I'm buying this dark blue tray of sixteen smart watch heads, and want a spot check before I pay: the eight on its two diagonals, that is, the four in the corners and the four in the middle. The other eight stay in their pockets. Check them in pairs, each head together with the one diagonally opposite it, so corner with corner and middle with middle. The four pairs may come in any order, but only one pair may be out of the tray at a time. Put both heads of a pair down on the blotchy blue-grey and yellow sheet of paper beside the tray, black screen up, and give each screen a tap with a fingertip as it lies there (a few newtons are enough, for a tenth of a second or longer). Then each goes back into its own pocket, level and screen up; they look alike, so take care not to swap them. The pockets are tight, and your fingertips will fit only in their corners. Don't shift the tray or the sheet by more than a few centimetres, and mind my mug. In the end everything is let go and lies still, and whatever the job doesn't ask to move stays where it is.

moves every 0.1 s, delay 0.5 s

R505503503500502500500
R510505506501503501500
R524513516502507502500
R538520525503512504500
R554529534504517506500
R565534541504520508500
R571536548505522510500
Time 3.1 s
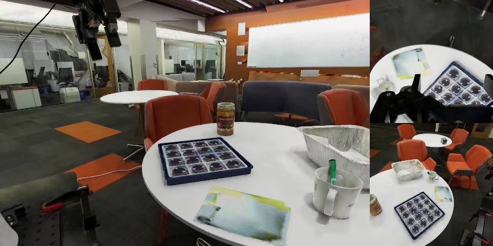C517 R458499365524597490429524567088e365432281

R574537552505522511500
R575538554505522511500
R575538556506523511500
R575538556506523510500
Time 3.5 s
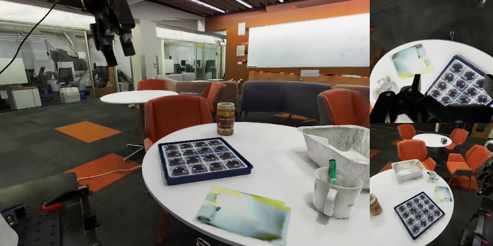C517 R469505371522597492438520575088e373424291

R575538556506523510500
R570535553506521509500
R566533549506519508500
R553525540505515506500
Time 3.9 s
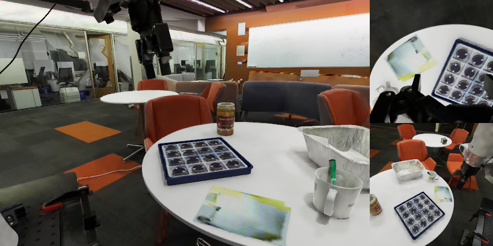C517 R485514381514599493451513586088e391414308

R541518531504512505500
R527509521503508503500
R517503514503505502500
R510499509502504501500
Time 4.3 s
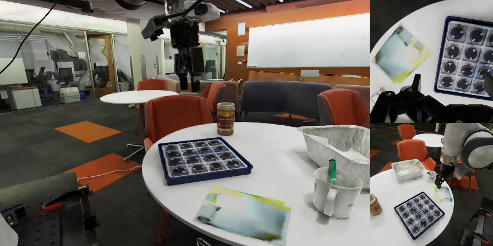C517 R506525395504600496470505595088e418412324

R506497506502503501500
R505497505501503500500
R505498504501503501500
R504498503
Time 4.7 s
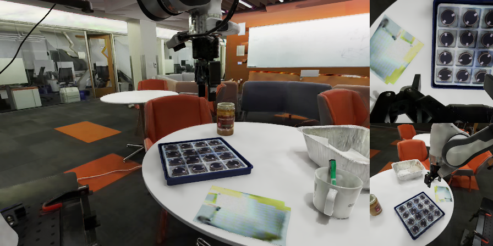C517 R514531401500600498478502597088e431415330

R503500502
hold
hold
hold
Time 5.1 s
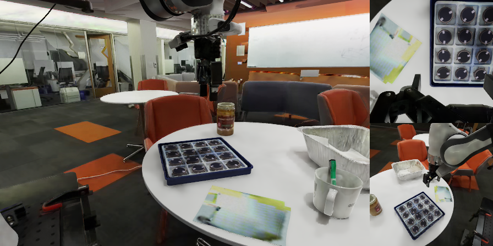C517 R515530402501600499479501598088e432416331

hold
hold
hold
hold
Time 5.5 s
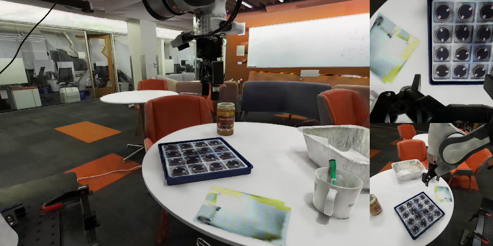C517 R516530403500600500481500598088e433416331

hold
R502507501500502499472
R505516502500505499472
R513531504500513499474
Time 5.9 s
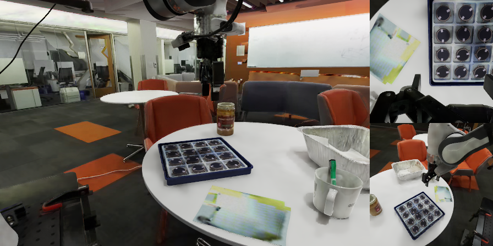C517 R516530403499600500481500598088e433416331

R522544507500519499484
R533558511500527498494
R541566513500531498500
R546571515499534497500
R547573517499535497500
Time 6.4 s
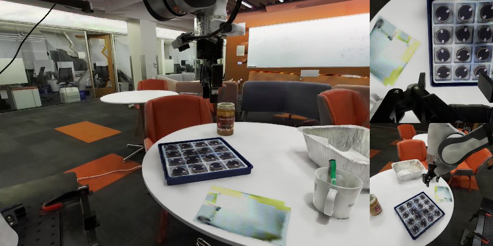C517 R516532403499600499484500599071e434417332

R545569518498532497500
R542564518498529496500
R535557516498522496500
R528551513499516496500
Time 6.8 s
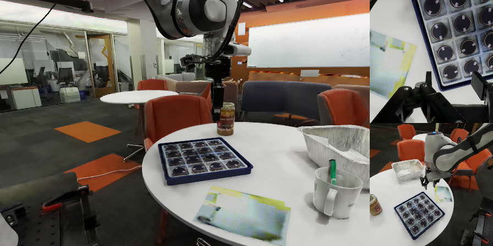C517 R524549404497600501517500599060e446424338

R520543510499509496500
R514537508500504496500
R511529506500501496500
R509524505500500496500
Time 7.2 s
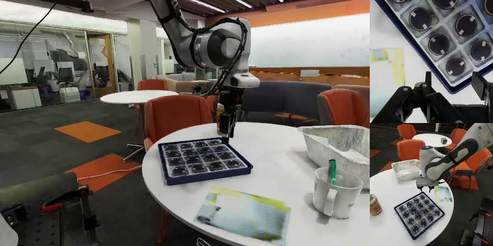C517 R533568407496600500548502588060e458435345

R508518505500499496500
R507515504500499495500
R506510504499499495500
R506506504499499496500
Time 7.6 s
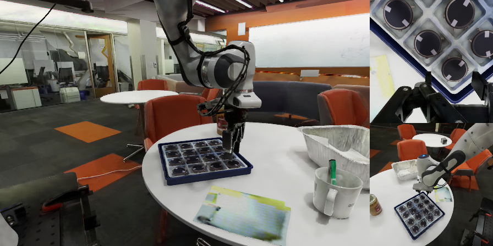C517 R536579408496600500555502584060e463443349

R506503504499498496500
R506501503500498496500
R506501502499498496500
R505501502499498496500
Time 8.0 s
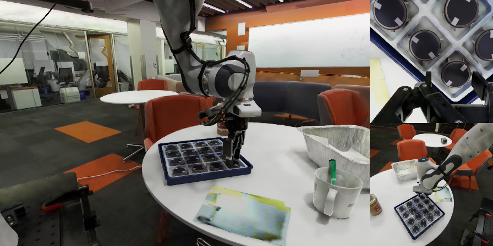C517 R537585409496600501555502583060e465447351

R504501502499498497500
R503501501
R502501500
R502501499
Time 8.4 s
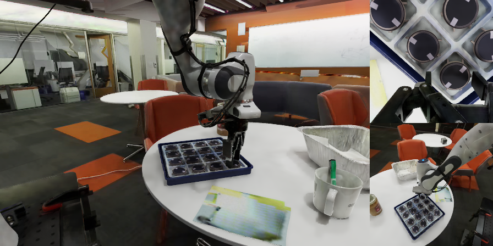C517 R537585409497600500555501583060e465447352

hold
hold
hold
hold
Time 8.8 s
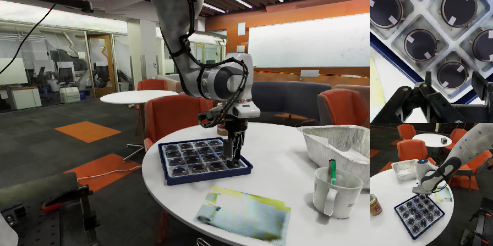C517 R538585410499600500554501584060e465448353

hold
R498503502500500500486
R498506504500500500486
R498508503501500500488
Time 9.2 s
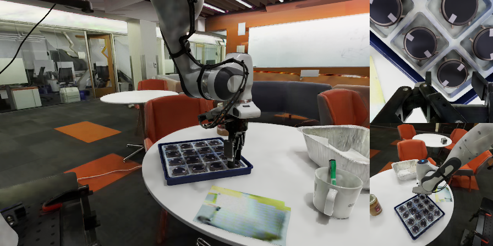C517 R539586410500600499554501584060e465448353

R499508502
R500505501
R500501501
hold
hold
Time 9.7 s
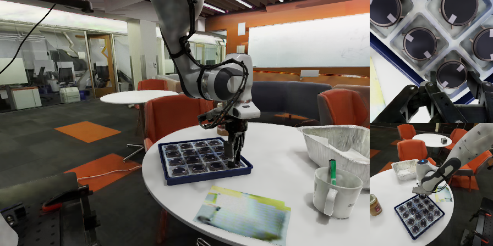C517 R538587410500600500554501584045e465448353

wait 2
R499501501500500500460
R499501501500500500460
R499501501500500500460
R499500501
R499495501
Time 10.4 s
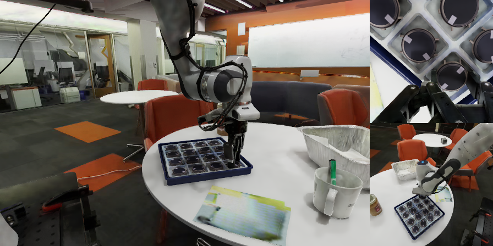C517 R538587410500600500554500584046e466449353

R499490501
R499479499
R498468498500498500490
R495466487500489500490
R491466475500480501490
R481475452499465502490
R473483434498454502490
R468488422498445502490
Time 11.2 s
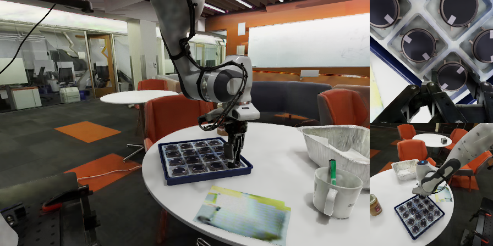C517 R539586410500600500554500584045e465448352

R466489418499440501490
R463489418500438501490
R462488419500437501490
R462491422500437500490
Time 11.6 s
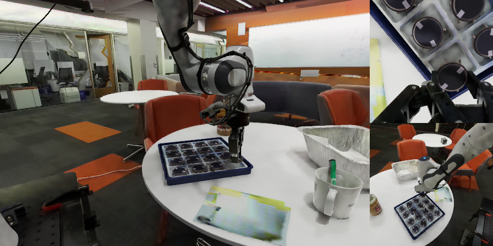C517 R539581404501600500530500595045e464443347

R463495424500438500490
R467501435500447500490
R471506446500455500490
R477508464500469500490
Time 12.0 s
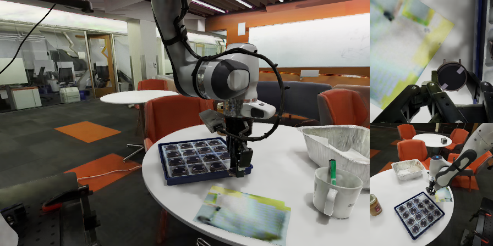C517 R533581382500600500472500596045e463436335

R482510479500480500490
R487509490500488499490
R490510496501492499490
R493510496500495500490
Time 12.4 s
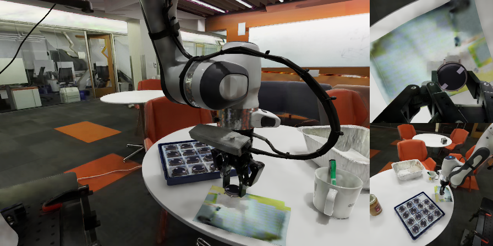C517 R527583362499600500427500568045e462431324

R494510494500496500490
R496507493500496500490
R497505494500497499490
R498502494499497499490
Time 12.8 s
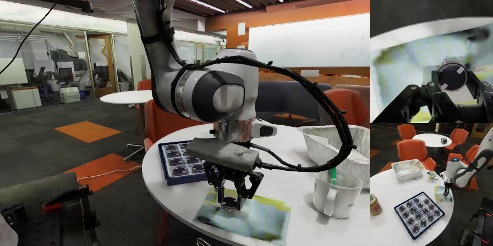C517 R524586358500600500418500557045e463432321

R498500494499497499490
R498499495499497499490
R498499496499497500490
R497499496
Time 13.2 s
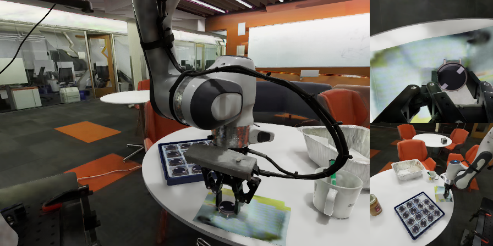C517 R523589358499600501418499557045e464433321

R497499496
R497499497
R497498498
R498498499
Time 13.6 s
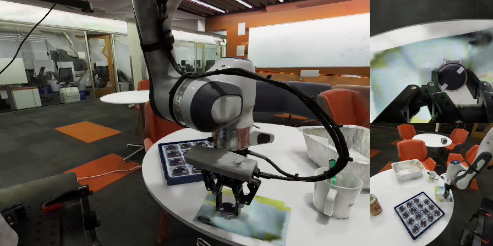C517 R523590358500600501417499556045e465433322

R498497499
R499497499
R499497499
R500498499
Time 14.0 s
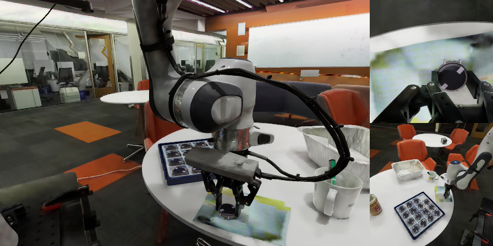C517 R523590357499600500416499554045e464433322

R500498500
R500499500
hold
hold
hold
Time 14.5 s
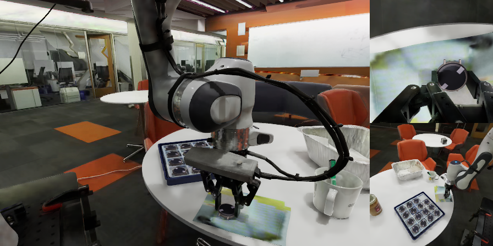C517 R522590357500600500416500554045e464433322

R499500500500500500515
R499499500500500500515
R499494500500500500515
R500488500500500500510
R500477500
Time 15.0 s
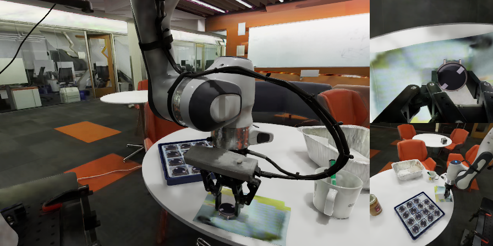C517 R522589357500600500416500554045e464433322

R498467500
R495466504
R493470506
R485481522
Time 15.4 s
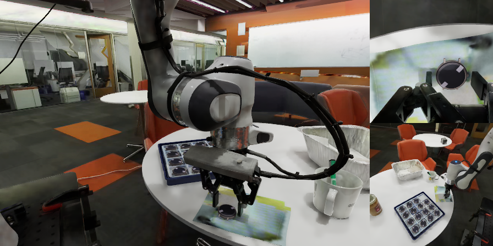C517 R523588357500600500416500554060e463432322

R478490537
R468497559
R462500576501503502500
R458501587500503502500
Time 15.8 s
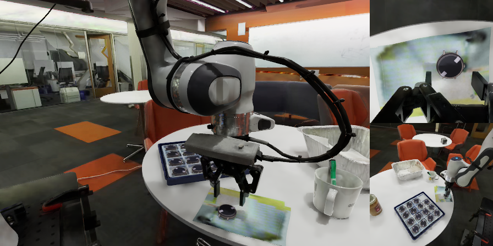C517 R523580358501600499416501554060e458428322

R457501591500503502500
R460501591500504501500
R464503592500504501500
R467505592500504501500
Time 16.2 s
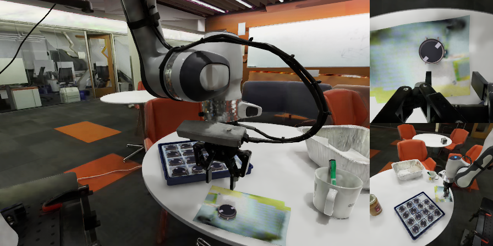C517 R516577371501600500414501552060e454426326

R468508593499503502500
R469511593499503502500
R469514595499503502500
R472518589499503501500
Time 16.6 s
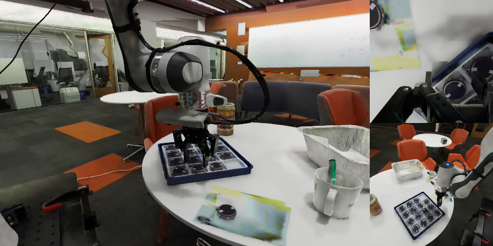C517 R502576398501600501414501552060e451426336

R475522583499503501500
R485525563499503501500
R494527546498503500500
R504527527498503500500
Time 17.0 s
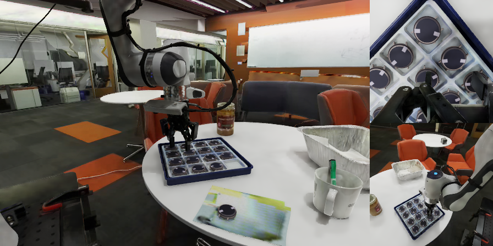C517 R489575424501600501415500552060e449430348

R509524515498503500500
R510520509499503500500
R509517506499503499500
R507514506499503499500
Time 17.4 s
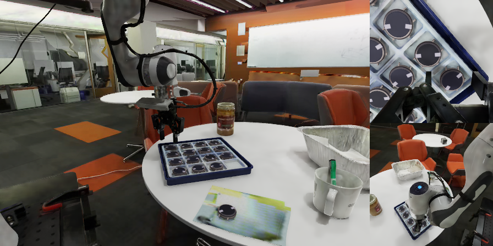C517 R479578444499600501414499552060e450437358

R505512507
R504510507
R504509508
R505509507
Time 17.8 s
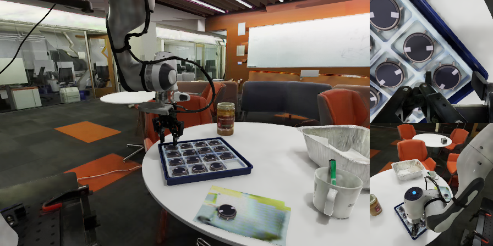C517 R480582446499600500415499552060e451441361

R505508507
R505509507
R504508506
R502506505
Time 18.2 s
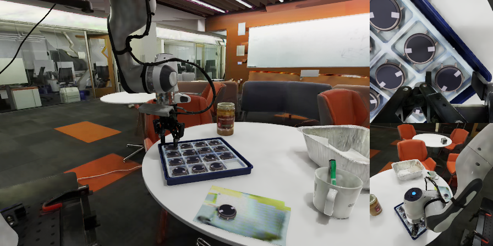C517 R480583446499600500415499553060e452442362

R501503503
R501500501
hold
R500498498
R499498497
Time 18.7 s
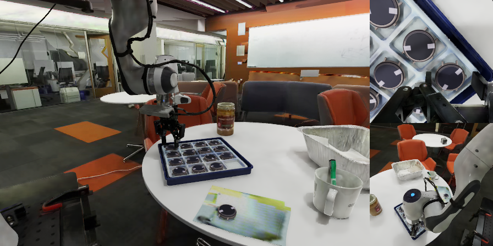C517 R481585448500600500416500554060e452444363

R499498497
R499498498
R499498498
R499498498
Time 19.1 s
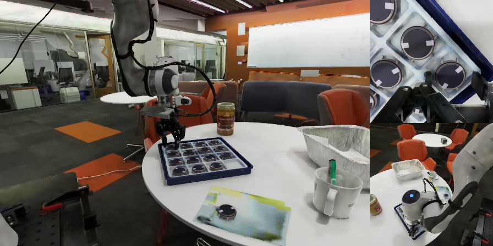C517 R482586449500600500416500555060e453445364

R499498498
R499498498
R500496498
R500495498
R499495498
R499495497
R498497497
R498498497
R497499497
R497499497
R497500497
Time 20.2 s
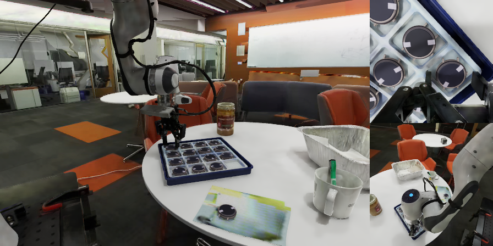C517 R482585448500600500416500555060e453444363

R497499497
R497499498
R498499498
hold
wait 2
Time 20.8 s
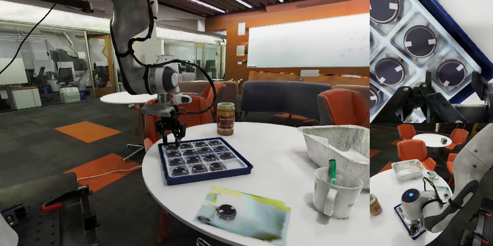C517 R482585448500600500416501555060e452444363

hold
hold
R500503502
R500505502
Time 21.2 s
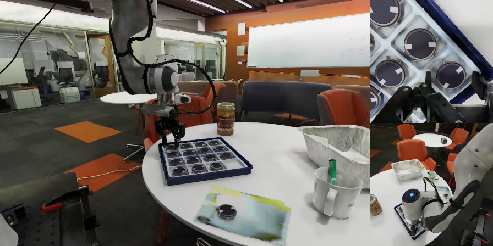C517 R482584447500600499416501554060e452443363

R500508502501500501486
R500510502501500501486
R501512503501500501488
R501512503
R502510504
R502507504
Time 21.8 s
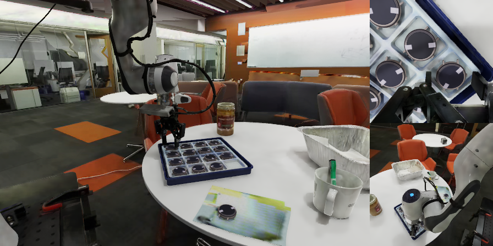C517 R482584447500600499416501554058e452443363

R503506505
R503506505
R503506505
R503506505
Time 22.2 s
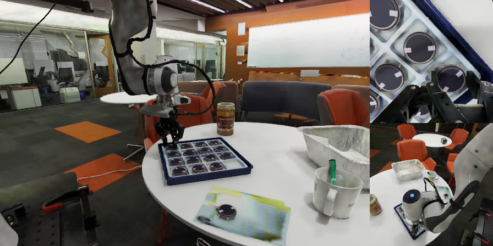C517 R481585447500600498416501554045e452443363

R503506505
R503506504
R503505504
R503505503
R502505503
R501504502
R500502501
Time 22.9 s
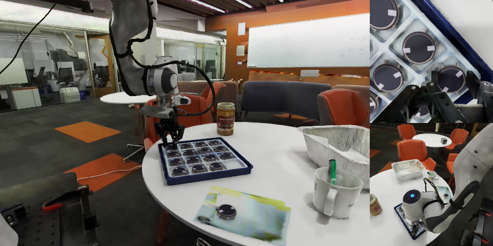C517 R481586447500600499416500554046e452444363

hold
hold
hold
R500499500499499500460
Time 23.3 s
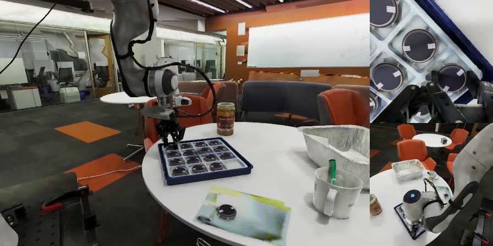C517 R482587448500600500416499555046e453445363

R500500500499499500460
R500499500499500500460
hold
R499494500
R500489500
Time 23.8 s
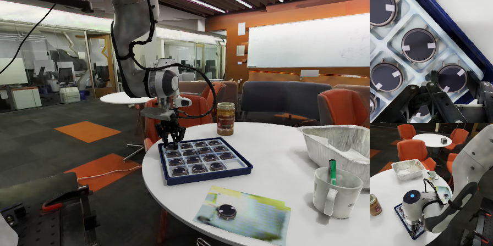C517 R482587448500600500416499555045e453445364

R501478498
R501467496
R509465483
R517467470
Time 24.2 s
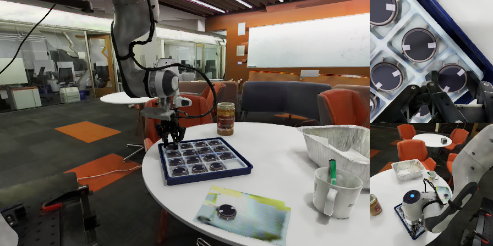C517 R482587448499600500416499554045e453445364

R529476446
R537484426
R543489412
R545490408
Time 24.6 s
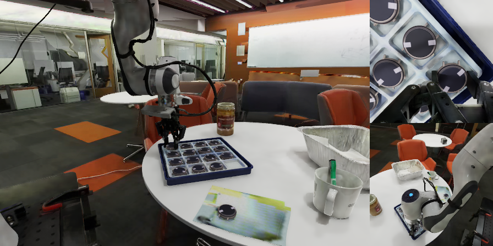C517 R483584449499600500416500554045e453443362

R545489408
R544489409
R543488411
R543489413502500498490
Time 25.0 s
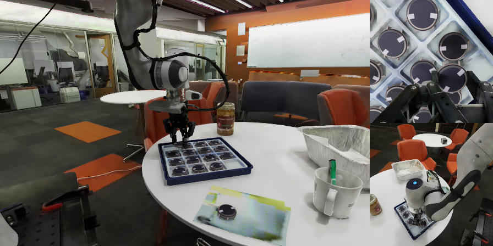C517 R495580433499600498416500554045e455439354

R543490414502500498490
R543491415502500498490
R543496417502500498490
R542500420502500498490
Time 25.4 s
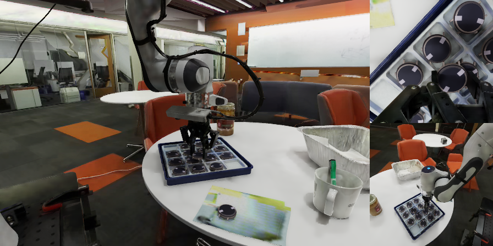C517 R513580407498600498416499554045e459435342

R535505434502500498490
R529511448502500498490
R519515471502500498490
R511518488502501498490
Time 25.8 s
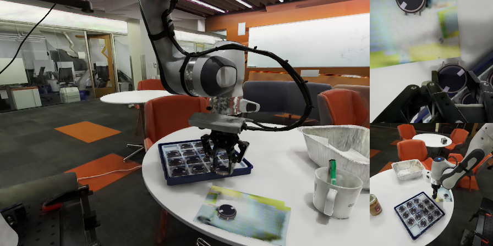C517 R529580381498600498416499554045e462433332

R506517499
R503515503
R503512503
R504509501
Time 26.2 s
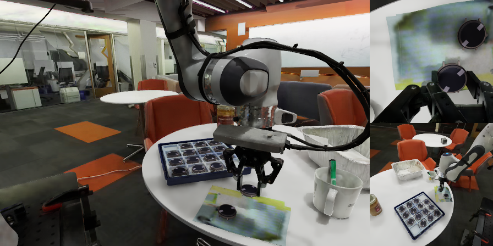C517 R538582361498600498416500554045e466435325

R504505501
R504503501
R504500501
R504499501
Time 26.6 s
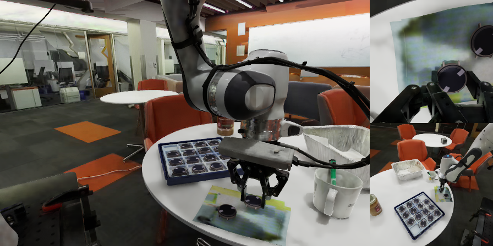C517 R539588360497600499416498554045e469438324

R504498500
R503498500
R503498500
R503498500
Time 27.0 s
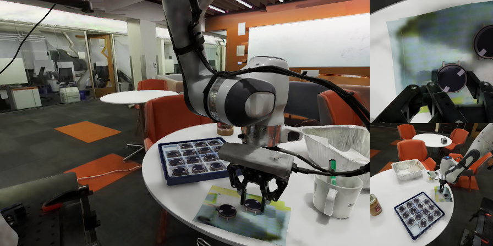C517 R539590360497600500416498555045e470440324

R501498500
hold
R498499499
R497499498
R497499498
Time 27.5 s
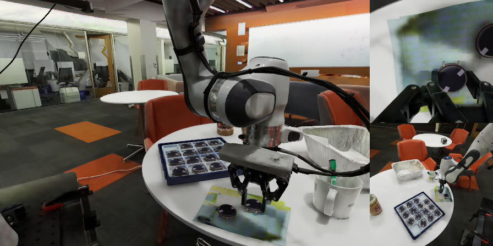C517 R540590361498600500416499555045e470440324

R497498499
R498497499
R499497500
R499497500
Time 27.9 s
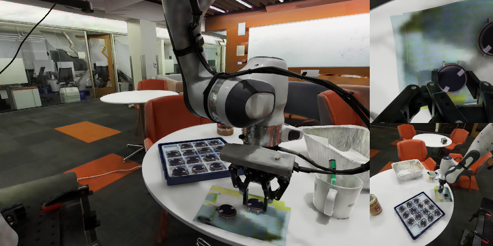C517 R540590361500600500416500554045e470440325

R499496500500500500515
R499495500500499500515
R500490500500499500515
R501485500500499501510
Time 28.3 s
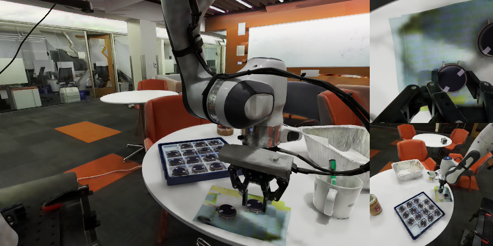C517 R540590361500600500416500555045e470440325

R500480501
R498477500
R496483500500500502460
R495491499501500503460
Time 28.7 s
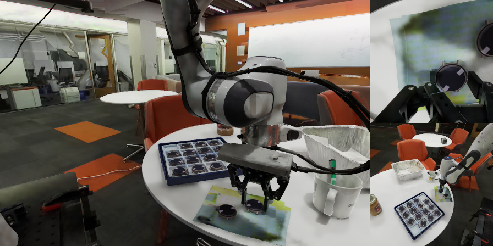C517 R540589360501600500416501555058e469439325

R494501499501500503460
R494508500501500504460
R495512500501500504462
R497514501501500503471
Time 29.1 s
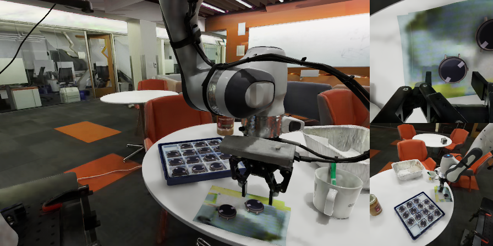C517 R542583361503600499416503554057e467436325

R498515501502500503481
R500516501502500503490
R501515501
R503515501
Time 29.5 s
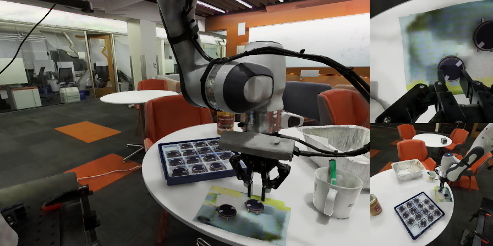C517 R541583360502600499416503554019e466435324

R505513502
R506511502
R506509502
R507508502
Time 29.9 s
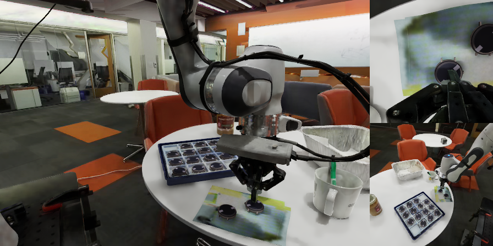C517 R539585360501600499416502554000e467436324

R507508502
R507508502
R505506502
R503504503
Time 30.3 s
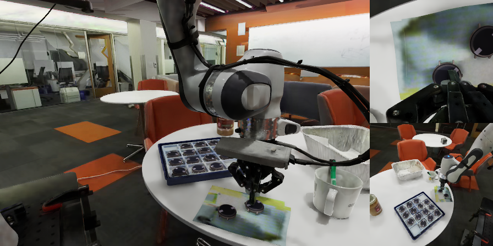C517 R539586360500600499416501554000e468437324

R502503503
R501503503
R500503503
R500503502
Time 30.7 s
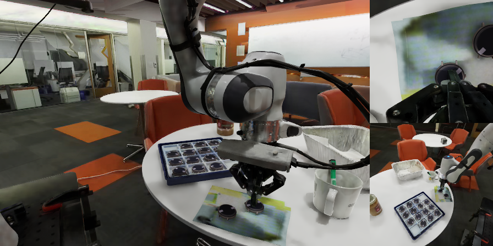C517 R540588360500600499416500555000e469438324

R499502502
R499502502
R499502502
R498502502
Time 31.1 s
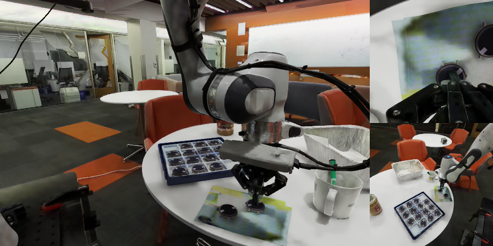C517 R540588360500600500416500554000e469438324

R498502502
R498502501
R498497501
R498492501
R496482501
R495472500
R483468496
R471465490
R453471484497500501500
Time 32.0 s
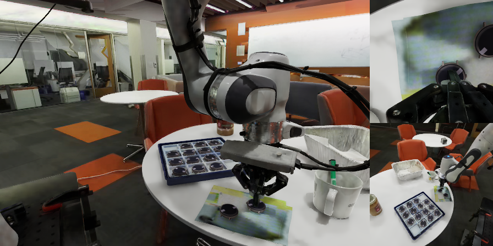C517 R541588360500600501416500554000e469438324

R439478480497500501500
R440487480497500501500
R447493482
R463499486
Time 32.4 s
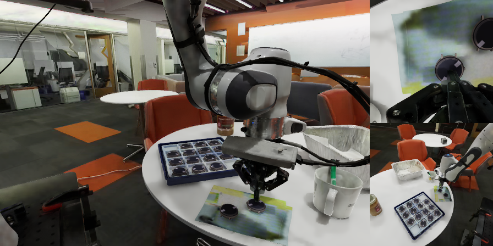C517 R541584362501600503416499554000e467436323

R476503489
R486505490498502498500
R491506491498502498500
R493507492498502498500
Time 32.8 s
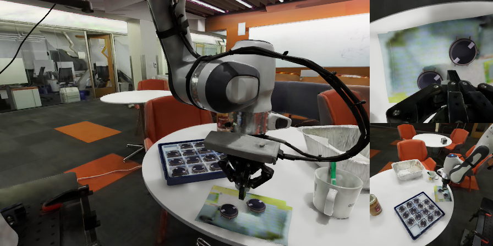C517 R529583359498600501415498553000e462431322

R493508494497502498500
R493507495497501498500
R494506496497501498500
R494504496497501498500
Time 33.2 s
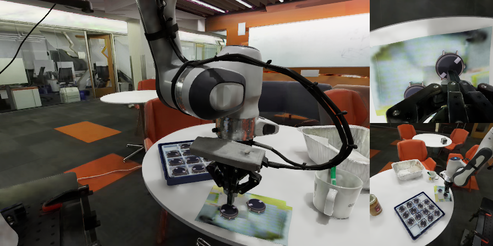C517 R524585358498600502415497553000e462431322

R494504496497501499500
R494504496
R494504496
R494504496
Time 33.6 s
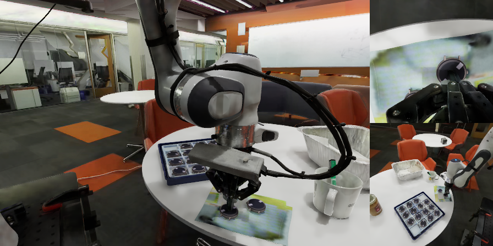C517 R524588357498600502416498553000e463432323

R494504496
R494504496
R494504496
R494504496
R494504496
R494504496
R494504496
R494504496
R497498498
R500492500
R498487498498501499540
R496483496498501499540
R494485496498501499540
R493486495497501499540
R492490494497501500539
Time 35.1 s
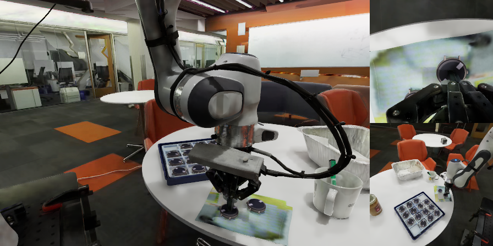C517 R524588357499600502416498553000e463432323

R492494494497501500530
R492499494497501500521
R492505494497501500512
R492508494
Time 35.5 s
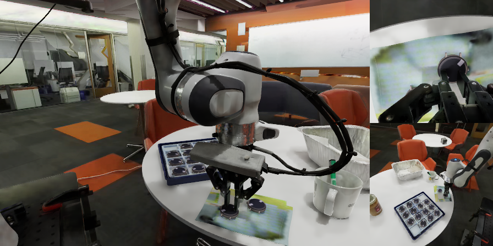C517 R525587358500600502415498553029e463432323

R493510494
R496506495497501499500
R498502496497501498500
R499498497497501498500
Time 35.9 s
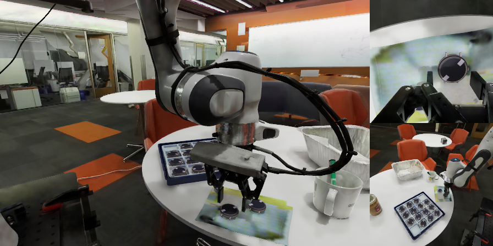C517 R525587358499600502415498553059e463432323

R500495497497501498500
R499494497497501498500
R499494496497501498500
R498495497498501498500
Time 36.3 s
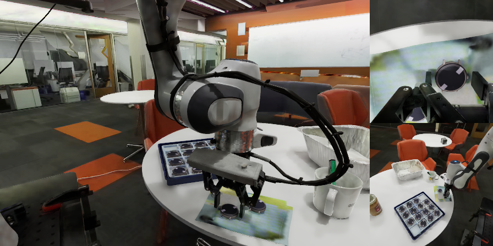C517 R523591357498600502416497553059e465434323

R498494497
R498494497
R497495497
R496496497
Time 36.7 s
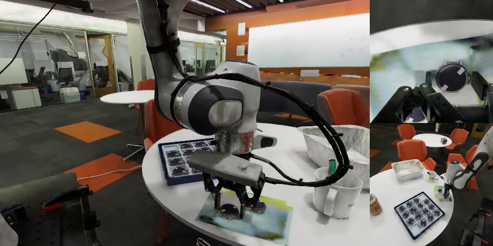C517 R524591357498600501415498553059e465434324

R495498498
R496499499
hold
hold
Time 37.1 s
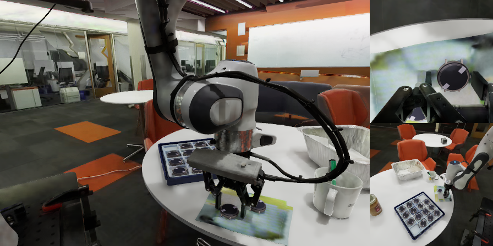C517 R524590357500600500416500554059e464434324

hold
R501501501
hold
hold
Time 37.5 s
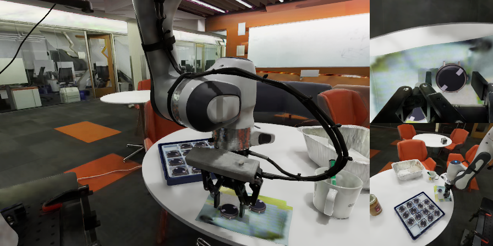C517 R523590356500600500416500554059e463433324

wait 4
R501502500500500500460
R501502500500500500460
R501502500500500500460
R501502500500500500460
R501502500500500500460
R501501500500500500460
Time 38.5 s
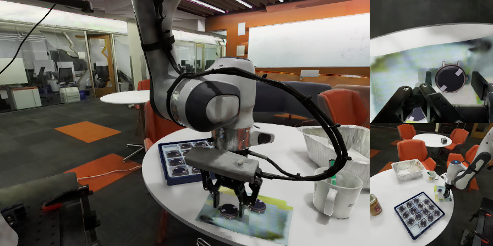C517 R523590356500600500416500554057e463433324

R501496500500500500460
R501491500
R502478502
R502465504
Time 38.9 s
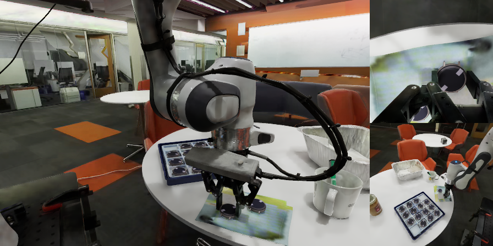C517 R523590356500600500416500554044e463432324

R505460516
R505459527
R509469548
R513480565499501503490
R517490580499501503490
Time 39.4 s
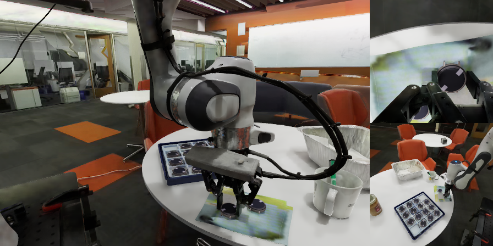C517 R524588357501600501416501554044e462431324

R520497589500502504490
R522503591500502504490
R524508589500502504490
R522513576500502504490
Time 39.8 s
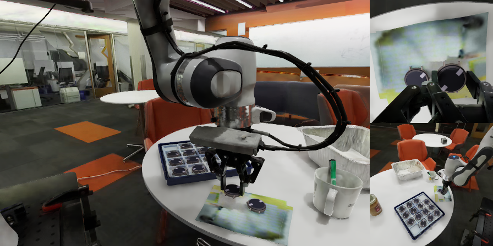C517 R528578367503600500415502553044e459430327

R520517563499502504490
R515518541499502503490
R512518524499501503490
R508515511499501503490
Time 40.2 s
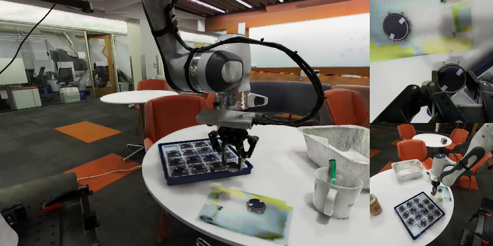C517 R533576393503600501415502553044e462435335

R506512504498501502490
R504507502
R502504502
R501502503
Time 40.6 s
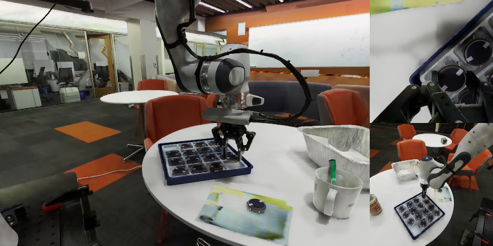C517 R536581408502600501416501554044e467443343

R501500503
R501499503
R501499502
R500499502
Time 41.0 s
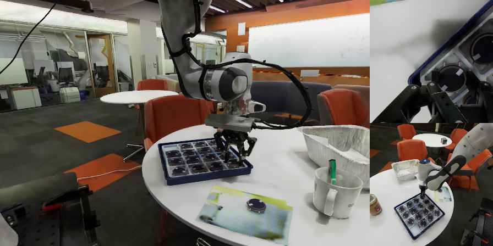C517 R538586409501600501416500554044e470447344

R500499502
R500498501
R500498501
hold
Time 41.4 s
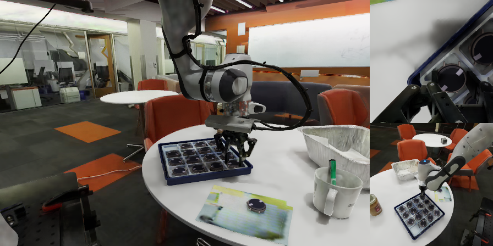C517 R538586409501600501416500554044e470448345

hold
hold
hold
hold
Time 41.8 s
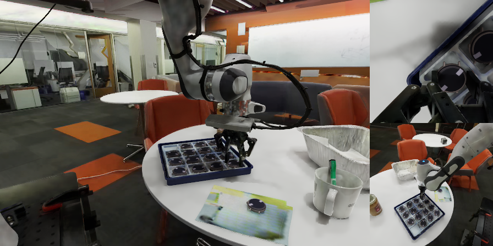C517 R538586410500600500416501554044e470448346

hold
R499499500501500501515
R499498500501500501515
R499493500501500501515
R499488500500500500510
R499480500
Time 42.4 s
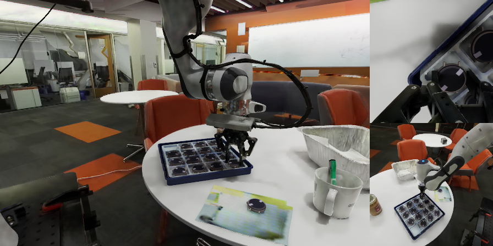C517 R538586410500600499416501554044e470448346

R498472499
R497474495
R496479492
R495487475
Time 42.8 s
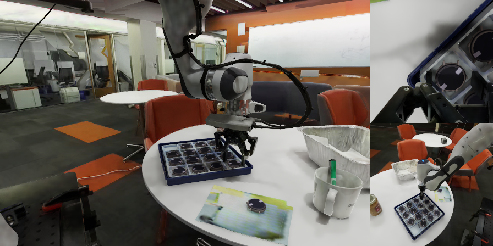C517 R538586410500600500416500555059e470448346

R494493459
R495497435
R497496419501497501500
R497498410502497500500
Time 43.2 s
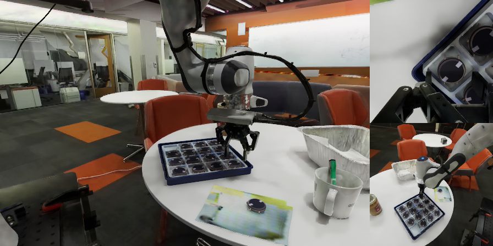C517 R540580410501600499417501556059e469446344

R496500407503497499500
R493505415503497499500
R491509424503497499500
R490511445502497498500
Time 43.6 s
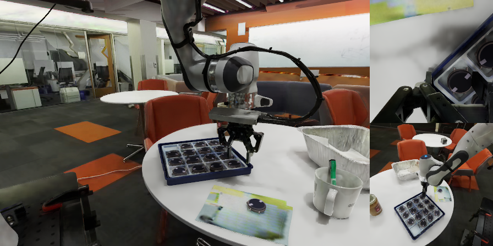C517 R540580400499600498417501556059e468443341

R491512462502497498500
R491511481502496498500
R493510493502496498500
R495509499502496498500
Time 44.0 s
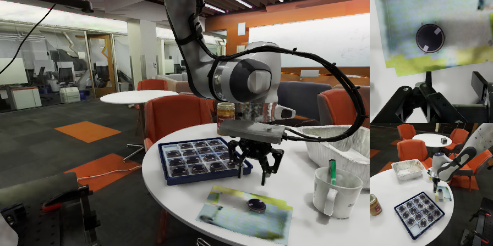C517 R543583370498600498418499557059e468439330

R497509500502496498500
R498509500502496498500
R499508500502496498500
R499505499502497498500
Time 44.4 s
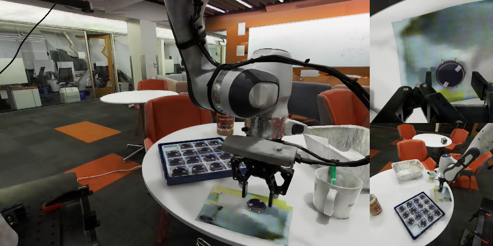C517 R541587361498600498418499557059e469438326

R500503499502497497500
R500502499502497497500
R500502499501497497500
R499502499501496498500
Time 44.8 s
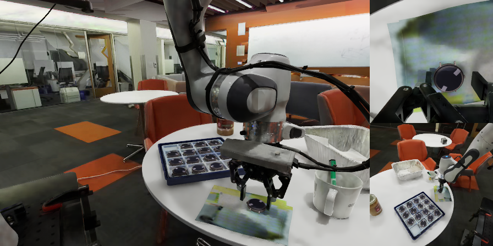C517 R540589361497600499418499557059e470439326

R498502498501497498500
R498501498
R499500498
R500499498
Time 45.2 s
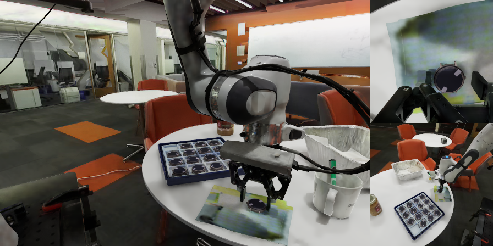C517 R541589361498600499418499557059e470440326

R500498499
R501498499
R500498499
R500498499
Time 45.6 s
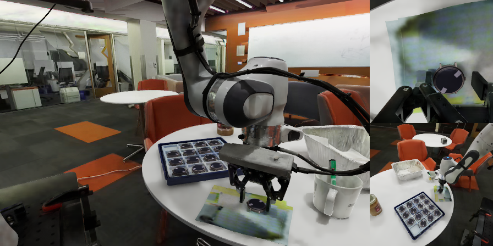C517 R540590361500600500416500555059e470440326

R500498500
R500498501
R501497502
R502497502
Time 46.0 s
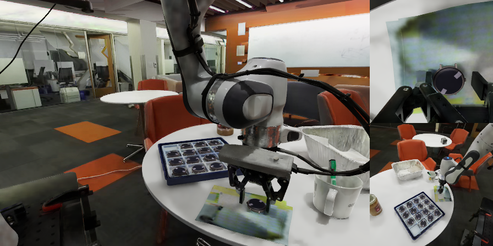C517 R540590361500600500416500554059e470440326

R503498503
R504500503
R504500503
R503501503
R503501503
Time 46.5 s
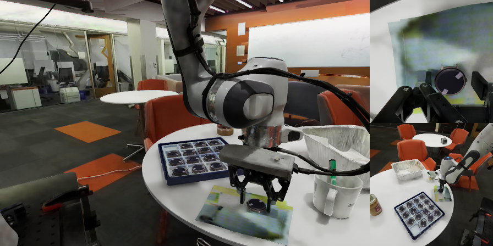C517 R541590360500600500416500554059e470440326

R503501503
R503501503
R503501503
R503501503
R502501502
R501502502
R500503501
R500503500
R500503500
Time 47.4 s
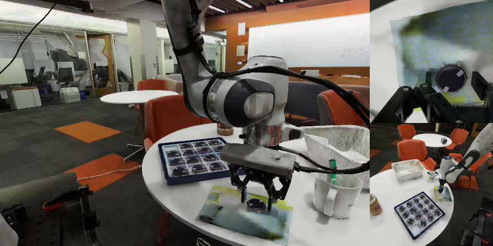C517 R541589361501600500416501554059e470439326

hold
hold
hold
hold
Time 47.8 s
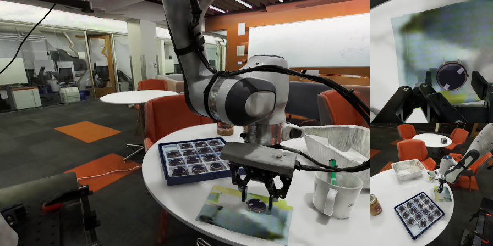C517 R542589361501600500416500554059e470440326

hold
R499499500500500500460
R499500500500500500460
R499500500500500500460
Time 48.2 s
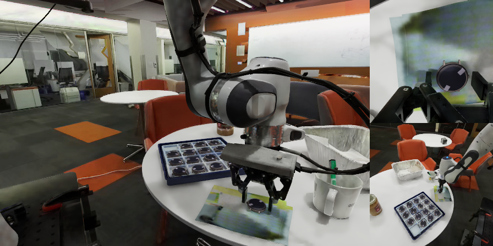C517 R542590361500600500416500554059e471440326

R499499500500500500460
R499499500500500500460
R499499500500500500460
R499494500500500500460
R499489500
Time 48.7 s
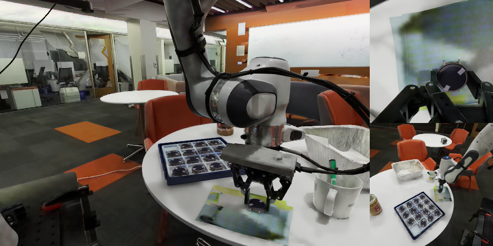C517 R542590361500600500416500554046e471440326

R498476501
R497463502
R488460514
R479462525
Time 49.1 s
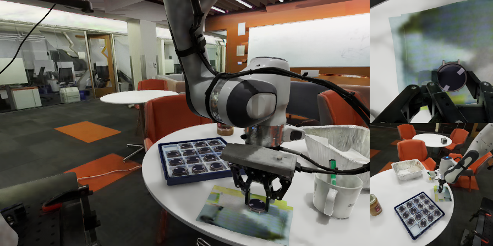C517 R542590361500600500416500554045e470440326

R461474545
R447484560
R437492572
R434495578
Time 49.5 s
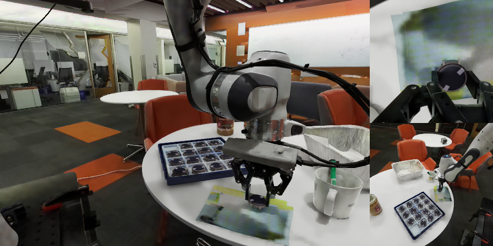C517 R542586362500600500416500554045e469438325

R436495578
R439495576
R442495575
R443495574
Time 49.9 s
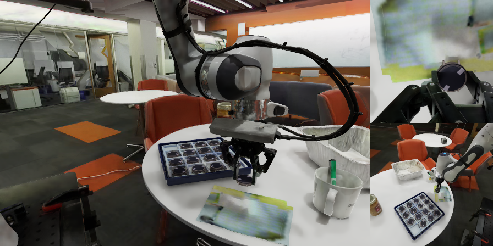C517 R532579379499600500416499553045e463433330

R445495575
R448496577
R450500577
R453505577
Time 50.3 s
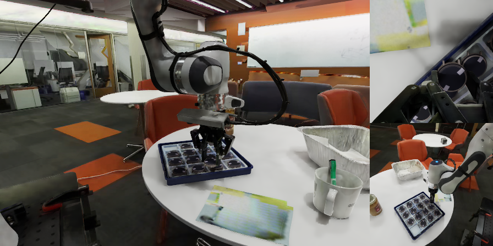C517 R512579404498600500416498554045e457433341

R462512566
R470518556
R485521536
R496522521
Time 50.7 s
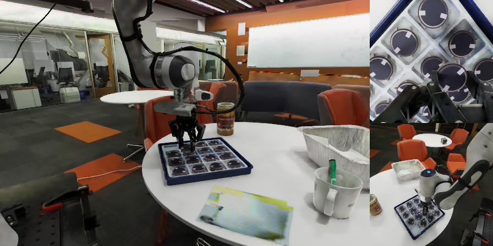C517 R494576428499600501416499554045e452434351

R505520509
R508517504
R508514503
R506511504
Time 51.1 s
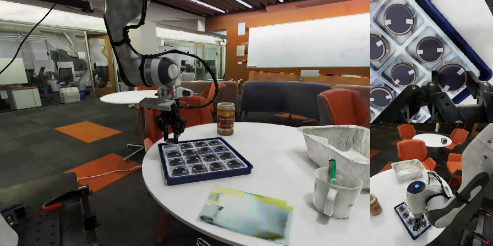C517 R481579446498600501416498554045e449438360

R504509505
R503507505
R503505505
R504504505
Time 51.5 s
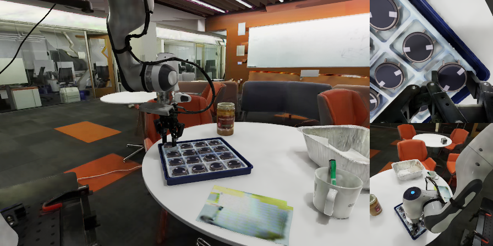C517 R481583447498600500416498555045e450442363

R504504504
R504503504
R503503504
R501503504
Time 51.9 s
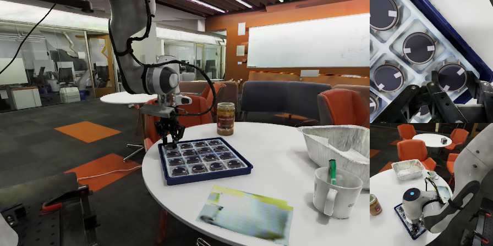C517 R481585447497600500416498555045e451443364

R501502502
hold
hold
hold
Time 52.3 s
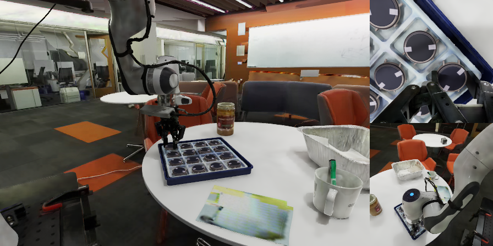C517 R482585447499600499416500554045e450443365

hold
hold
hold
R499498500500500501515
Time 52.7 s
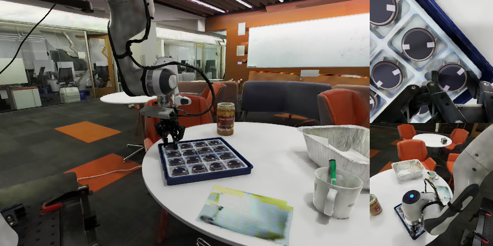C517 R482586448500600500416500554045e450444365

R499497500500500501515
R499492500500500501515
R499487499500500501510
R498478498
R497470497
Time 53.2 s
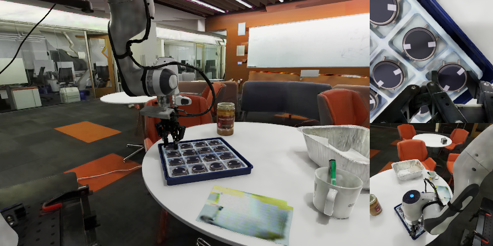C517 R482586448500600500416500554045e450444365

R499472493
R501477489
R512487478498500503500
R522495469498500503500
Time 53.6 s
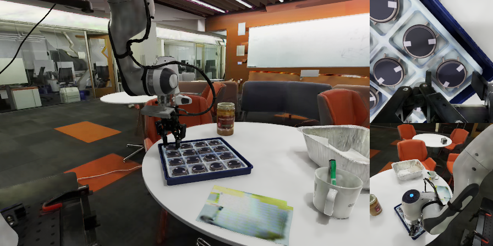C517 R483585449501600501416501554060e449443365

R533502460498499503500
R540506455498499503500
R533509461499498503500
R523511470499498503500
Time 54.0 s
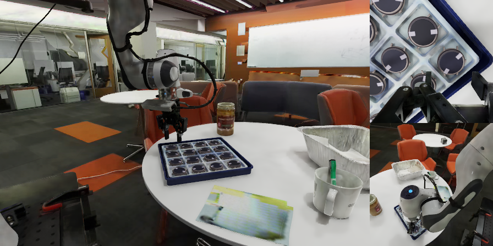C517 R486579450503600502416501555060e449441363

R508512483500498503500
R498513493501498503500
R493511498501497503500
R493510499501497502500
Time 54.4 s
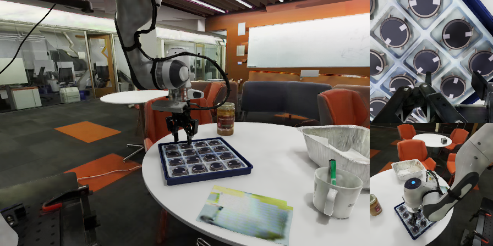C517 R497580441503600500417502556060e452441360

R495507499501498502500
R496506499
R496504499
R496502499
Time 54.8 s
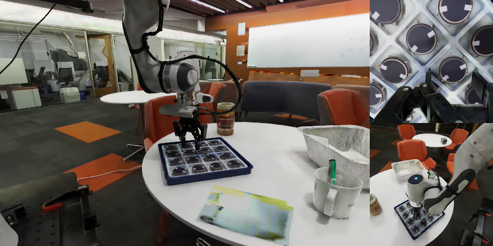C517 R502583435502600499417502556060e456442358

R497502499
R497501499
R497501499
R497501499
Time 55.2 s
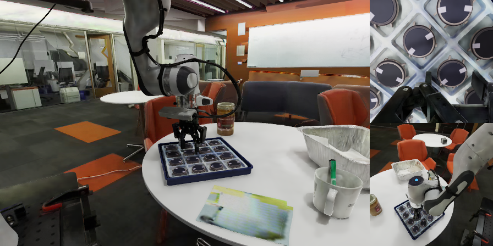C517 R501585435501600499417501556060e456443358

R497501499
R498500499
hold
hold
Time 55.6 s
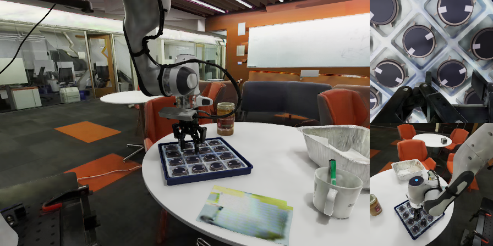C517 R501585436501600500416501555060e456443358

hold
hold
R500503499500500500486
R500506498500500500486
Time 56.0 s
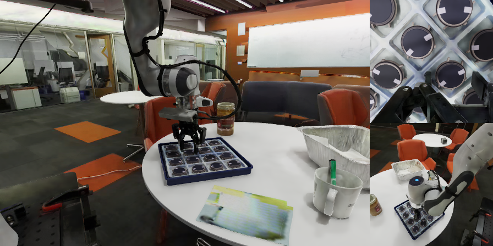C517 R500585435500600500416500554060e456443358

R500508499500500500488
R500509500
R501506501
R500504501
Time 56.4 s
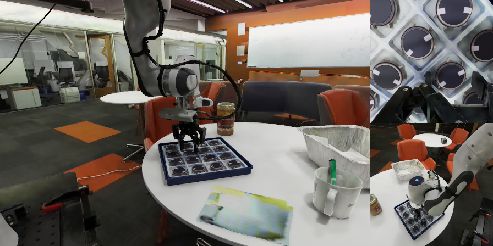C517 R500585435500600500416500554057e456443358

R499503501
R499503501
R499503501
R499503501
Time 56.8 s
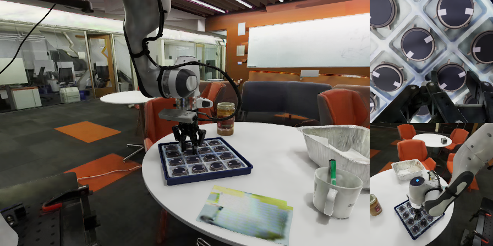C517 R501586435500600501416499555045e457443359

R499503501
R499503501
R500503501
R500503501
R500503501
R499502501
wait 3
R499501500499500500460
R499501500499500500460
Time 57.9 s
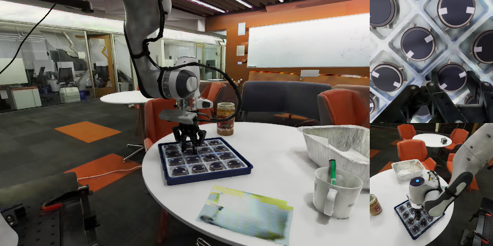C517 R501587435500600501416500555046e457444359

R499500500499500500460
hold
R499495500
R499490500
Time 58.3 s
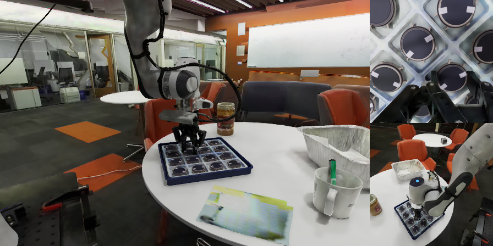C517 R501587435500600501416500555045e457444359

R500479498
R500468496500502500490
R505465481500511500490
R510465466500520500490
R518471439500536500490
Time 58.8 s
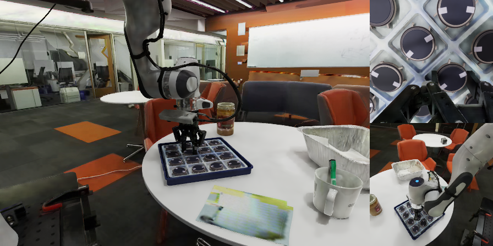C517 R501587435500600500416500554045e456444359

R524478416500548500490
R528482401501556499490
R530483395502561498490
R528484394503563497490
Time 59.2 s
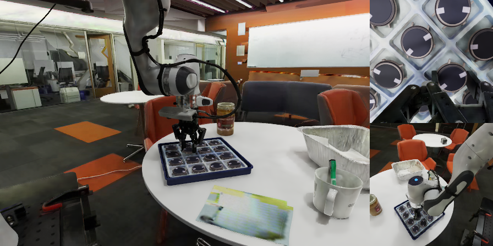C517 R501583434500600499419500559045e455441357

R526485396503564497490
R524489400503563497490
R522493404503562497490
R518499419503554497490
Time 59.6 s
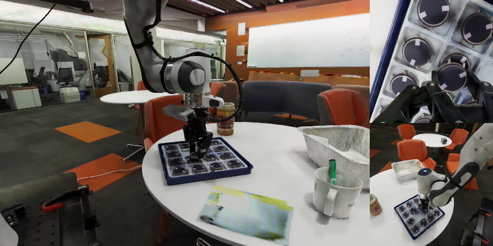C517 R510582411498600497456502590045e454435351

R515503433502545497490
R509507458502531497490
R505509476503521497490
R503511490503513497490
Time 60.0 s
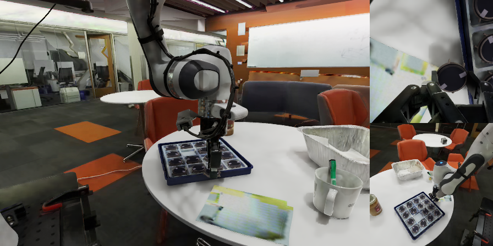C517 R519582381498600497516503599045e454431343

R502511495503508498490
R502509496502506498490
R503506498502505498490
R505503499503505498490
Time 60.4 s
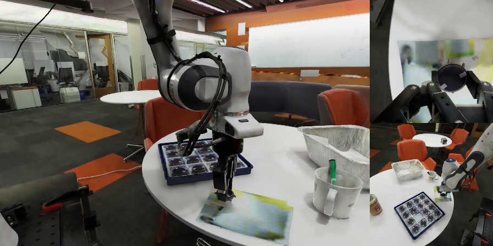C517 R522585364498600498548503588045e456431340

R506501499503505497490
R507499500503505497490
R506499499503505497490
R506499499503505498490
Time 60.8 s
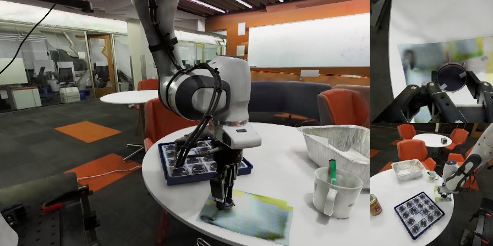C517 R521590363498600497551503586045e458433341

R506499499503505498490
R506499499503505498490
R505499498502504498490
R503499498
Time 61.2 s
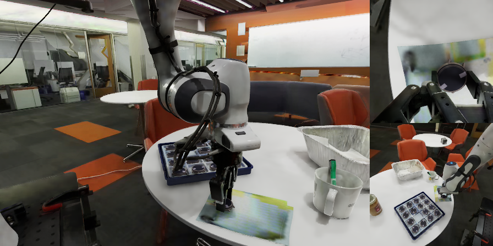C517 R521590363498600498551503586045e458433341

R501499498
R499499499
R498499499
R498498500
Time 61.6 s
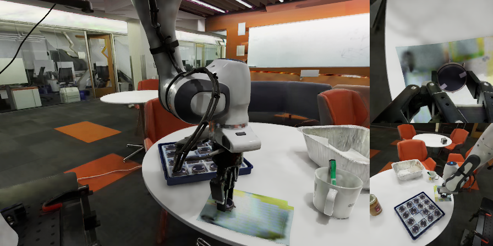C517 R523590363499600500553501585045e459433340

R498498500
R498498500
R498498500
R498498500
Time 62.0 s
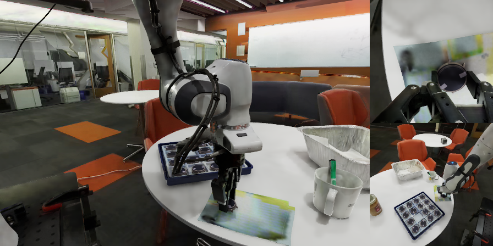C517 R523590363500600500555500584045e459433340

R498498500
R498498500
R498497500500499500515
R498496500500499500515
R498492500500499500515
R499487500500499500510
R500474500
R500464500
R499463504
R498465507
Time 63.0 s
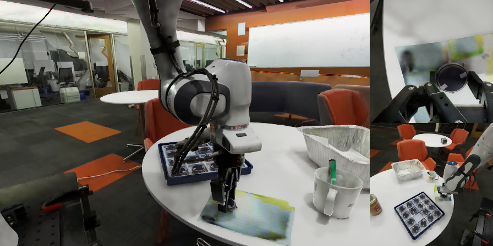C517 R523590363500600500555500584059e458433339

R496476525
R494487541
R493495566497500501500
R496499585497499501500
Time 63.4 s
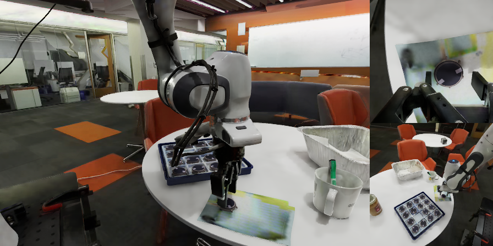C517 R524583364501600501555498584060e455430338

R499503599497499501500
R503507604497499501500
R506515597496500501500
R509520588496500501500
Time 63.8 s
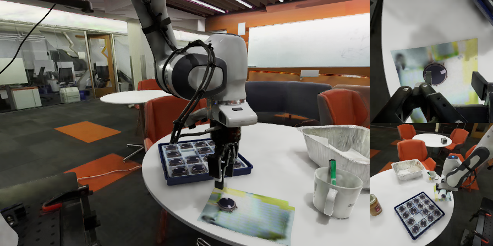C517 R521577374501600503555497584060e450427340

R512524565496500500500
R514525546496500500500
R515523524496500500500
R514519511496500500500
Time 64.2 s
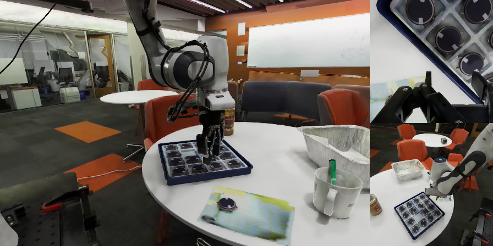C517 R517575404500600503554497584060e449431350

R513515504496499500500
R511511502497499500500
R510508502497499500500
R510507501497499500500
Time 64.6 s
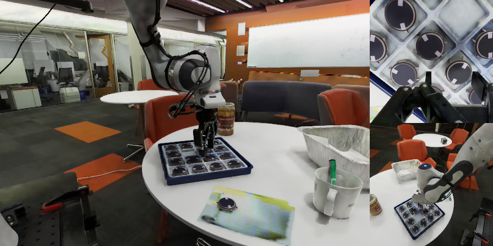C517 R516581422500600503555497584060e451438359

R510505501497499500500
R509505501497499500500
R509504501497499500500
R509504501497499500500
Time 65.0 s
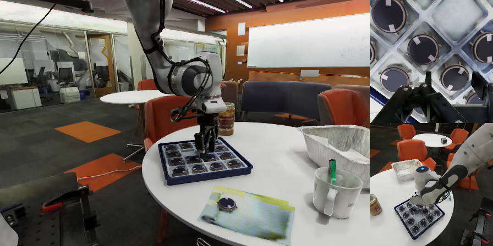C517 R517584422500600502555498584060e452441361

R508504500
R507503500
R504502499
R502501499
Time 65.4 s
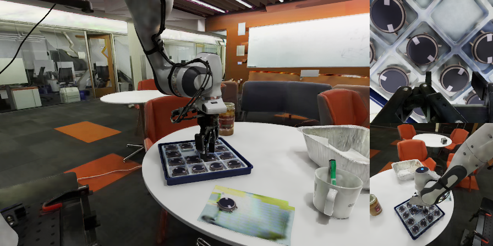C517 R517584423499600502555499584060e453442361

hold
hold
R498498500
R498498500
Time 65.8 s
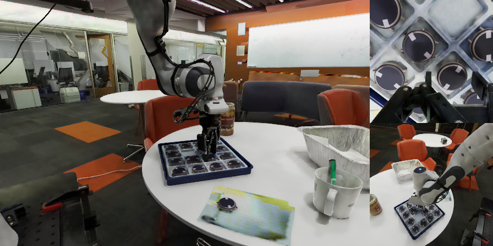C517 R519585423500600500554500584060e454444362

R499498500
R499498500
R498498500
R499498500
R499498500
R498502500500500500486
R497505501500500500486
R497507501500500500488
R498508500
R498507500
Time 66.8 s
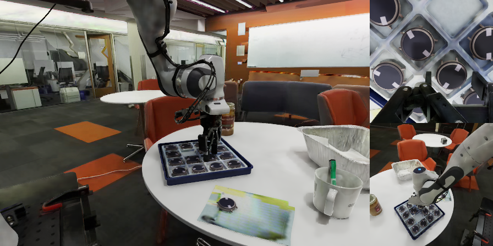C517 R520586423500600500554501584060e454444362

R498505501
R499504501
R499504501
R499504501
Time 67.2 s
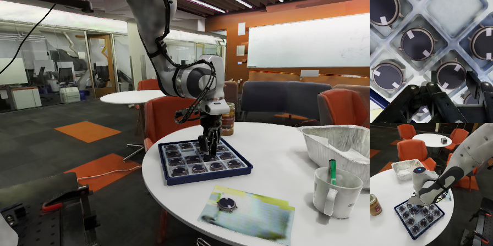C517 R520586423499600500554501584045e454444362

R499504501
R499504501
R499504501
R499504501
R499503501
R500502502
R500502502
R500502502
R500502502
R500502502
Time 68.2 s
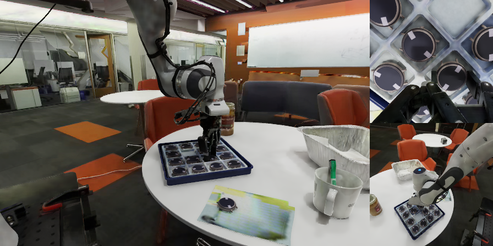C517 R519587422499600499554501584045e454445363

R499501501
hold
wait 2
R499500500500500500460
R499501500500500500460
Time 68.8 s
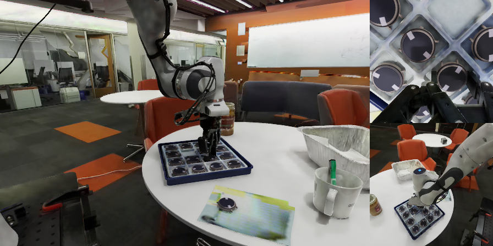C517 R520587423500600500554501584045e454445363

R499500500500500500460
hold
R499495500
R499490500
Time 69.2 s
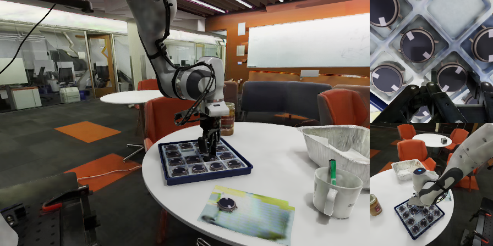C517 R519587423500600500554500584045e454445363

R500479499
R501468496
R505465482
R508466467
R513473440
R518481419
R522486404
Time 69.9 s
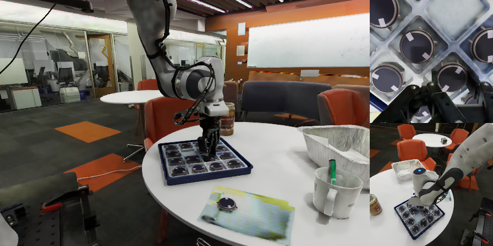C517 R520586423500600500554500584045e454444362

R524488399
R523488400
R522489402502498500490
R520492407503497500490
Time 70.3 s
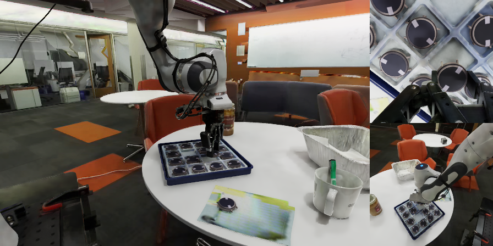C517 R523581414501600499556500583045e453440358

R519496411503497500490
R515501425503498500490
R513506438503498500490
R507509460503498500490
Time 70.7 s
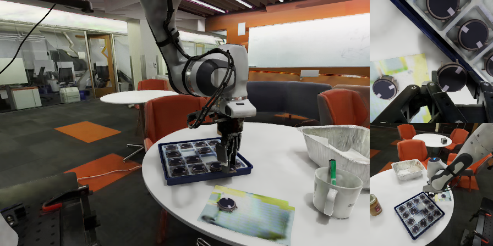C517 R532581385500600497556502583045e457436348

R504512478502498500490
R502513491502498500490
R501513497502498500490
R502511498503498499490
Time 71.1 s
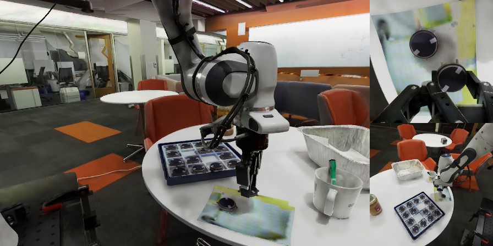C517 R538583361500600498556502583045e461435339

R504508498503498499490
R505505498502498499490
R505502497
R505500497
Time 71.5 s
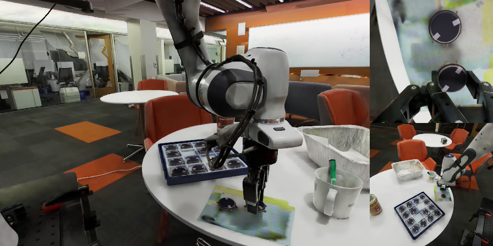C517 R538587356499600498556502583045e463436337

R506498497
R506498497
R506498497
R506498497
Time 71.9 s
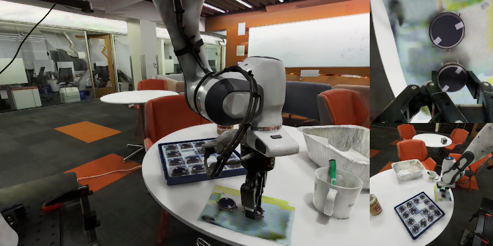C517 R538590356500600498555502583045e464438338

R505498497
R504498497
R503498499
R501499500
R499499502
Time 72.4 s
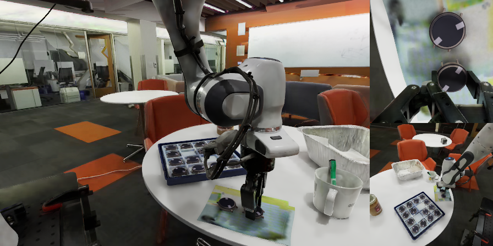C517 R538590356500600498555501584045e465438338

R498500502
hold
hold
hold
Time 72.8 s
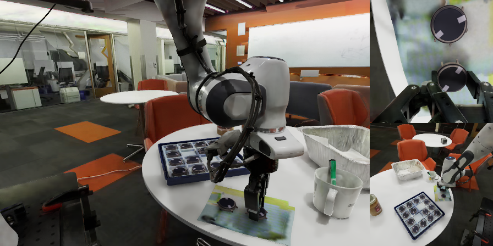C517 R540590355500600499554500584045e465438337

hold
R499499499500500501515
R499498499500500501515
R499492500500500501515
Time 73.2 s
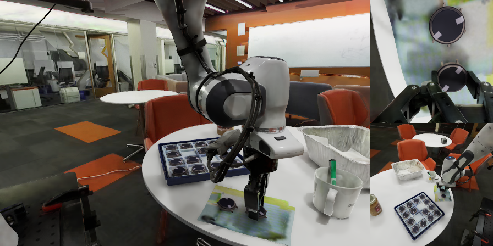C517 R539590356500600500554500584045e465438337

R498486501500500501510
R498479501
R497473500
R495478500500500501460
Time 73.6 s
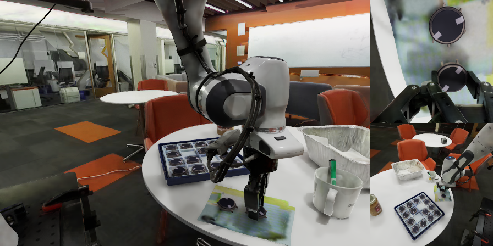C517 R539590356500600500554500584049e465438337

R494485498500500501460
R492495497499500502460
R490503496499500502460
R490506496499500502462
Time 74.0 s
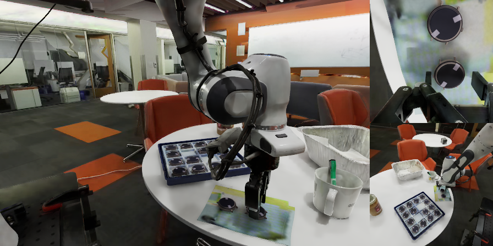C517 R540587356501600500554499584060e464437337

R492509496499500502471
R494510497499500501481
R495510498499500501490
R497510498
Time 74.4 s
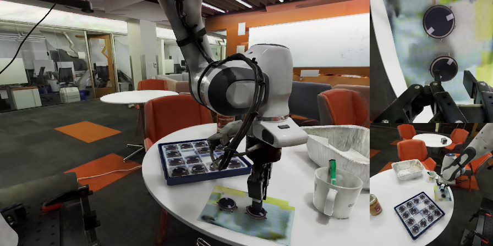C517 R541584357501600501554499584028e463435336

R499509499
R500507500
R501505500
R501504500
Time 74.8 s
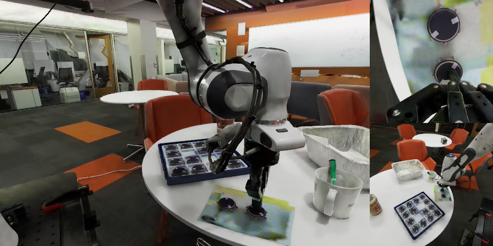C517 R539586356500600500554500584000e463436336

R501504500
R501504500
R501504500
R501504500
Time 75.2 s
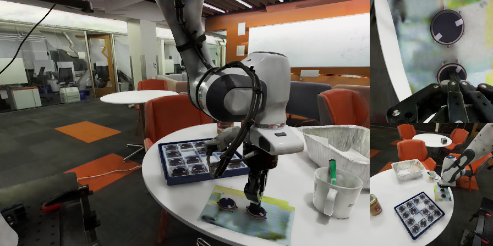C517 R539588356499600500554500584000e464436337

R501504500
R500504500
R500504500
R500504500
R500504500
R500504500
R500498500
R499491500
R498481501
R497471501
R487467506
R476465510
R458471514
R445478517
R446487514498502502500
R454494511
R469500503
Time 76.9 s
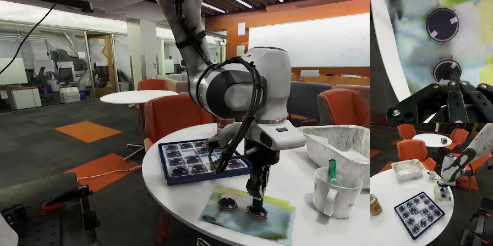C517 R540584358502600501553498585000e461434337

R481504498
R490505495
R494507496
R496508497
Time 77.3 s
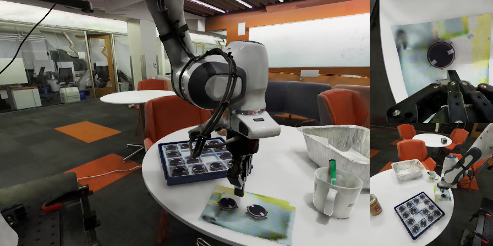C517 R529582363500600501553499585000e457431338

R496508498
R497507499
R497505500
R498504500
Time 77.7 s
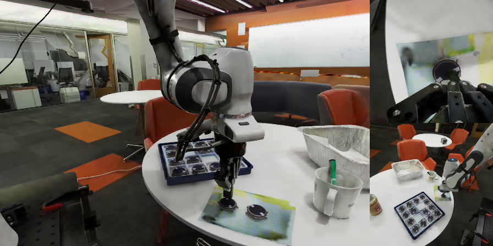C517 R524585364500600500553500585000e456431339

R498504500
R498504500
R497504500
R497504500
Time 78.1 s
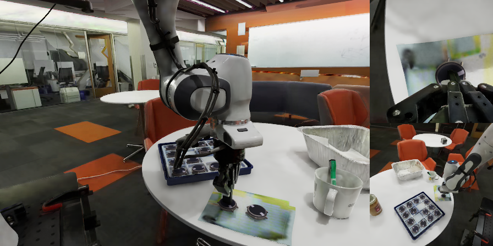C517 R524588363500600500553500585000e457432340

R497504500
R497504500
R497504500
R497504500
R497504500
R497504500
R497504500
R497504500
R498498500
R500492500
R500487500500502501540
R499483499500502501540
R499484499500502501540
R498485498500502501540
R497490498500502501539
R496494497500502501530
R496499497500502501521
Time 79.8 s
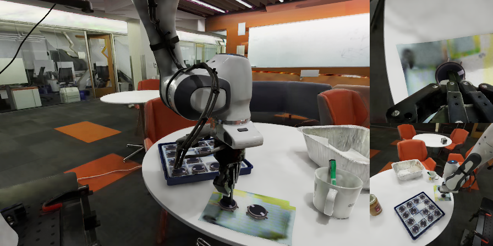C517 R524588364501600500553500585006e457432340

R496505497500501501513
R496508498
R497510499
R497506500
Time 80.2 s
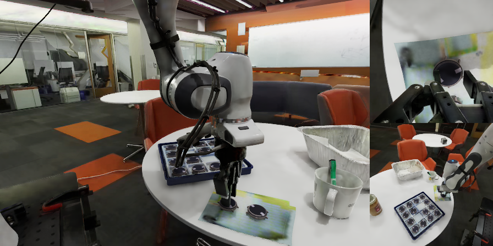C517 R525587364501600500553499585047e457432340

R499502500
R500498501
R501495501
R501494501
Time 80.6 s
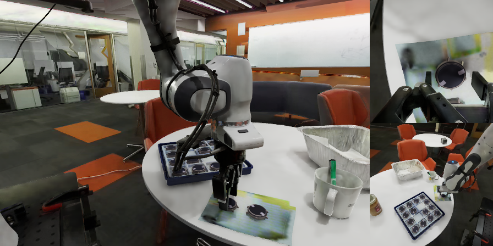C517 R524589363501600500554500584060e458433340

R501494501
R501494501
R499495501
R498495500
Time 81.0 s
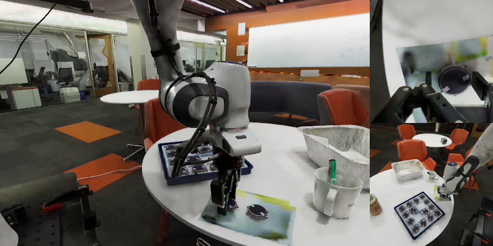C517 R523591363501600500554500584060e459434341

R497496500
R497497499
R496498499
R496498499
R497499499
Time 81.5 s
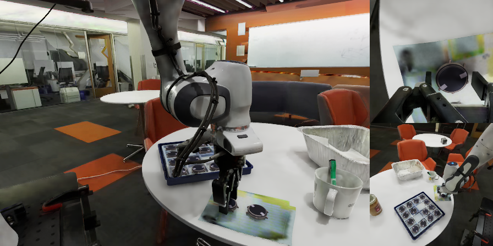C517 R524591363501600501554499584060e459434340

R498500499
R498500499
R498500499
hold
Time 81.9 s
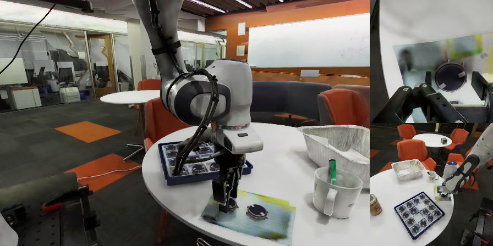C517 R524590363501600501554499584060e459434340

hold
hold
hold
hold
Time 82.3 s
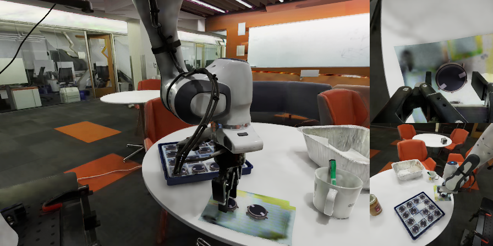C517 R524590363500600500554500584060e459433340

R501501500499500500460
R501501500499500500460
R501501500499500500460
R501501500499500500460
R501501500499500500460
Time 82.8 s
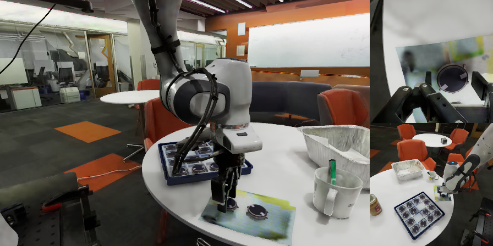C517 R523590363500600500554500584060e459433340

R501501500499500500460
R501496500499500500460
R501491500
R500478502
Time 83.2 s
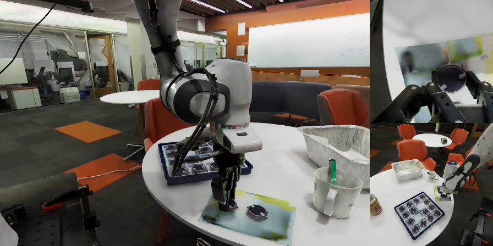C517 R523590363500600500554500584045e459433340

R500465503
R495462517
R490464530
R480476553
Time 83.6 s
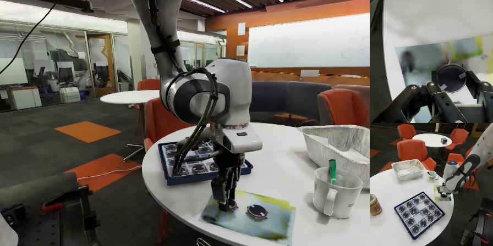C517 R523589363500600500554500584044e458432340

R472487571
R469496584
R469500591
R473502595
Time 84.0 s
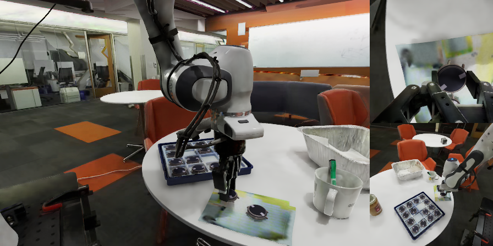C517 R524582366499600500553500585044e454430340

R477505595
R480509594
R482512592
R487517580
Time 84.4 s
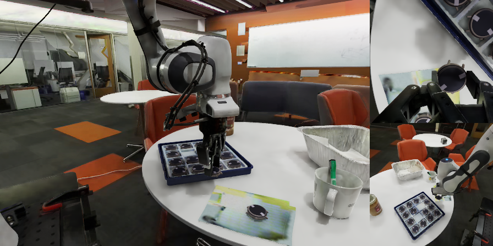C517 R513576390500600500553500585044e446427346

R492522568
R499524545
R505525527
R508523514
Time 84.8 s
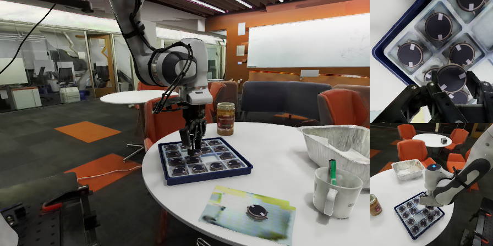C517 R502575418499600501553500585044e443431356

R509520508
R508516507
R508513507
R508511507
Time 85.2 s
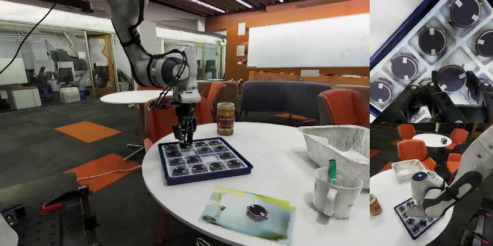C517 R498580434500600500553500585044e442437364

R508510507
R507508506
R507507506
R507506506
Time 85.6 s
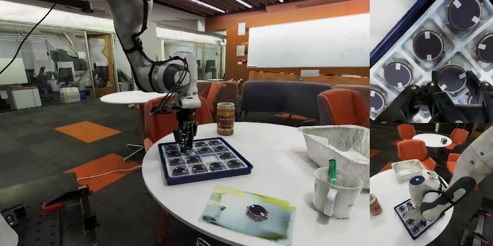C517 R498584434499600499553502585044e443440366

R507506506
R507506506
R507506506
R505505505
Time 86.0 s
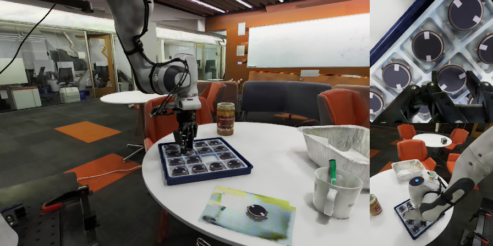C517 R498584434499600498553502585044e444441367

R503503504
R501501502
hold
hold
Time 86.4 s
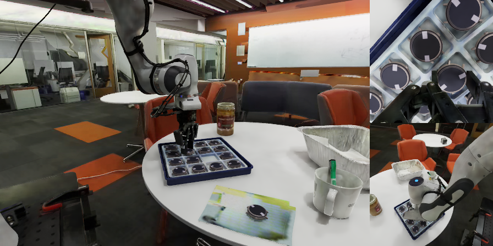C517 R499585435500600499554501584044e444442367

R499498500
R499498499
R499499499
R499499499
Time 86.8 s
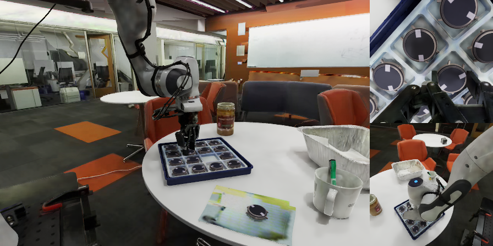C517 R500586436500600499554500584044e445443368

R499499499
R499499499
R499499499
R499498499500500500515
R499497499500500500515
R499492499500500500515
R499487499500500500510
R498480499
R497473497
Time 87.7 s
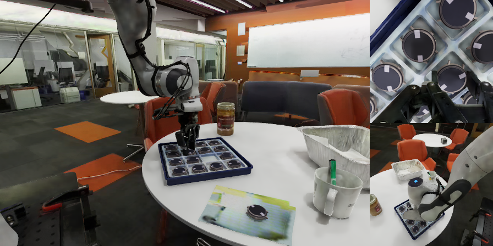C517 R500586436500600500554500584044e445443368

R497477491
R497483485
R505490466
R514496449
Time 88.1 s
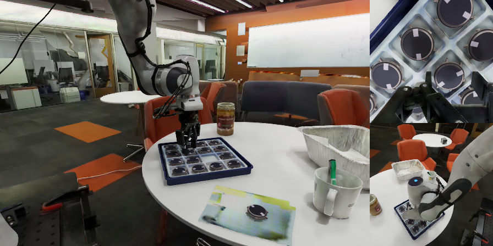C517 R501585436501600500554499584059e445442367

R526498427
R534498412
R539497404
R538496401
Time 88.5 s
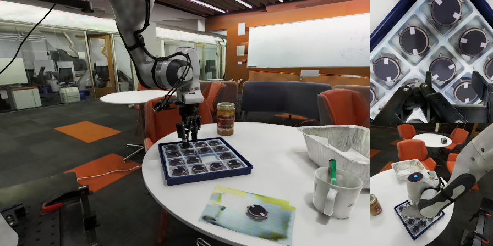C517 R502579436501600502554498584059e444439364

R536496402
R535496405
R534500407
R535504408
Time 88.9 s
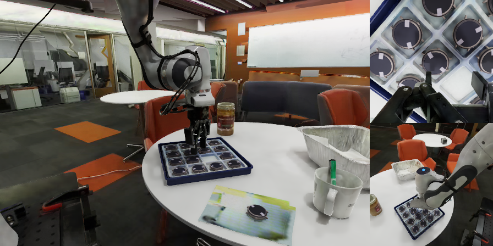C517 R513579415501600499556501583059e448435357

R532510416
R529515424
R521519446
R515523463
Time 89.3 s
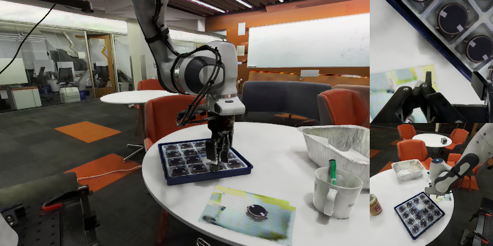C517 R527579385501600498555501583059e453432346

R508523484
R504522497
R503519504
R503516505
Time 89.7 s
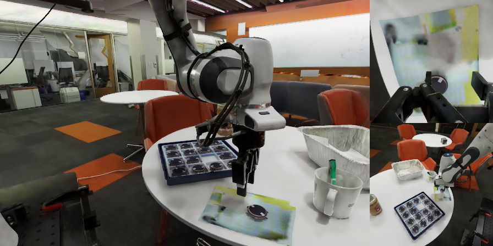C517 R537581360501600498555501583059e459433338

R504513504
R505511502
R505509502
R504507502
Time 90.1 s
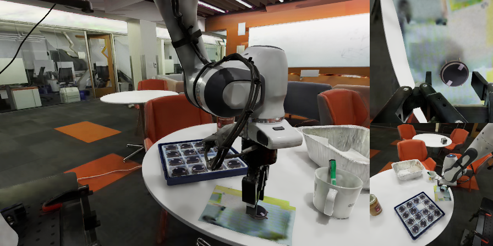C517 R538586355500600498555501584059e462435337

R504506501
R504506501
R503505501
R503504500
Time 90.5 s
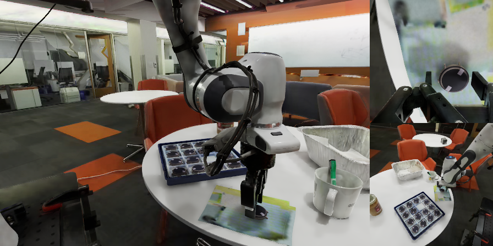C517 R538588355500600498555501584059e463436337

R502503500
hold
hold
hold
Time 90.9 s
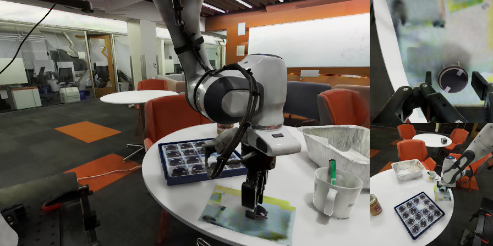C517 R539589356500600499554500584059e464437338

R499498499
R499498499
R499498499
R499498499
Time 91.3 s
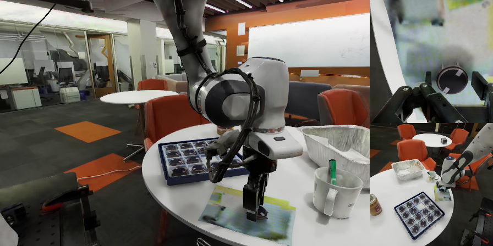C517 R539590356500600500554500584059e465438338

R499498499
R499498499
R499499499500500500460
R499499499500500500460
R499499499500500500460
R499499499500500500460
R499499500500500500460
R499498500500500500460
R499493500500500500460
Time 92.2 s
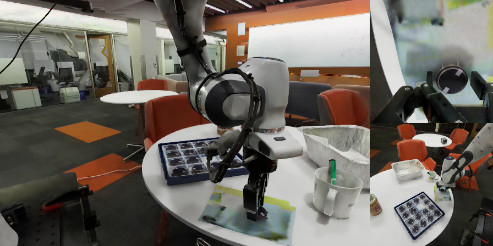C517 R539590356500600500554500584047e465438338

R499488500
R498476501
R495466503
R488464516
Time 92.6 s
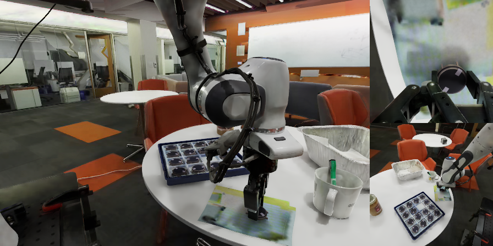C517 R539590356500600500554500584044e465438338

R482466528
R474477551
R469488567498501502490
R466496579497502502490
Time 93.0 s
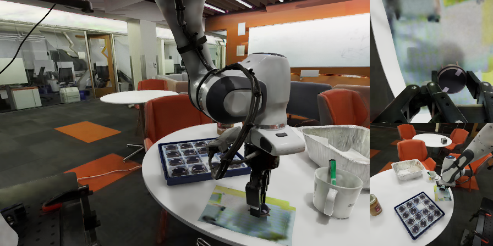C517 R541586356502600501554498584044e463436338

R465501584497502502490
R469502586497502502490
R473502587497501502490
R478506585496501501490
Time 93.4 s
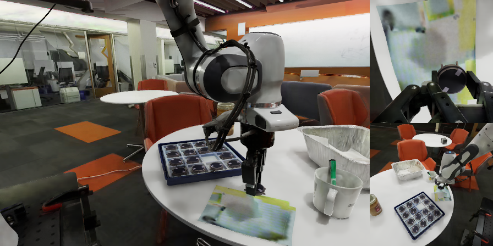C517 R537577368502600503553497585044e457432340

R480510583496502501490
R484516571496502501490
R488521560496502501490
R495524538496502500490
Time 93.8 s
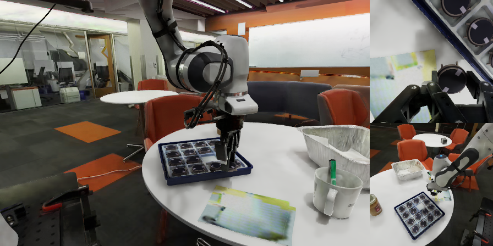C517 R527576391501600503553497585044e452432347

R501525522495502500490
R504523510496502500490
R505519505496502500490
R504516503496501500490
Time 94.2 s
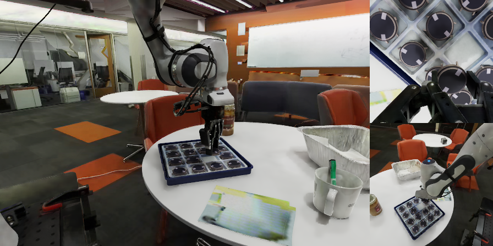C517 R519576415500600504553497585044e450435356

R504513503497501499490
R504511503497501499490
R504510503497501499490
R504508504498501499490
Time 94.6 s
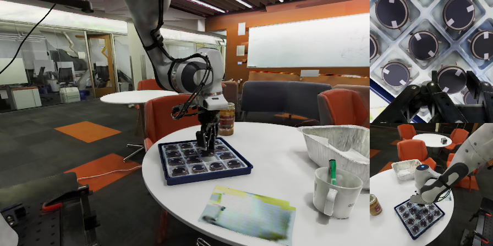C517 R518582422499600503553498585044e451440361

R504507503
R504507503
R504506503
R504506503
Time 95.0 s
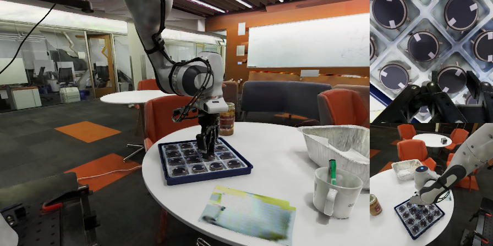C517 R518584422499600502553499585044e452442362

R503506503
R502505503
R501503502
R499501502
R498499501
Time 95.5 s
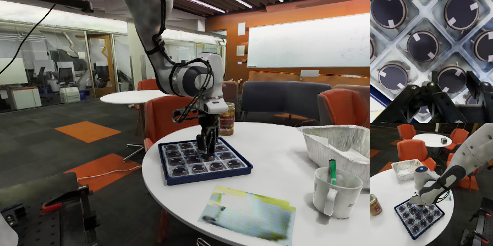C517 R518585422499600501553499585044e452443362

R498498500
R498498499
R499498499
R499498499
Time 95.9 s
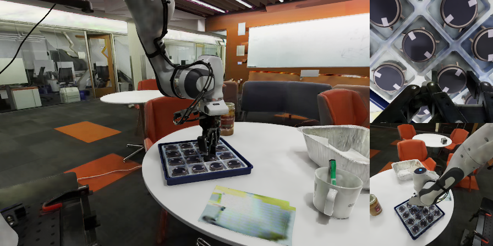C517 R519586423500600500554500584044e453444363

R499498499
R498498498
R498498498
R499498499
R499497499499500500515
R499496499499500500515
R499491499500500500515
R499487499500501500510
R499480499
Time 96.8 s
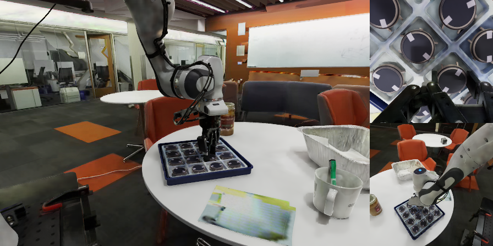C517 R519586423500600500554500584044e453444363

R499474498
R497478497500498500500
R496484495499495500500
R492493493499483500500
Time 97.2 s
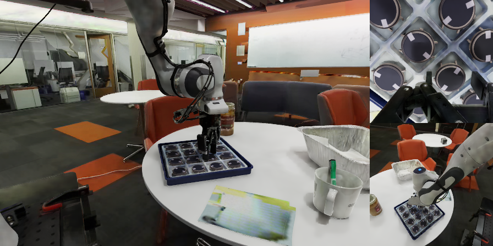C517 R519585423500600500554500584059e452443363

R487499492499472500500
R481502492500457500500
R478502491501446500500
R477501491502439500500
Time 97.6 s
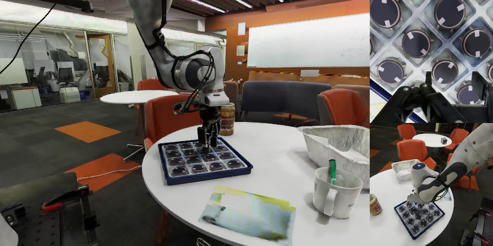C517 R520578424500600500554500584059e451441361

R477500491502436500500
R477501491503435500500
R477502492503434500500
R478506493503439500500
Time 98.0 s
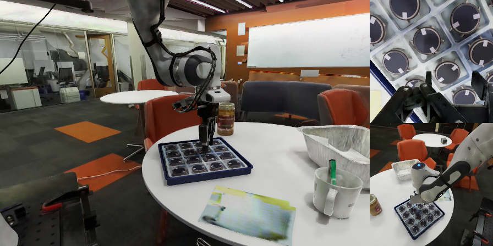C517 R516578423499600498522502598059e451439359

R480510493503443499500
R484513495503456499500
R487515496503467499500
R492515498503480500500
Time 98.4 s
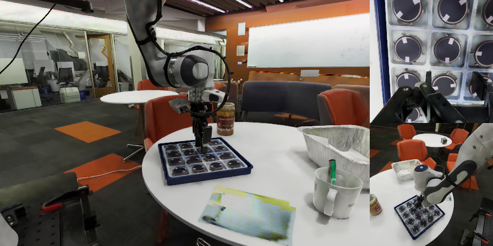C517 R510578422499600497467502594059e452437355

R495515500503488500500
R498515502503493500500
R499515503504495499500
R500514503504496499500
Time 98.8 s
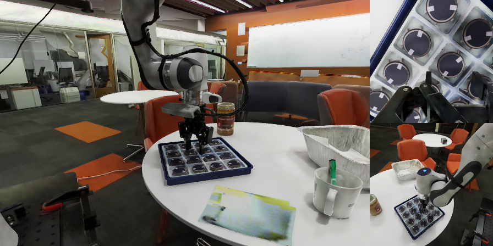C517 R505580420499600497422501563059e453436352

R500513503503497499500
R500511502503497499500
R501510502503497499500
R501509502503497499500
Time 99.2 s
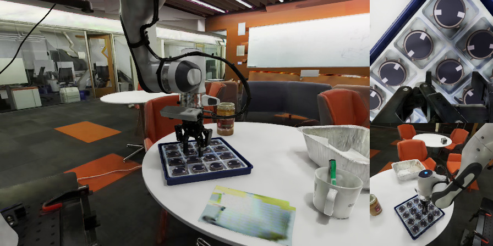C517 R504582419499600497418501557059e454436352

R501508502503498499500
R501508502503498499500
R501508502503498499500
R500508501502498500500
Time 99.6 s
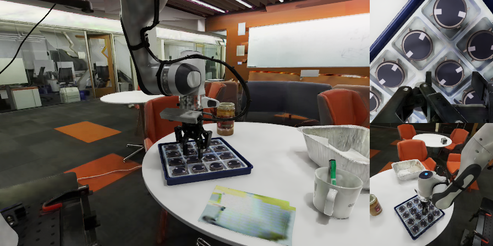C517 R503583419499600497417501556059e455437352

R500506500
R501503500
hold
hold
R500498501
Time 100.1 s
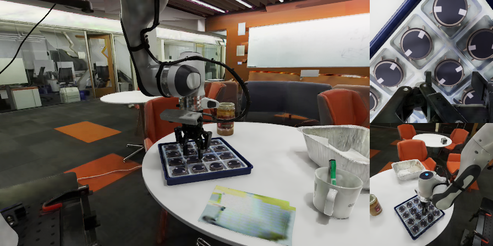C517 R503585420500600499416500555059e455437353

R500498501
R500498501
R500498501
R500498501
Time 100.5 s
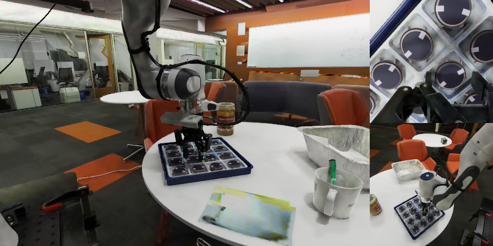C517 R504586419500600500416500554059e456438353

R500498501
R500498501
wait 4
R499503499500500500486
R500506498500499500486
R500508498500499500489
R500510498
R499508499
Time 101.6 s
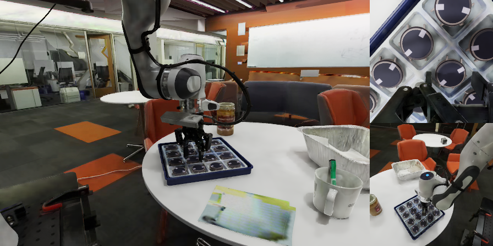C517 R504585420500600500416500555059e456438353

R499507500
R499506500
R499506500
R499506500
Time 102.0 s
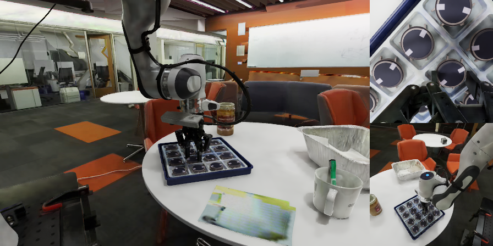C517 R504585420500600500416500554046e456438353

R499506500
R499506500
R499505500
R500505500
R500505500
R500503500
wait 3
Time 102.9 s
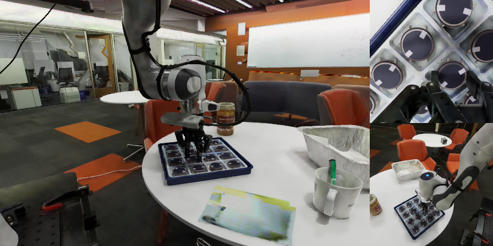C517 R504586419499600500416500554046e456438353

R500500500500500500460
R500501500500500500460
R500500500500500500460
hold
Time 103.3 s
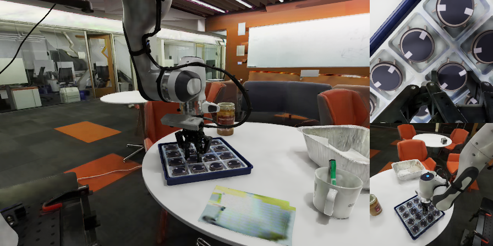C517 R504587419500600500416500554046e456439353

R500495500
R500490500
R500479498
R501468496
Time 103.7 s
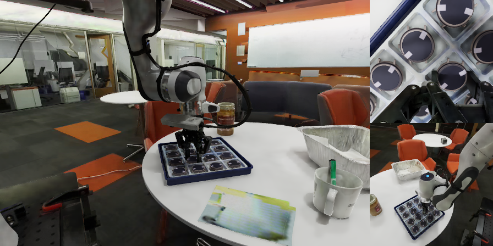C517 R504587419500600500416500554045e456438353

R505466480
R508466463
R514474433
R518481411
R522487396
R523489390
R522493392
R521497396
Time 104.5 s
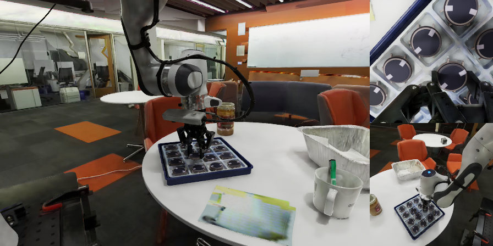C517 R508581414501600501415501553045e455435348

R516502414
R512506431
R506509459
R502512479
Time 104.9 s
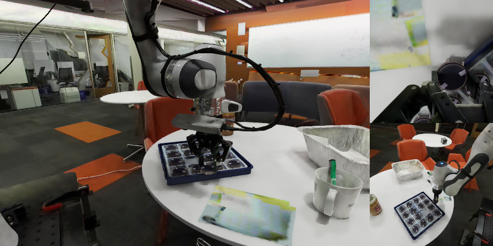C517 R517581383500600499416500554045e456430337

R499513494
R499513500
R500511501
R502509500
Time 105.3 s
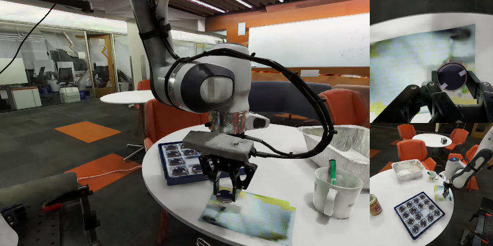C517 R522584358500600499416500554045e458429328

R503506500
R504504500
R505501500
R505500500
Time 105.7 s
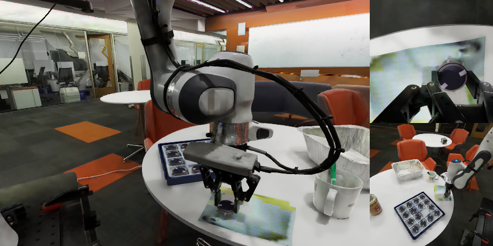C517 R521588357499600500416499554045e461431327

R505498500
R505498500
R505498500
R505498500
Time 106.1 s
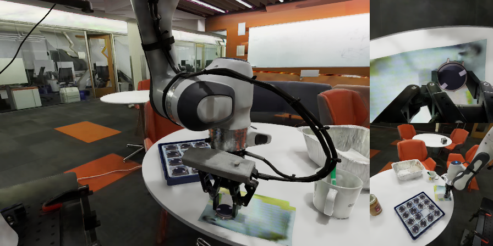C517 R521590357499600500416499554045e462432327

R505499500
R504499500
R502500500
hold
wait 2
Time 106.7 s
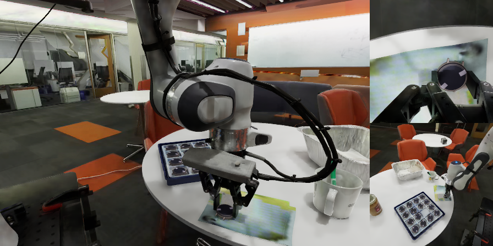C517 R522590357499600500416499554045e462432327

hold
hold
R500498500500500500515
R500497500500500500515
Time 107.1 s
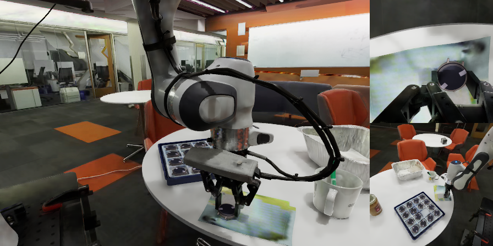C517 R522590357500600500416499554045e462432327

R500492500500500500515
R499488500499500500510
R498475500
R497463499
R495460503
R493461507
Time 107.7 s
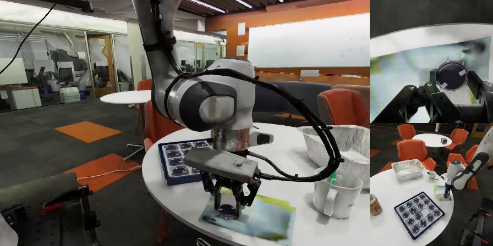C517 R523590357500600501416500554058e462432327

R489472524
R485483539
R483491562501502502500
R483495580501503502500
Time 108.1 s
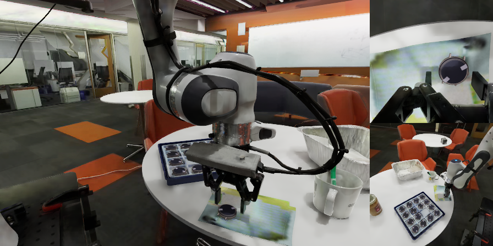C517 R525584357501600500416501554060e460430327

R485497592500504502500
R487500597500504503500
R490502597500504503500
R493504595499504502500
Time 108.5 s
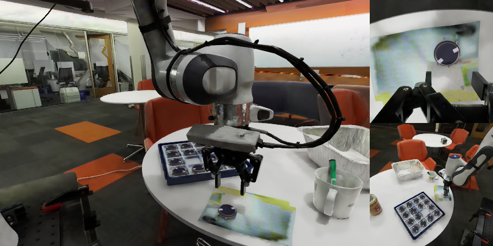C517 R524578366502600500414502551060e455427330

R495506594499504502500
R495508594499504502500
R497512587499504502500
R498515581499504502500
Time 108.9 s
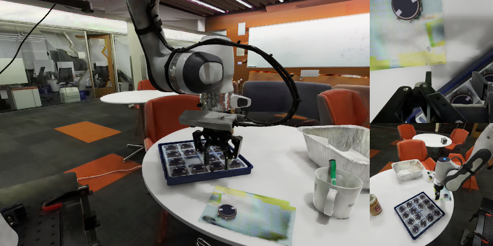C517 R519576394502600501414501551060e455430339

R500518561498504501500
R502519544498504501500
R504517524498504501500
R506514511498503500500
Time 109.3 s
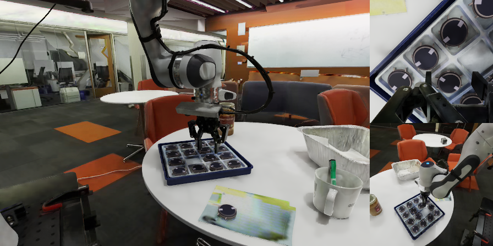C517 R516577422501600501414500551060e457438351

R506509503498503500500
R505506500498503500500
R502503501498503500500
R501501501499503500500
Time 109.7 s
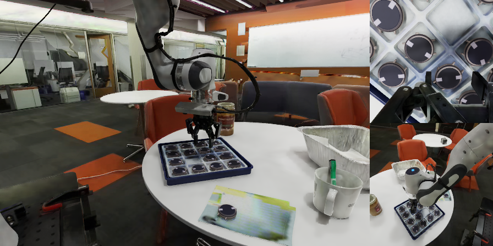C517 R514581437500600501414499552060e458445359

R500500501499503500500
R500499500499503500500
hold
R500498501
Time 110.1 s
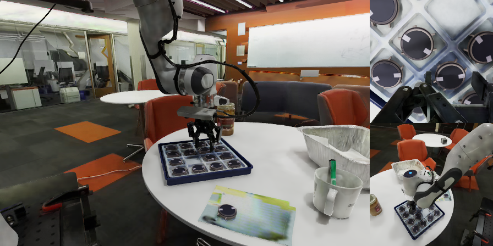C517 R516585439499600501415499552060e460449361

hold
hold
hold
hold
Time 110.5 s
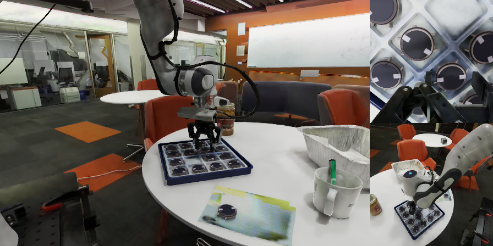C517 R516586439499600501415499553060e460450361

hold
hold
hold
hold
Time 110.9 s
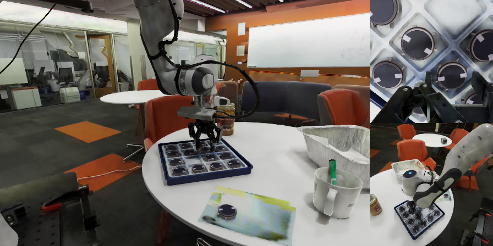C517 R516585439500600500416500555060e460450361

R500503500500500500486
R500507500500500500486
R500508500500500500488
R501508500
R501505500
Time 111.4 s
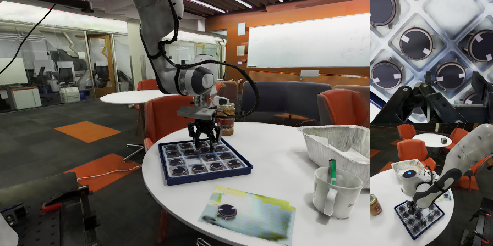C517 R516585439500600500416500555060e460450361

R500503500
R500502499
R499502499
hold
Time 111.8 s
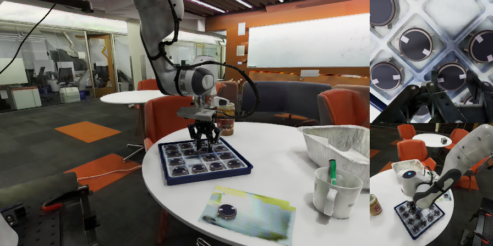C517 R516586439500600500416500554045e461451361

hold
hold
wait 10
R499500499500499500460
R499501499500499500460
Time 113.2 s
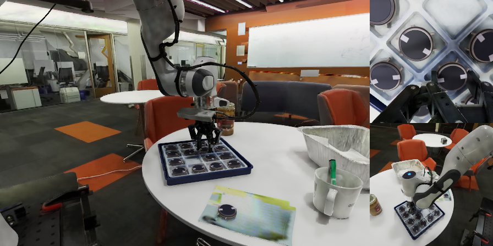C517 R516587439500600500416500555045e461451362

R499500499500499500460
hold
R499495499
R499490499
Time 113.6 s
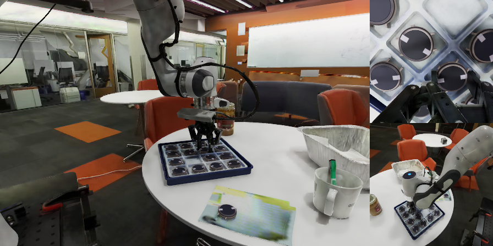C517 R516587439500600500416500555045e461451362

R500479498
R500467496
R504465483
R509465470
R516472447
R522478428
R526483416
R527485411
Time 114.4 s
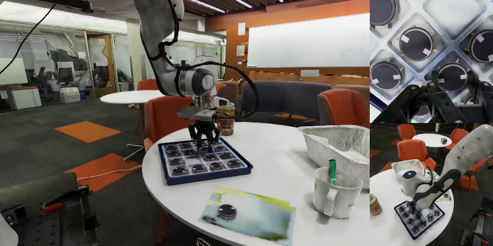C517 R516585439500600500416500554045e460449360

R526485411
R525484413
R524484415
R524485416
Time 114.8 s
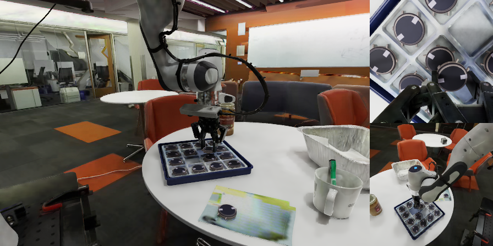C517 R521581422500600498416501554045e460443353

R524489419
R525493421
R522499434
R519504447
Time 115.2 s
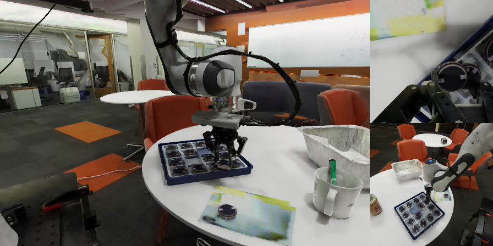C517 R530581394499600498416501554045e462437341

R514507469
R511510486
R509511498
R508511503
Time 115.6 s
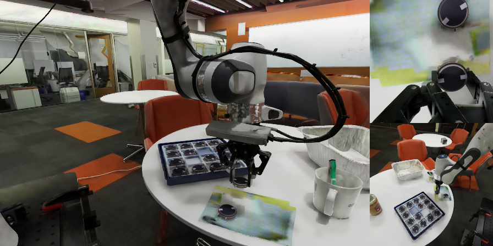C517 R535582372499600498416501554045e464435333

R510509503
R511506503
R512503503
R513500502
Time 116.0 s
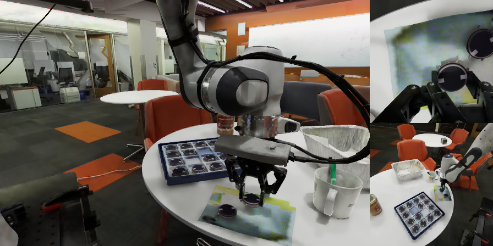C517 R538586360499600498416500554045e466436328

R514498502
R514498502
R514498502
R514498502
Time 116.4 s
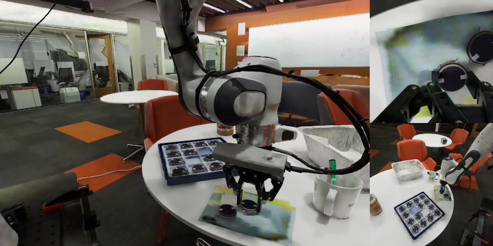C517 R536590360498600499416499554045e468438328

R514498502
R513498502
R510498502
R506499502
R502499501
hold
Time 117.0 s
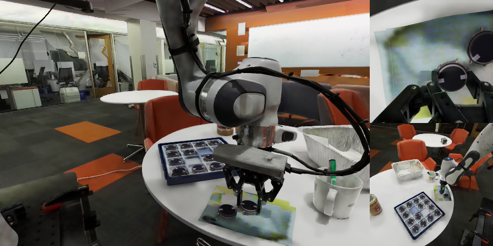C517 R537590360499600499416500554045e468438329

R497499500
R497499500
R497499500
R497499500
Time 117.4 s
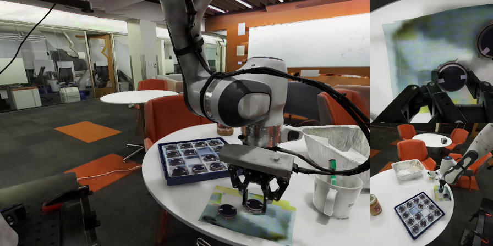C517 R540590361500600500416500554045e469439329

R497499500
R497499500
R497499500
R498499500
R498498500
R499498500
R499498500
R499498500
hold
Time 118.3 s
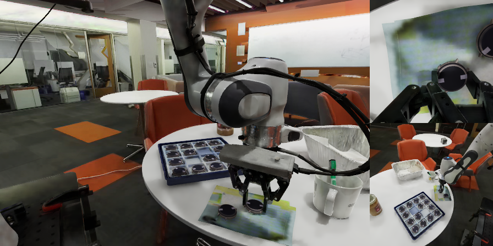C517 R540590360500600500416500554045e469439329

R499497499500501500515
R499496499500501500515
R500490498500501500515
R500485497500500500510
R499480497
R498477497
R497484497500500500460
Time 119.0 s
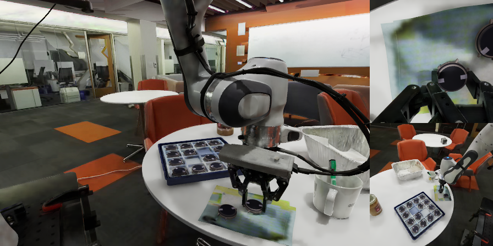C517 R540590361499600500416499554049e469439329

R496491497500500500460
R496502496500500500460
R496509497500500500460
R497512497500500500462
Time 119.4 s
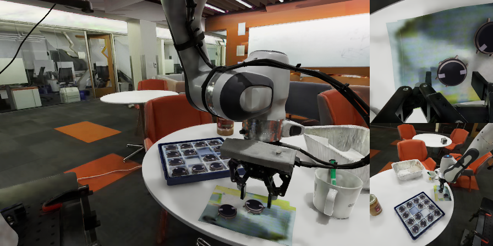C517 R541586361500600500416500554060e467437328

R499514498501500500471
R501515498501500499481
R502516499501500499490
R504517499
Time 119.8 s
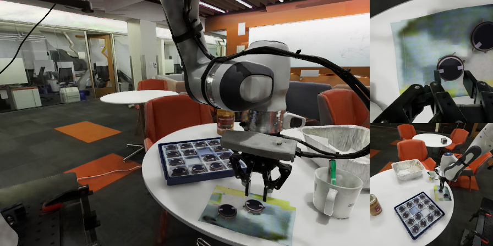C517 R540583360499600499416500554028e465435328

R505516499
R507514499
R508512499
R508510499
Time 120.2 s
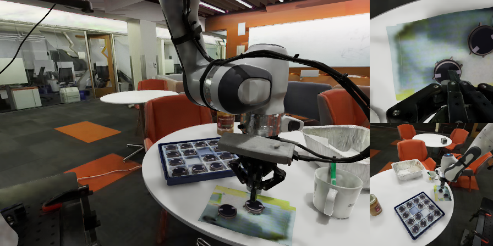C517 R539585360498600499416499554000e466436328

R509508499
R509508499
R509508499
R507508499
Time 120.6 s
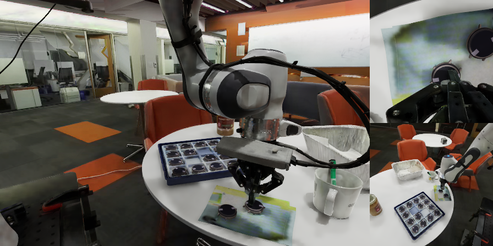C517 R538587360497600499416498554000e467436328

R506506499
R505504499
R504504499
R503504499
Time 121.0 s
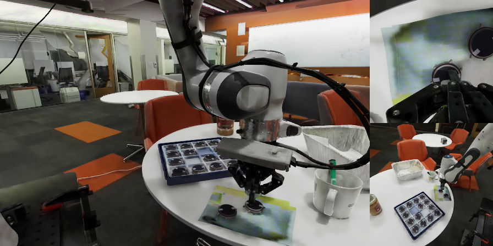C517 R539587360499600500416499554000e467437328

R503504499
R502504499
R502504499
R501504499
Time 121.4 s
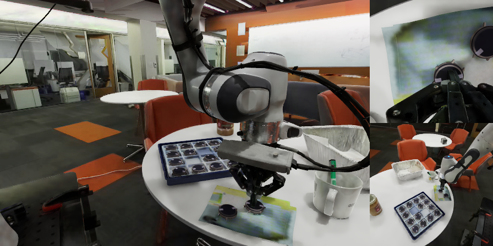C517 R539588360499600500416499555000e467437328

R501504499
R501504499
R500504499
R500504499
R500504499
R500504499
R499498499
R499491499
R498481499
R497472499
R484468497
R471465495
R452471491
R437477488499499503500
R439486488
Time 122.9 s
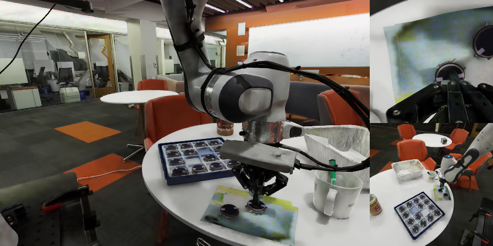C517 R541587360501600501416500555000e467437328

R445493490
R460499493
R472503496
R482504498
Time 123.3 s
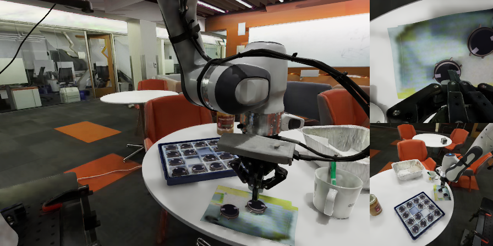C517 R536582359501600500416500554000e464433327

R487505498
R489506499
R490507498
R491507498
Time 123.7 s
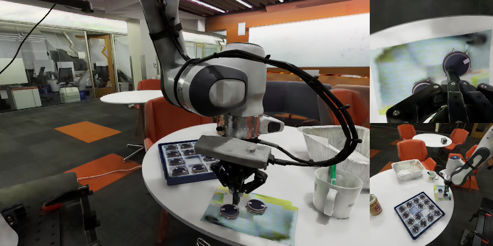C517 R526584357500600501415499553000e460430326

R492506498
R492504499
R492504499
R492504499
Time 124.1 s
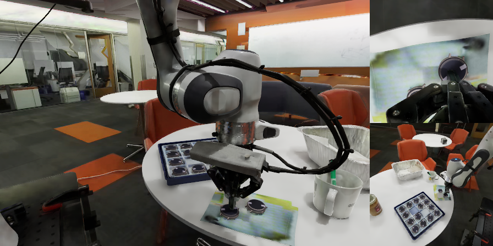C517 R525587357500600501415499553000e461431327

R492504499
R492504499
R492504499
R492504499
R492504499
R491504499
R491504499
R491504499
R491504499
R491504499
R496498499
R500492500
R497487500498501500540
R493483499498501500540
R490485498498501501540
R489486498498501501540
R489490498498501501539
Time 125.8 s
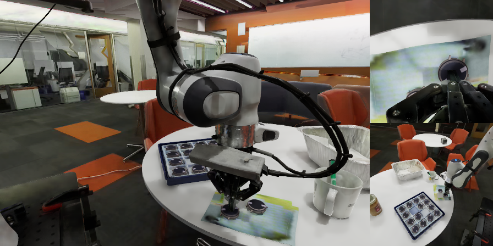C517 R525588357500600502415499553000e462432327

R488494498498501502530
R488499498498501502521
R488505498498501502513
R488508498
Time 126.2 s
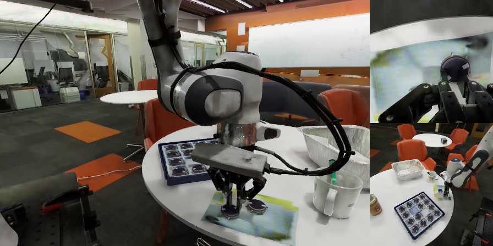C517 R526587357501600502415500553029e462432327

R490510498
R493505499
R495501500
R496497501
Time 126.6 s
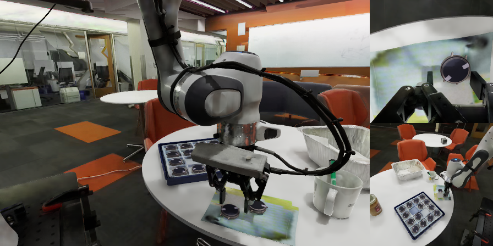C517 R526587357501600502415500553059e462432327

R496495501
R496494501
R496494501
R496494501
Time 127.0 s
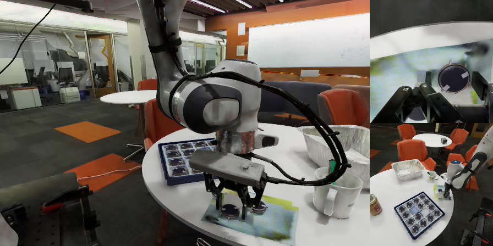C517 R524591356499600502415498553060e464434327

R496494501
R496494499
R496495498
R496496497
R495497496
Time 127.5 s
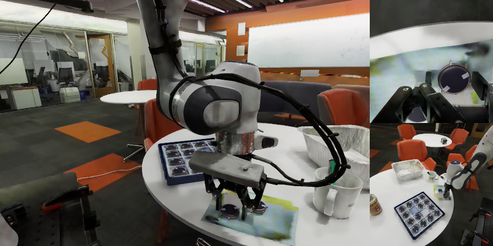C517 R524591356499600501415499553060e464434327

R495499497
R496499498
R498500500
hold
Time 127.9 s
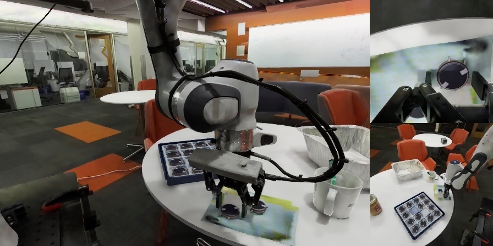C517 R525590357500600501416500554060e463433328

hold
hold
R501501501500500500460
R501502501500500500460
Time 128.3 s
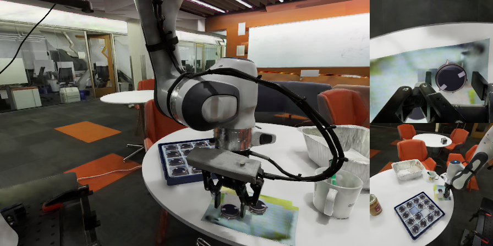C517 R523590356499600500416500554060e463433328

R501501501500500500460
R501501501500500500460
R501501501500500500460
R501501501500500500460
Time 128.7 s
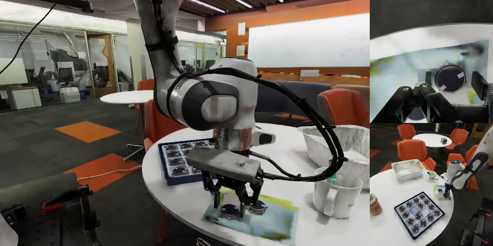C517 R523590356499600500416500554057e462432328

R501496501500500500460
R501491501
R500477503
R500465505
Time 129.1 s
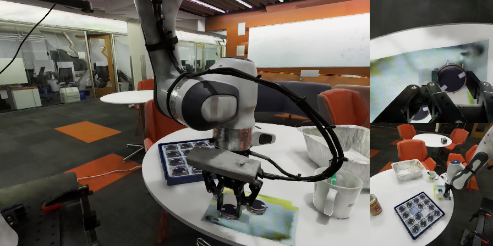C517 R523590356499600500416500554044e462432328

R494461521
R488463535
R477474559
R469486579
R463494594
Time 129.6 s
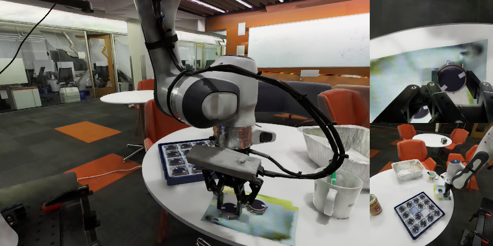C517 R524587357499600499416500554044e460431328

R463499602
R468502602
R473506600
R482514585
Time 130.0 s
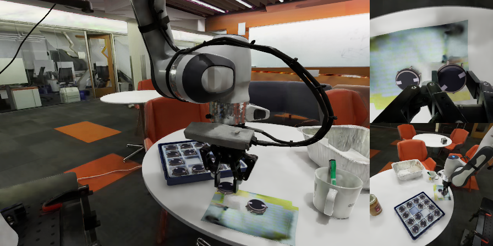C517 R521578367500600499415501553044e455427330

R488520570
R497524546
R503525527
R507523512
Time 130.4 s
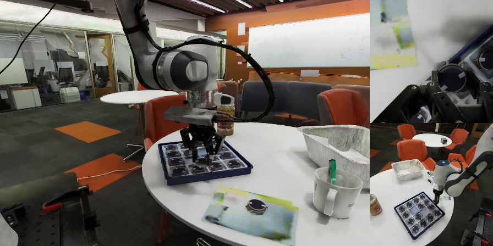C517 R507576401500600500415500553044e451428341

R509520506
R509516504
R507513505
R506511506
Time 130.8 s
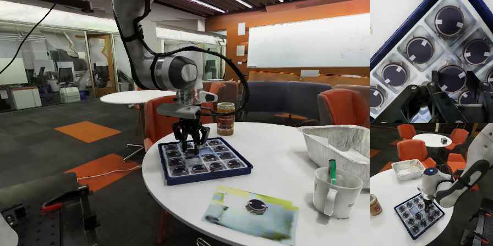C517 R501579418500600500416500554044e451433350

R506509507
R506507507
R506506507
R505506506
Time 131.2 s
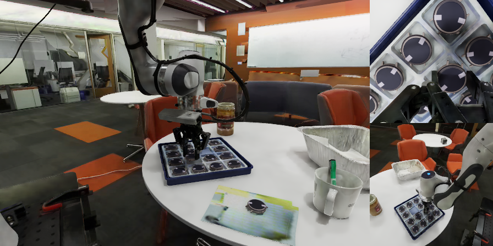C517 R502583418499600499416500554044e454436352

R505506506
R505506506
R503504505
R502503503
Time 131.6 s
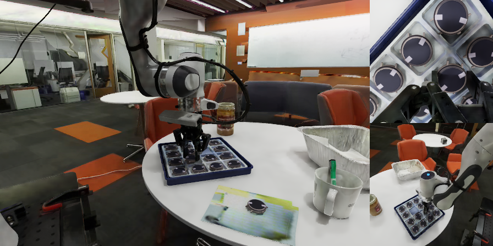C517 R502584418498600498416500554044e454437352

hold
hold
hold
R500498499
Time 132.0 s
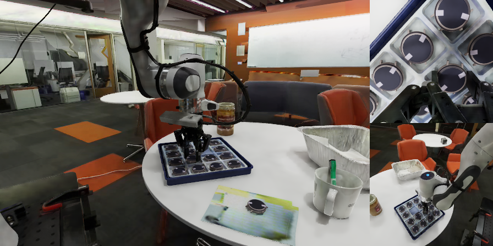C517 R503586419499600499416500554044e455437353

R500498499
R499498499
R499498499
R499498499
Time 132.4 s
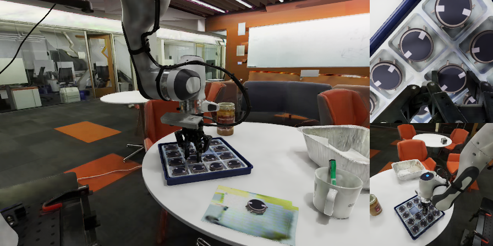C517 R504586419499600500416500554044e455438354

R499498499
R499498499
R499497499500500500515
R499496499500500500515
R499491499500500500515
R499487498500500500510
R498480498
R496475496
R496479491
R496485487
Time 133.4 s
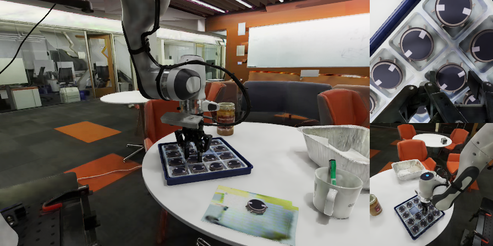C517 R504586420500600500416500554058e455438353

R504492471
R513497456499500503500
R526499435499500503500
R536499421500499503500
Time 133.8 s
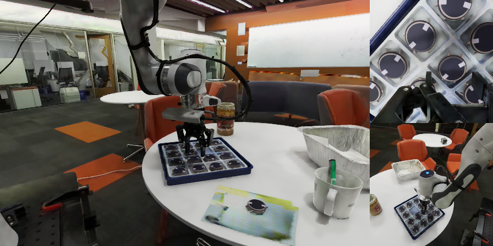C517 R506580421502600501416501554059e454436352

R542499414
R543500413501498502500
R542503415502498502500
R540507418502498502500
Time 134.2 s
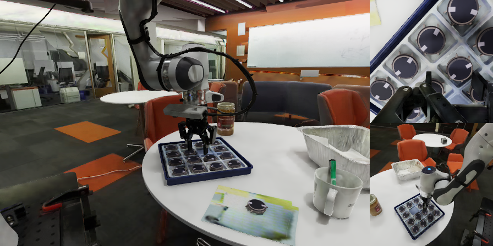C517 R510578413502600500417502555059e454433347

R536512427503498502500
R534517435503498502500
R525522454503498502500
R518526471503498502500
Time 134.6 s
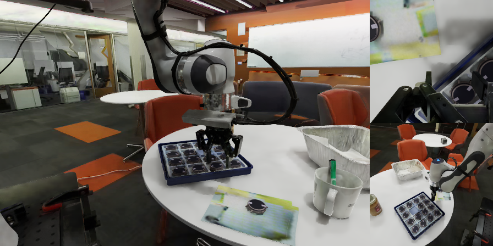C517 R526578386501600497417503555059e458432338

R511526489504498502500
R506524501504498501500
R504521505503499501500
R504518505503499501500
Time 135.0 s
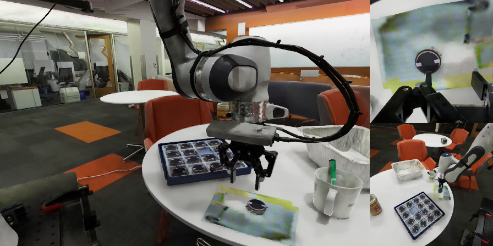C517 R537580363501600497417503555059e462433330

R504514504503499501500
R504512504
R504510503
R503508503
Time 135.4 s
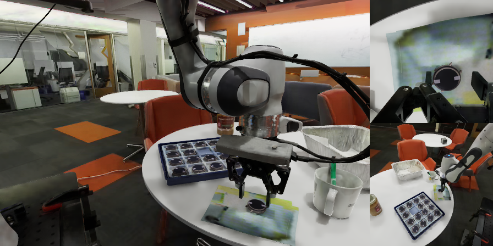C517 R539586359501600498416502555059e466436328

R503507503
R503507503
R503507503
R502506502
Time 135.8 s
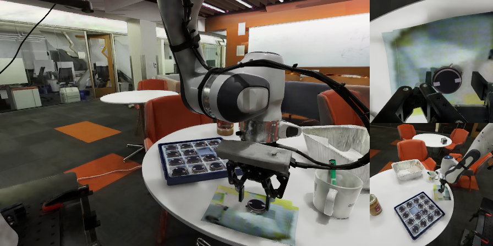C517 R539588359501600498417502555059e467437329

R502505502
R501503501
hold
hold
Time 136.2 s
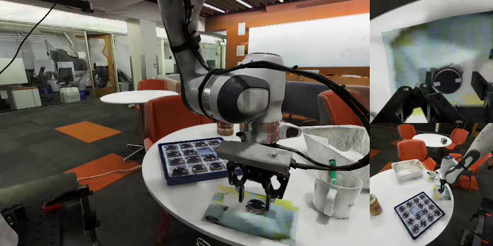C517 R540588359500600499416501555059e468438329

hold
R499498500
R499498501
R499498501
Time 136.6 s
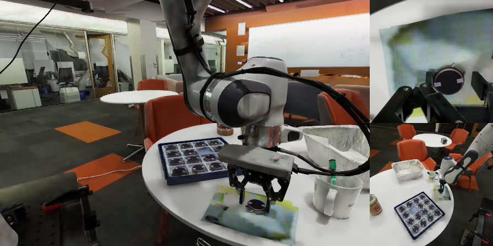C517 R540590360500600500416500554059e469439329

R499498500
R499498500
hold
hold
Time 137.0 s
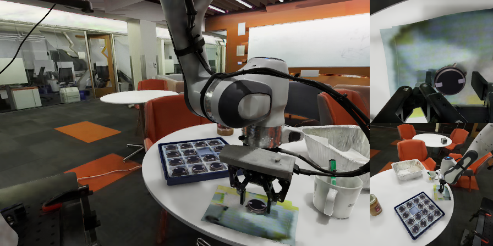C517 R540590360500600500416500554059e469439329

R499499499499500500460
R499499499499500500460
R499499499499500500460
R499499499499500500460
R499499499499500500460
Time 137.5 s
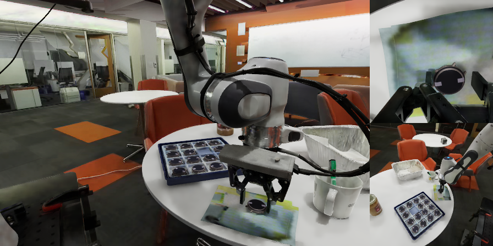C517 R540590360500600500416500554059e469439329

R499499499499500500460
R499494499499500500460
R499489499
R498476501
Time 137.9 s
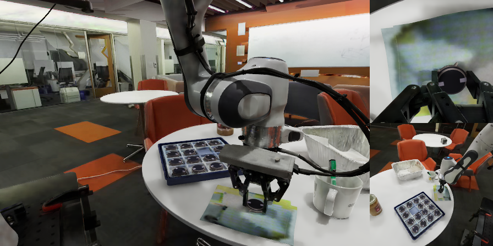C517 R540590360500600500416500554044e469439329

R496466502
R490464515
R484467527
R475478549
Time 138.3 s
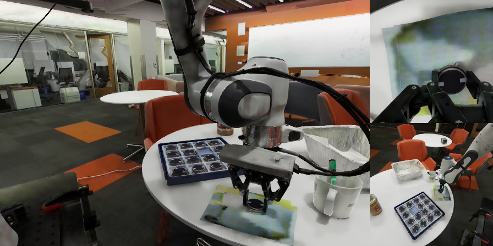C517 R541589360500600501416500554044e468438328

R469489565
R465497578
R465501583500502502490
R469502584499502502490
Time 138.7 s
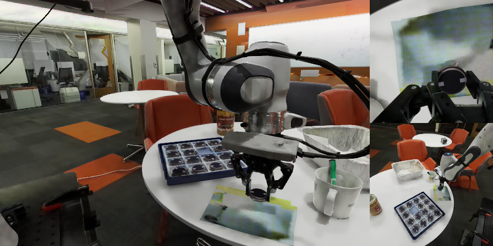C517 R542580363501600500415501553044e464435329

R474503584499503502490
R478506585499503501490
R479508586499503501490
R480512584498503501490
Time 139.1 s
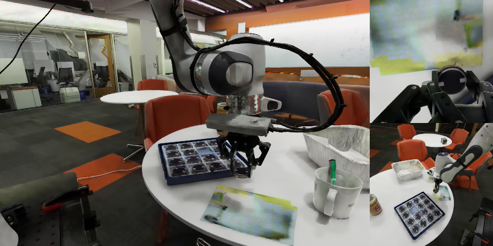C517 R532577385501600501415501552044e460433336

R481514583498502501490
R486518571498502501490
R491522559498502501490
R499525538497502500490
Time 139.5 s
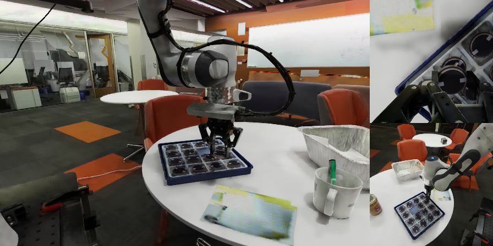C517 R523575410501600502415500552044e457435346

R504526522497502500490
R508524510497502500490
R509521503497502499490
R508517501497502499490
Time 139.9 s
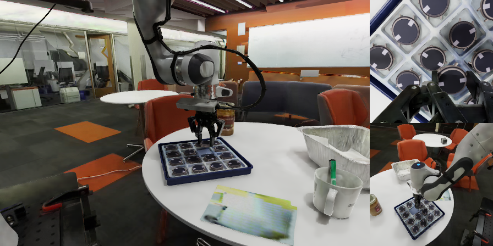C517 R515576433500600502415499552044e457441355

R507515501498502499490
R506513501498502499490
R506511501
R506510501
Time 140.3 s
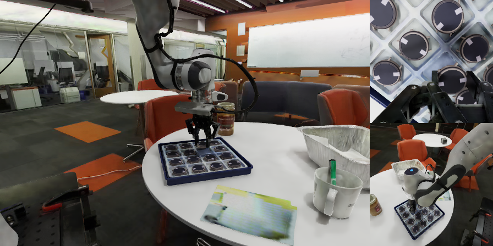C517 R514582438499600502415498553044e458446360

R506509501
R506508502
R505507502
R503505501
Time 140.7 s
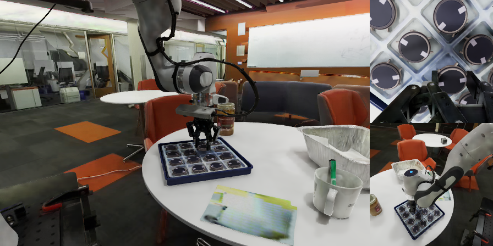C517 R514584438498600501415498553044e459448360

R501503501
hold
hold
R499498499
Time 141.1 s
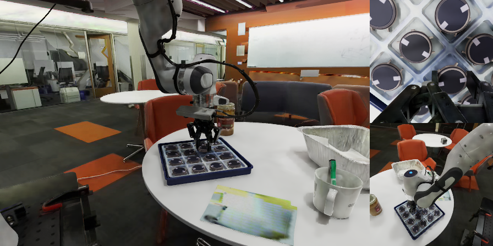C517 R515585438499600501416499554044e460449361

R499498498
R499498498
R499498498
R499498498
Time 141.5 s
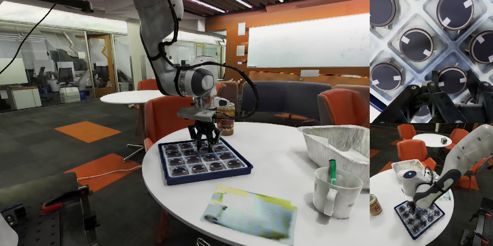C517 R516586439500600500416500554044e460450362

R499498499
R499498499
R499497499500500500515
R499496499500500500515
R499492499500500500515
R498487499500500500510
R498480499
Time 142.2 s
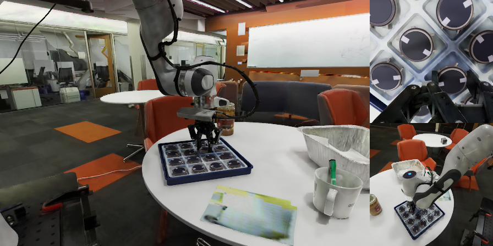C517 R516586439500600500416500554044e460450362

R497473499
R497476501500502500500
R496482502501505501500
R498491506501516501500
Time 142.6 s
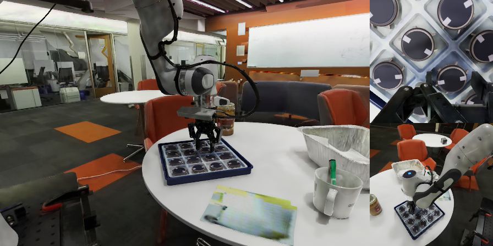C517 R516585438500600500416500554059e459449361

R500498511501527501500
R505501519501542501500
R510502526502552501500
R514504533502559501500
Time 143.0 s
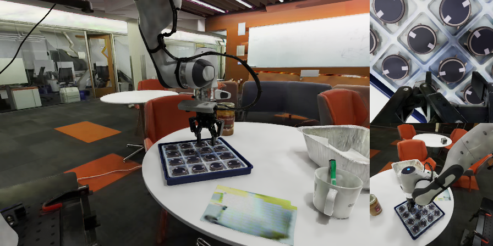C517 R518578439501600499417501556059e458447361

R516507536502562501500
R518511537502564501500
R520514537502564501500
R519518535502559501500
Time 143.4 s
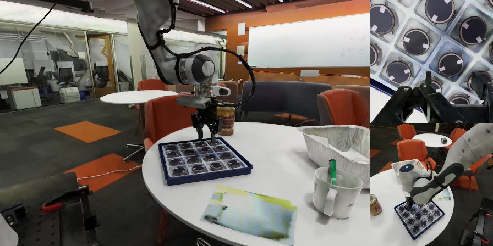C517 R519576441501600498441502581059e456447363

R519522533502555501500
R515524527502542501500
R512525522502531501500
R508524516502519501500
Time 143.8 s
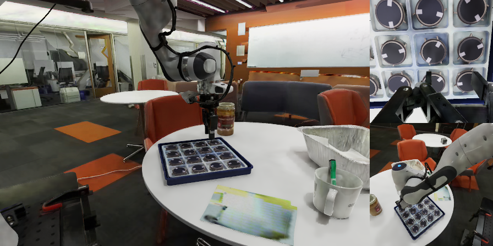C517 R523575449501600498501502600059e454453369

R506522512502510502500
R504518509502505502500
R503515507502503502500
R502513506502503502500
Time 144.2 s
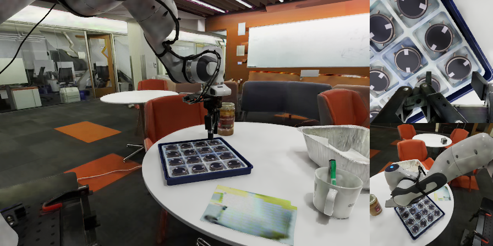C517 R527579455501600498546501589059e454461375

R501511505502502502500
R501510505503502502500
R500509505503502502500
R501508505503502502500
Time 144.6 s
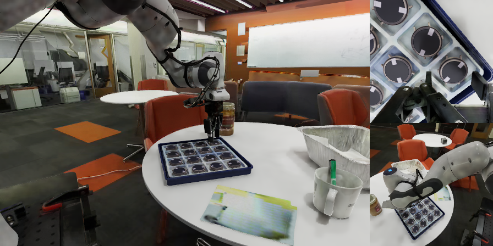C517 R528583457502600498552501585059e455466376

R501508505502502502500
R501508505502501502500
R501507504
R501506503
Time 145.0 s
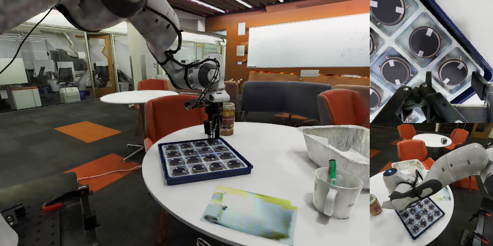C517 R528583457502600498553501585059e455468377

R501503502
hold
hold
R500498499
R500498498
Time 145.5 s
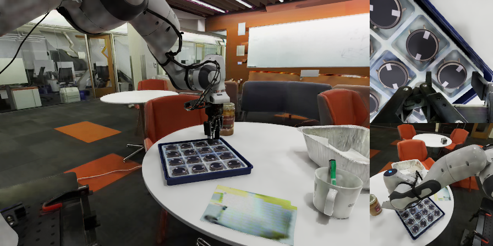C517 R528585458500600499555501584059e455469377

R499499498
R499499498
R499499498
hold
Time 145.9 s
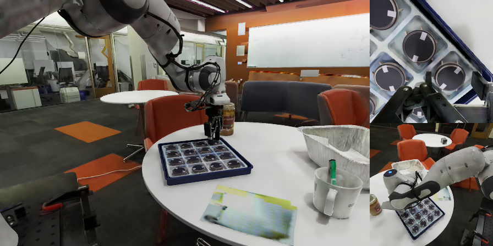C517 R528586459500600500554500584059e455470377

hold
hold
hold
hold
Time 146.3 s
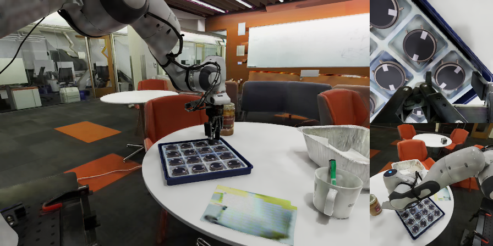C517 R528586458500600499554501584059e455470377

hold
R498502500501501500486
R497506500500501500486
R498507500500500500489
R499509500
R499507500
R499506501
R499506501
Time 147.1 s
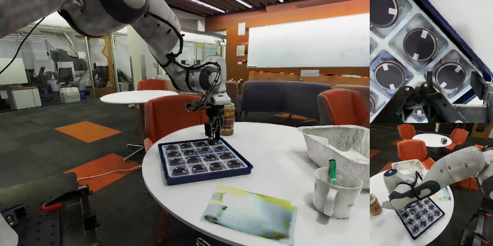C517 R528586458500600499554500584047e456470377

R499506501
R499506501
R499506501
R499505501
R499505501
R499505501
R499505501
R499505501
R500503500
R500502500
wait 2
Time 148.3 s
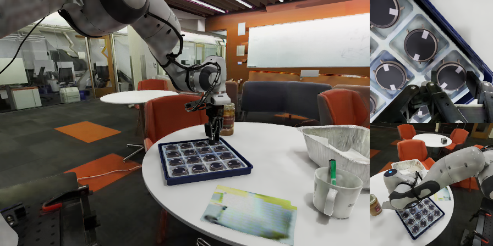C517 R528586458500600499554501584046e456470377

hold
R499500500500500500460
R499501500500500500460
R499500500500500500460
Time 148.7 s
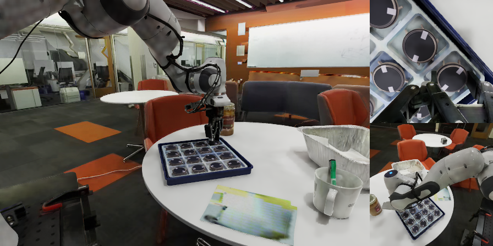C517 R528587458500600500554500584046e456471377

hold
R499495500
R499490500
R499479498
R499468496
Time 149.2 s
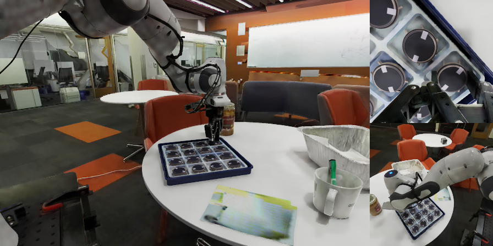C517 R528587458500600500554500584045e456470377

R499465480
R500464463
R500470433
R501476411
R500480392
R498481381
R495480378
R492479379
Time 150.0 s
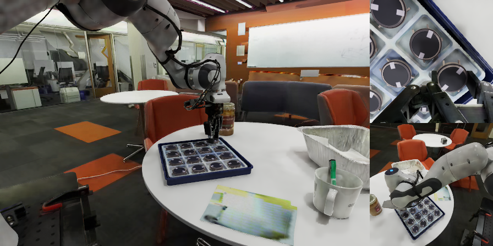C517 R527583454499600500554500584045e455463374

R491480381
R491481384
R492485387
R493490391
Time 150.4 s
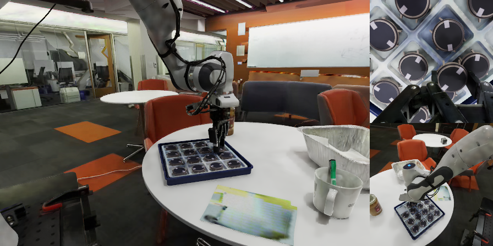C517 R529583425499600499554501584045e455449364

R494496408
R495501424502502499490
R497504451502502498490
R500506472502501498490
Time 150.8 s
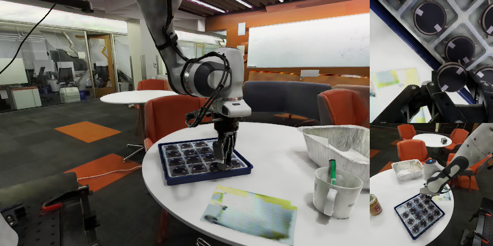C517 R528582392499600498553502585045e455437352

R502506487502501498490
R504506495502501498490
R507506497502502498490
R508506496502502498490
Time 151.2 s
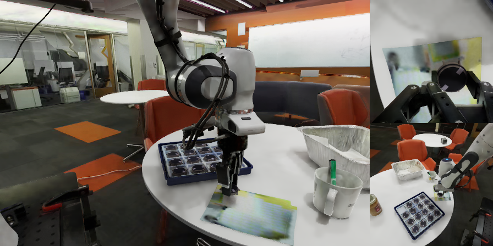C517 R526585369498600498553503585045e456433344

R509504494502502498490
R510502494
R511499494
R511498494
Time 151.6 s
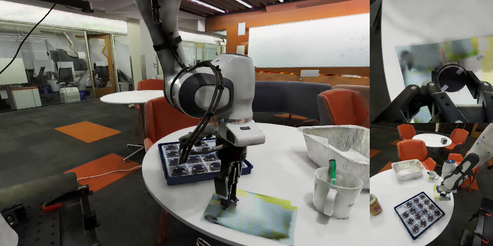C517 R524588365498600498553502585045e457433342

R511498494
R511498494
R509498494
R507498496
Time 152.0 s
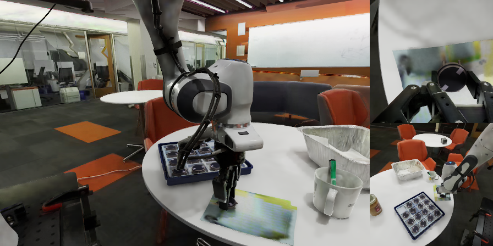C517 R524590365498600499553502585045e458434343

R504498499
R503498501
R501499502
hold
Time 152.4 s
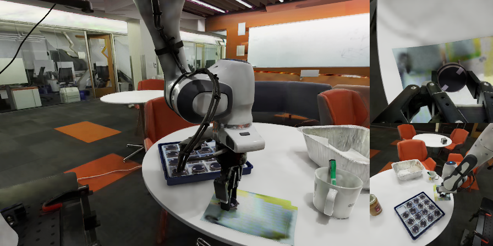C517 R525590364500600500554500584045e459434342

hold
hold
hold
R499499500499500501515
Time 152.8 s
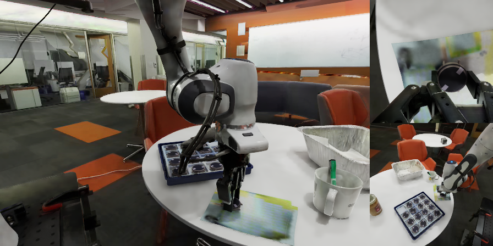C517 R527590363500600501554499584045e459434342

R499498500499500501515
R499493500499500501515
R499488499499500501510
R498476499
R497464498
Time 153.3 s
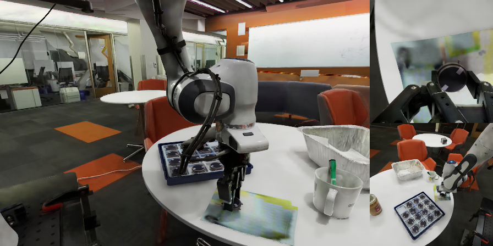C517 R527590364500600501554499584045e459434342

R493460501
R489462503
R476472513
R463483522
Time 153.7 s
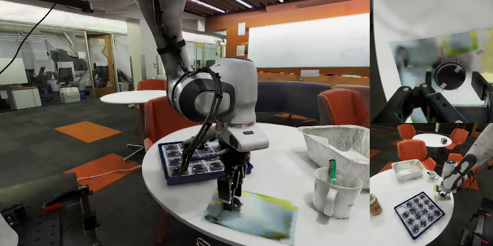C517 R527589364501600500554499584060e458433342

R446491536
R435495547
R430496554
R429496556
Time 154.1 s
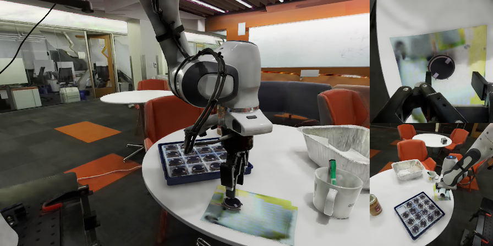C517 R528580367501600502553498585060e453430342

R436500551
R443503545
R458507530
R471509519500502498500
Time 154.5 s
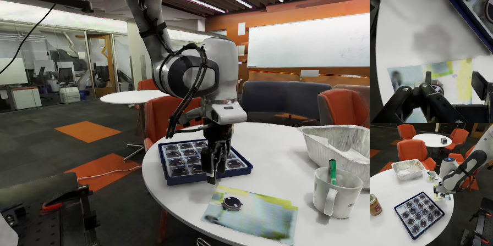C517 R513579381498600500553500585060e447427345

R486511506500502498500
R495512498
R499511495
R499510495
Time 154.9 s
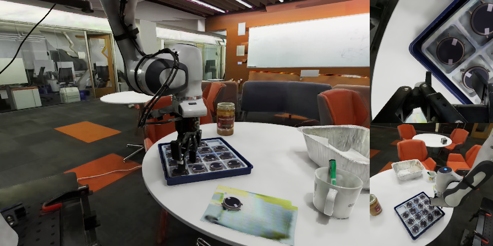C517 R495580399498600500553501585060e440427351

R499507496
R499505497
R499503498
R499502498
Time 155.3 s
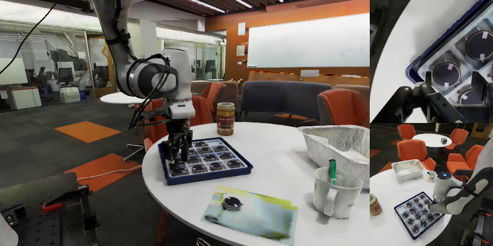C517 R492583401499600500553500585060e439428353

R499501498
R499501498
R499501498
R499501497
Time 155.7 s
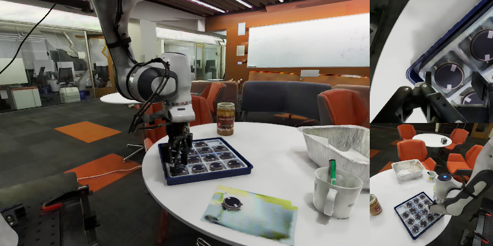C517 R492585401499600500553501585060e440429354

R499500497
R499500498
hold
hold
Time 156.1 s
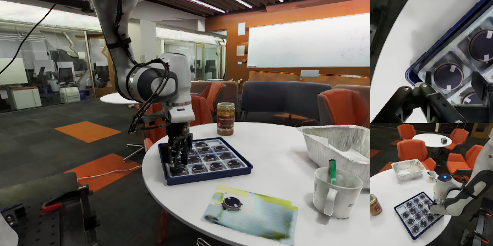C517 R492585401499600500554500584060e440429354

hold
hold
hold
R500502499500500500486
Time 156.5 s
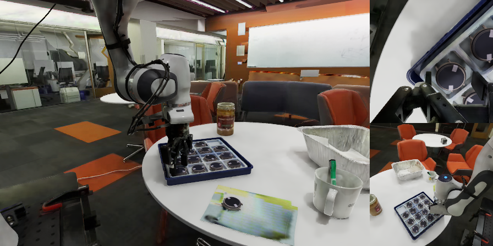C517 R491585400500600500554500584060e441429354

R500506499500500500486
R500508499500500500488
R500509500
R500507500
R500505499
R500504499
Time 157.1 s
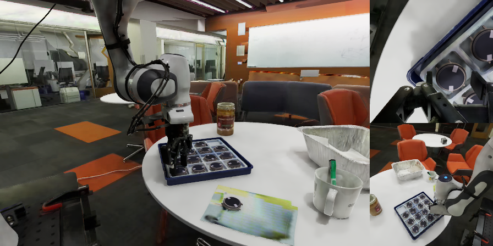C517 R491586400500600500554500584048e441429354

R500504499
R500504499
R500504499
R500504499
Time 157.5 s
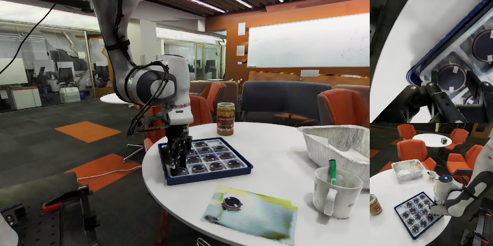C517 R491586401500600501554499584046e441429354

R500504499
R500504499
R500504499
R500504499
R500504499
R500504499
R500504499
R499502500
R498500502
R498499502
R498499502
R498499502
R498499502
R498499502
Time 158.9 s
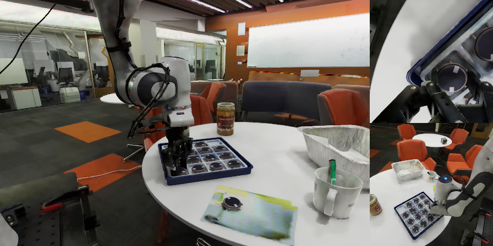C517 R492587400500600500554500584045e442430355

R498499502
R498499502
R498499502
R498499502500500500460
R498500502500500500460
R498499502500500500460
R498499502
R498494501
R498489501
R500478500
R501467498
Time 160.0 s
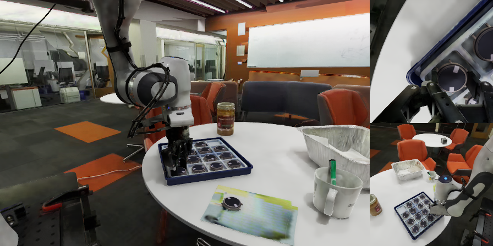C517 R492587400500600500555500584045e442430355

R513465488
R525466478
R544473460
R558481446
R569486436
R575489433
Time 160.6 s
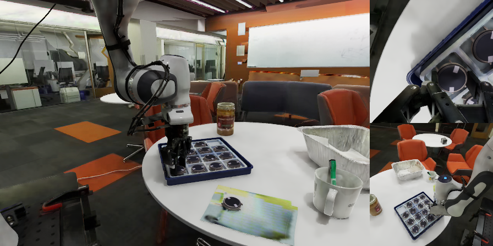C517 R491584401499600500554501584045e441429353

R577491434
R577494437
R576500440
R575505441
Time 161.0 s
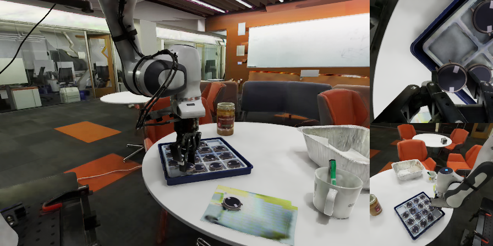C517 R503580390499600500554500584045e443427348

R566511449
R557516457
R540518471
R528518483
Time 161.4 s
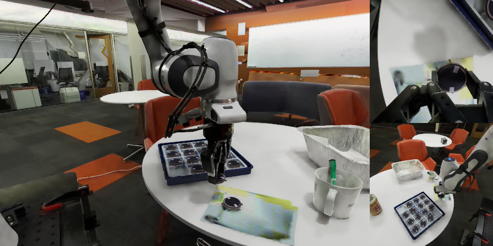C517 R523579371499600500555500584045e451429342

R518515492
R514511495
R513506495
R514503493
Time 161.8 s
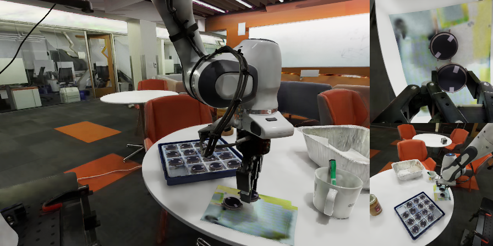C517 R538583358499600500555500584045e460434340

R515500492500500497490
R516499491501500497490
R516499491501500497490
R515499491500500497490
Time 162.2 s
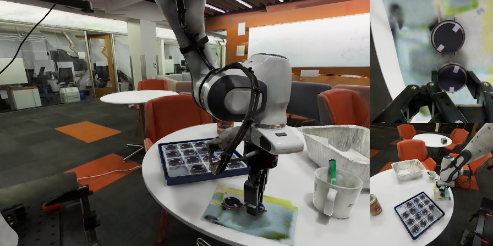C517 R539590358497600500554502584045e464438341

R515499491500500497490
R515499491500500497490
R514499491500500497490
R510499493
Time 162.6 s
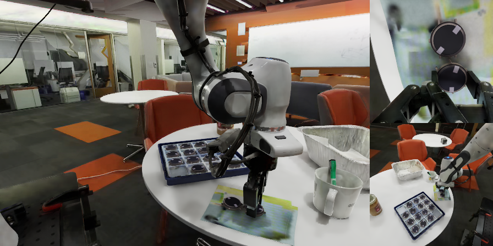C517 R539590358497600500554502584045e465439341

R505499496
R501499498
hold
hold
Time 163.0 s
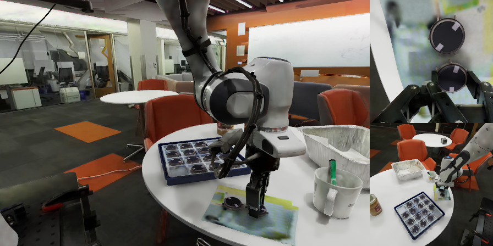C517 R542590357498600500554501584045e465440341

hold
hold
R498499499
R498499499
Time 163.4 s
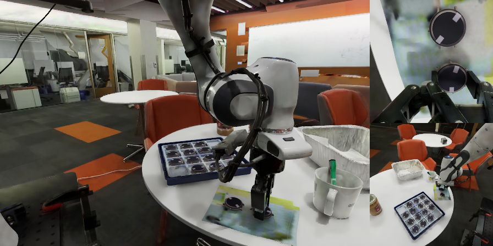C517 R543590356499600500554500584045e466440340

R498499499
R498499499
R498499499
R498498499500501500515
R498497499500501500515
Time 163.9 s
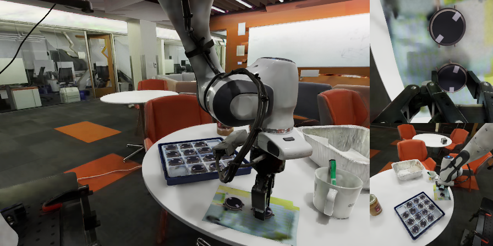C517 R543590356500600500554500584045e466440340

R498490500500501500515
R499483500500501500510
R500476501
R499471500
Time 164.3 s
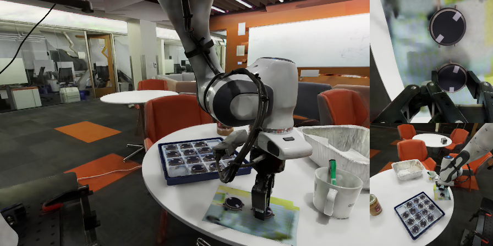C517 R543590356500600500554500584045e466440340

R496476499500501501460
R494483498499502502460
R493493498499502503460
R493500498499502503460
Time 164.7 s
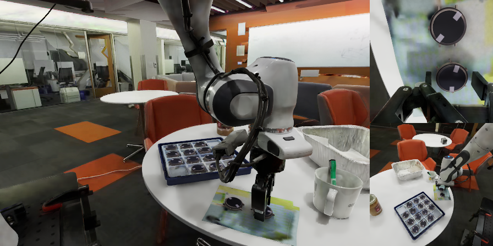C517 R544589356501600500553500585060e465439340

R494504498499502503462
R495507499499502502471
R497508500499502502481
R498508500500502502490
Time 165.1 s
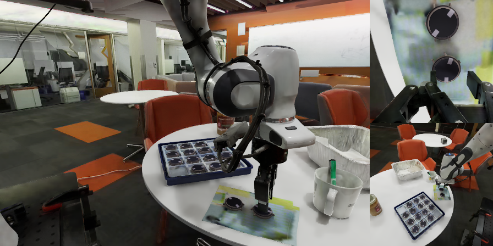C517 R545585356502600501553498585038e464437339

R500508501
R501508502
R503505503
R503504504
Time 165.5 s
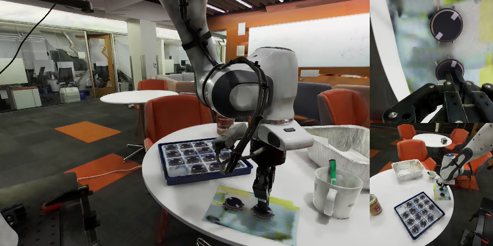C517 R543586356501600500553499585000e464437339

R503504504
R503504504
R503504504
R503504504
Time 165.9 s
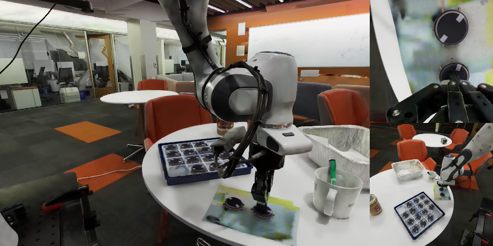C517 R542588355500600500553500585000e464438339

R503504504
R503504504
R503504504
R503504503
R502504503
R502504503
R501504503
R501504502
R501504502
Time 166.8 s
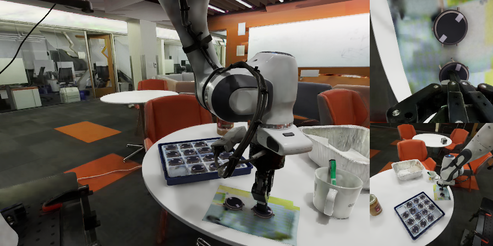C517 R543588355500600500554500584000e464438339

R501504502
R500504502
R500504502
R500504502
R500504502
R500504502
R499498501
R499491501
R498481502
R497471502
R487467507
R475464510
R460470516
R446477519
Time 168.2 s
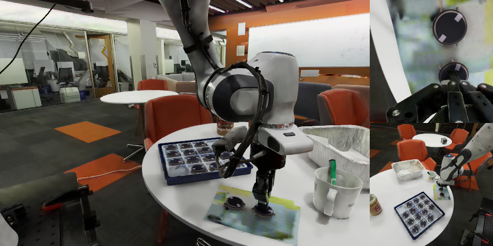C517 R543588356500600500554500584000e464438339

R447487515
R453494510
R469500502
R480503496
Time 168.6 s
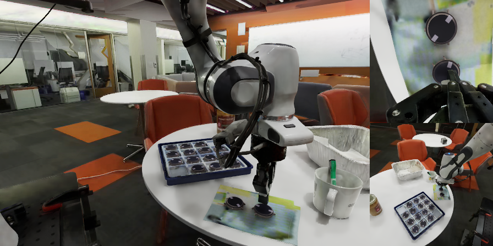C517 R543583360501600502555498584000e462436339

R488504494
R493506495
R495507496
R495508497
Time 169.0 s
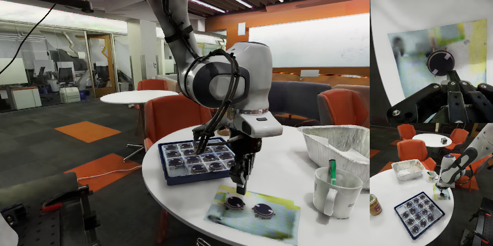C517 R530583366498600501555500584000e457433341

R496506498
R497505498
R497504498
R497504498
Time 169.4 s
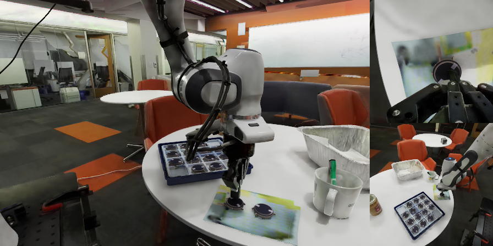C517 R529586365499600500555500584000e458433342

R497504498
R497504498
R497504498
R497504498
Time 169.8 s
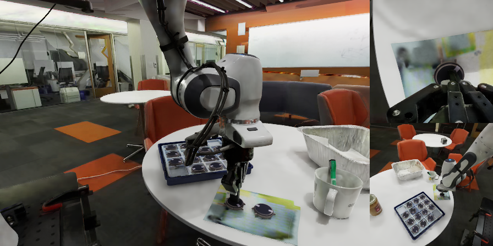C517 R528588365499600500554500584000e458434342

R497504498
R497504498
R497504498
R497504498
R497504498
R497504498
R497504498
R498498499
R500492500
R499487498500500499540
R499483496500500499540
R498484496500500499540
R497485496499500499540
R497489496499500500540
R496493495499500500530
R496499495499499500521
R496504495499499500512
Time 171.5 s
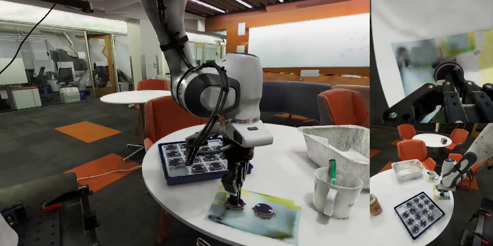C517 R529587365500600501554500584020e458434342

R497507496
R498509496
R499505498
hold
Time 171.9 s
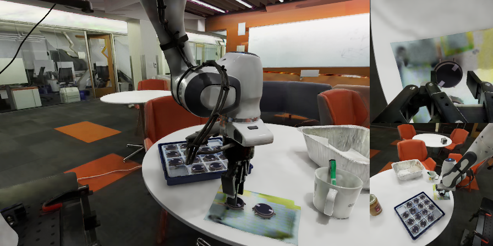C517 R529587365500600501555500584051e458434342

R501496500
R502494500
R502493500
R501494499
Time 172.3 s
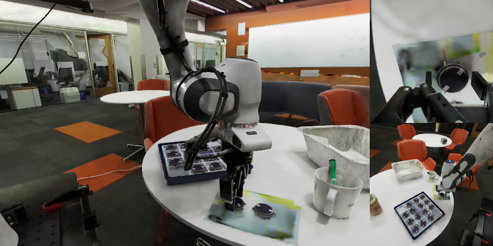C517 R528591364499600499555501584059e460435343

R499494499
R499495498
R498495498
R497496498
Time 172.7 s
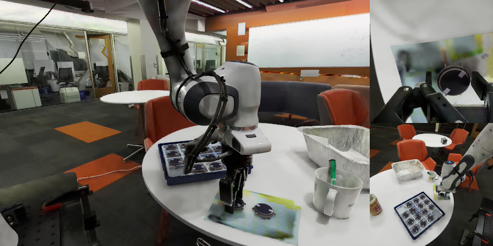C517 R528591364499600499554501584059e460436343

R496498497
R496499497
R496500497
R498500498
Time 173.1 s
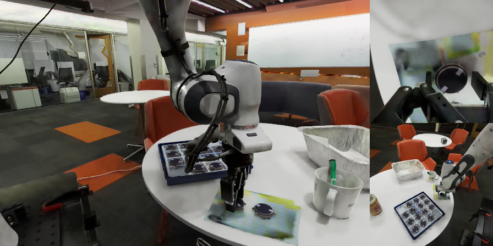C517 R529590365500600500554500584059e460436343

hold
hold
hold
hold
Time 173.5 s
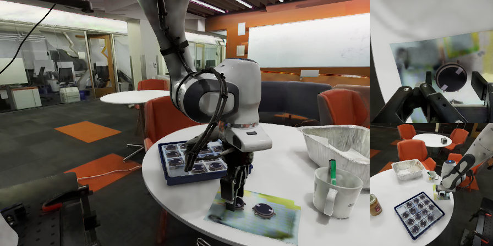C517 R528590364500600500554500584059e460435343

R500500501500500500460
R500501501500500500460
R500501501500500500460
R500500501500500500460
R500500501500500500460
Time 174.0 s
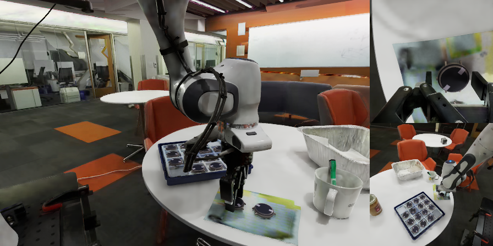C517 R528590364500600500554500584059e459435343

R500500501500500500460
R500495501500500500460
R500490500
R500477502
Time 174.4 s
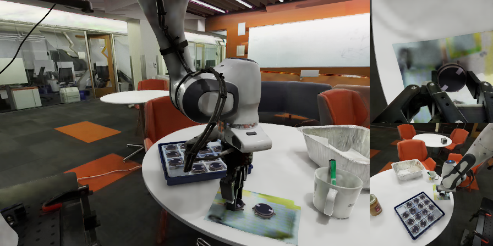C517 R528590364500600500554500584045e459435343

R499466504
R497463519
R496465533
R495477559
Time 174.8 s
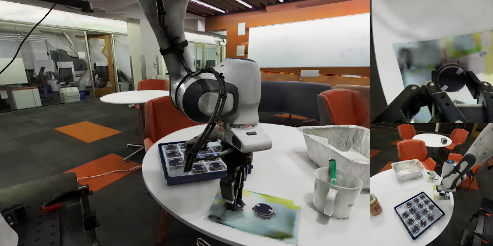C517 R528589364500600500554500584045e459434342

R496488578
R500497593497502500490
R503503600497502500490
R507509603496502500490
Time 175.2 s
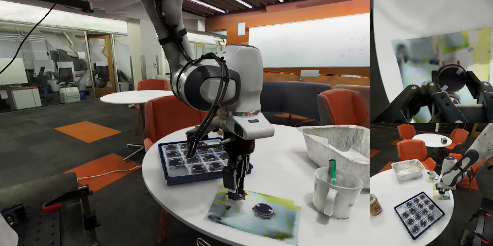C517 R529582367500600501553499585045e455432342

R511512603496502500490
R514513603496502500490
R515514604496502499490
R516515603496502499490
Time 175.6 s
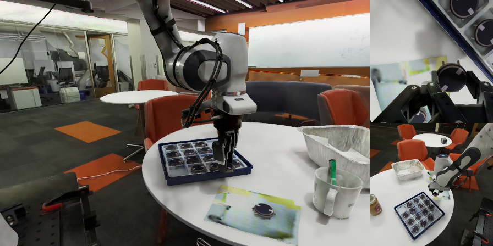C517 R525575393500600503553497585045e450432349

R515517602496503498490
R516521587496503498490
R516525574496503498490
R517528548496503498490
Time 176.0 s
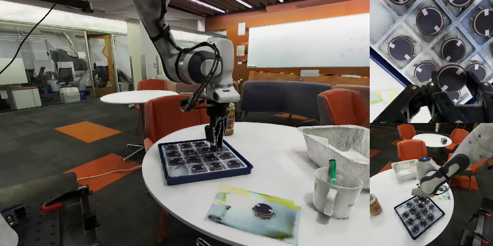C517 R524574420499600504552498585045e450439359

R517528529496503498490
R516525514497503498490
R514521507497503498490
R512516503497503498490
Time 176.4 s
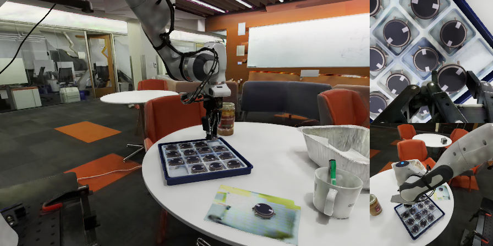C517 R524576449498600503552498585044e452453371

R511513501497503498490
R510510500497503498490
R510509499497503498490
R509507499497503498490
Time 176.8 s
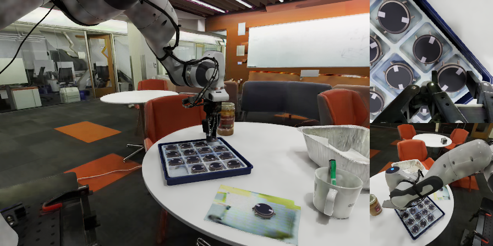C517 R525583458498600502552499585044e454465376

R509506498497503498490
R509506498497502498490
R509506498497502498490
R508506499498502499490
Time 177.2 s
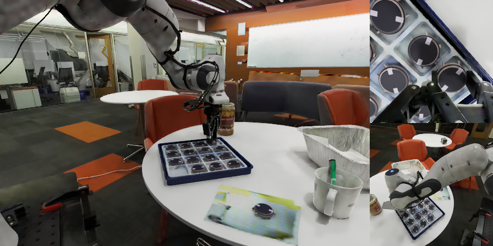C517 R526584459498600502552499585044e454467377

R505504501
R502502502
R500500502
R499499502
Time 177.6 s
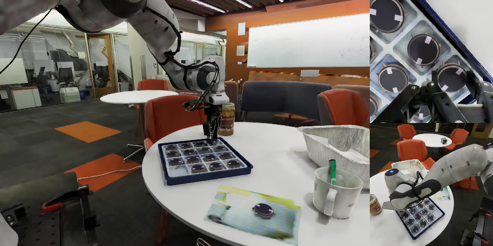C517 R527585458499600501553500585044e455468377

R498498501
R498499500
hold
hold
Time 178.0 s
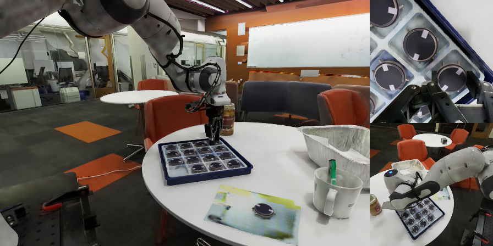C517 R528587458500600500554500584044e456470377

hold
hold
hold
hold
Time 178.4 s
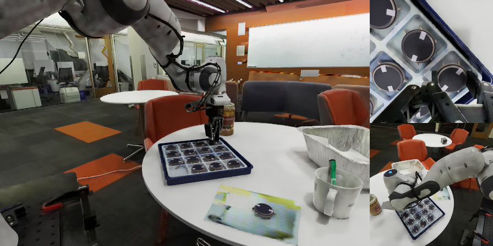C517 R528586459500600500554500584044e456471377

R499499498500500500515
R499498498500500500515
R499493498500500500515
R500487500500500500510
R499480500
R499473499
R499475494
R499481489
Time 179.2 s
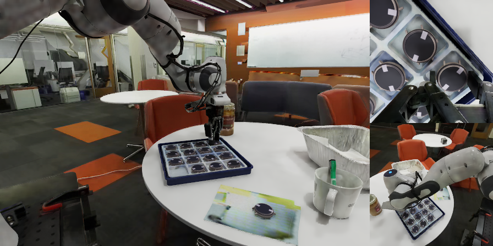C517 R528586458499600499554501584054e456471377

R502489469
R504495450
R508496426
R511495409
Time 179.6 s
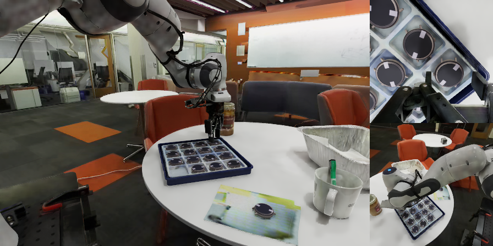C517 R529581459500600500554500584060e456468376

R510494396
R508492391
R505491390
R503491391502498499500
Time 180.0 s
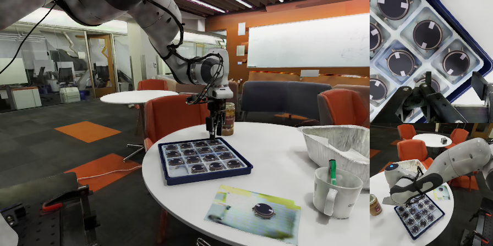C517 R530580450499600499556502583060e456461373

R502491393502498499500
R503492395503498498500
R504496396503499498500
R505500397503499498500
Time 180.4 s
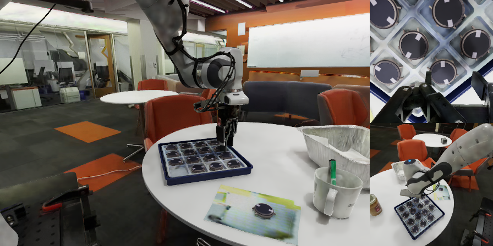C517 R537580421498600498556503583060e458450363

R505506406503499499500
R506510415503499499500
R504513438503499498500
R503515457503499498500
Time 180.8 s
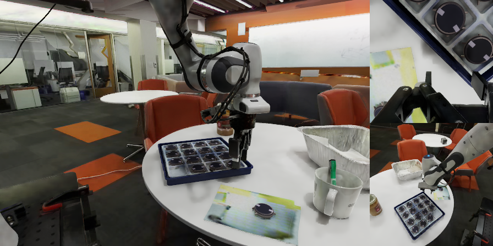C517 R540580389499600497555503584060e460440351

R501514479503500497500
R501514493503500497500
R502514500502500497500
R503513501502499498500
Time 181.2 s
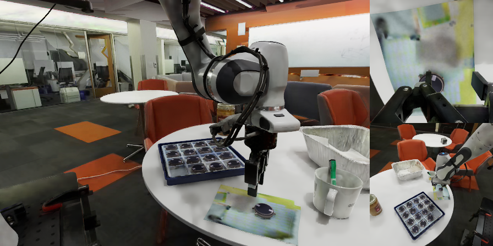C517 R543583361498600498555503584060e462437341

R504511500
R505509499502500498500
R507506499502500497500
R508505499502500497500
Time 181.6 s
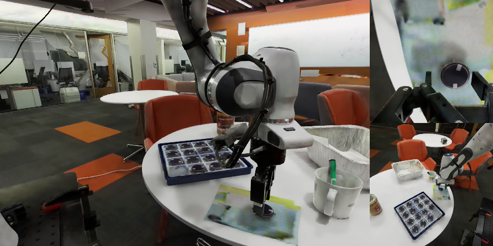C517 R542587356498600498554503584060e464438339

R508504499502500497500
R507503499502500498500
R507503499502500498500
R507503499502500498500
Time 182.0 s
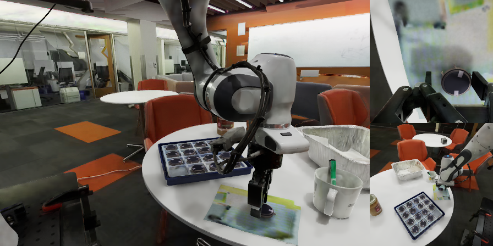C517 R541589356497600498554503584060e465439339

R506503498
R505503498
R503502498
R502500499
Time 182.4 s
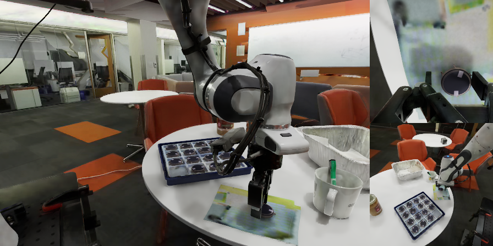C517 R541589357498600499554502584060e465439339

hold
hold
hold
hold
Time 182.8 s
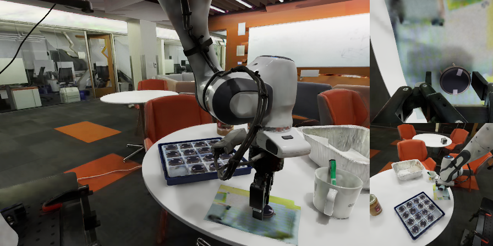C517 R543590356499600500554500584060e466439339

hold
hold
R499500499500500500460
R499501500500500500460
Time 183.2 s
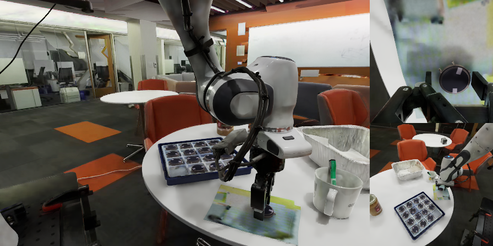C517 R543590356500600500554500584060e466440339

R499500500500500500460
R499500500500500500460
R499500500500500500460
R499500500500500500460
R499495500500500500460
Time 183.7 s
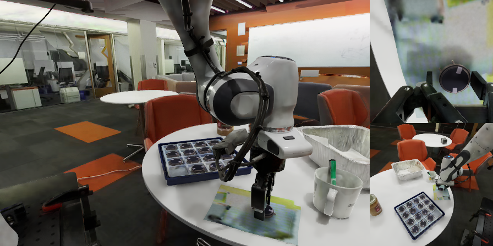C517 R543590356500600500554500584047e466440339

R499490500
R498477501
R496464502
R484460511
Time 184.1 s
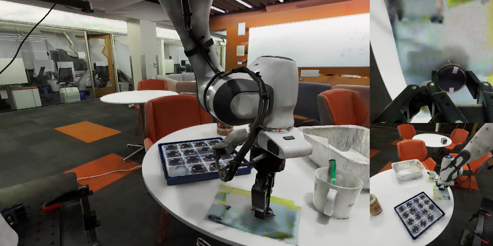C517 R543590356500600500554500584044e466439339

R471460520
R450471533
R434481543
R423488550498502502490
R420491553
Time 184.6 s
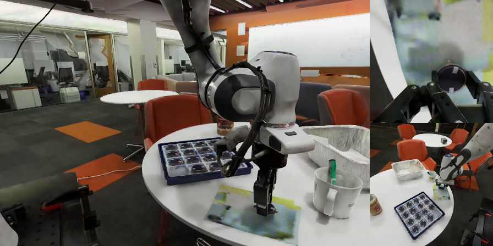C517 R545585357501600501554499584044e463437339

R421492552
R423492551498502498490
R426493549499502498490
R428495549
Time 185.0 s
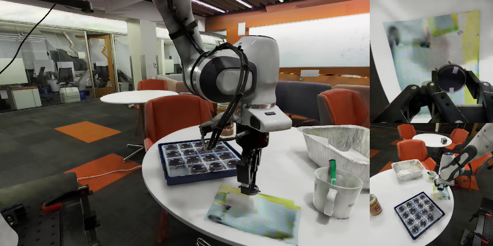C517 R531579370499600502553499585044e455431342

R439499540
R450504532
R468507518
R482510507
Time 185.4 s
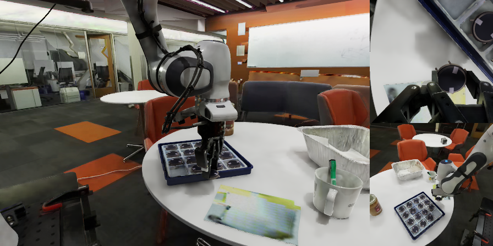C517 R509579388498600500553501585044e446428347

R493511500
R498512498
R498511498
R498510499
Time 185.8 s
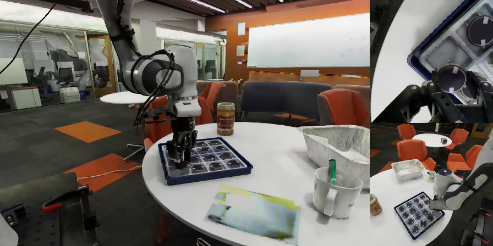C517 R493581401498600501553500585044e440427351

R498507501
R498505502
R498503502
R499502502
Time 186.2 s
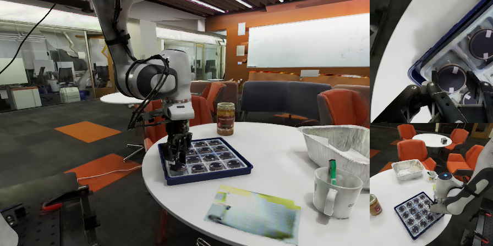C517 R491584400499600500554500584044e440428353

R499501502
R499501502
R499501502
R499501502
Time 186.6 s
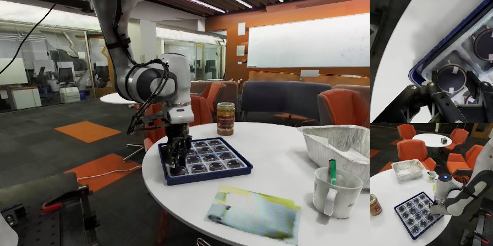C517 R491585400499600500553501585044e440429354

R499501502
hold
hold
hold
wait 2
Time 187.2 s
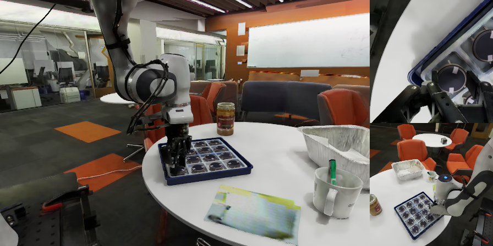C517 R491586401499600500554500584044e440429354

hold
hold
R499499500500499500515
R499498500500499500515
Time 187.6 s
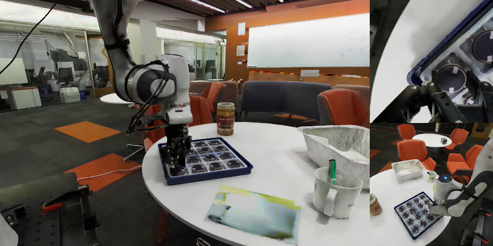C517 R491586401500600500555500584044e441429354

R500493499500500500515
R500488499500500500510
R500474499
R499460499
R501439503499496500500
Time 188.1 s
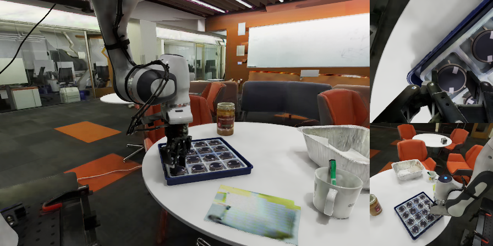C517 R491586401500600500555500584049e441429354

R502423507499493501500
R509407523499483501528
R516398539499474502528
R527402557498462502526
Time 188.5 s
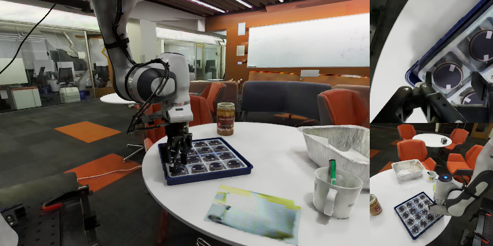C517 R492584402501600501554499584059e440428353

R534412570498454502517
R535434572498454502508
R534453571497455502500
R528477555497465502500
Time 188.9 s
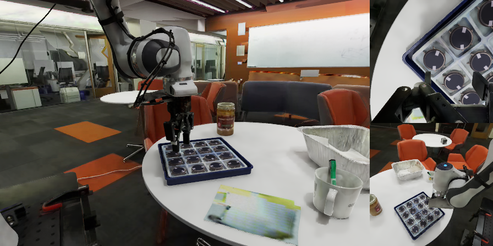C517 R496560408502600501544498590071e434421344

R523492542496473503500
R515501525497483503500
R508502515497489503500
R502499508498493503500
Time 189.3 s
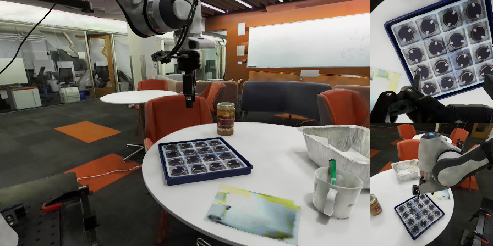C517 R505534427503600503503497600087e432420343

R499496505498494503500
R497495503498495503500
R496495503498496503500
R497496503499497502500
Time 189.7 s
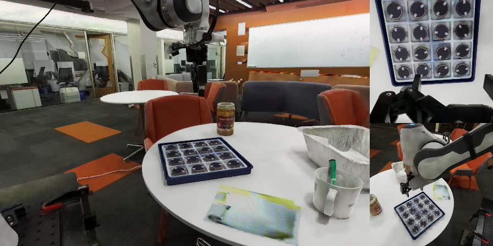C517 R511533436502600501484499599087e436424349

R498499503
R499501502
R499502501
hold
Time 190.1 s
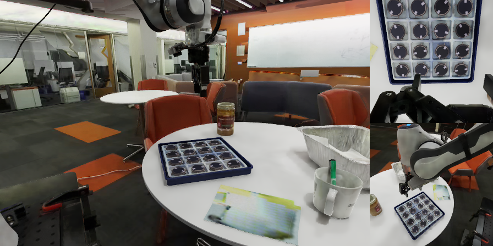C517 R511532437501600500481500598087e438425350

hold
hold
R499499501
R498499500
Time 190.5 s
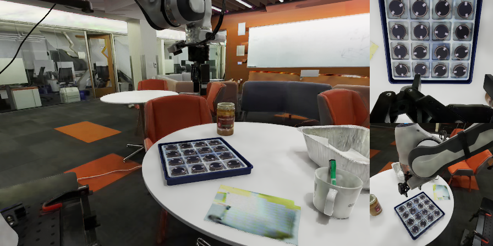C517 R511532437500600499479501598087e438426351

R499499500
hold
hold
hold
hold
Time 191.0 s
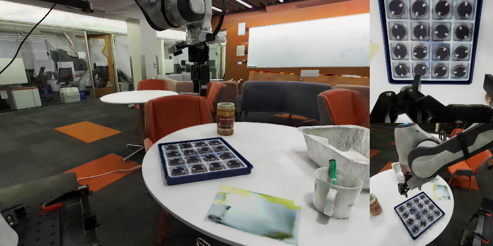C517 R511532437500600499479501598087e438426351

hold
hold
hold
hold
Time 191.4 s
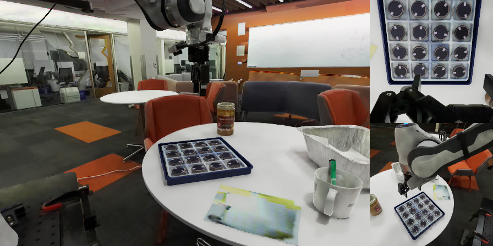C517 R511532438500600500479500598087e438426351

hold
hold
hold
hold
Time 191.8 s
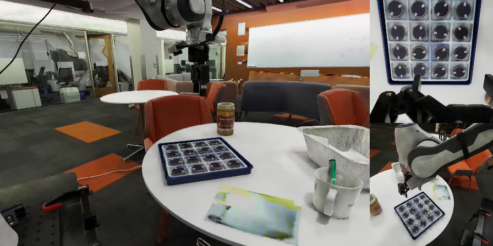C517 R511532438500600500479500598087e438426351

hold
hold
hold
hold
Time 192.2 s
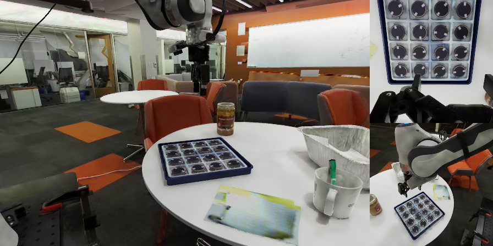C517 R511532438500600500479500598087e438426351

done
